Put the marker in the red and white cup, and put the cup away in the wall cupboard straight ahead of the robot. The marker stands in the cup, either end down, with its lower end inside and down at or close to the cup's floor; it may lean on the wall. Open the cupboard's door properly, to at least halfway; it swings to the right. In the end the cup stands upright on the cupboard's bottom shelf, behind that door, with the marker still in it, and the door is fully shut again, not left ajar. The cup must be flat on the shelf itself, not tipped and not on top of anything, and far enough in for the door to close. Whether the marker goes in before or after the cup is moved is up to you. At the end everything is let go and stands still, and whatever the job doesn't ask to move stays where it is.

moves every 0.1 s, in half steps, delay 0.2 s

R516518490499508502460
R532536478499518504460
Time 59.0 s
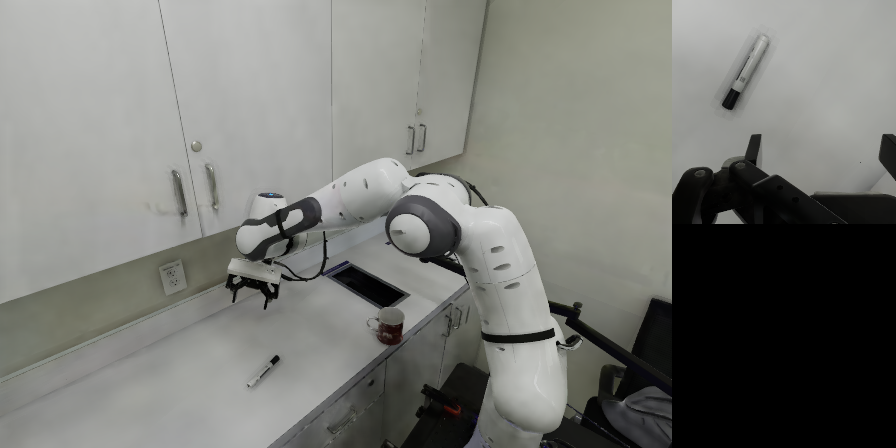C525 R434662452476597491403476504088e541558391

R558568459498534509463
R584590440497546511473
R605608441485552506482
R618618452474554502490
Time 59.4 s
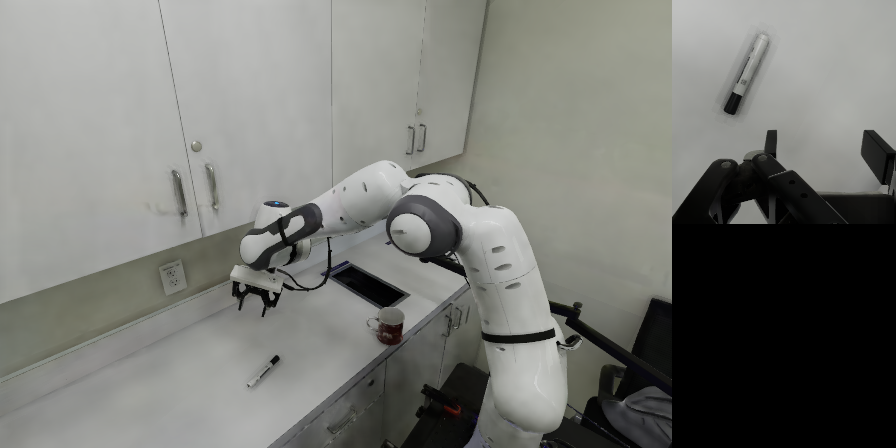C525 R438671450472596494405473515058e541557390

R598602498456546497500
R572588542442536492500
R538568571436524493500
R509556586437518495500
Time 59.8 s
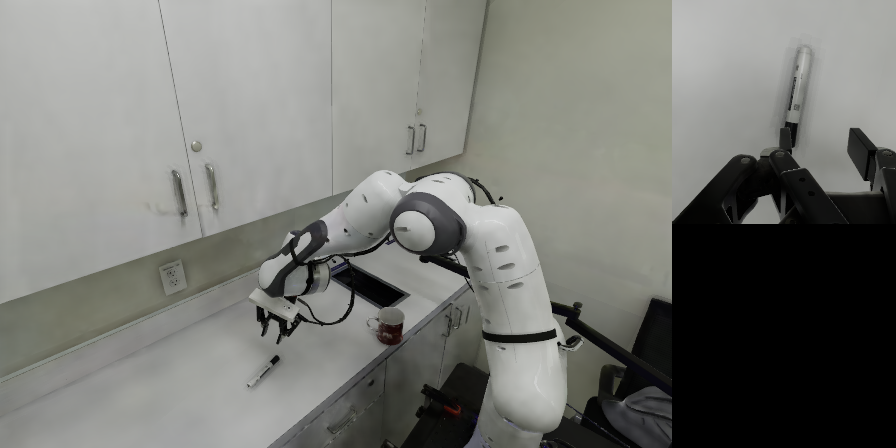C525 R454689447472595484411481542048e542559394

R488546575446512499500
R475540558455510501500
R470528530469506501500
R470514512482504502500
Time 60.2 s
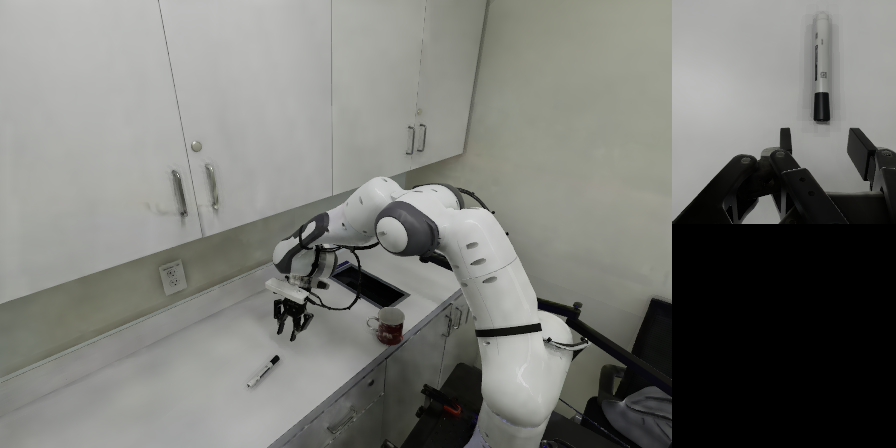C525 R459696459473588462415497552048e540569406

R473502500488504503500
R478492493492504502500
R484488494492504502500
R490490494492504502500
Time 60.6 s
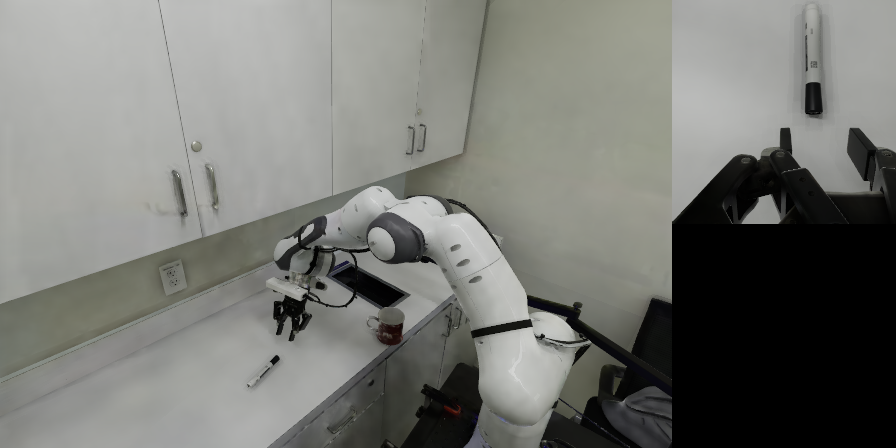C525 R456699461473586457415499553048e538576412

R495494497494502501500
hold
hold
hold
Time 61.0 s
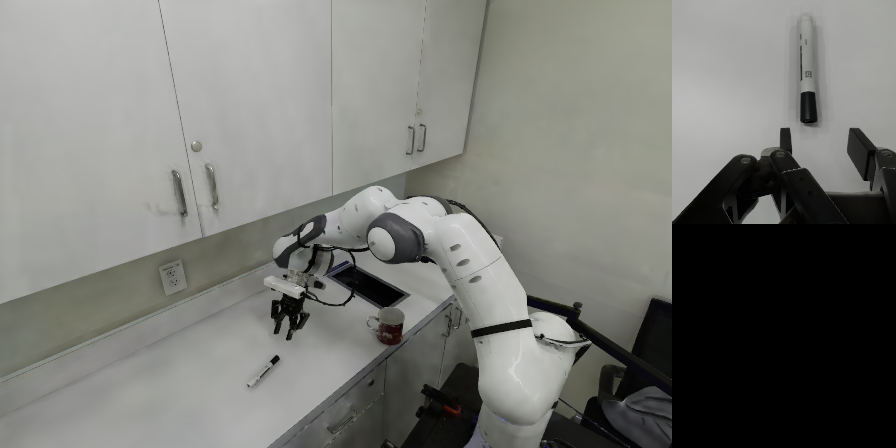C525 R455698460472585455415500553048e538576412

hold
hold
hold
hold
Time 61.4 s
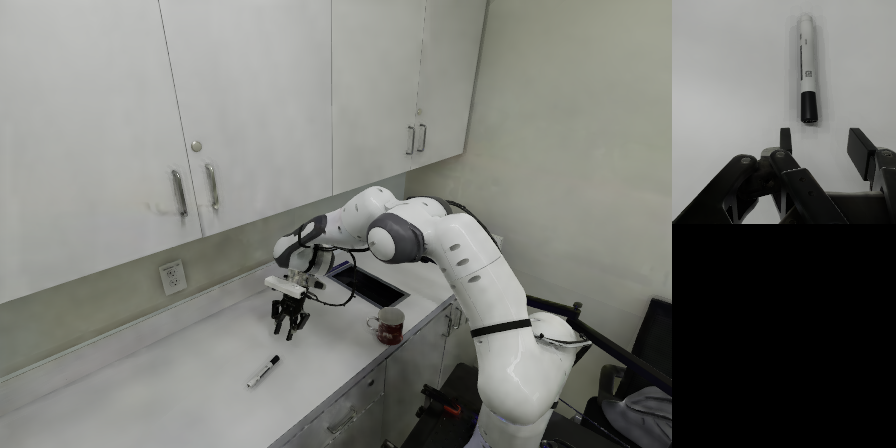C525 R455698460472585455416500554048e538577413

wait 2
R490524486500500500495
R481548472500500500495
R481550472
R479560472
R480558476
R478552479
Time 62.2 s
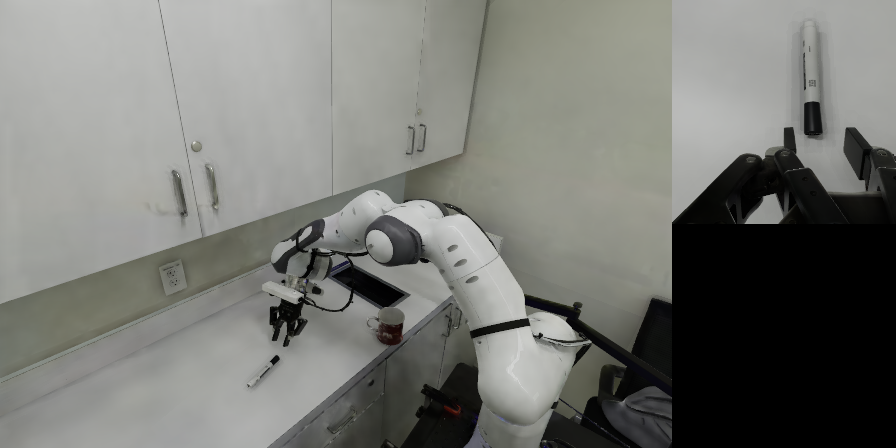C525 R453704456472584453416502553043e536579413

R481546482506500500500
R484538487506498500500
R485532491506498500500
R488526495506500500500
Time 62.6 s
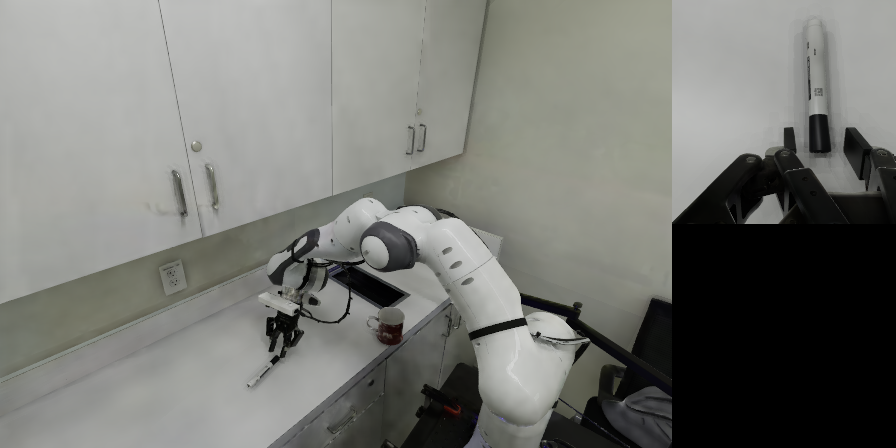C525 R451710452472584453416502554043e534582413

R489524497506500500500
R489524497
R489524497
R489524497
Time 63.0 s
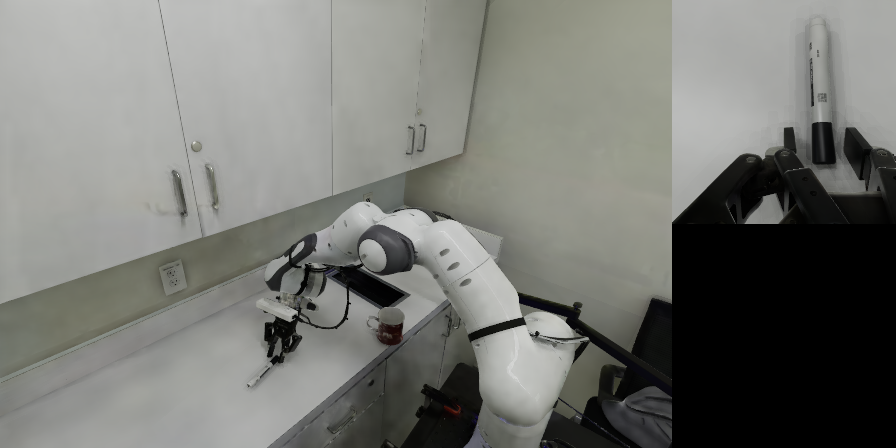C525 R450713450472584453416502554043e533584413

R490520500
R492514502
R493510506
R495508505
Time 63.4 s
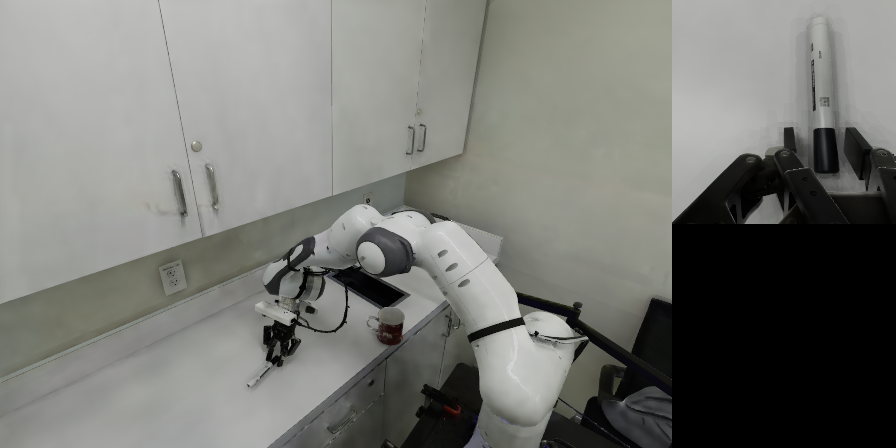C525 R449715449473584453416502553043e532585413

R495506505
R497508505
R497506503
R500506500
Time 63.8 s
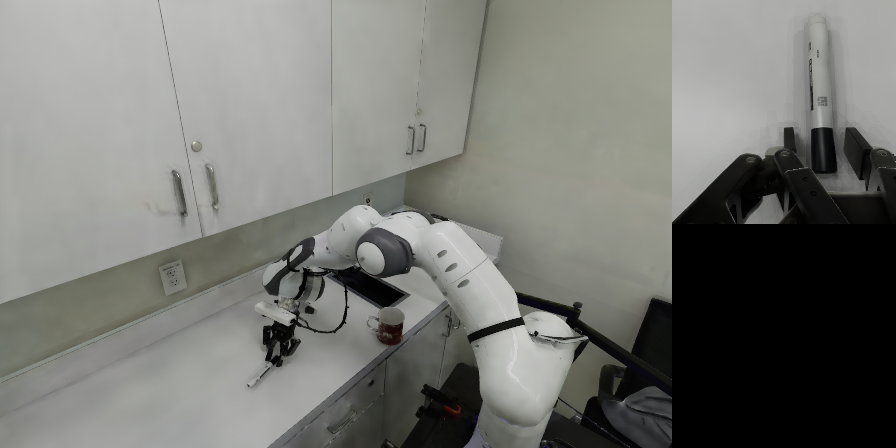C525 R448715450472584454416501554043e532585413

hold
R504502501
R505500503
R507500502
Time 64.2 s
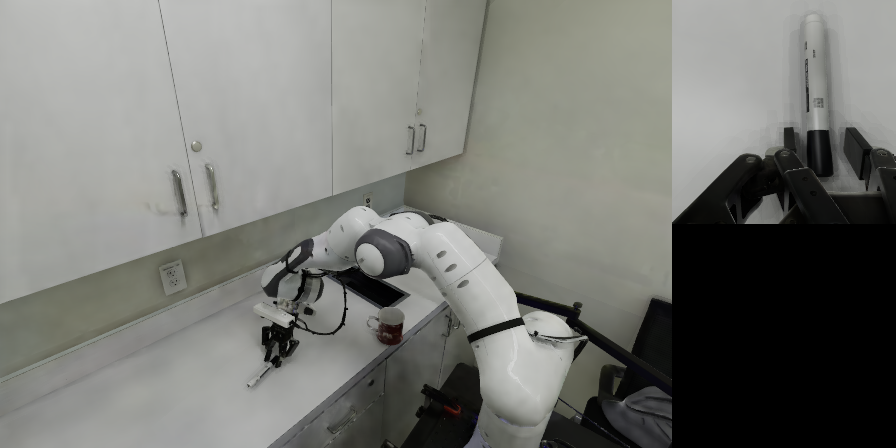C525 R447716450472585455416501554043e531585413

R506500500
R504500499
R504500499
R504500499
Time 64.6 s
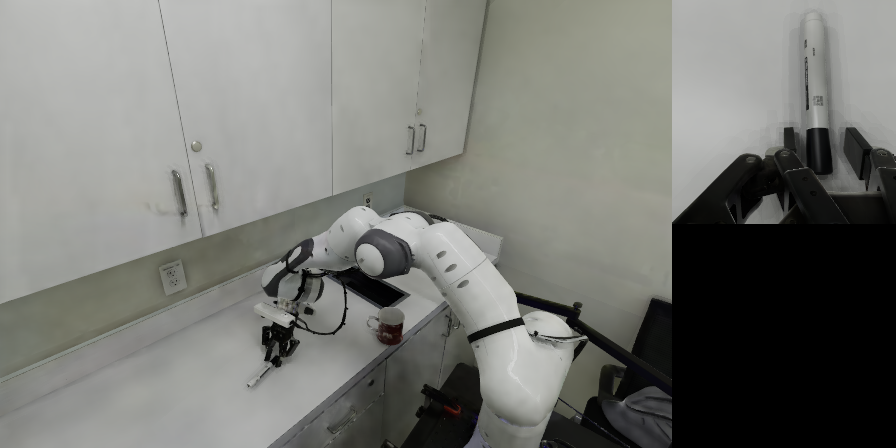C525 R448716450472585455416500554043e531585412

R504500499500498500460
R504500499500498500460
R503500497500500500461
R503502497500500500470
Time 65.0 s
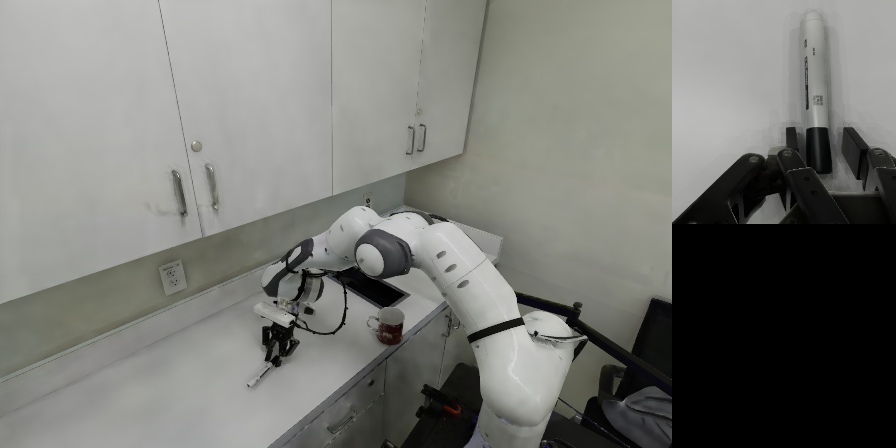C525 R448716450472585455415500553030e531585412

R503502495500500500479
R503502495500500500483
R503502495500500500483
R503502495500500500483
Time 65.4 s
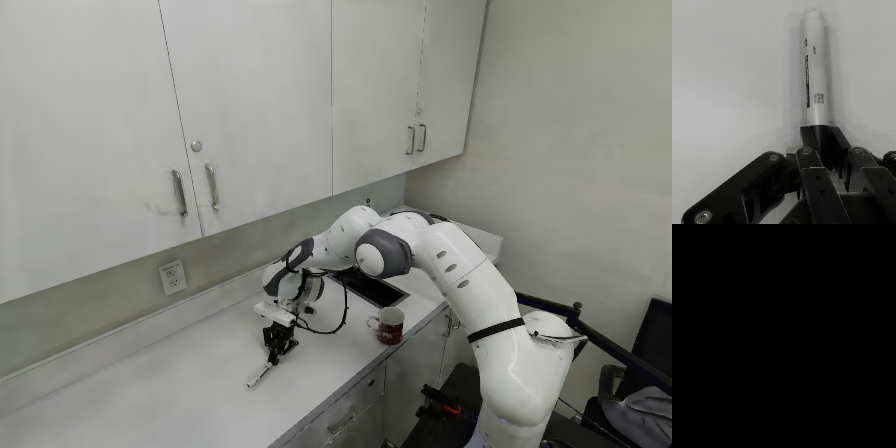C525 R448716450472585455415500553018e532584412

R503502495
R503502495
R503502495
R503502495
R503476495
R503450495
R520412491506498499490
R540376488510498498490
R577352479520496497490
R610342469530496495490
R636348460535496493490
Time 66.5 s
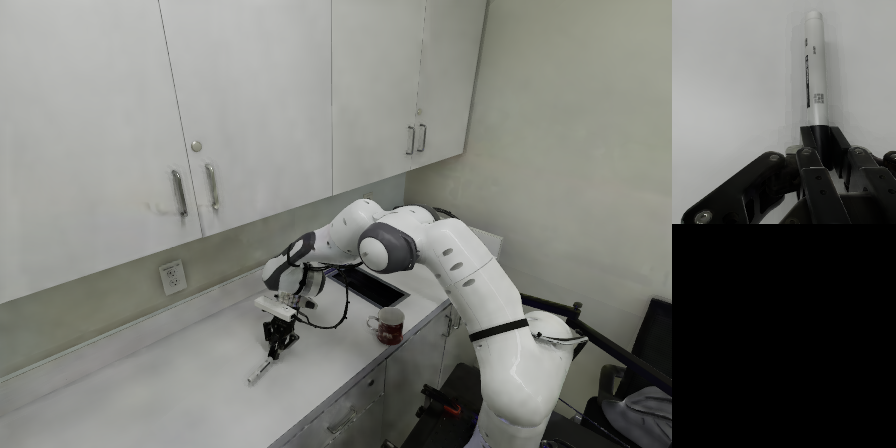C525 R450705451472586458415498553018e536575407

R652354450539496492490
R662362447541496492490
R665368449544498493490
R666374457545502489490
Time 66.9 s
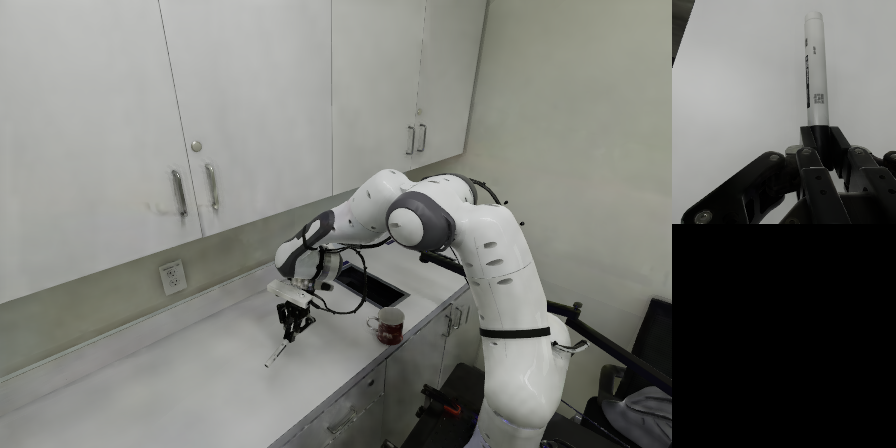C525 R468686448475593475414490550018e549556394

R668380464547504488490
R662394480548508484490
R655406494547512482490
R648424517548516476490
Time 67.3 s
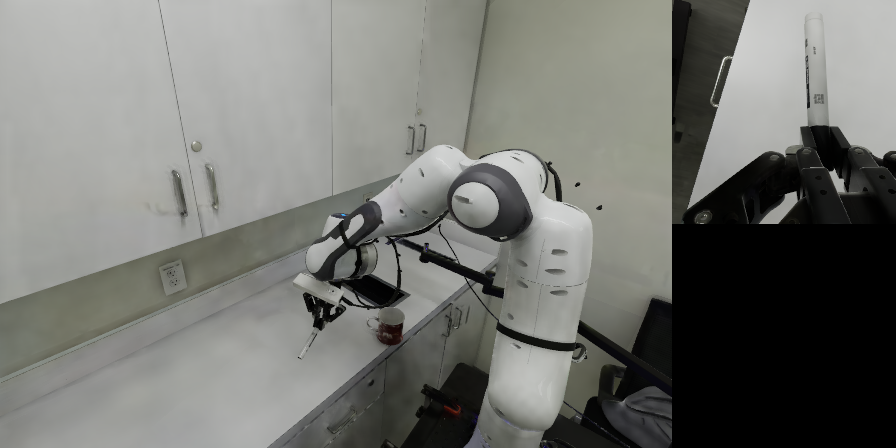C525 R492671446483598496412486546018e569542378

R644440539548520470490
R636458559549522463490
R631472572547522457490
R621480579543522456490
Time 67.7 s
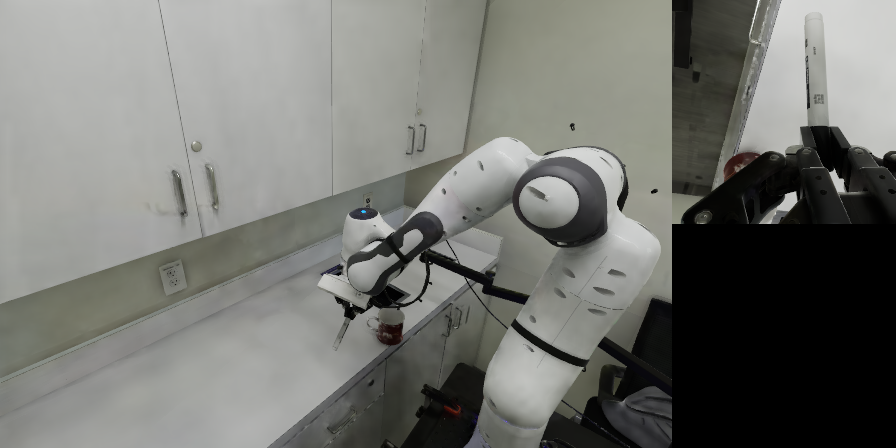C525 R514665449499598519413489549018e584539367

R611482582541520457490
R591482574536516462490
R570482567531514468490
R539482550522510480490
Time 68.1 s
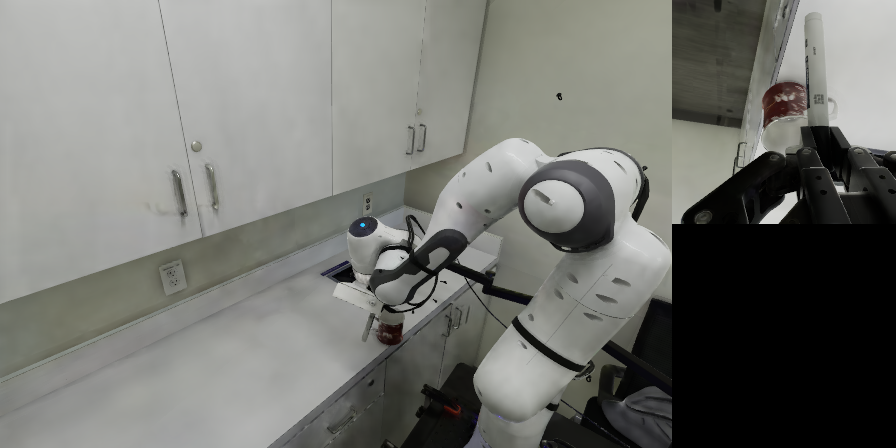C525 R532665458521591536416498554018e585538364

R516478541516506488490
R502474534513504493490
R498472533511504495490
R496474532511504495490
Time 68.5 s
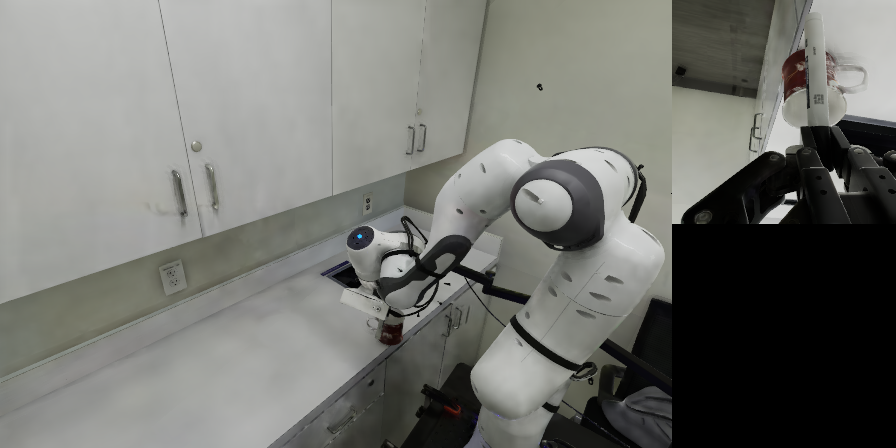C525 R538666460529587540418502557018e583538365

R496474532509504496490
R496480526508502498490
R496488517
R500496508
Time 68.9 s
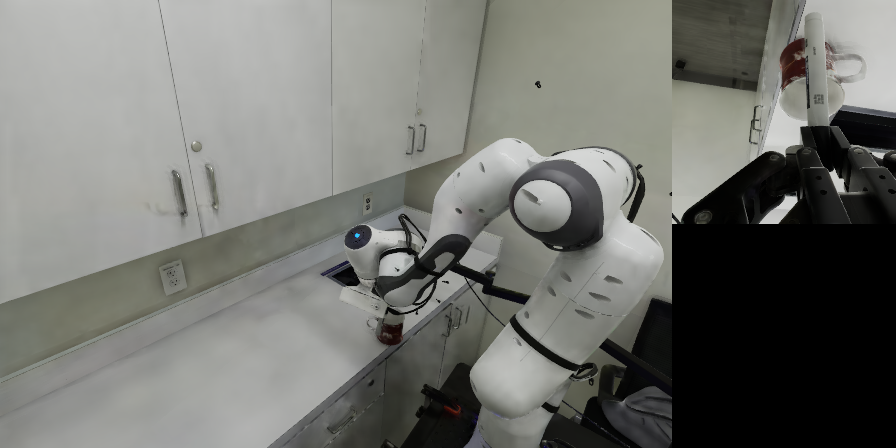C525 R537663463530585542418501558018e583538365

hold
hold
hold
hold
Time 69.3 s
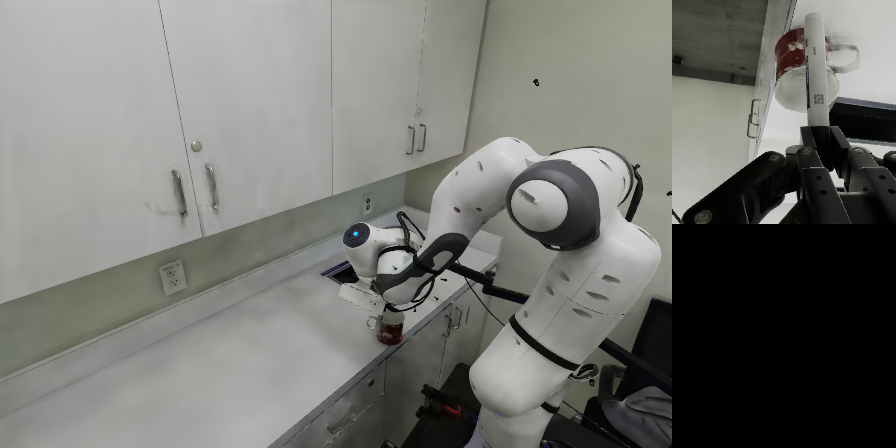C525 R537663464531585543418500558018e582539365

hold
R514496523503500497490
R528492547507500494490
R542488570509500494490
R549488583509502494490
R547492583509502494490
R543514580507500496490
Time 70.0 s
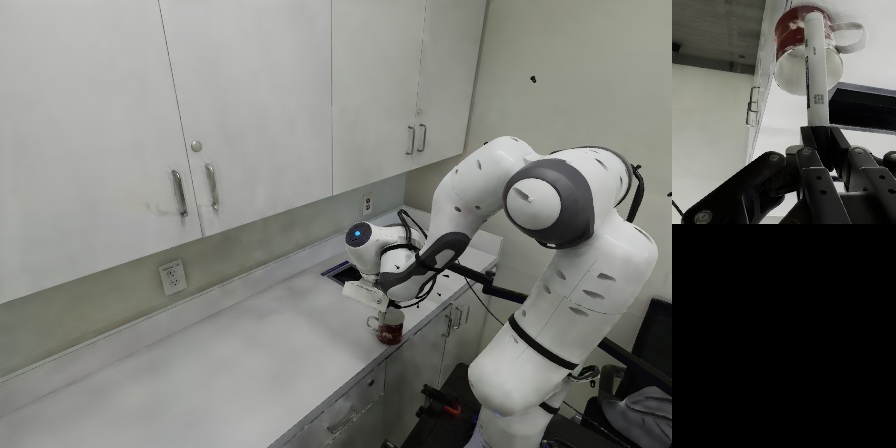C525 R543660472534581547418501558018e581539367

R535536576507500496490
R526546564
R513570542
R500586525
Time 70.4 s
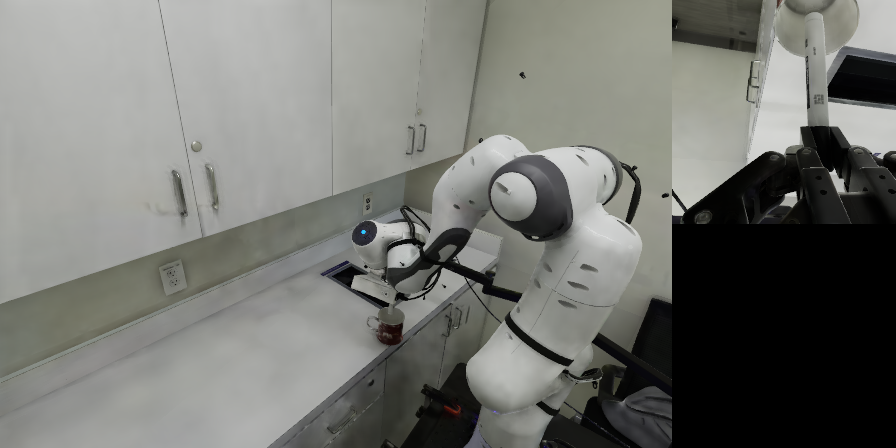C525 R550662483538577551419502559018e579540374

R493594512
R491592506
R491582504
R493568506
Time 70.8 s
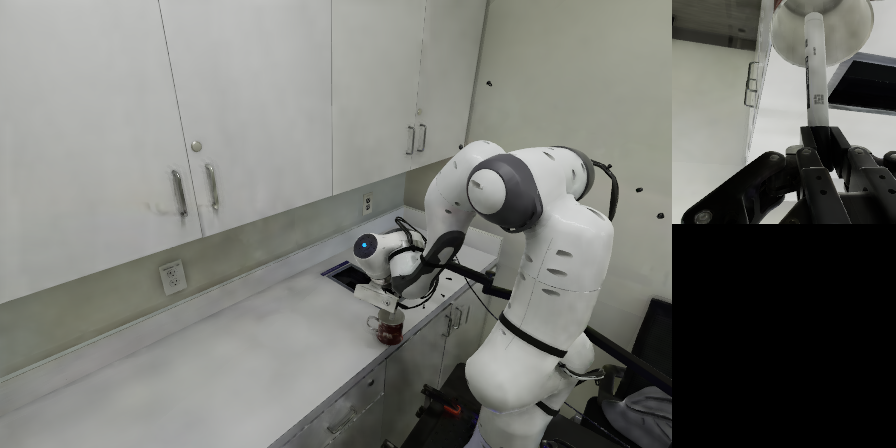C525 R551673485539577551419502559018e575542383

R493556506
R493546506
R495532503
R495526503
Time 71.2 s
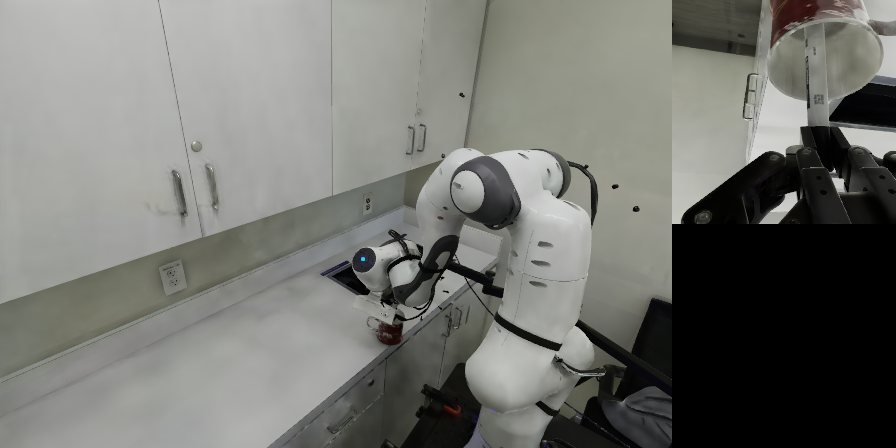C525 R551682485539577551419502559018e572545390

R494524501
R496524501
R496526499
R496528499
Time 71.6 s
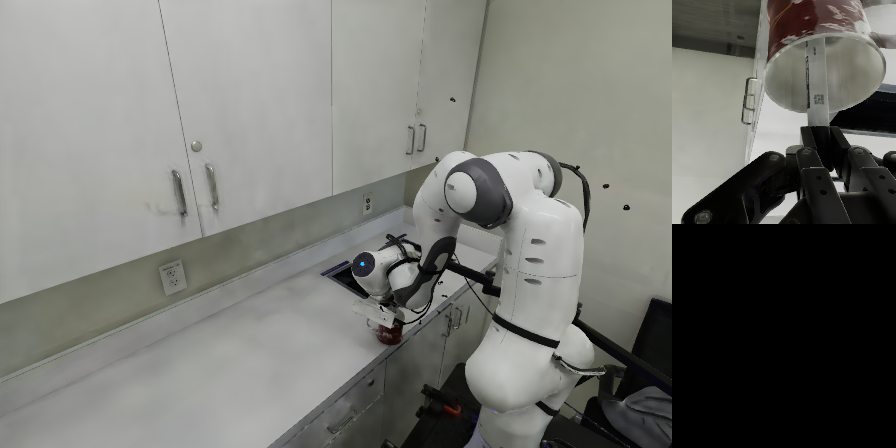C525 R550685485538577551419502559018e571546393

R496524499
R496518499
R496512499
R496508499
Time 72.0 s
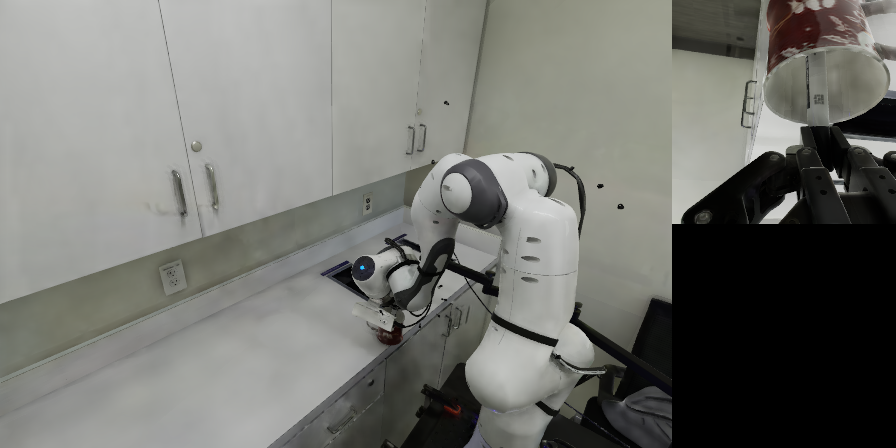C525 R550688485538577551419502559018e570547395

R496506499
R498504499
R498504499
hold
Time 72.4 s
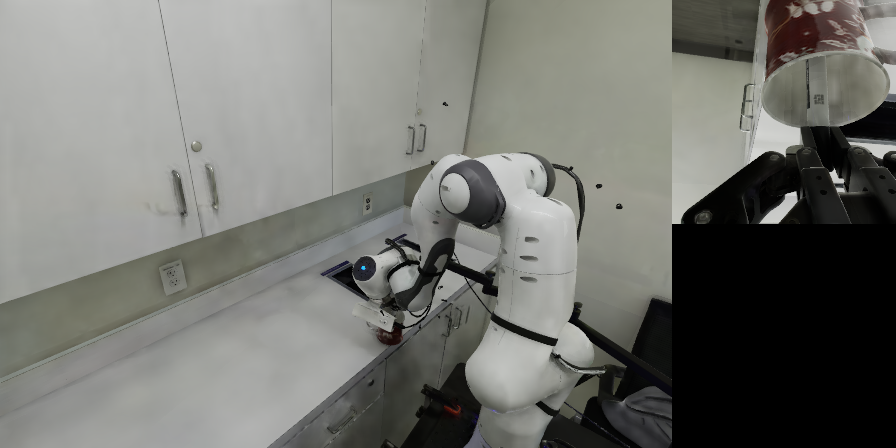C525 R550688485537578550419501559018e570547395

hold
hold
hold
hold
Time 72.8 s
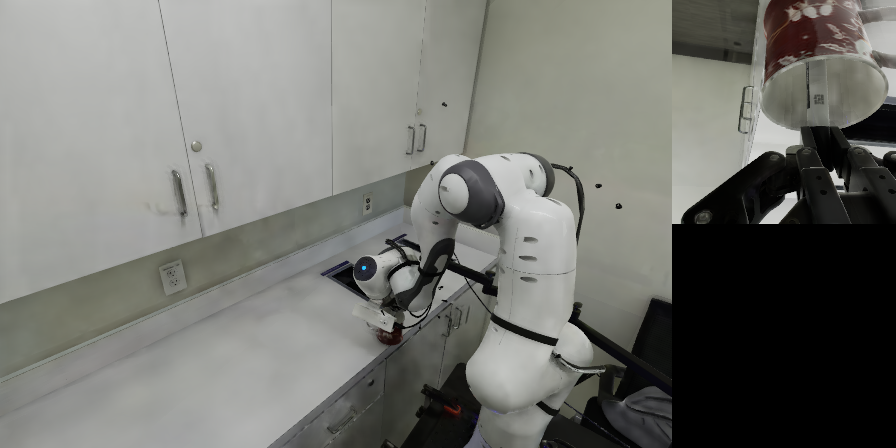C525 R550689485537578550419501558018e570547395

hold
R500498500502500500517
R500498500502500500517
R500498500502500500517
R500500500500500500509
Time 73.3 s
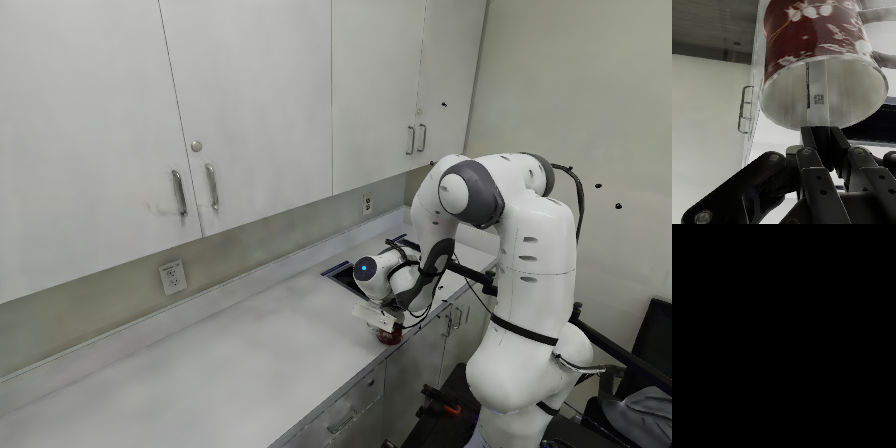C525 R550689485536578551419500558026e570547395

R502500500
hold
hold
hold
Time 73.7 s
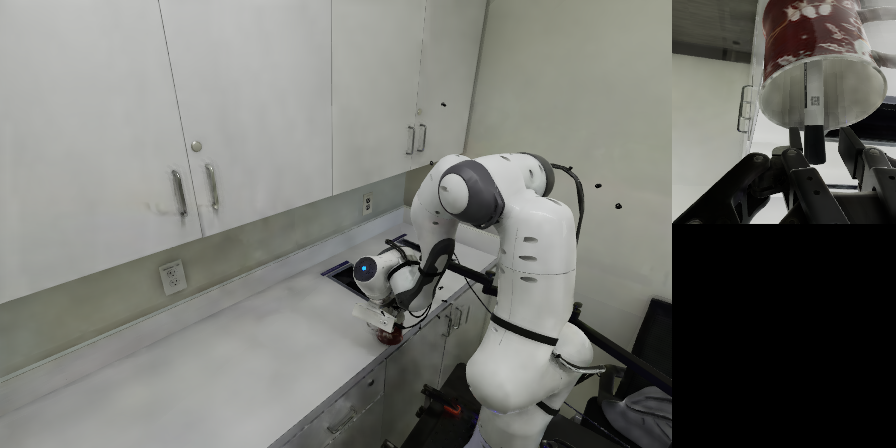C525 R550689485536578551419500558035e570547394

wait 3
R496480493
R490462486
R479422472
R469386458498496499500
R445352452495486495511
R427330446490474494511
R411326450486464493508
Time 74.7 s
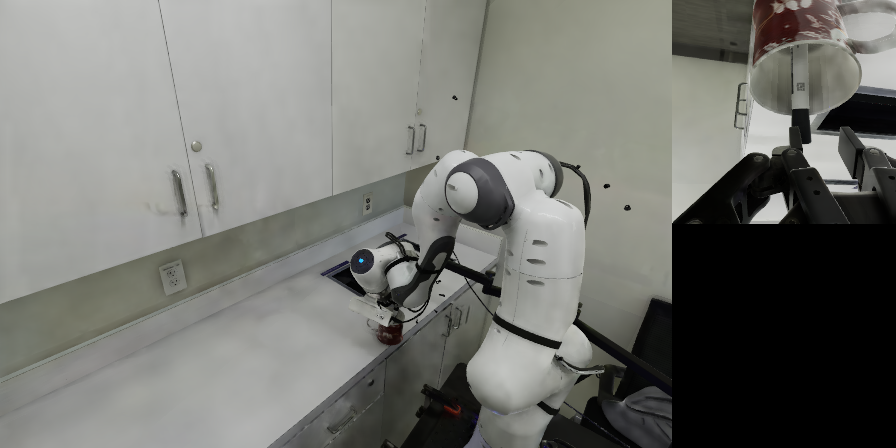C525 R544678484534579551418499557038e573544387

R404330452484456494500
R402336454485452491500
R401340457487450491500
R400342455492448492500
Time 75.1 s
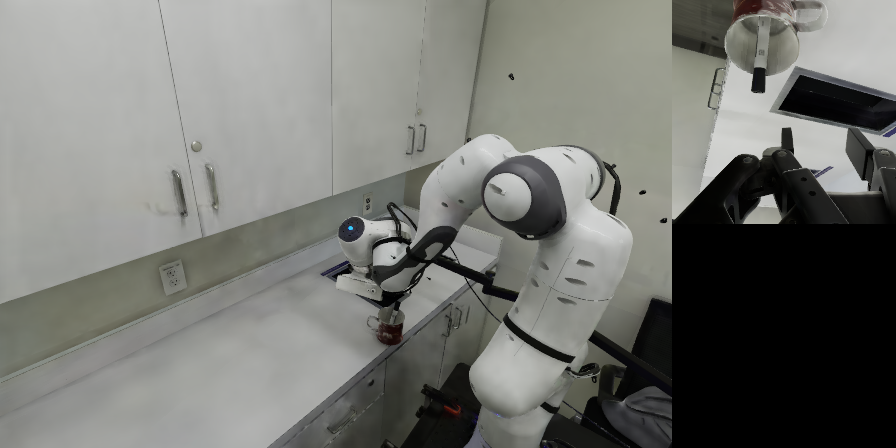C525 R528653480524581553408502539046e579539371

R400342453494446491500
R404342446498444492500
R407340443500444494500
R410340438503444497500
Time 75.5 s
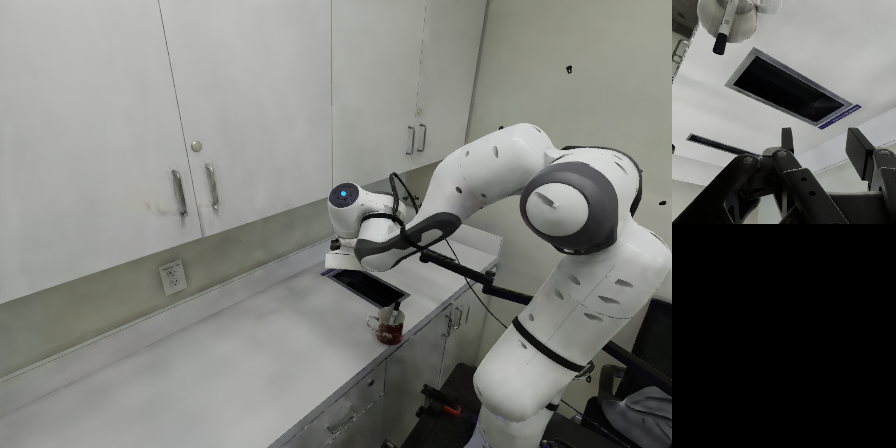C525 R511629475511581557401504512046e586539361

R414340435504444499500
R415340432506444500500
R417342432507444502500
R417342430509444504500
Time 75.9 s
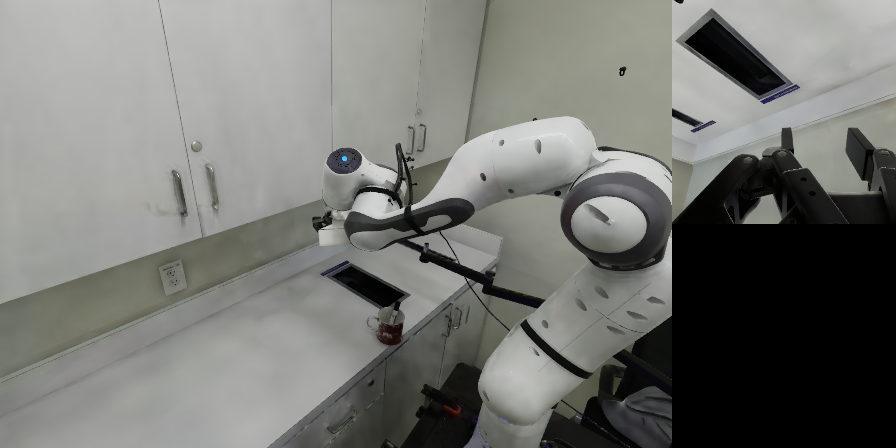C525 R496604467492578562401503484046e593539354

R417344430512444505500
R414346429516446508500
R412346427520446514500
R415358431522450515500
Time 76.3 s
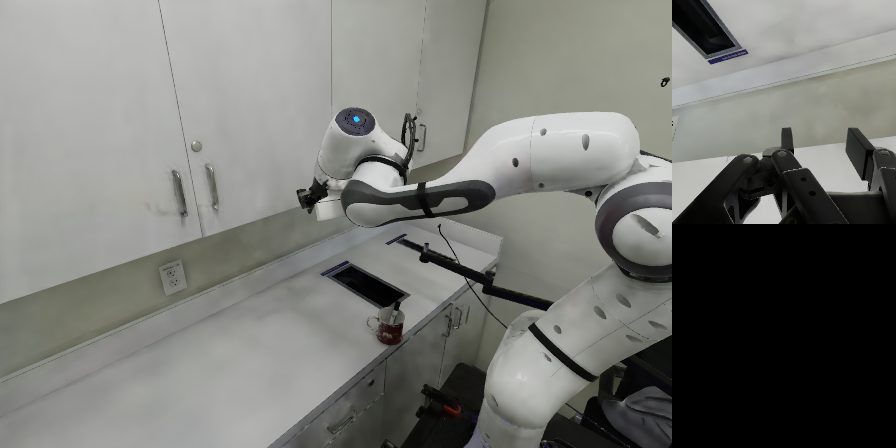C525 R483580457472572564409502458046e600540351

R422368433523452517500
R437394446518460514500
R448416455516468513500
R466450471508480506500
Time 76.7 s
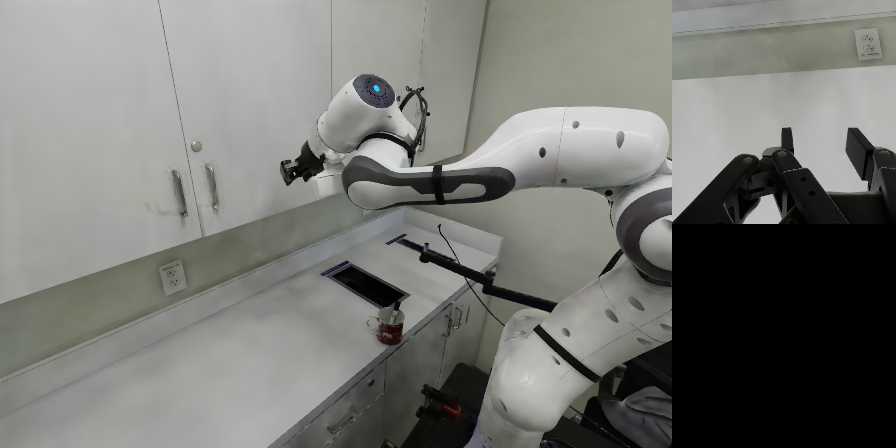C525 R471558448451560563421500439046e604541351

R479476483503486503500
R487492491500492500500
R492498494500492498500
R492500494498494499500
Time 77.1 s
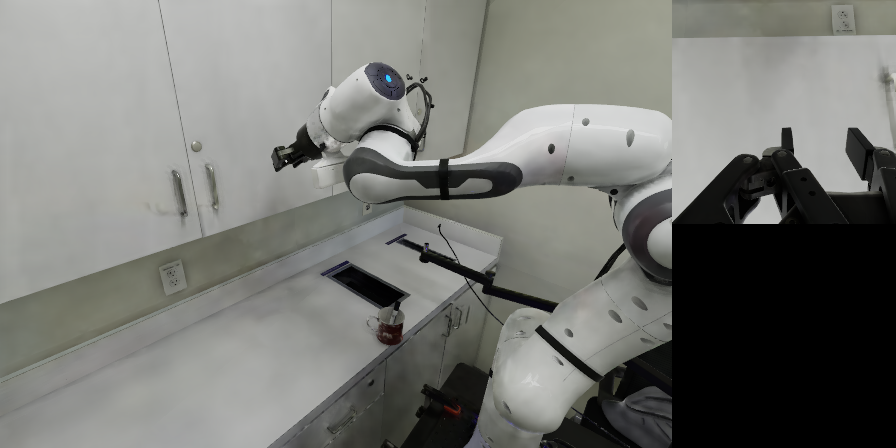C525 R468552445445555563425500434046e605542351

R492500494498494499500
R494500493
R495500497
R496500499
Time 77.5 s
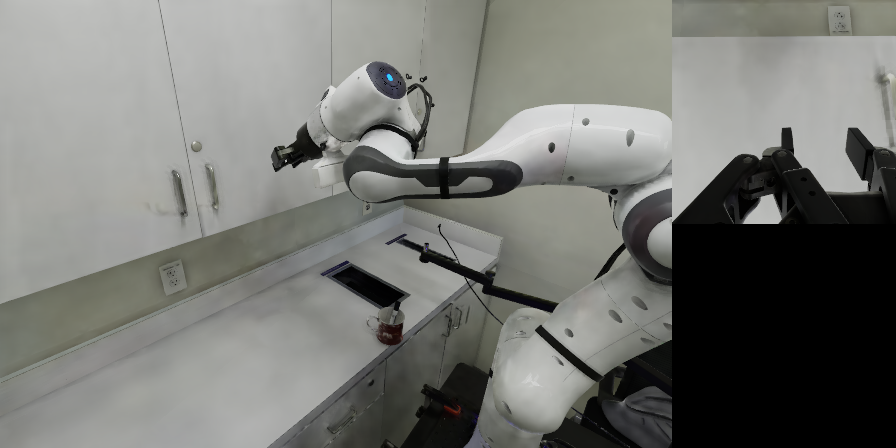C525 R467552444444556561426500432046e606542351

hold
hold
hold
R470504495497500497495
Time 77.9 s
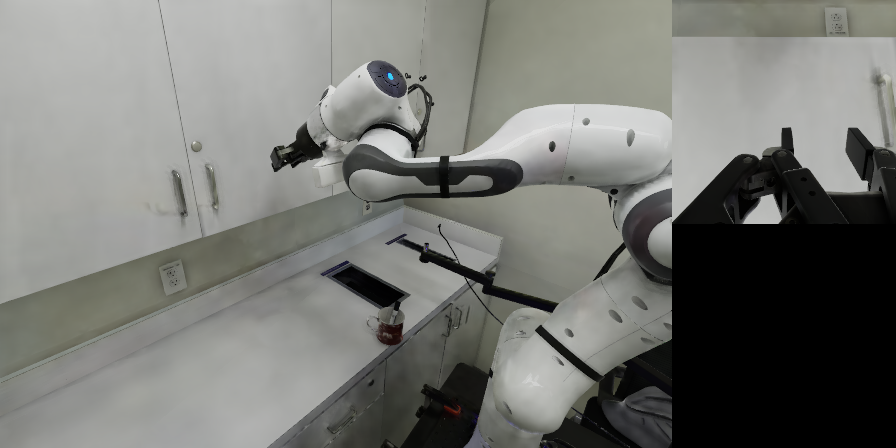C525 R467552444443556560427500432046e605541352

R442508490495500495495
R416512484492502492500
R403516481491504490500
R401516481489504490500
R400516486490506492500
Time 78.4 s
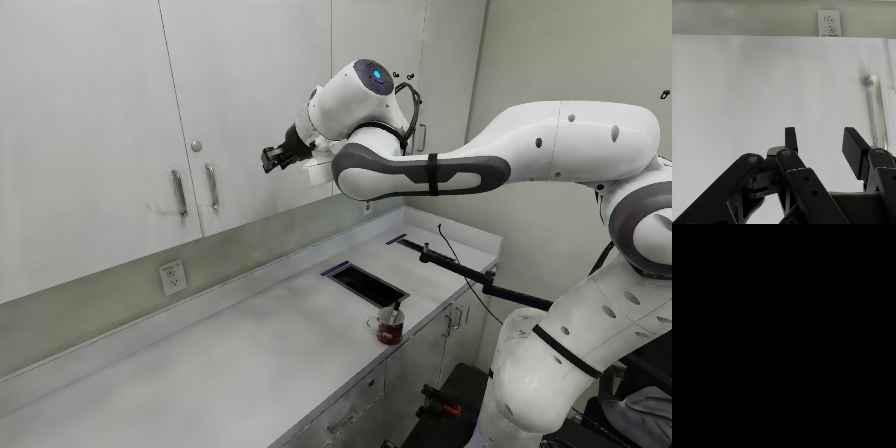C525 R458553442444559558429501430041e599540355

R403516489488506493500
R405516491488508493500
R404522497490508492500
R408526504490508494500
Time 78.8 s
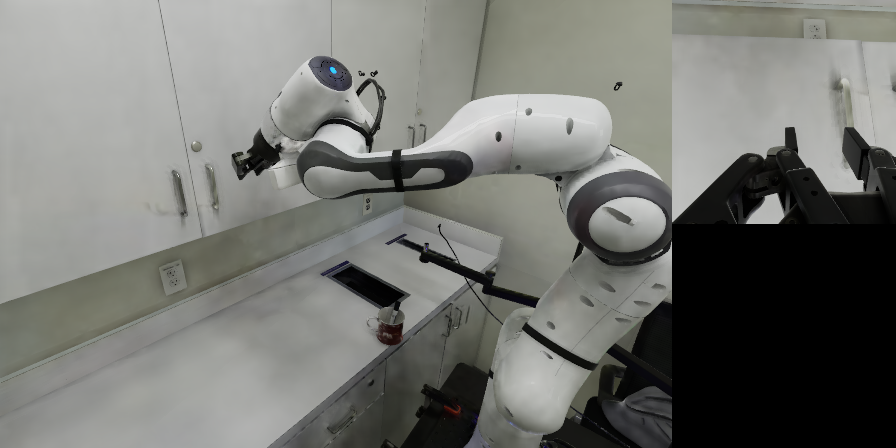C525 R444556439446563555429501429041e587539360

R424524509493508496500
R441528519495508497500
R457528525497508497500
R469526526498508499500
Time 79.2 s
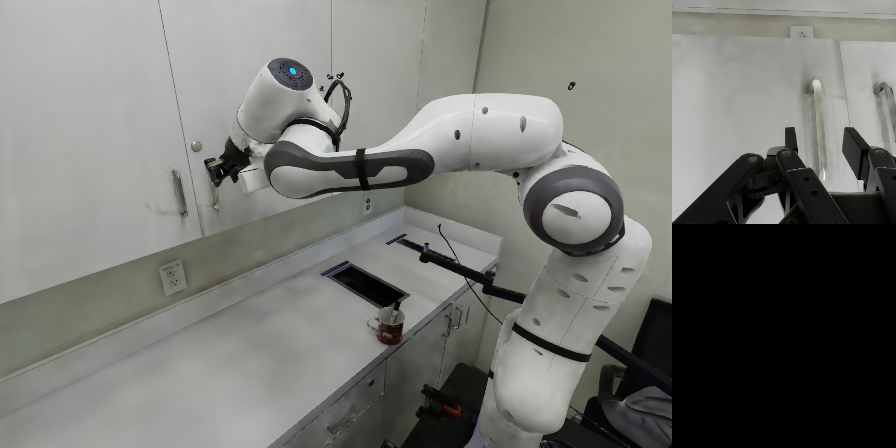C525 R431561439448567553429500429041e576539365

R478522526500508500500
R483516523500508500500
R489512523500508502500
R491508523502508501500
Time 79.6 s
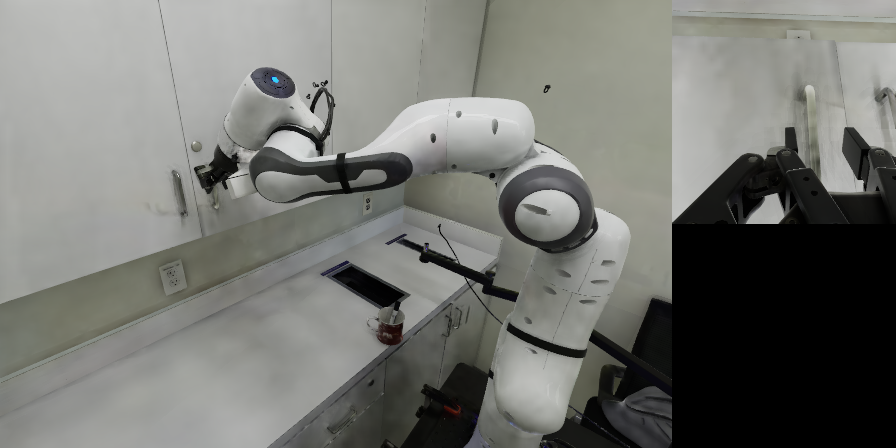C525 R426566442449569552429500429041e571540368

R494508524502508501500
R494508524503508503500
R494508524503508503500
R496506524503508503500
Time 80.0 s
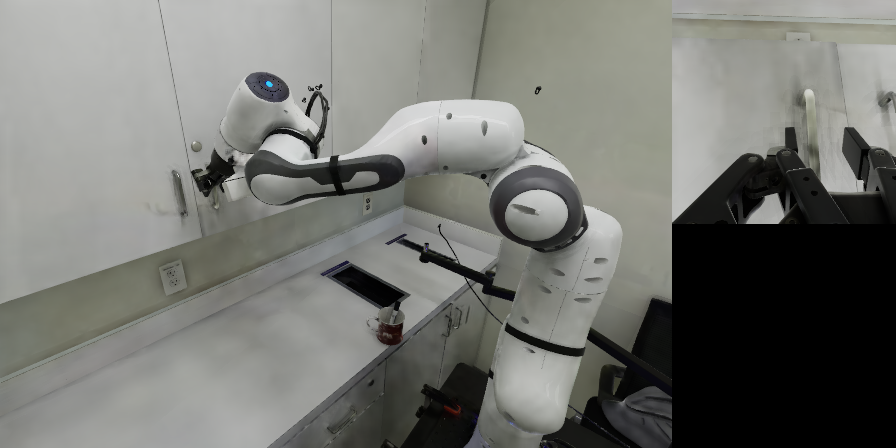C525 R425568443449569551429500429041e569540369

R499502521503508503500
R500498516503508503500
R504496516503508503500
R503496514503506503500
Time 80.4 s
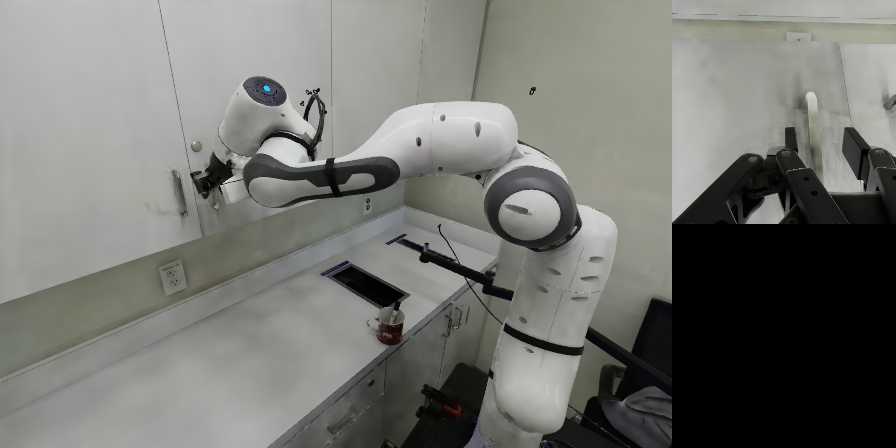C525 R424569444449569551429500430041e567541370

R505496513505506503500
R505498511502506501500
R503500505
hold
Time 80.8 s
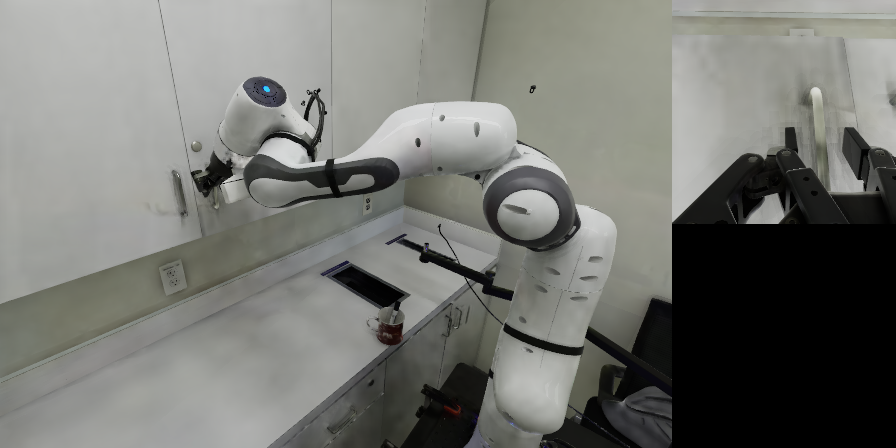C525 R424568446450568554427500431041e567541370

hold
hold
hold
hold
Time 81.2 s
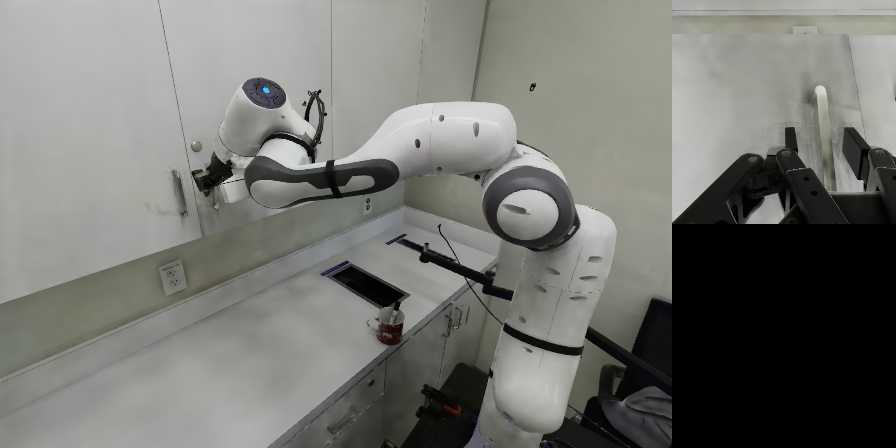C525 R424568446450568554427500432041e567541370

hold
hold
R502502500500500500460
R502502500500500500460
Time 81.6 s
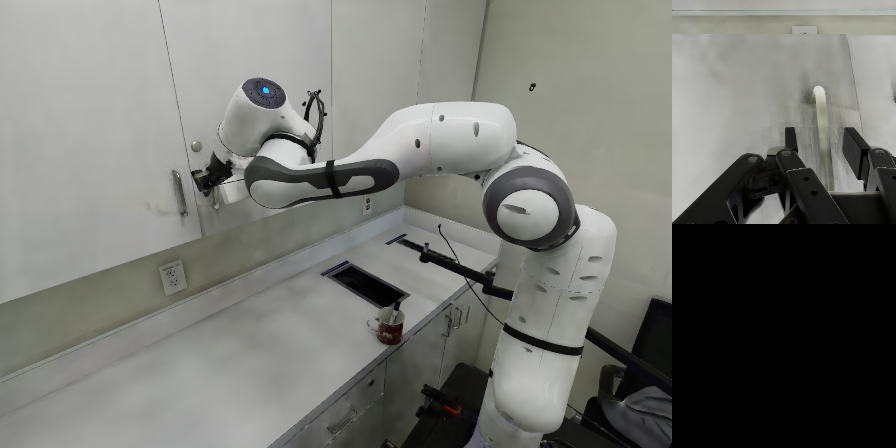C525 R424568446450568554427500432041e567541370

R502502500500500500463
R502502500500500500472
R502502500500500500481
R502502501500500498490
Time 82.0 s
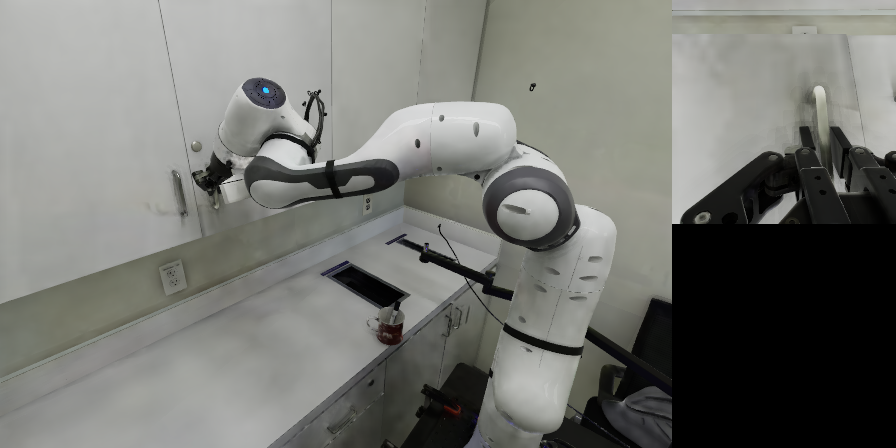C525 R424568446450568554427500432010e567541370

R503500503500500498491
R503502503500500498491
R503502503500500498491
R503502503
R503500503
R503500503
R503502503
R510500498
R516500490500496498491
R530502478500494498491
R543502467500490498491
R567502446500484500491
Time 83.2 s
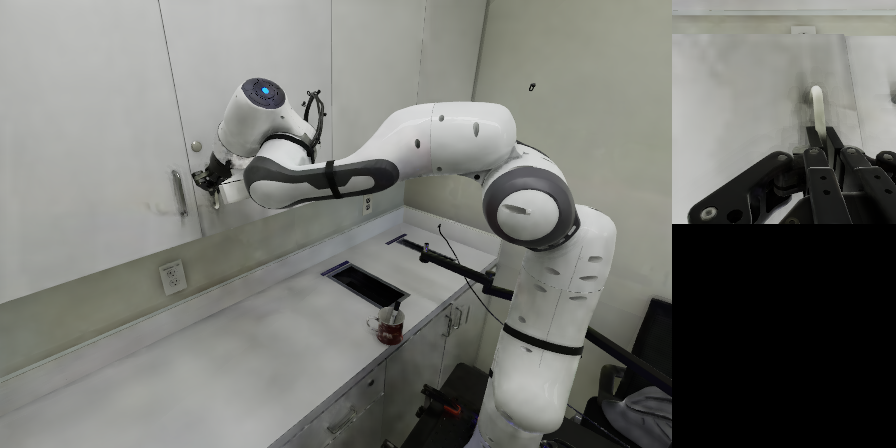C525 R424568445450568554427500432009e568541370

R588502431500478500491
R616500418500472502491
R636500409500470502491
R652500407501468504491
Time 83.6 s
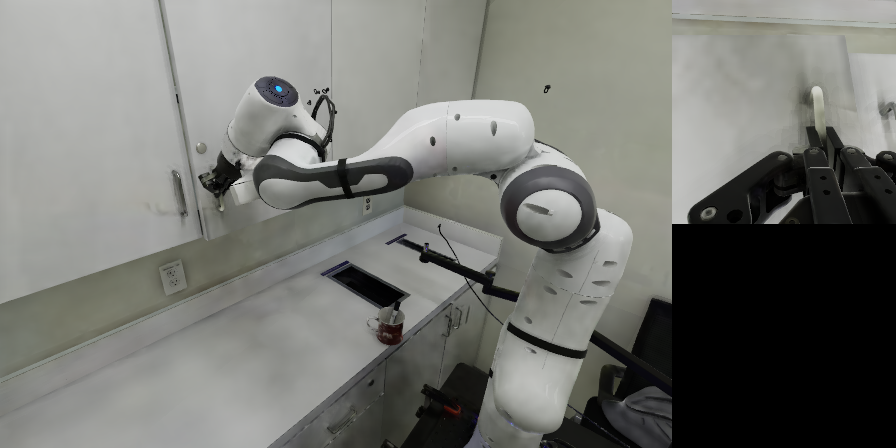C525 R431568439447569549433501426009e577539365

R663500410501468504491
R669500419500468506491
R670500429500468508491
R670500439500468508491
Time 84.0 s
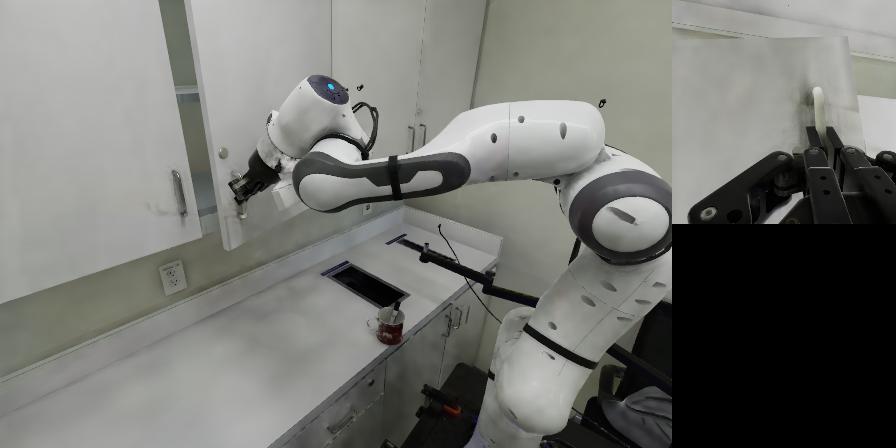C525 R449568427441570541445502417009e596540358

R671500449498468509491
R673500459498468507491
R673500467498466507491
R672500478498466509491
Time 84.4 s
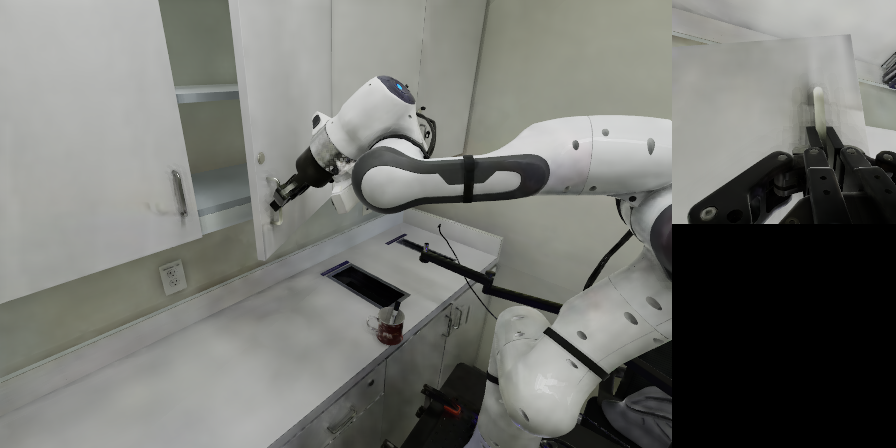C525 R471568420436570531458502409009e620547354

R670500487498468509491
R666500498499468511491
R662500505499468511491
R656500515499468511491
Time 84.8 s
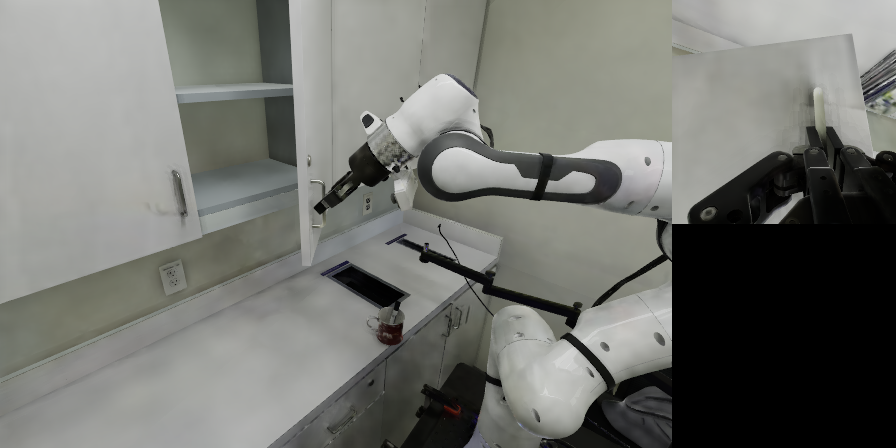C525 R495568417432571520474502404009e640561354

R649500521499468511491
R628500524498470509491
R607500525498474509491
R577502518500480506491
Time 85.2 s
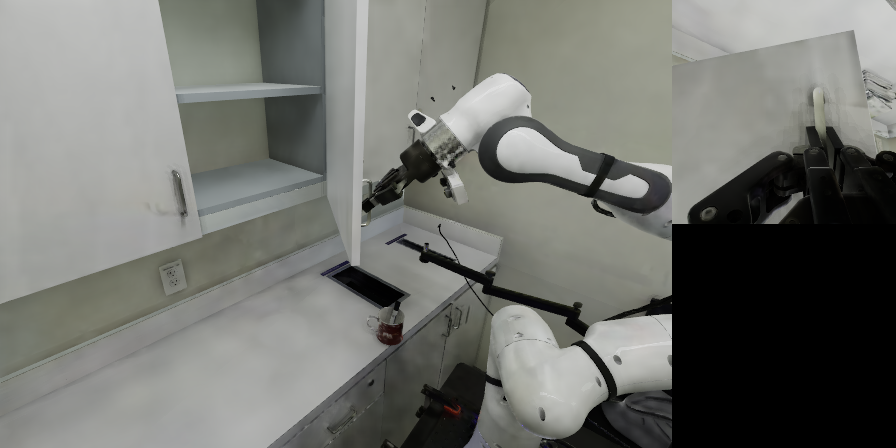C525 R518568420429570509489501401009e653576354

R550502512499486504491
R526502504500490502491
R508502500500494502491
R501502496
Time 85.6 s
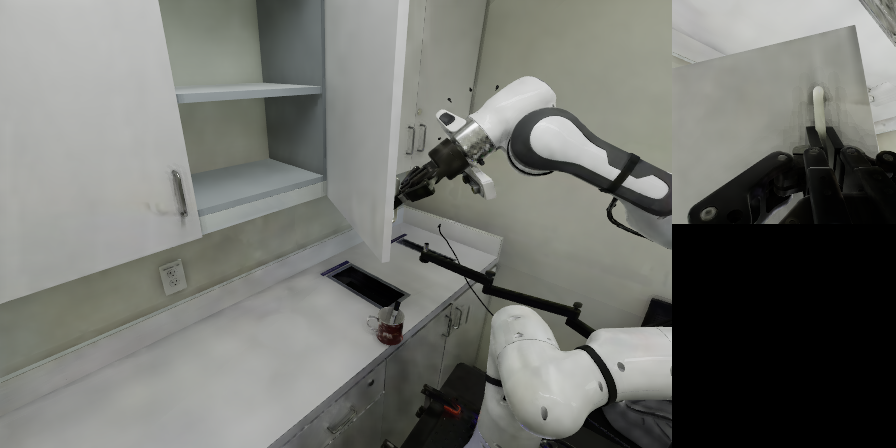C525 R529568423427568503496500400009e658583355

R499502494
R499502494
R499502494
R499502494
R499502494
R499502494
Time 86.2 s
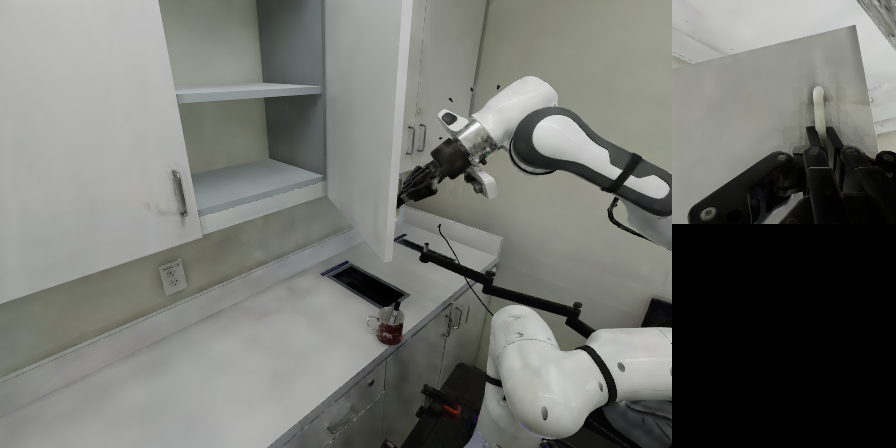C525 R529568423427568503496501400009e658584356

R497502495
R497502495
R497502495
R497502495
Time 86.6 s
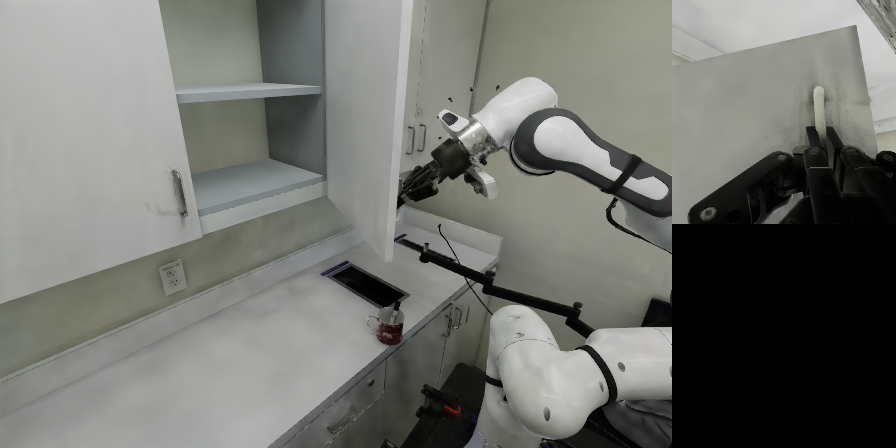C525 R529568423426568502498501400009e659585357

R497502495
R497502495498500500529
R497502495498500500529
R497502497498500500528
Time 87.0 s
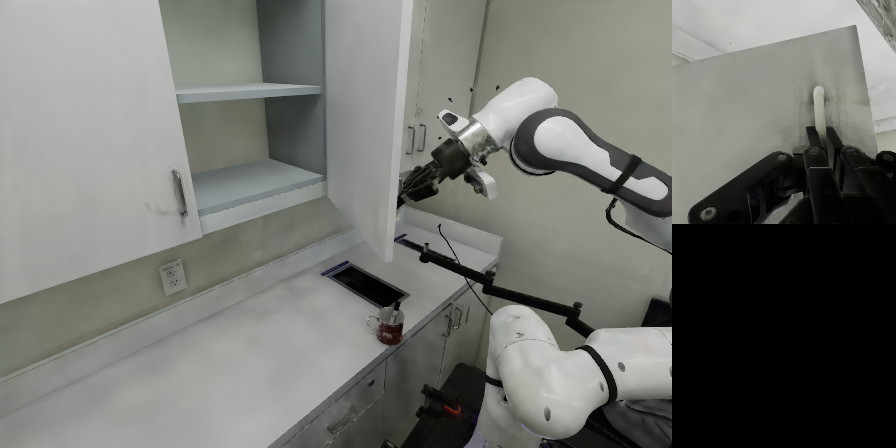C525 R529568423426568502498501400011e659585357

R497494503499502502519
R500492506499502502510
R498492507
R498492507
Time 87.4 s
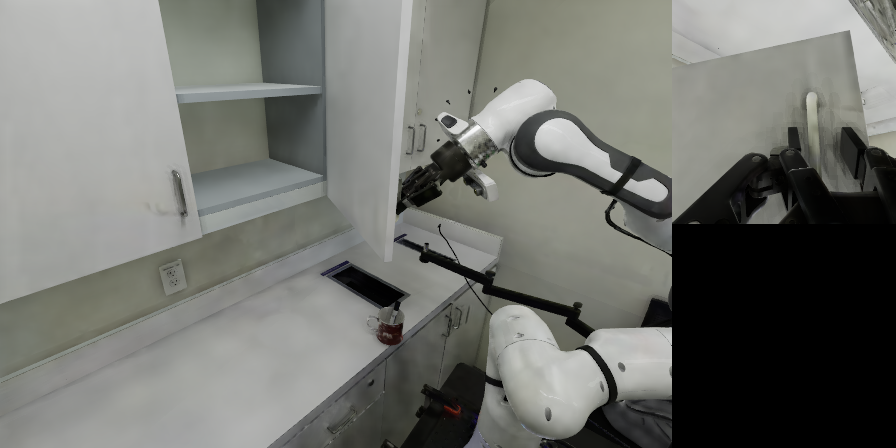C525 R529569422427568501499501400039e659586358

R498492507
R498492507
R498494507
R498496507
R500498506
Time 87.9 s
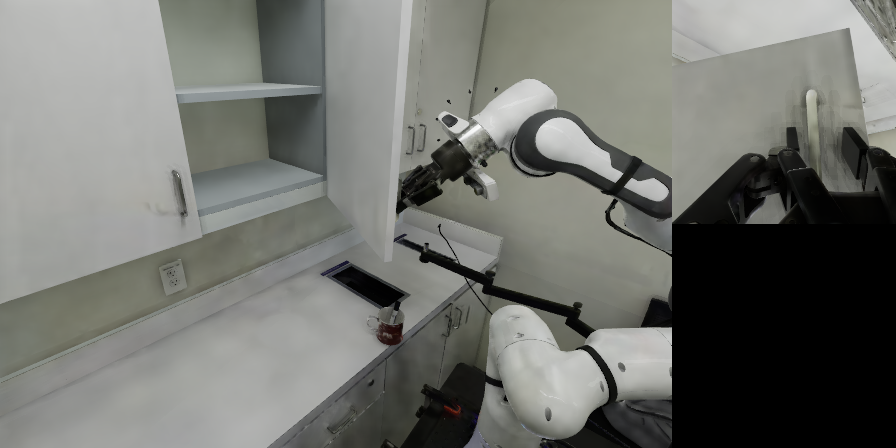C525 R529568422426567501499500400039e659586358

R499500504
R523492509
R547486513
R570476509501504496500
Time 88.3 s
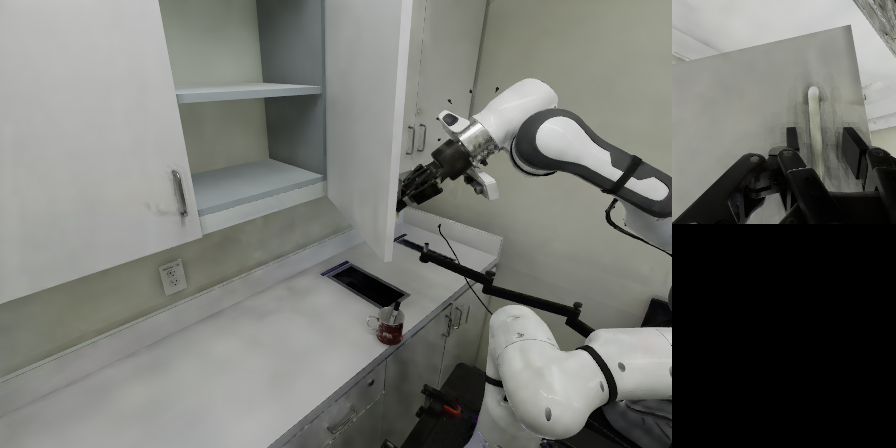C525 R529567423426567501499500400039e659586357

R589472503500506492500
R578466474499516480500
R563462445499524469500
R532460414494538458500
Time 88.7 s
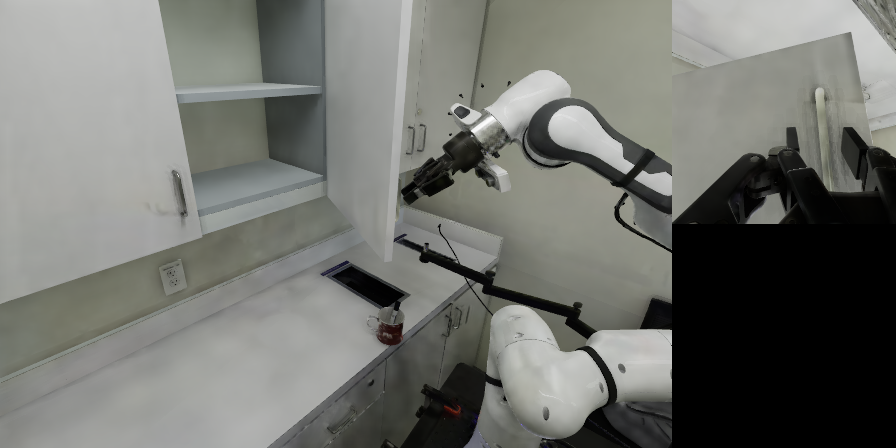C525 R539563425427568503495498400039e658585354

R509460397489548449500
R490464393484554442500
R478468396479558441500
R464478406474562447500
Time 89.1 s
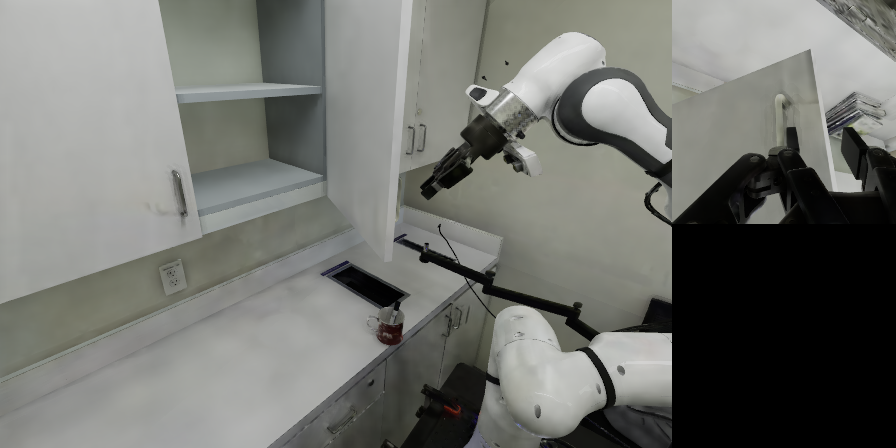C525 R542557409443581512475496403039e653578345

R456486416474566453500
R444510433477572465500
R436530448483576471500
R427560473492578483500
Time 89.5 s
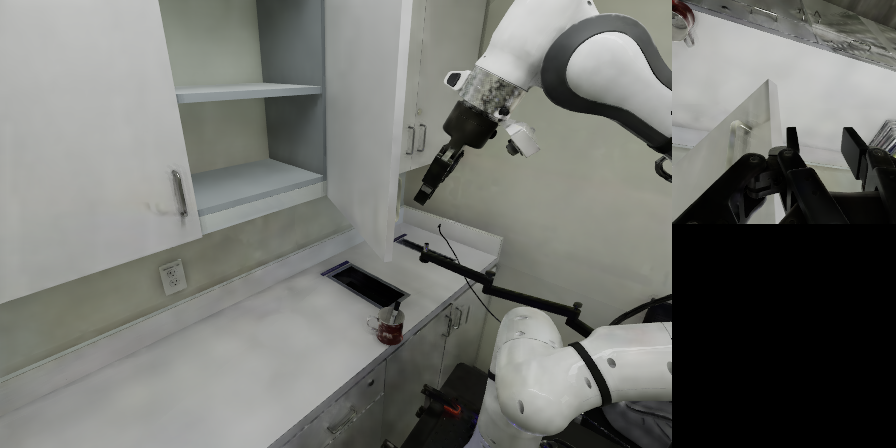C525 R535555394467593515445494417039e639565336

R421582491502580491500
R415606515514578499500
R411628532523578502500
R416644550530576505500
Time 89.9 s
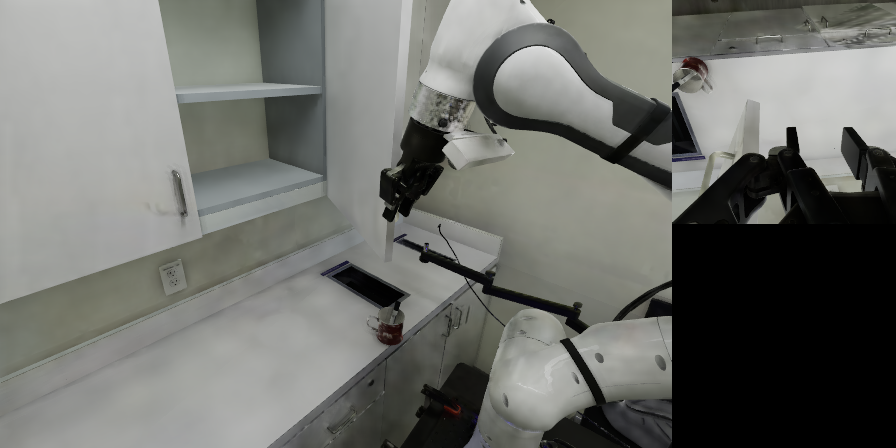C525 R520564391480595522418496444039e626558328

R423652564536574503500
R441654578537576501500
R456652589538576497500
R473648599538576495500
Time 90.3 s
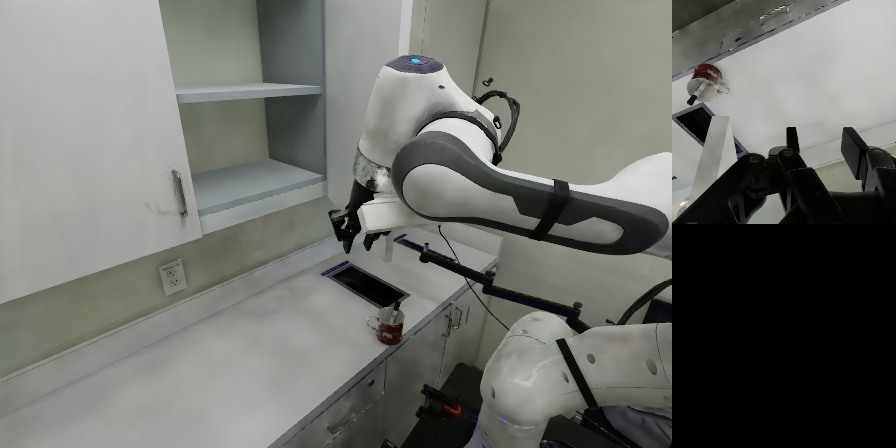C525 R504586398488591539403497477039e615557319

R485644605535576493500
R501640611532578494500
R512636614529578493500
R525632617525578494500
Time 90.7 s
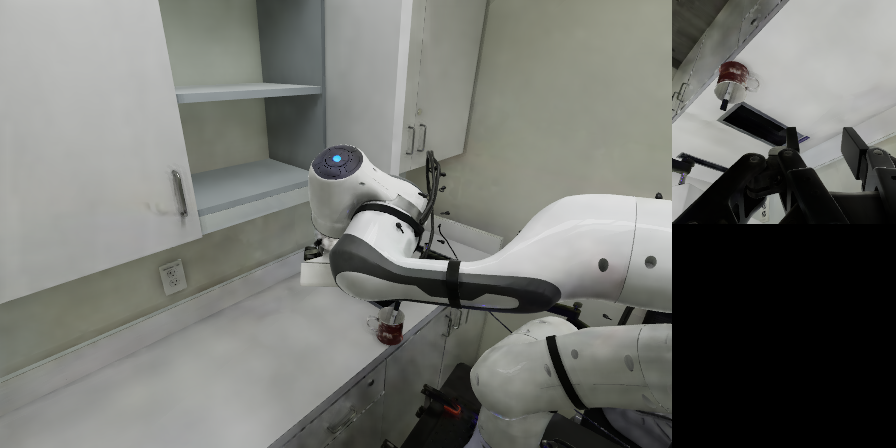C525 R499609411508584553401499516039e597555315

R534632619523576494500
R544630621522574497500
R551626621520574497500
R554618616518570498500
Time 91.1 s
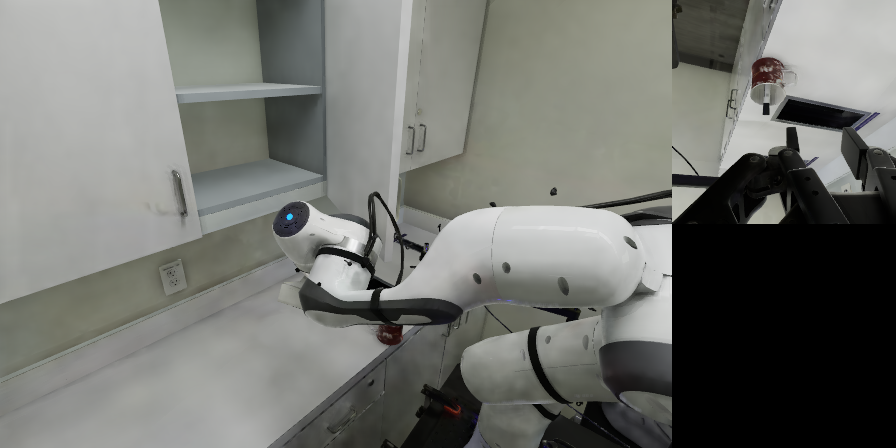C525 R504631428531579553416497554039e575552320

R551610613516568498500
R547602608514562499500
R546598602514560497500
R548600601516558496500
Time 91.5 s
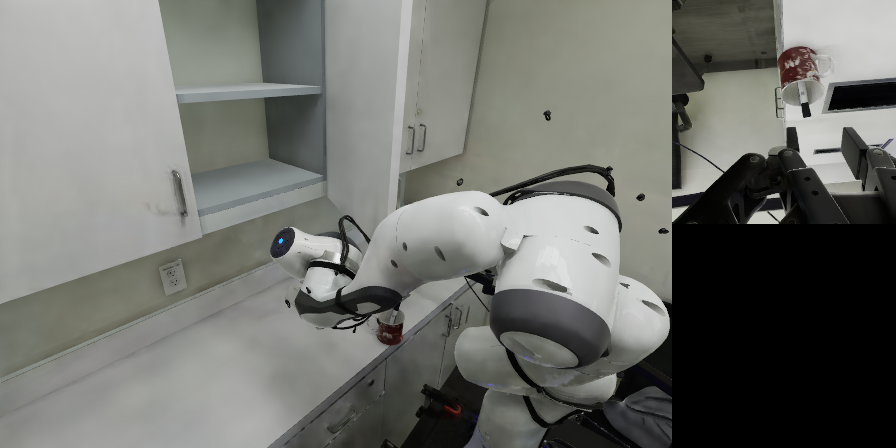C525 R514650445549576543442493581039e555550335

R553602604517560494500
R559604597514556490500
R564604593513552486500
R565588570513534484500
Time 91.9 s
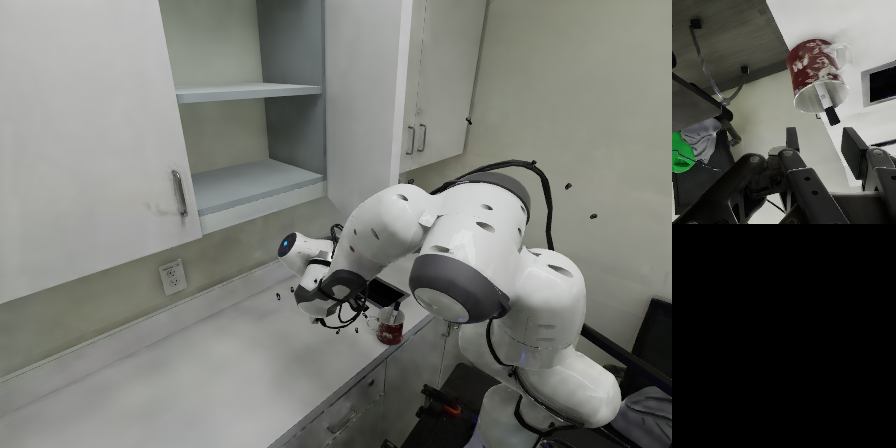C525 R521665459558577528470488595039e539554352

R562574549510518483500
R539548525508506484500
R519528510505500488500
R507516504504498491500
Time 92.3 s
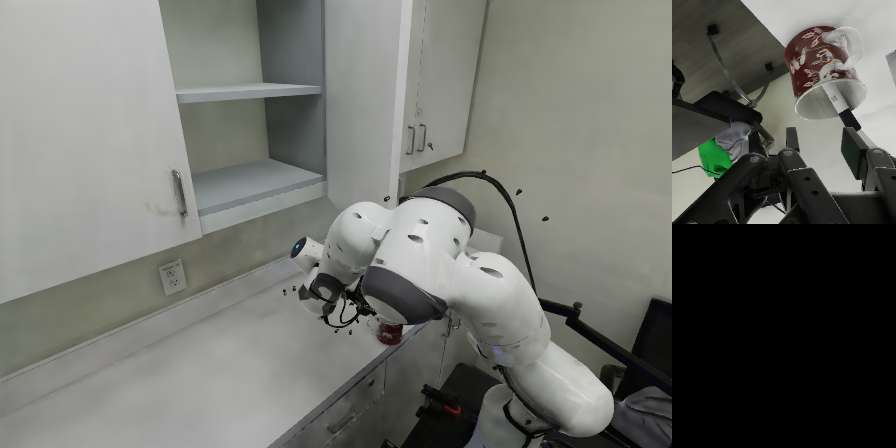C525 R531676468564574520485486598039e528562360

R505510503502498493500
R505510503502500493500
R504510501502500493500
R504508501502500493500
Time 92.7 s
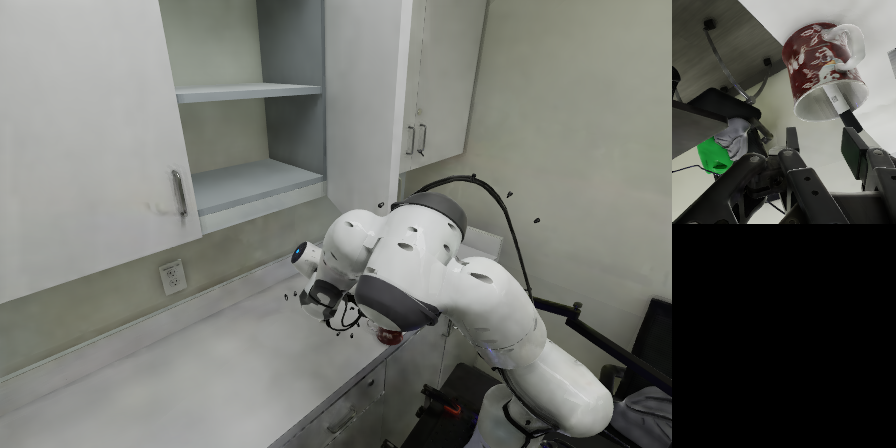C525 R531677468565573521485485598039e526564360

R505506503502500493500
R503504503
R499500504
R497498503
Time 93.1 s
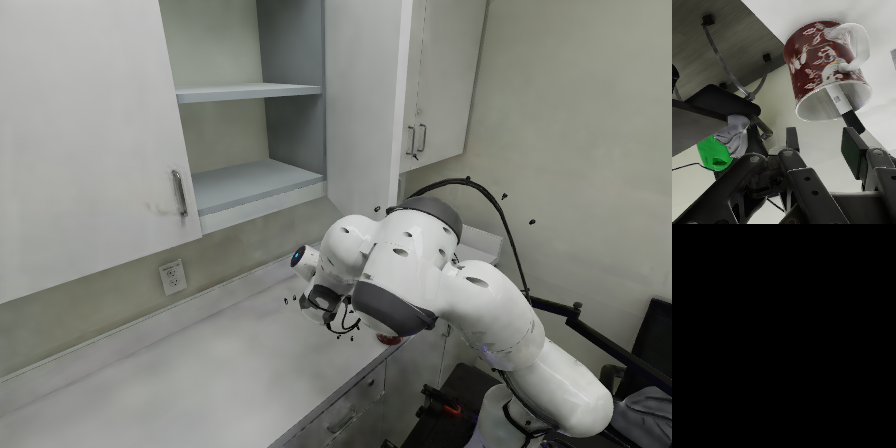C525 R532678468567571522484485598039e524566359

R498496500
hold
hold
hold
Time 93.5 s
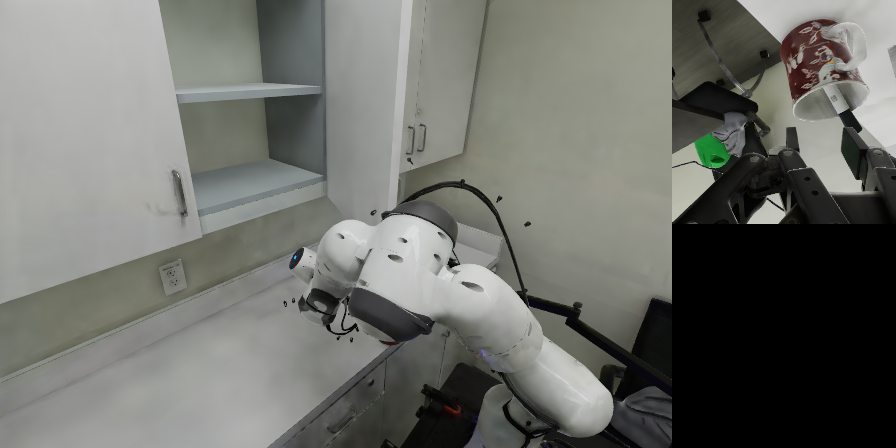C525 R532678468567570523484484597039e523567359

hold
hold
hold
hold
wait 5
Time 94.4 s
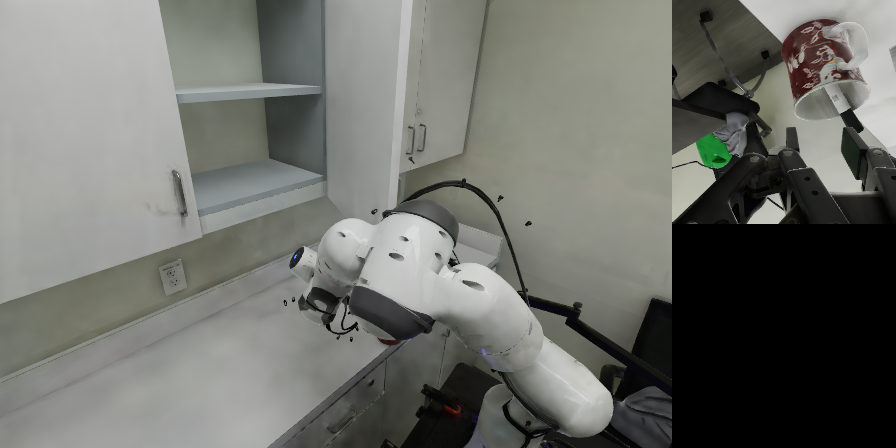C525 R532678468567571522484485598039e524567359

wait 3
R517506504500494494500
R532512506503490487500
R558520510505484478500
R576528516507478471500
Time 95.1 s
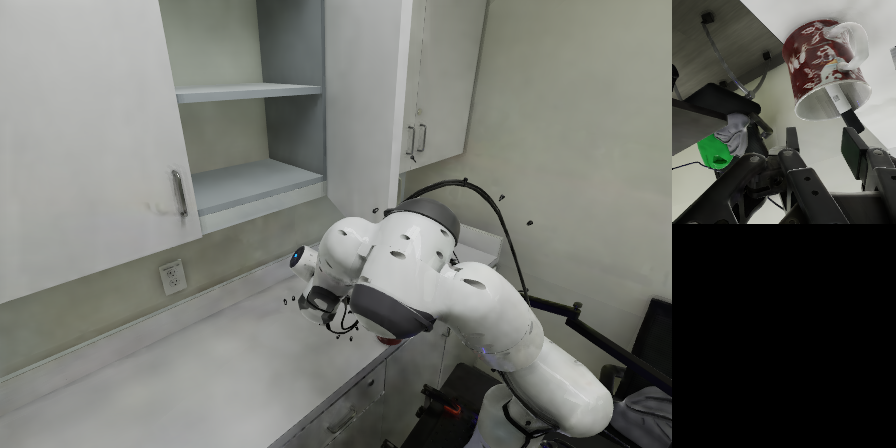C525 R533678468568571521485485598039e523567359

R585542520509474469500
R583550520511472468500
R567544520510476473500
R548544519507482480500
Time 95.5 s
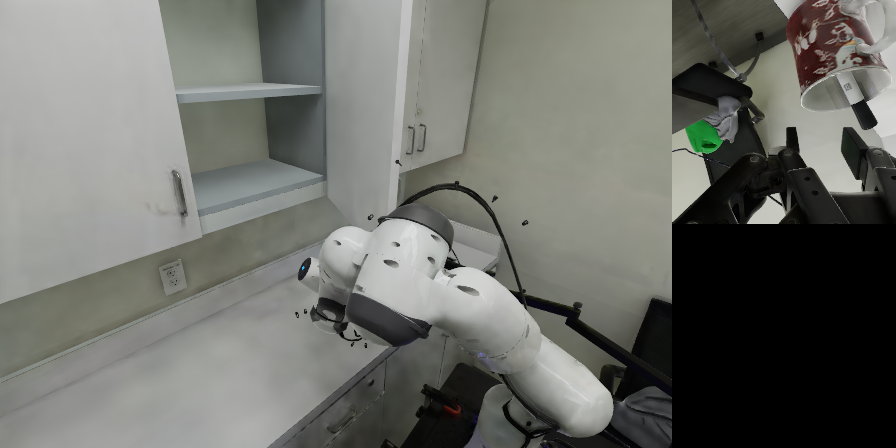C525 R544683469573563527476486596039e521571358

R532540521507486486500
R521540519506488492500
R519540518505492495500
R518538516503494497500
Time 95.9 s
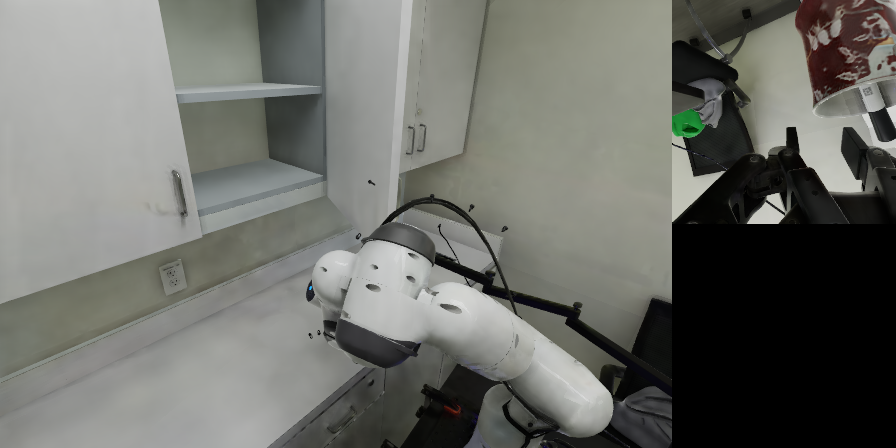C525 R550688470576557533470486594039e516577356

R514530513503494497500
R509528512504494499500
R507528511504496499500
R506530509
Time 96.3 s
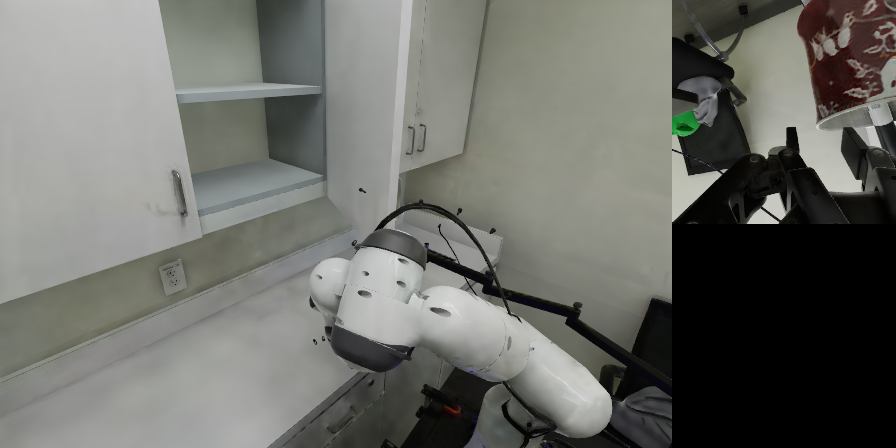C525 R552691471576556533469486594039e514580357

R509530510
R507530511
R505524511
R502520510
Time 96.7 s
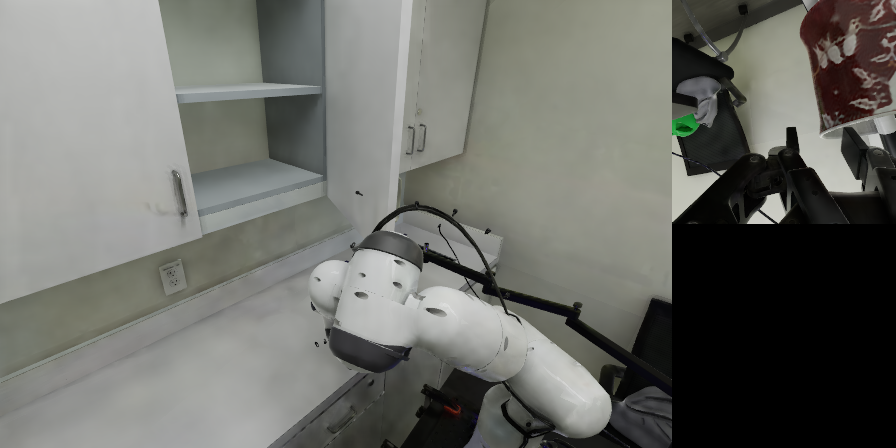C525 R553694471576555533469486594039e514581358

R498516509504496501500
R498516509
R498516507
R500514506
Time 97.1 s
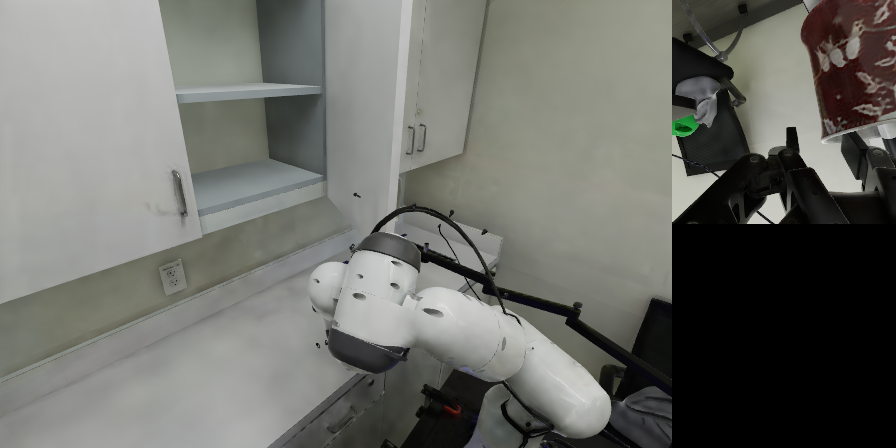C525 R553694472576555534468486594039e513583359

R503508503
R503504503
hold
hold
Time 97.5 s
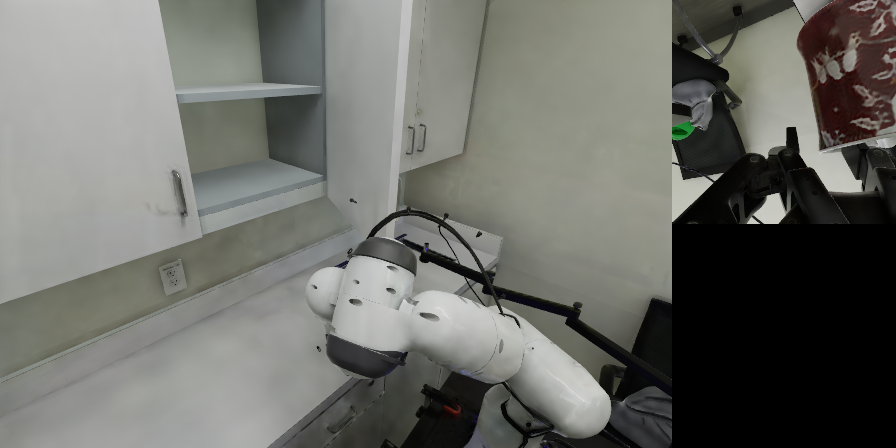C525 R553696473576555536467485593039e512584358

hold
R498498499
hold
R497498497
R497498497
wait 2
R498498499498500500462
R498498499498500500462
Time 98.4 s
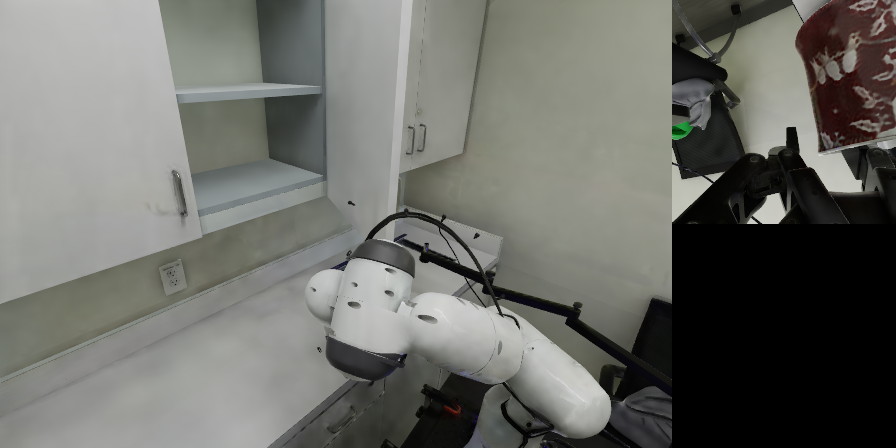C525 R554696473576554536467484593039e512585358

R500498498498500500465
R500498498500500500474
R501498498500500500483
R501498498500500500491
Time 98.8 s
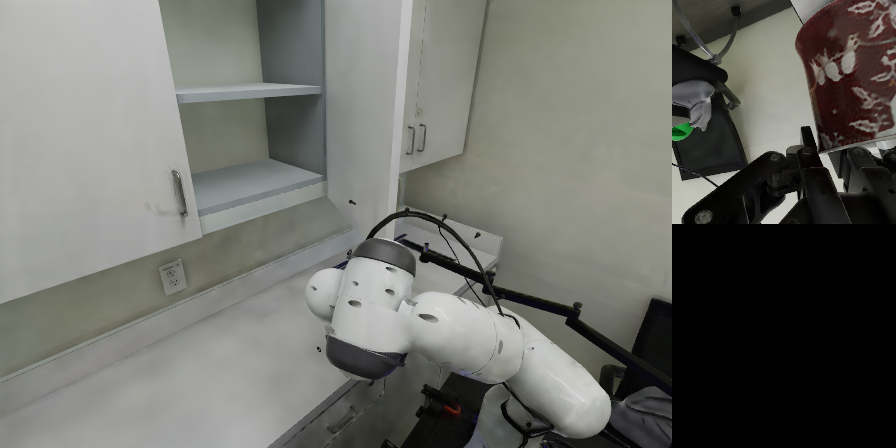C525 R553696473575555536467484593010e512585358

R502498500500500500491
R504498499500500498491
hold
hold
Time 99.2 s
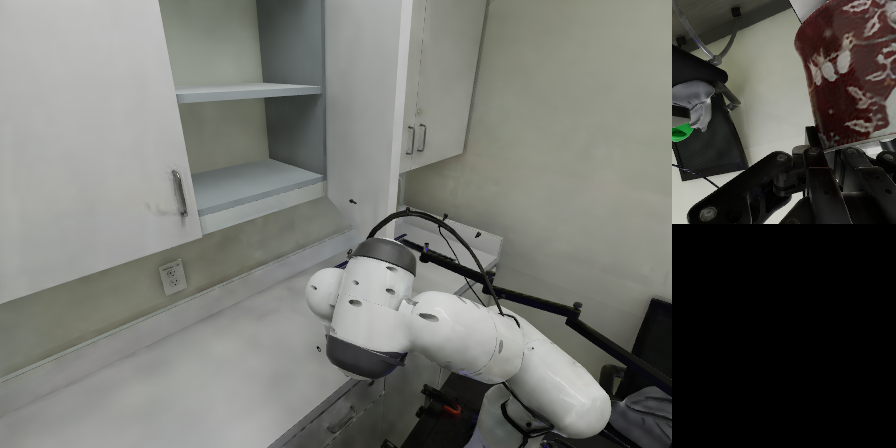C525 R553696473575555536467484593010e512584358

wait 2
R500484498
R498470499
R493442496
R488418495
R467396492498492500491
R447384486498484500491
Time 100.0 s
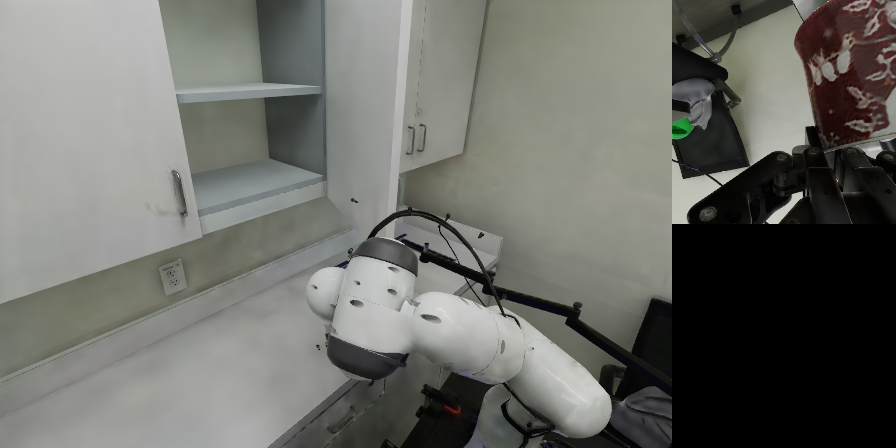C525 R553692473576554536467484593010e514582355

R419382481498470500491
R397386476498462499491
R387388475497456497491
R385390475497454497491
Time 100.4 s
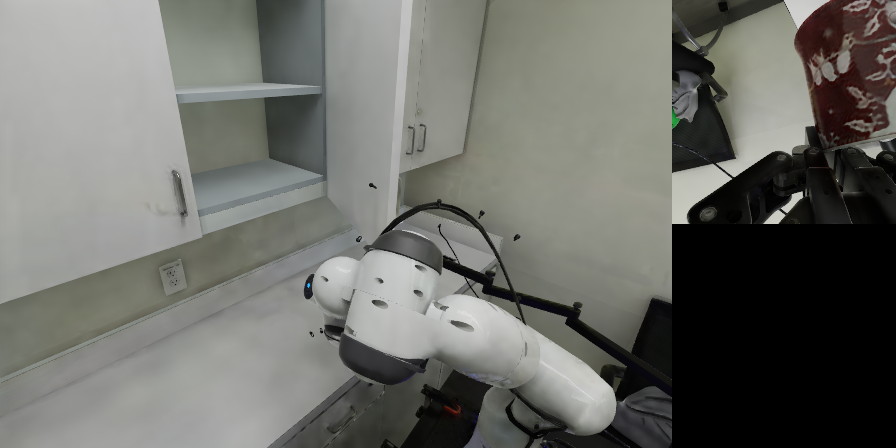C525 R541675472570556544457483589010e520575346

R392380479499458496491
R401374481499462496491
R409364483499466496491
R412358485499468496491
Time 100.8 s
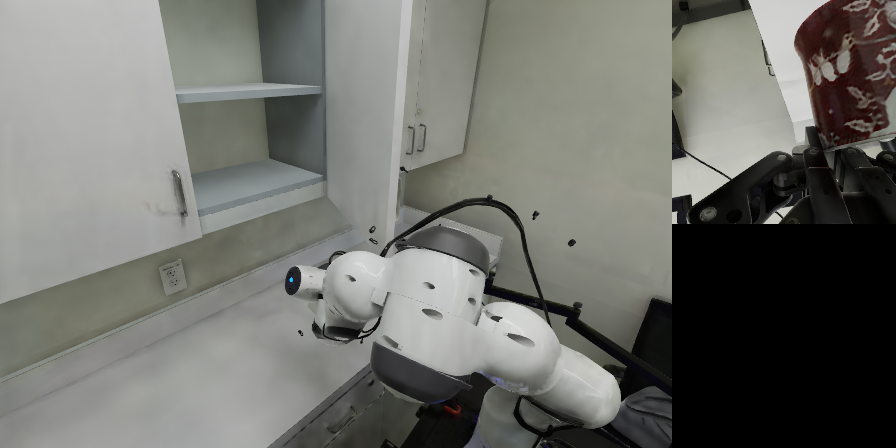C525 R523659467559556559439483577010e530567334

R412352487501472496491
R413348489501474496491
R417344490503474495491
R419340489503476495491
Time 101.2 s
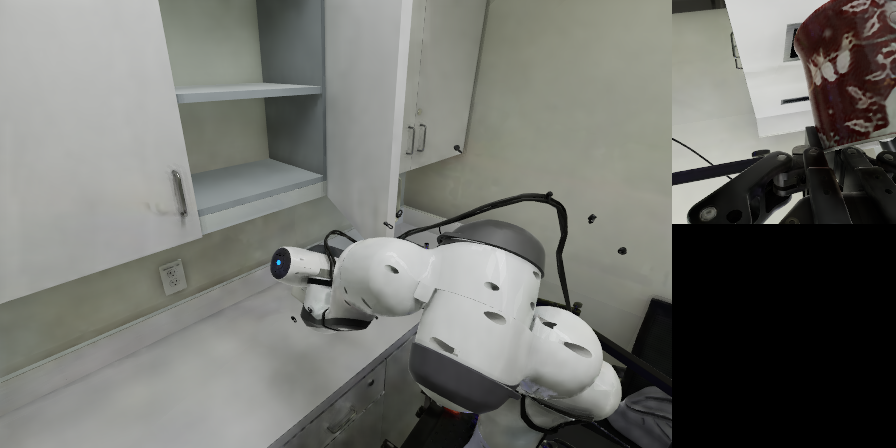C525 R510640464549557566428484567010e540562328

R421338489503478495491
R423336488503478495491
R421336489503478495491
R423334488503478495491
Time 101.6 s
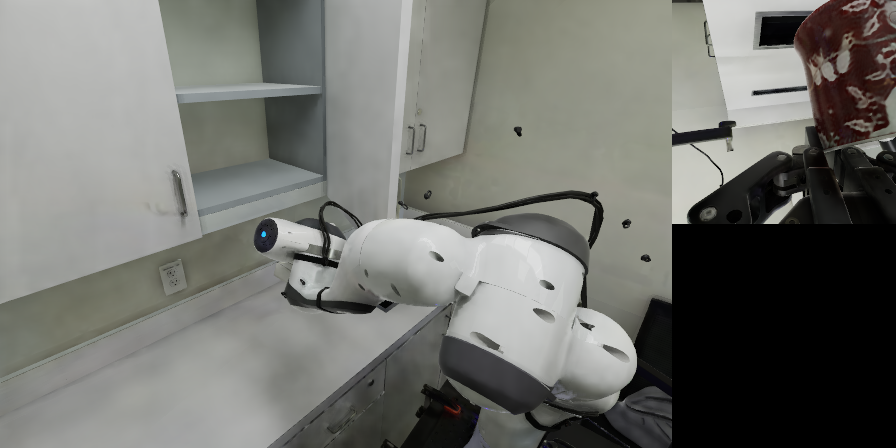C525 R498619461540557572420483558010e547558325

R420334487503478495491
R420334487503476495491
R418334485503474495491
R418334485503474495491
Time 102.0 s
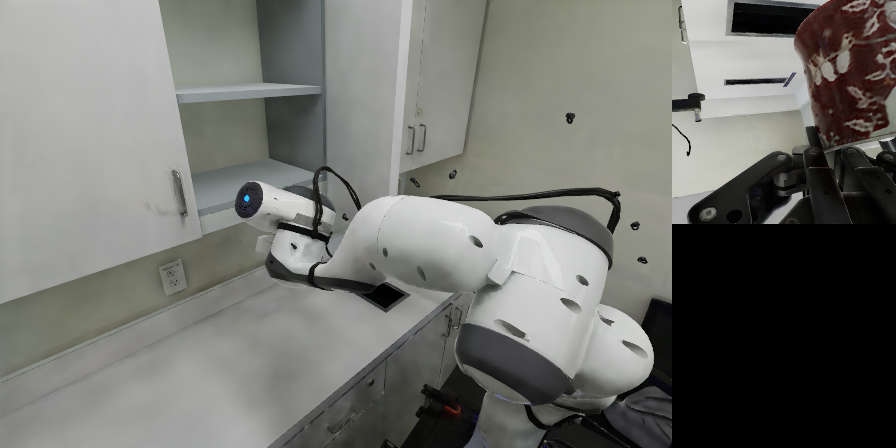C525 R486598458532557576414484548010e552555326

R416336484503470497491
R414338484501468498491
R411346481501462498491
R409354481500458498491
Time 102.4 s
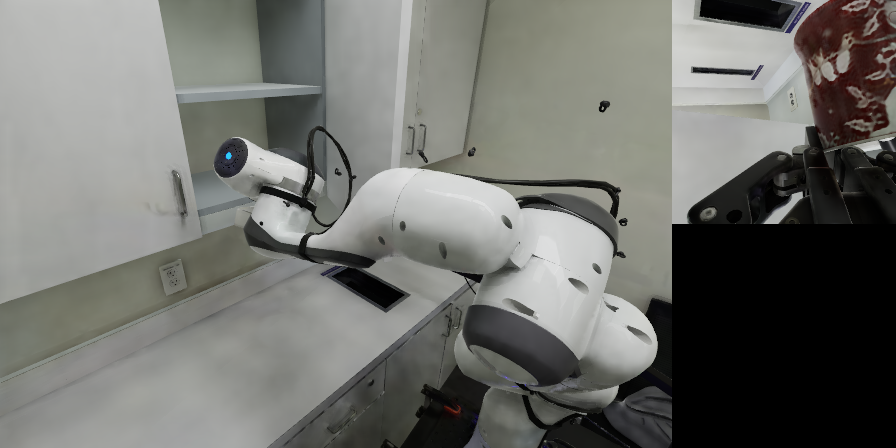C525 R472577455520557580408484535010e554552329

R415372482500456498491
R422388484500458498491
R436406489502464500491
R443420494502468500491
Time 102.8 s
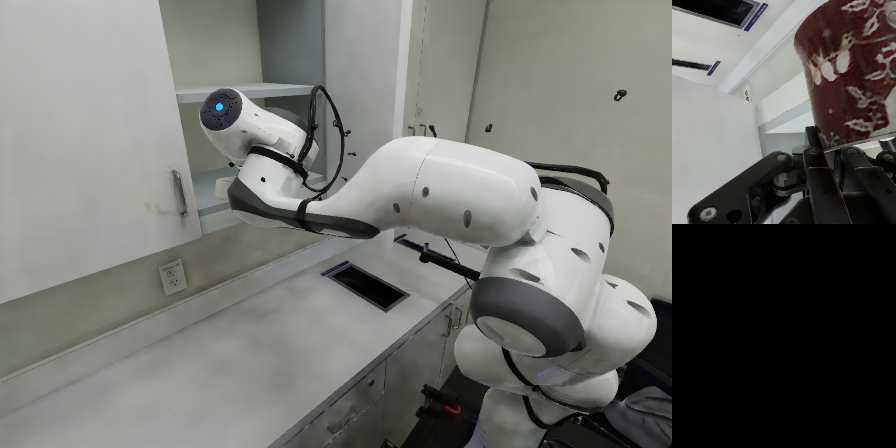C525 R459560450503558581402485515010e557549335

R461440501504478501491
R476456504506486500491
R485466506506492500491
R491470506508496500491
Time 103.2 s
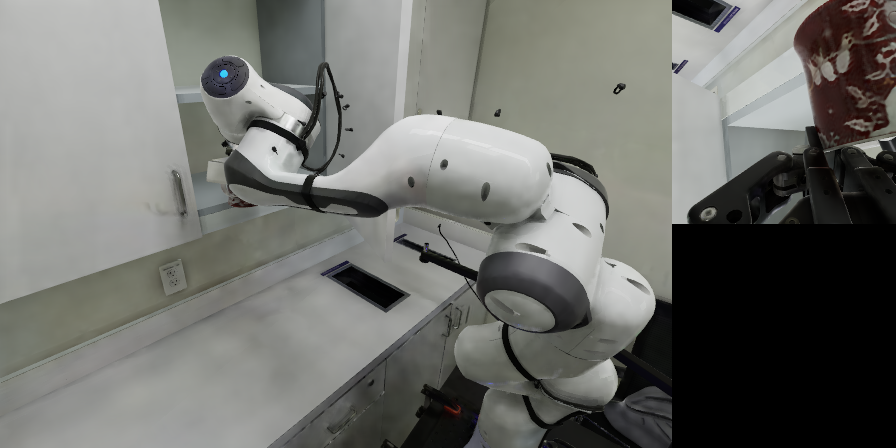C525 R454554449493560580401485503010e559546339

R493470506508496500491
R493468506508498500491
R495474505506498500491
R497482505
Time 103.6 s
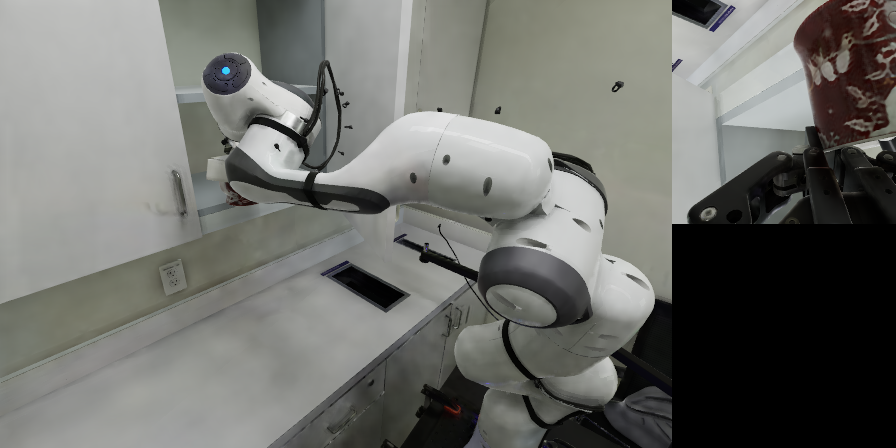C525 R453553449492559580401485502010e560546340

R497490505
R499496504
R499500504
hold
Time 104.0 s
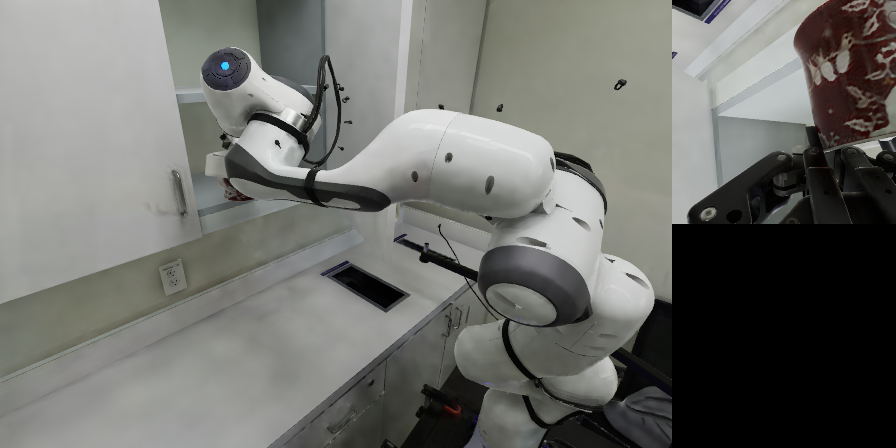C525 R452550449491558581401484501010e560546340

hold
hold
hold
hold
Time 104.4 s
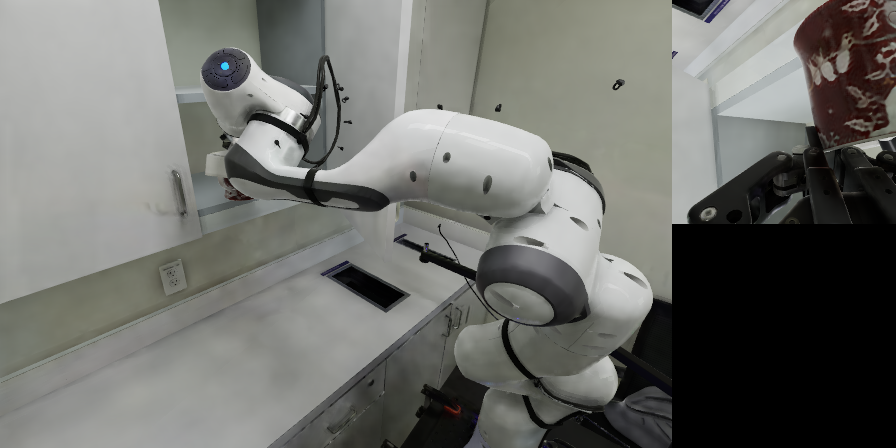C525 R452550450492558581401485501010e559546341

hold
R492502525
R483504548
R473508575
R468508588
R474504568
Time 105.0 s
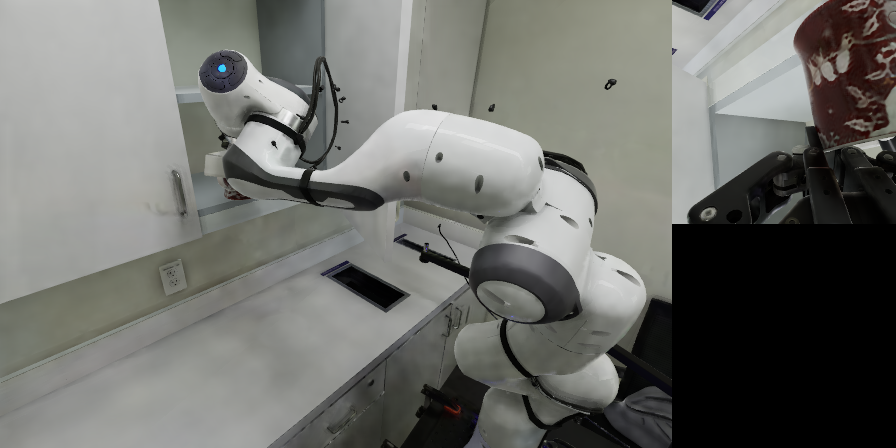C525 R450551455493557582401485501010e557546344

R473500566
R469496565
R467496560
R465500566
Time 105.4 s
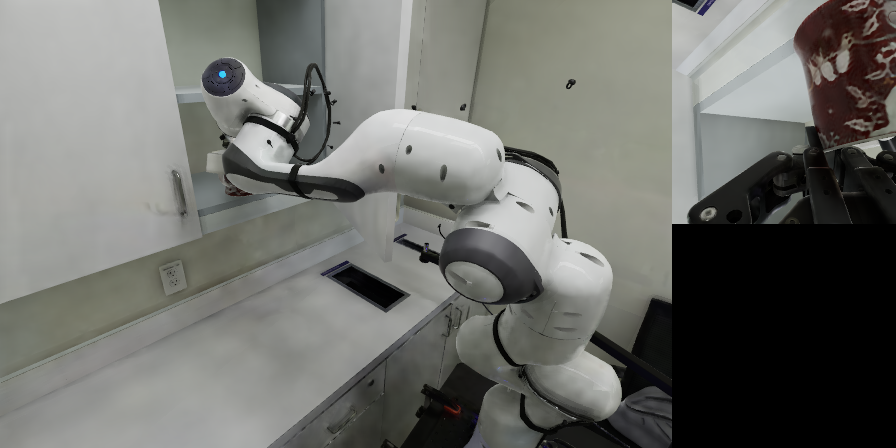C525 R447553467493557582401485502010e551547352

R462500571
R465498556
R463498557
R461498551
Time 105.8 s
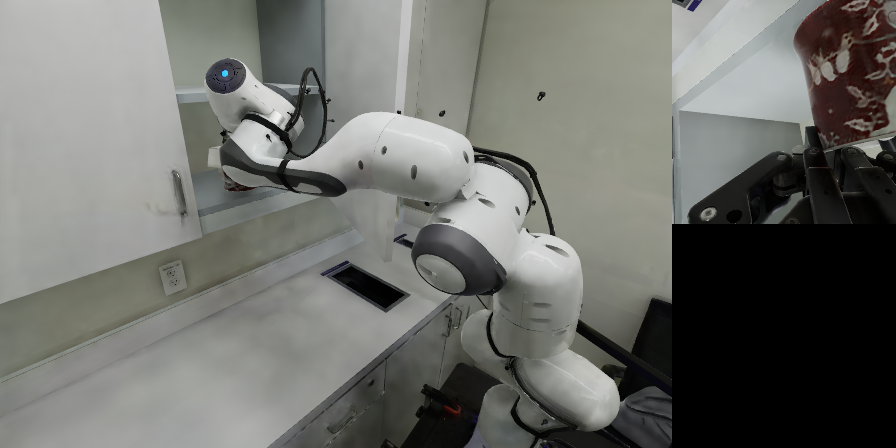C525 R444554479492559581401485501010e544550359

R464494536
R467494533
R467494527
R471492517
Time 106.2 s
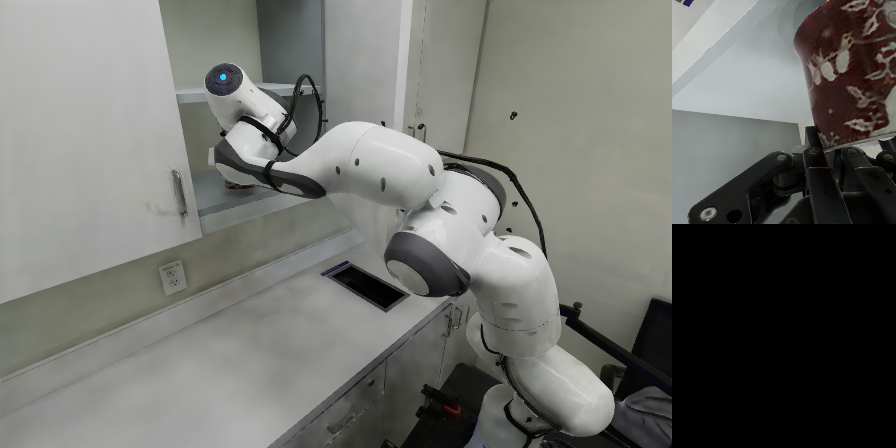C525 R441556487493558581401486502010e537554364

R476496510
R478498503
R479500499
R480496495
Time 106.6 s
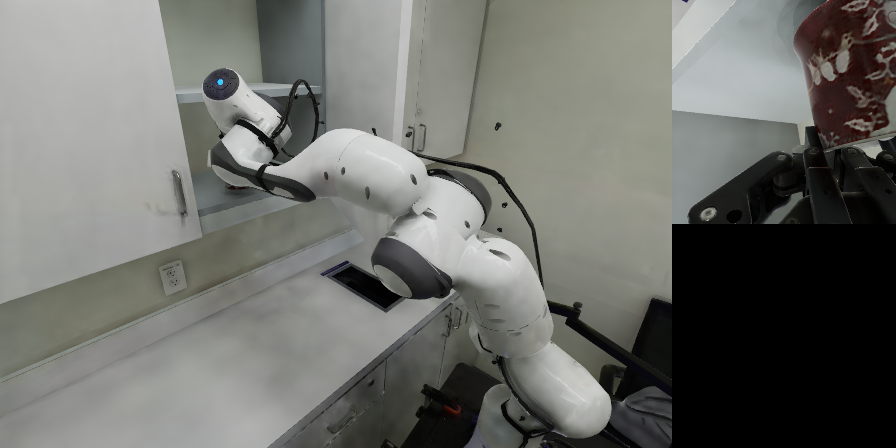C525 R439558490494558581401486502010e534557366

R482498494
R484500492
R485506491
R487506491
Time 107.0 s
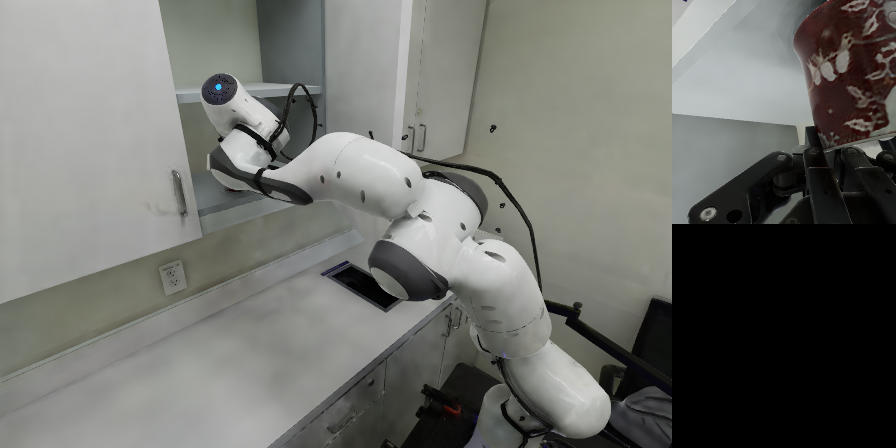C525 R438559491494558582401487502010e533557367

R489506490
R491506490
R493506489
R493506489
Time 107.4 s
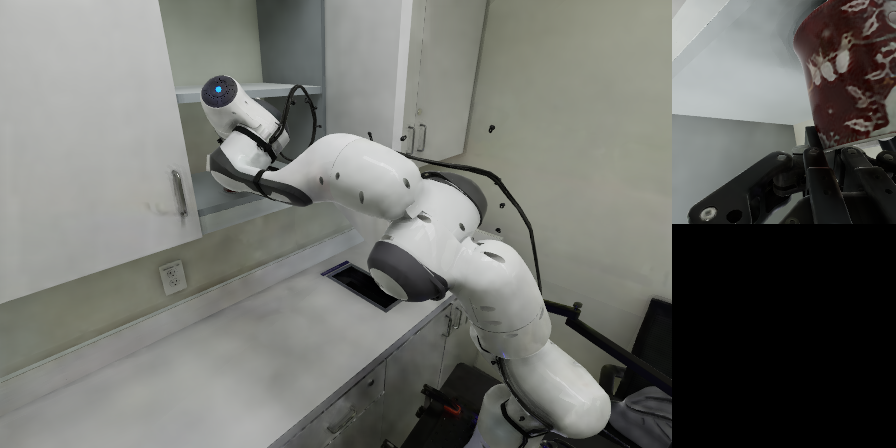C525 R438560491493557582401487501010e533558367

R493506489
R495506489
R495506489
R498504490
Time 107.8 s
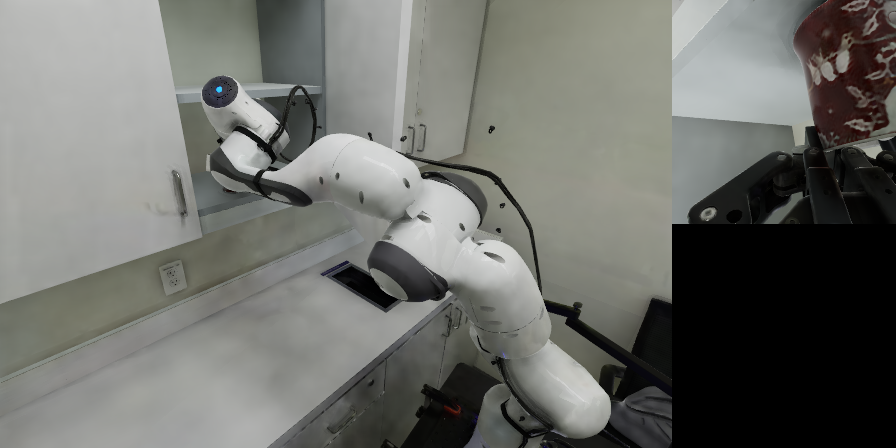C525 R437560491492557582401485501010e533558366

R499504494
hold
hold
hold
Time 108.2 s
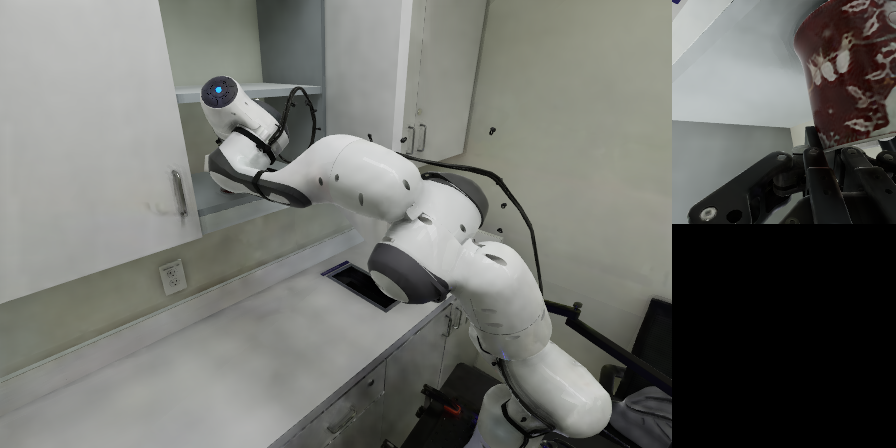C525 R437560489492557581401484501010e533558365

hold
R502502501500500500519
R502502501500500500519
R502502501500500500518
R500498502500500500509
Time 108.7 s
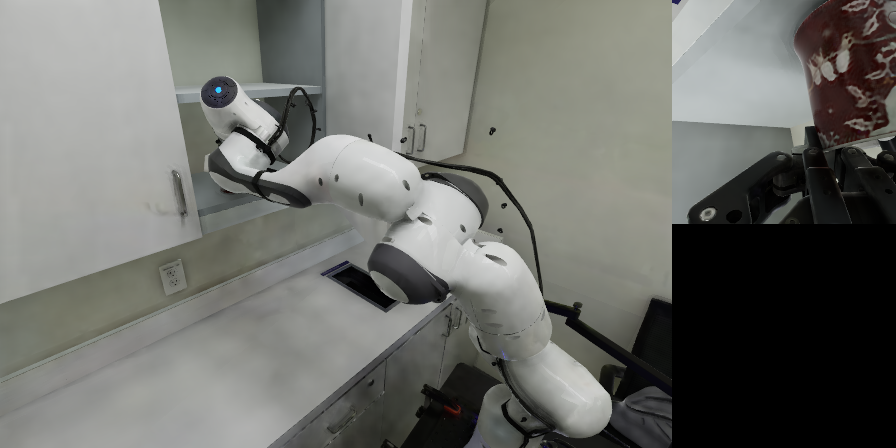C525 R437561490492558581401485501020e533558365

R500494500
R498492500
R498492500
R498494500
R498494499
R500494498
R500496500
R501484489
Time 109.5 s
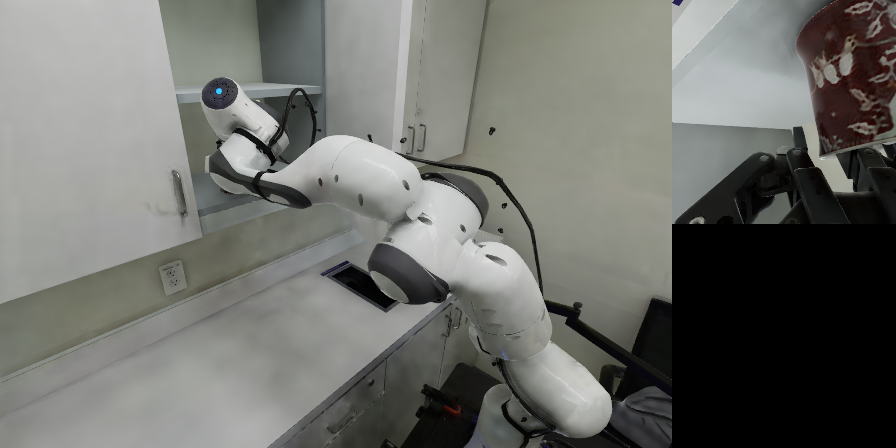C525 R437561490492558581401485501029e533558365

R503474479
R508460459
R513454443
R524462422
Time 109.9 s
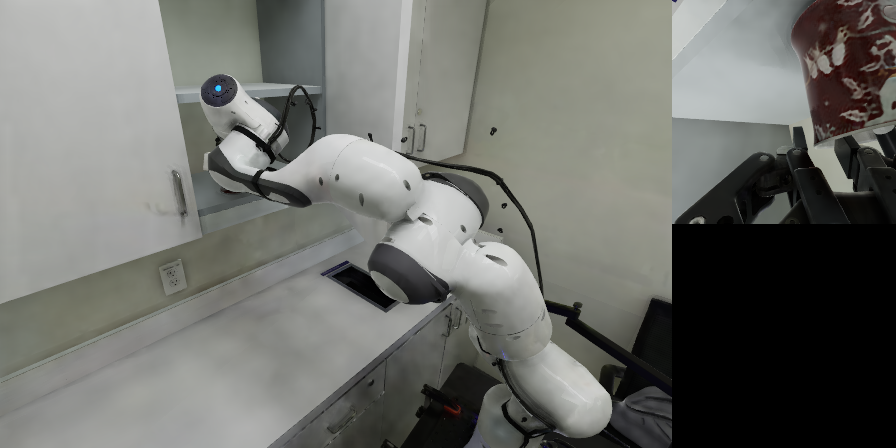C525 R436557488491556582401484500029e534557364

R535472409
R548484395
R556500387497502497500
R555514391495502495500
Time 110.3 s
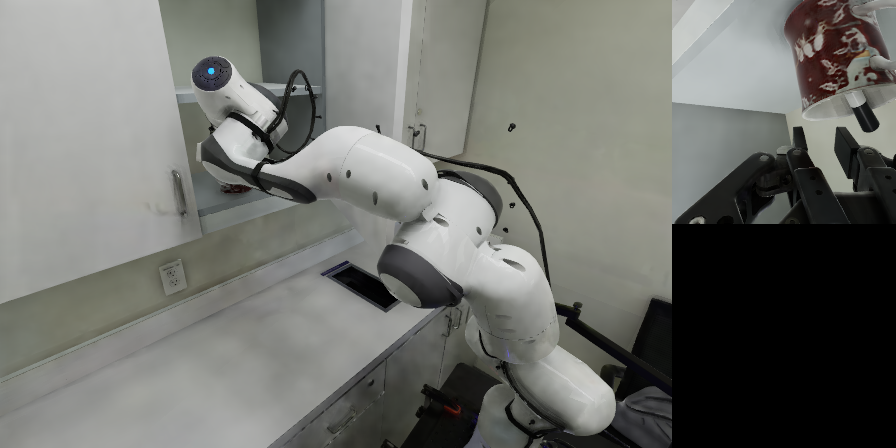C525 R438548476490555583401483500029e538554357

R554526402495502495500
R545534425495502495500
R540536445495502495500
R530538472496502493500
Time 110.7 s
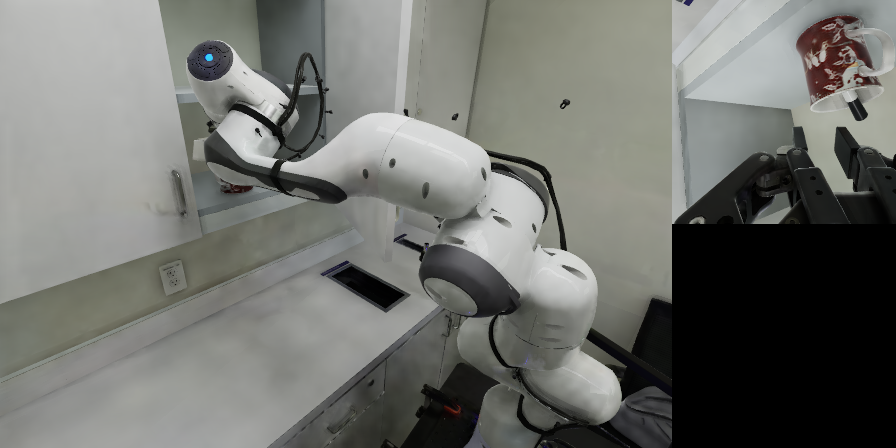C525 R444545459490555583402482500029e548549348

R523536492496502493500
R517536504498502492500
R516532508498504492500
R514530507499502494500
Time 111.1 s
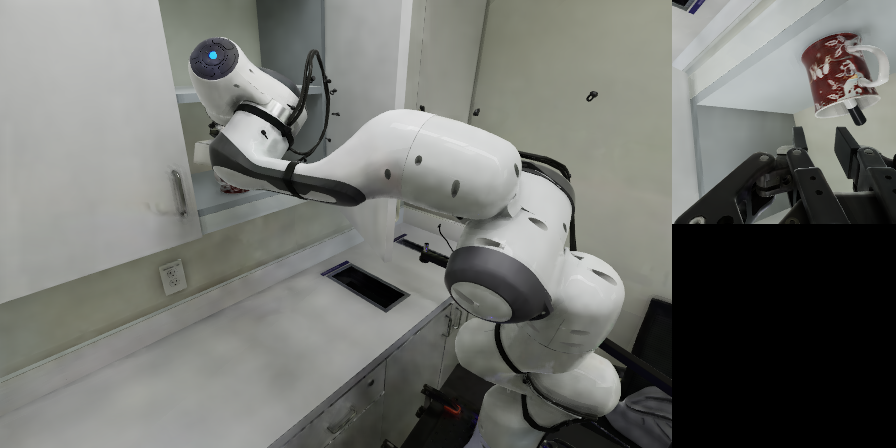C525 R446545454489556582402482500029e553547344

R512528505499502494500
R509526504
R505518503
R502508501
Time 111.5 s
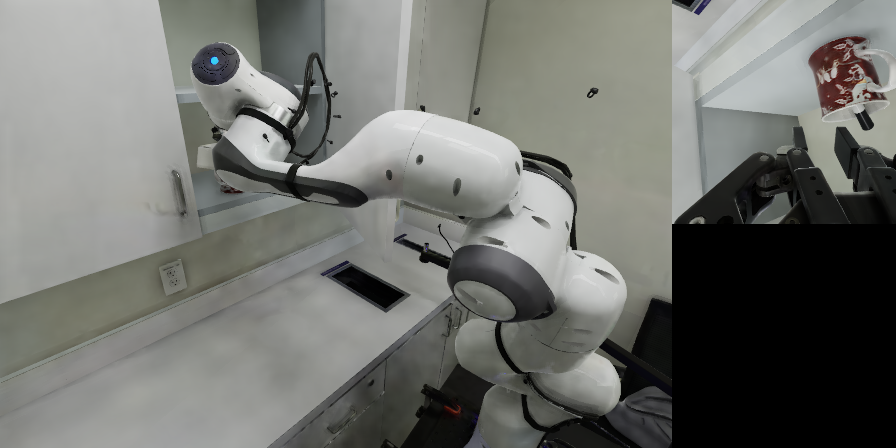C525 R447548455491556582401484501029e553547344

hold
hold
hold
hold
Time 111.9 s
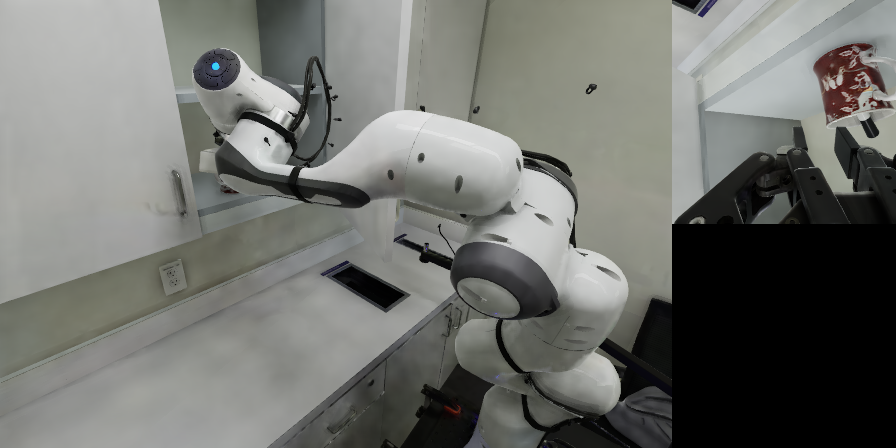C525 R448550455492557582401485501029e554547345

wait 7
R511494487500498500472
R524492473500496498472
R549488449500490498475
R568490427501484496484
R595490402502478491493
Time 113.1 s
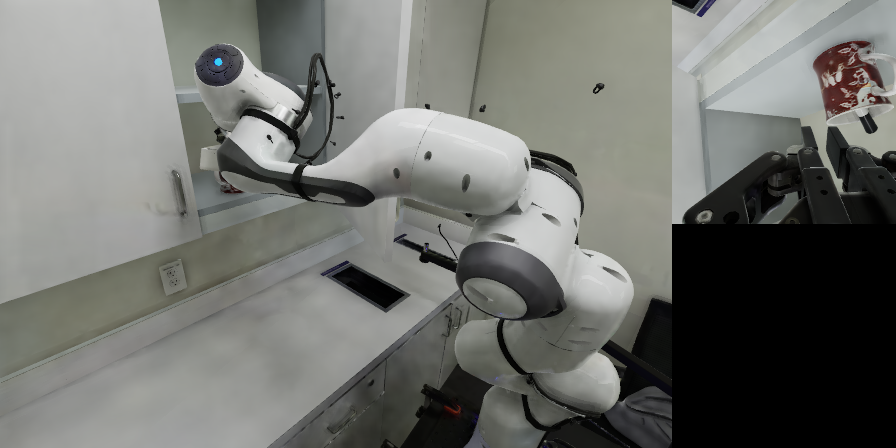C525 R450547452490557582401483500007e559546342

R612488386502472491500
R627486374502470493500
R636484367505470495500
R642488368505468495500
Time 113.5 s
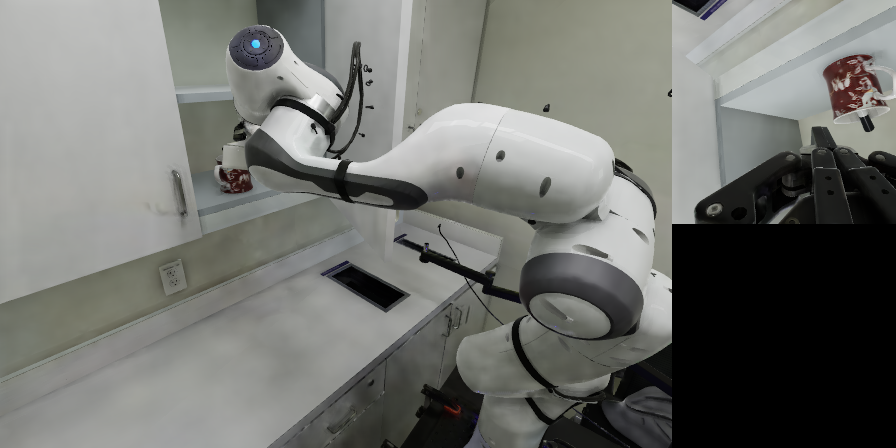C525 R463542437483558580402487489000e575546331

R644494367505468495500
R648500373505466495500
R649506378502464493500
R653508388502460493500
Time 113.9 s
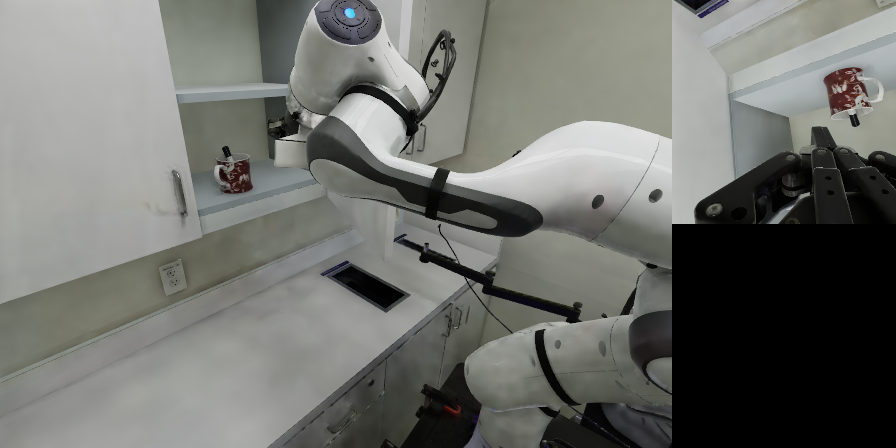C525 R483535417472556578404488474000e597554317

R656508397502456493500
R662508421501446496500
R667510442501440496500
R663516492500430498500
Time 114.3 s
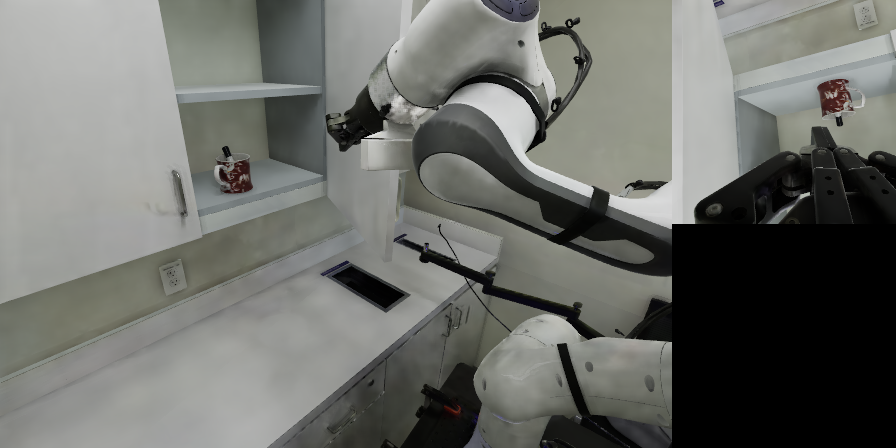C525 R507530401459555573411490456000e622567314

R654522532500424500500
R621530581501418504500
R589532610503416505500
R535532633508416508500
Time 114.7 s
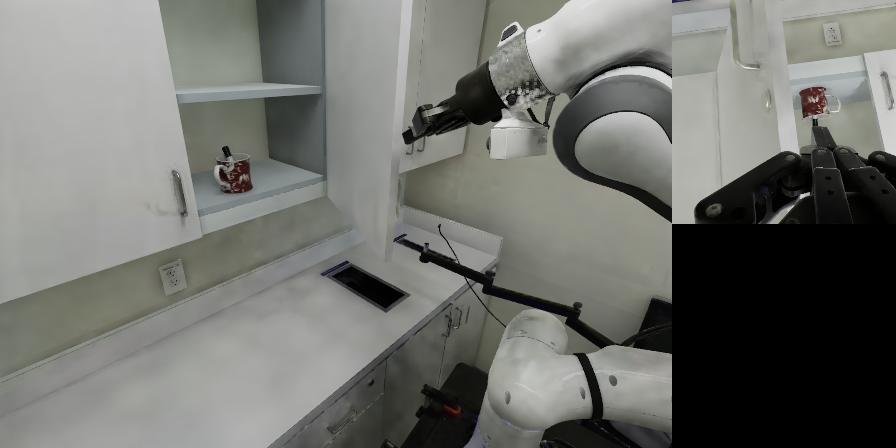C525 R534528404437554556429489431000e644580325

R492526648511420512500
R448520647514428515500
R425512644514438515500
R408502618514450513500
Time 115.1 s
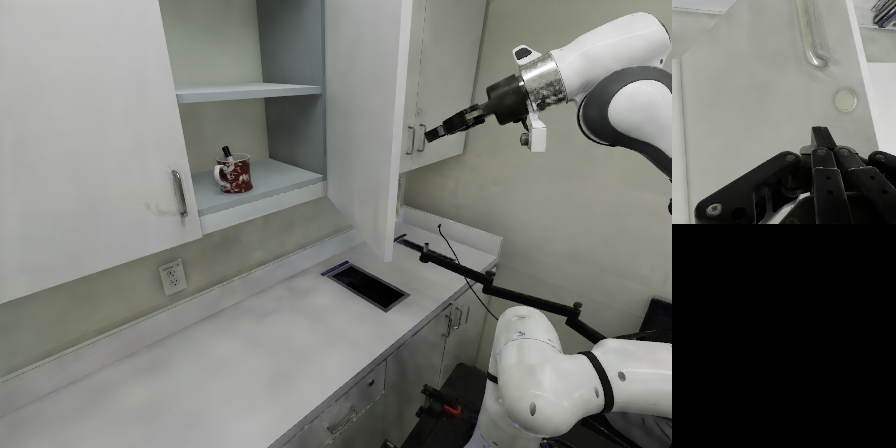C525 R542532427417548528461486409000e657585348

R400496595513460511500
R403492549512474505500
R411490516511486501500
R424490494510494500500
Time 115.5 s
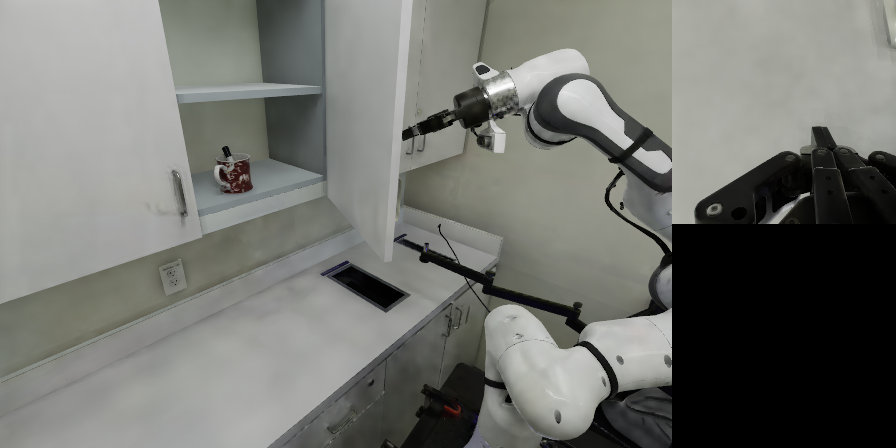C525 R531534444409540509484486402000e658583369

R435494487510498498500
R440496484508500498500
R439498480506500499500
R424500476
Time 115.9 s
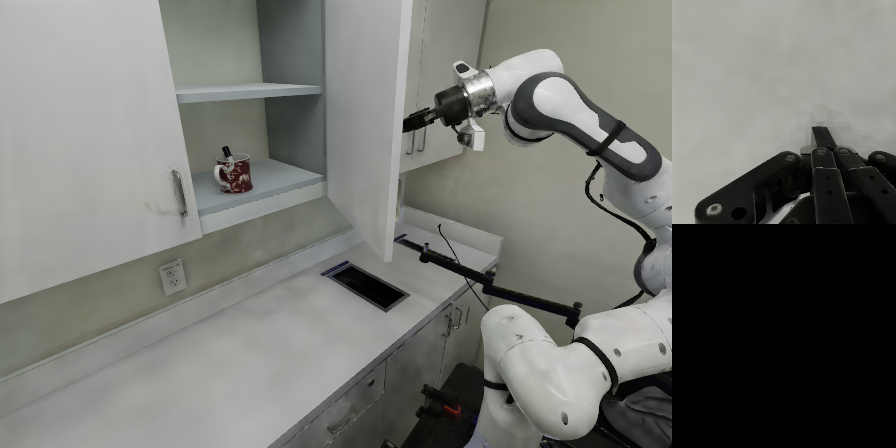C525 R523533444409541509485489402000e655579374

R408502471504502501500
R376502467504504501500
R346504462504504499500
R325506467503506497500
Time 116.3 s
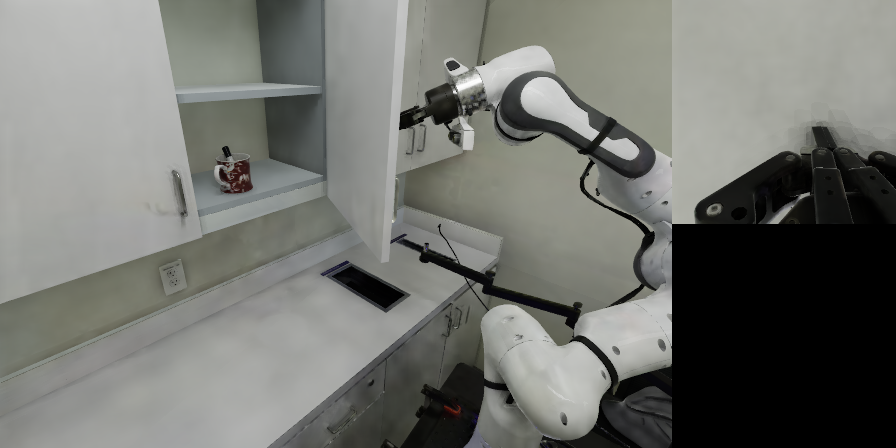C525 R516532442409540512483491402000e651574374

R312506475505506497500
R311506487505506497500
R314506499505508497500
R322504513503508497500
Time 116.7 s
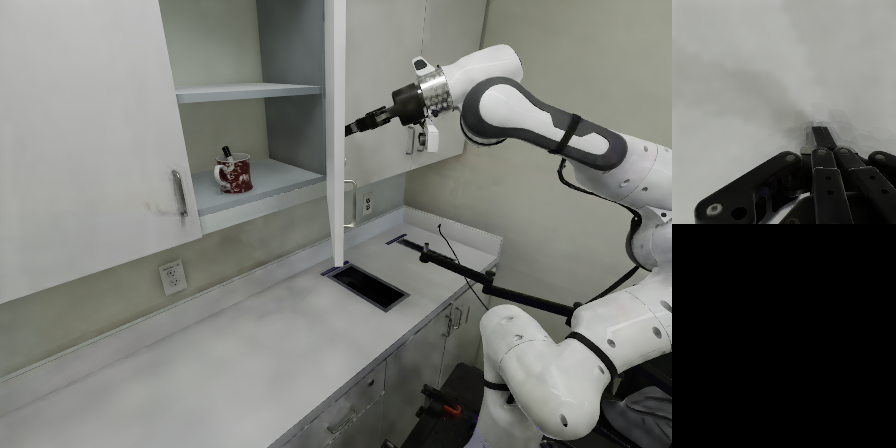C525 R495532439410541517479494402000e642563375

R329502524503508497500
R332500538503508497500
R335500547503508497500
R337500559503508497500
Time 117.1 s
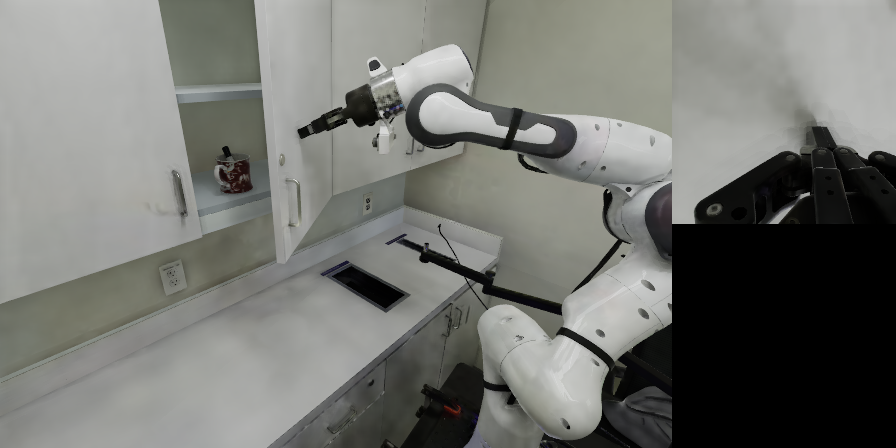C525 R473533442412542522475496403000e626551377

R340500569506510499500
R356498569506508499500
R372498565508508498500
R398496554510506498500
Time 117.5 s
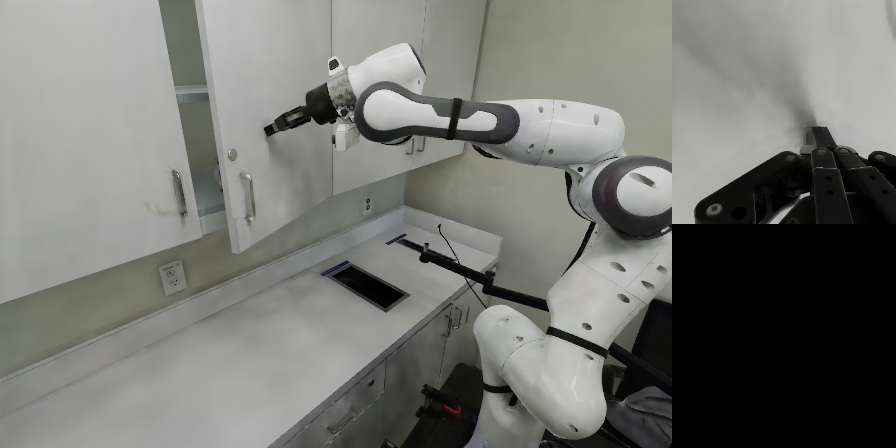C525 R454534451413543525470495405000e608544380

R416494544510506498500
R435492530510506498500
R448494521508506500500
R457496511508504500500
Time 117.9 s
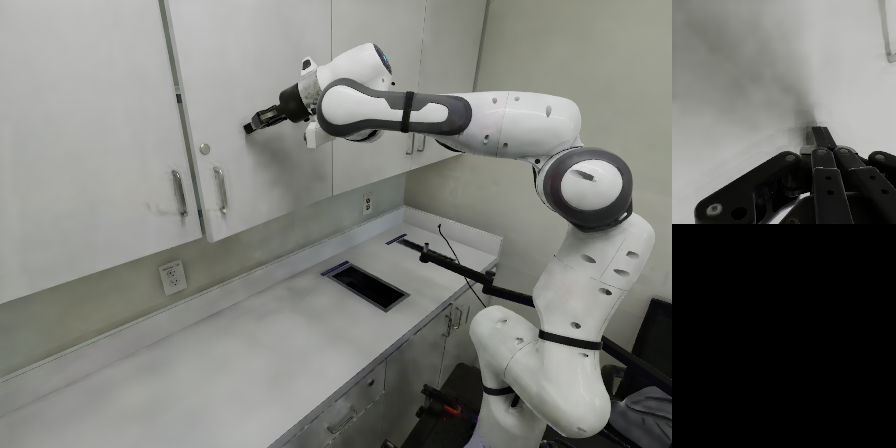C525 R443534459415544530465497406000e593541380

R464500505506504500500
R467500502
R469502501
R473502500
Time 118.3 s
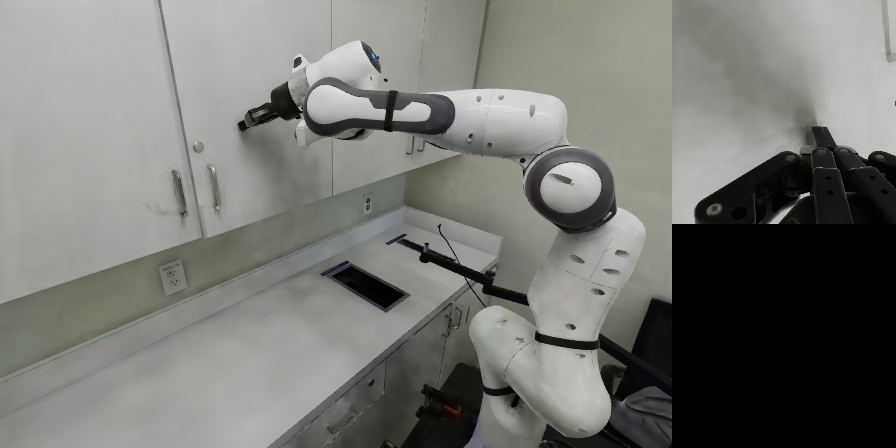C525 R440533462417543534462500407000e587540379

R474504496
R478504493
R479504491
R479504491
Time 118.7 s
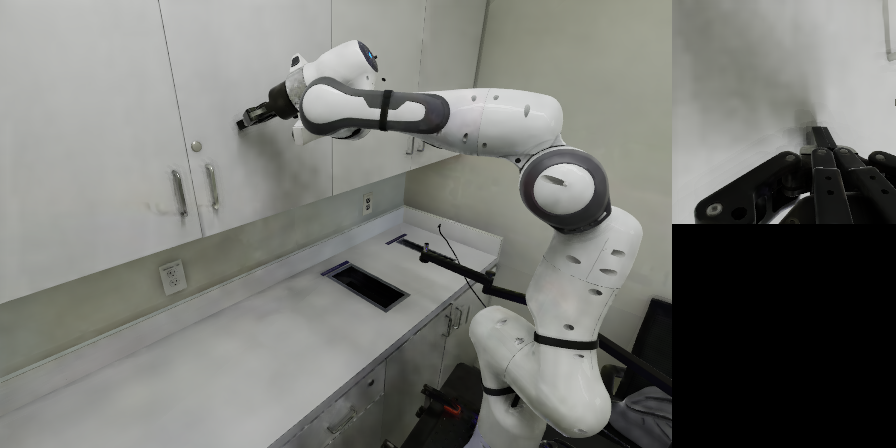C525 R439533463417543535461500408000e586540379

R479504491
R480504493
R484506496
R487506499
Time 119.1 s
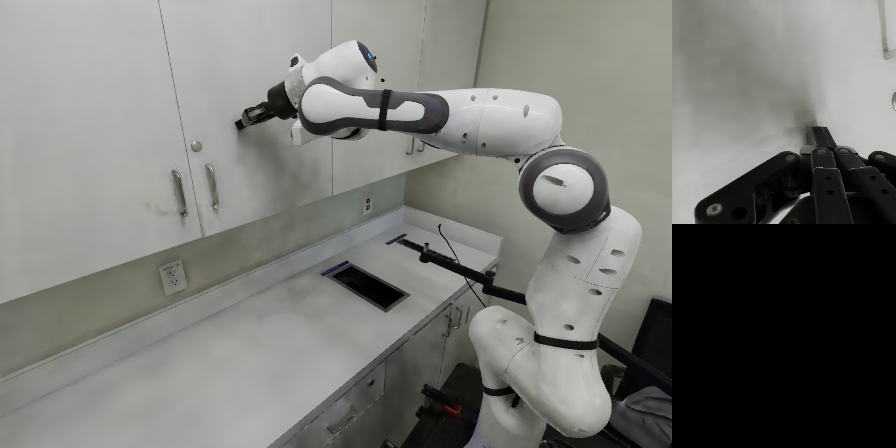C525 R438532462416543534462499408000e585540379

R490506500
R490506500
R503506487
R514506474
R542506444504498499540
R568508417502498500540
R588508400500498500540
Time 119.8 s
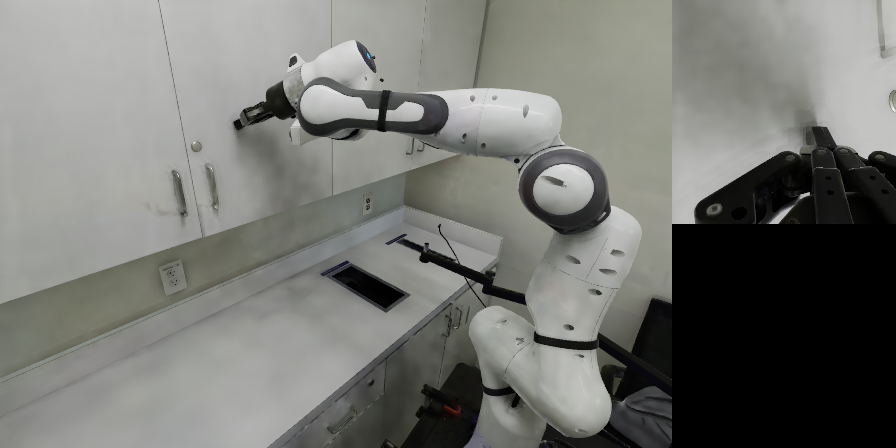C525 R438532461417543535461500408004e588540378

R599508391499496502540
R593510401499496502539
R582516414500496500531
R557520438500496498522
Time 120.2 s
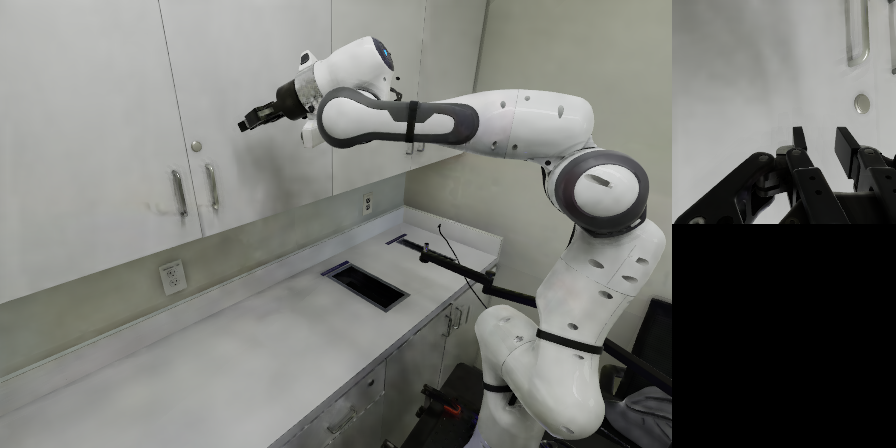C525 R448531449416542535461500408038e599541376

R537524460501498498514
R522524474501500496506
R516522482
R513518484
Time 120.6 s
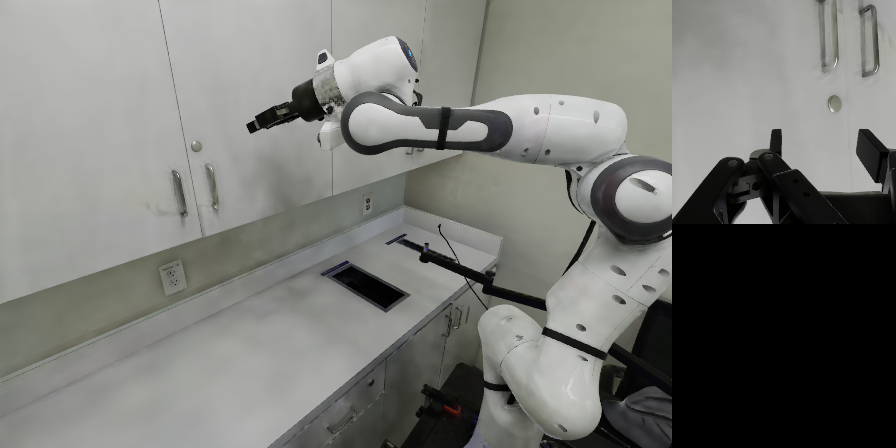C525 R454531444415541534463499407060e607542374

R513516484
R511514487
R510508491
R507504496
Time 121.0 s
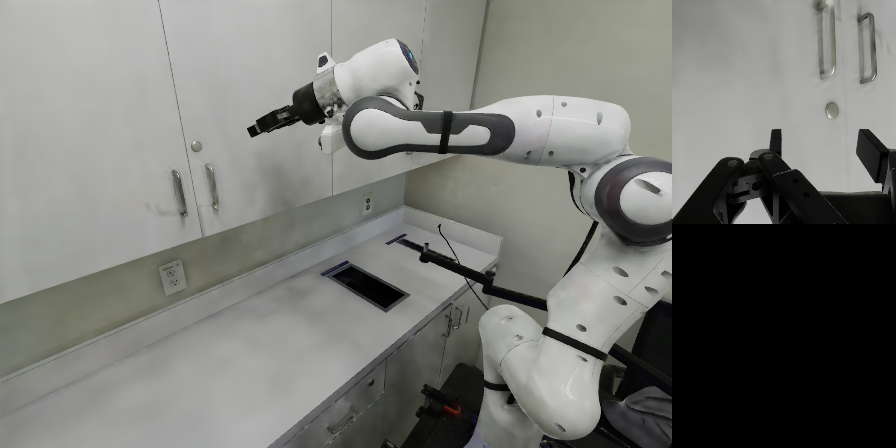C525 R454533442416542534462500407061e608542373

R504502499
hold
hold
hold
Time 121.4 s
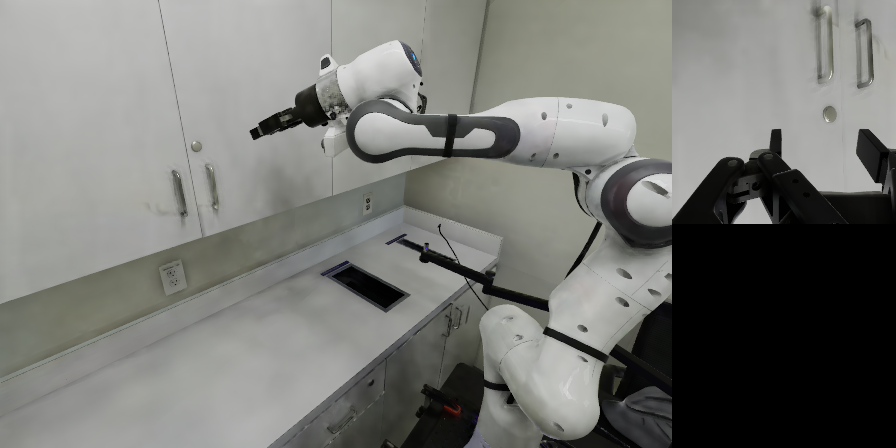C525 R456533442416543534462500407061e610543373

hold
hold
hold
hold
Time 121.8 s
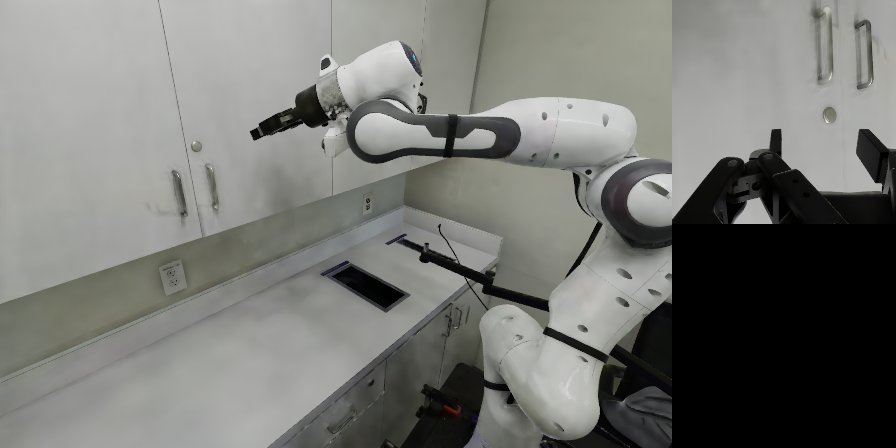C525 R456533442416543534462500407061e610543373

hold
hold
hold
hold
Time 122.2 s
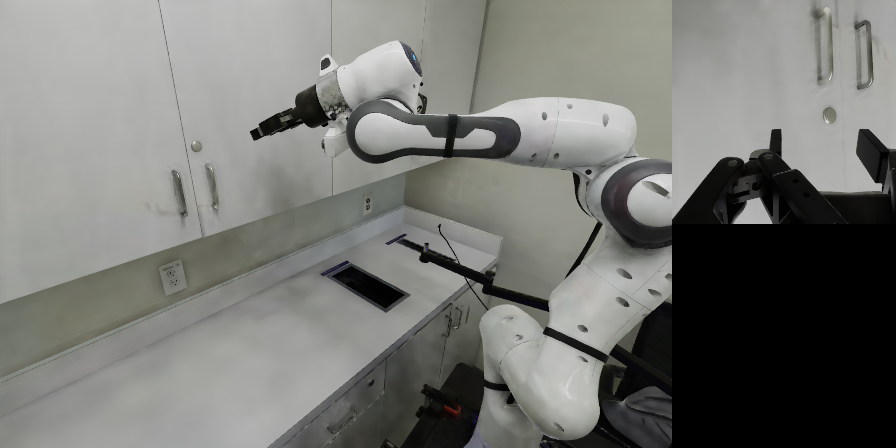C525 R456533442416543534462500407061e610543373

hold
hold
hold
hold
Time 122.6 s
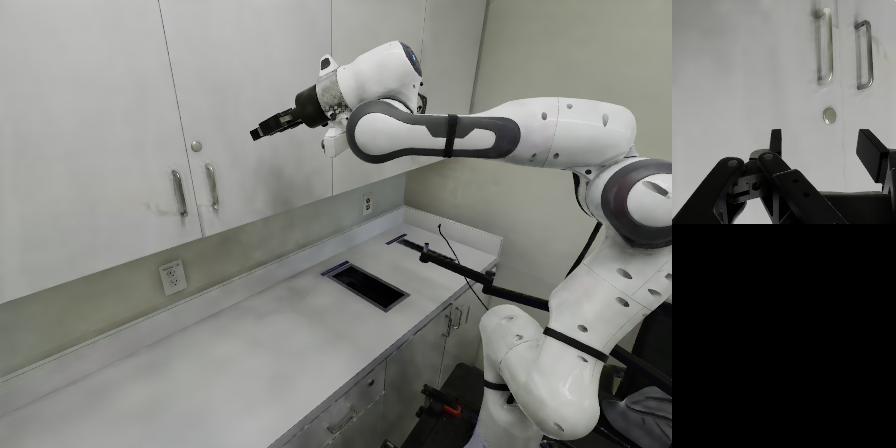C525 R456534442416543534462500407061e610543373

done
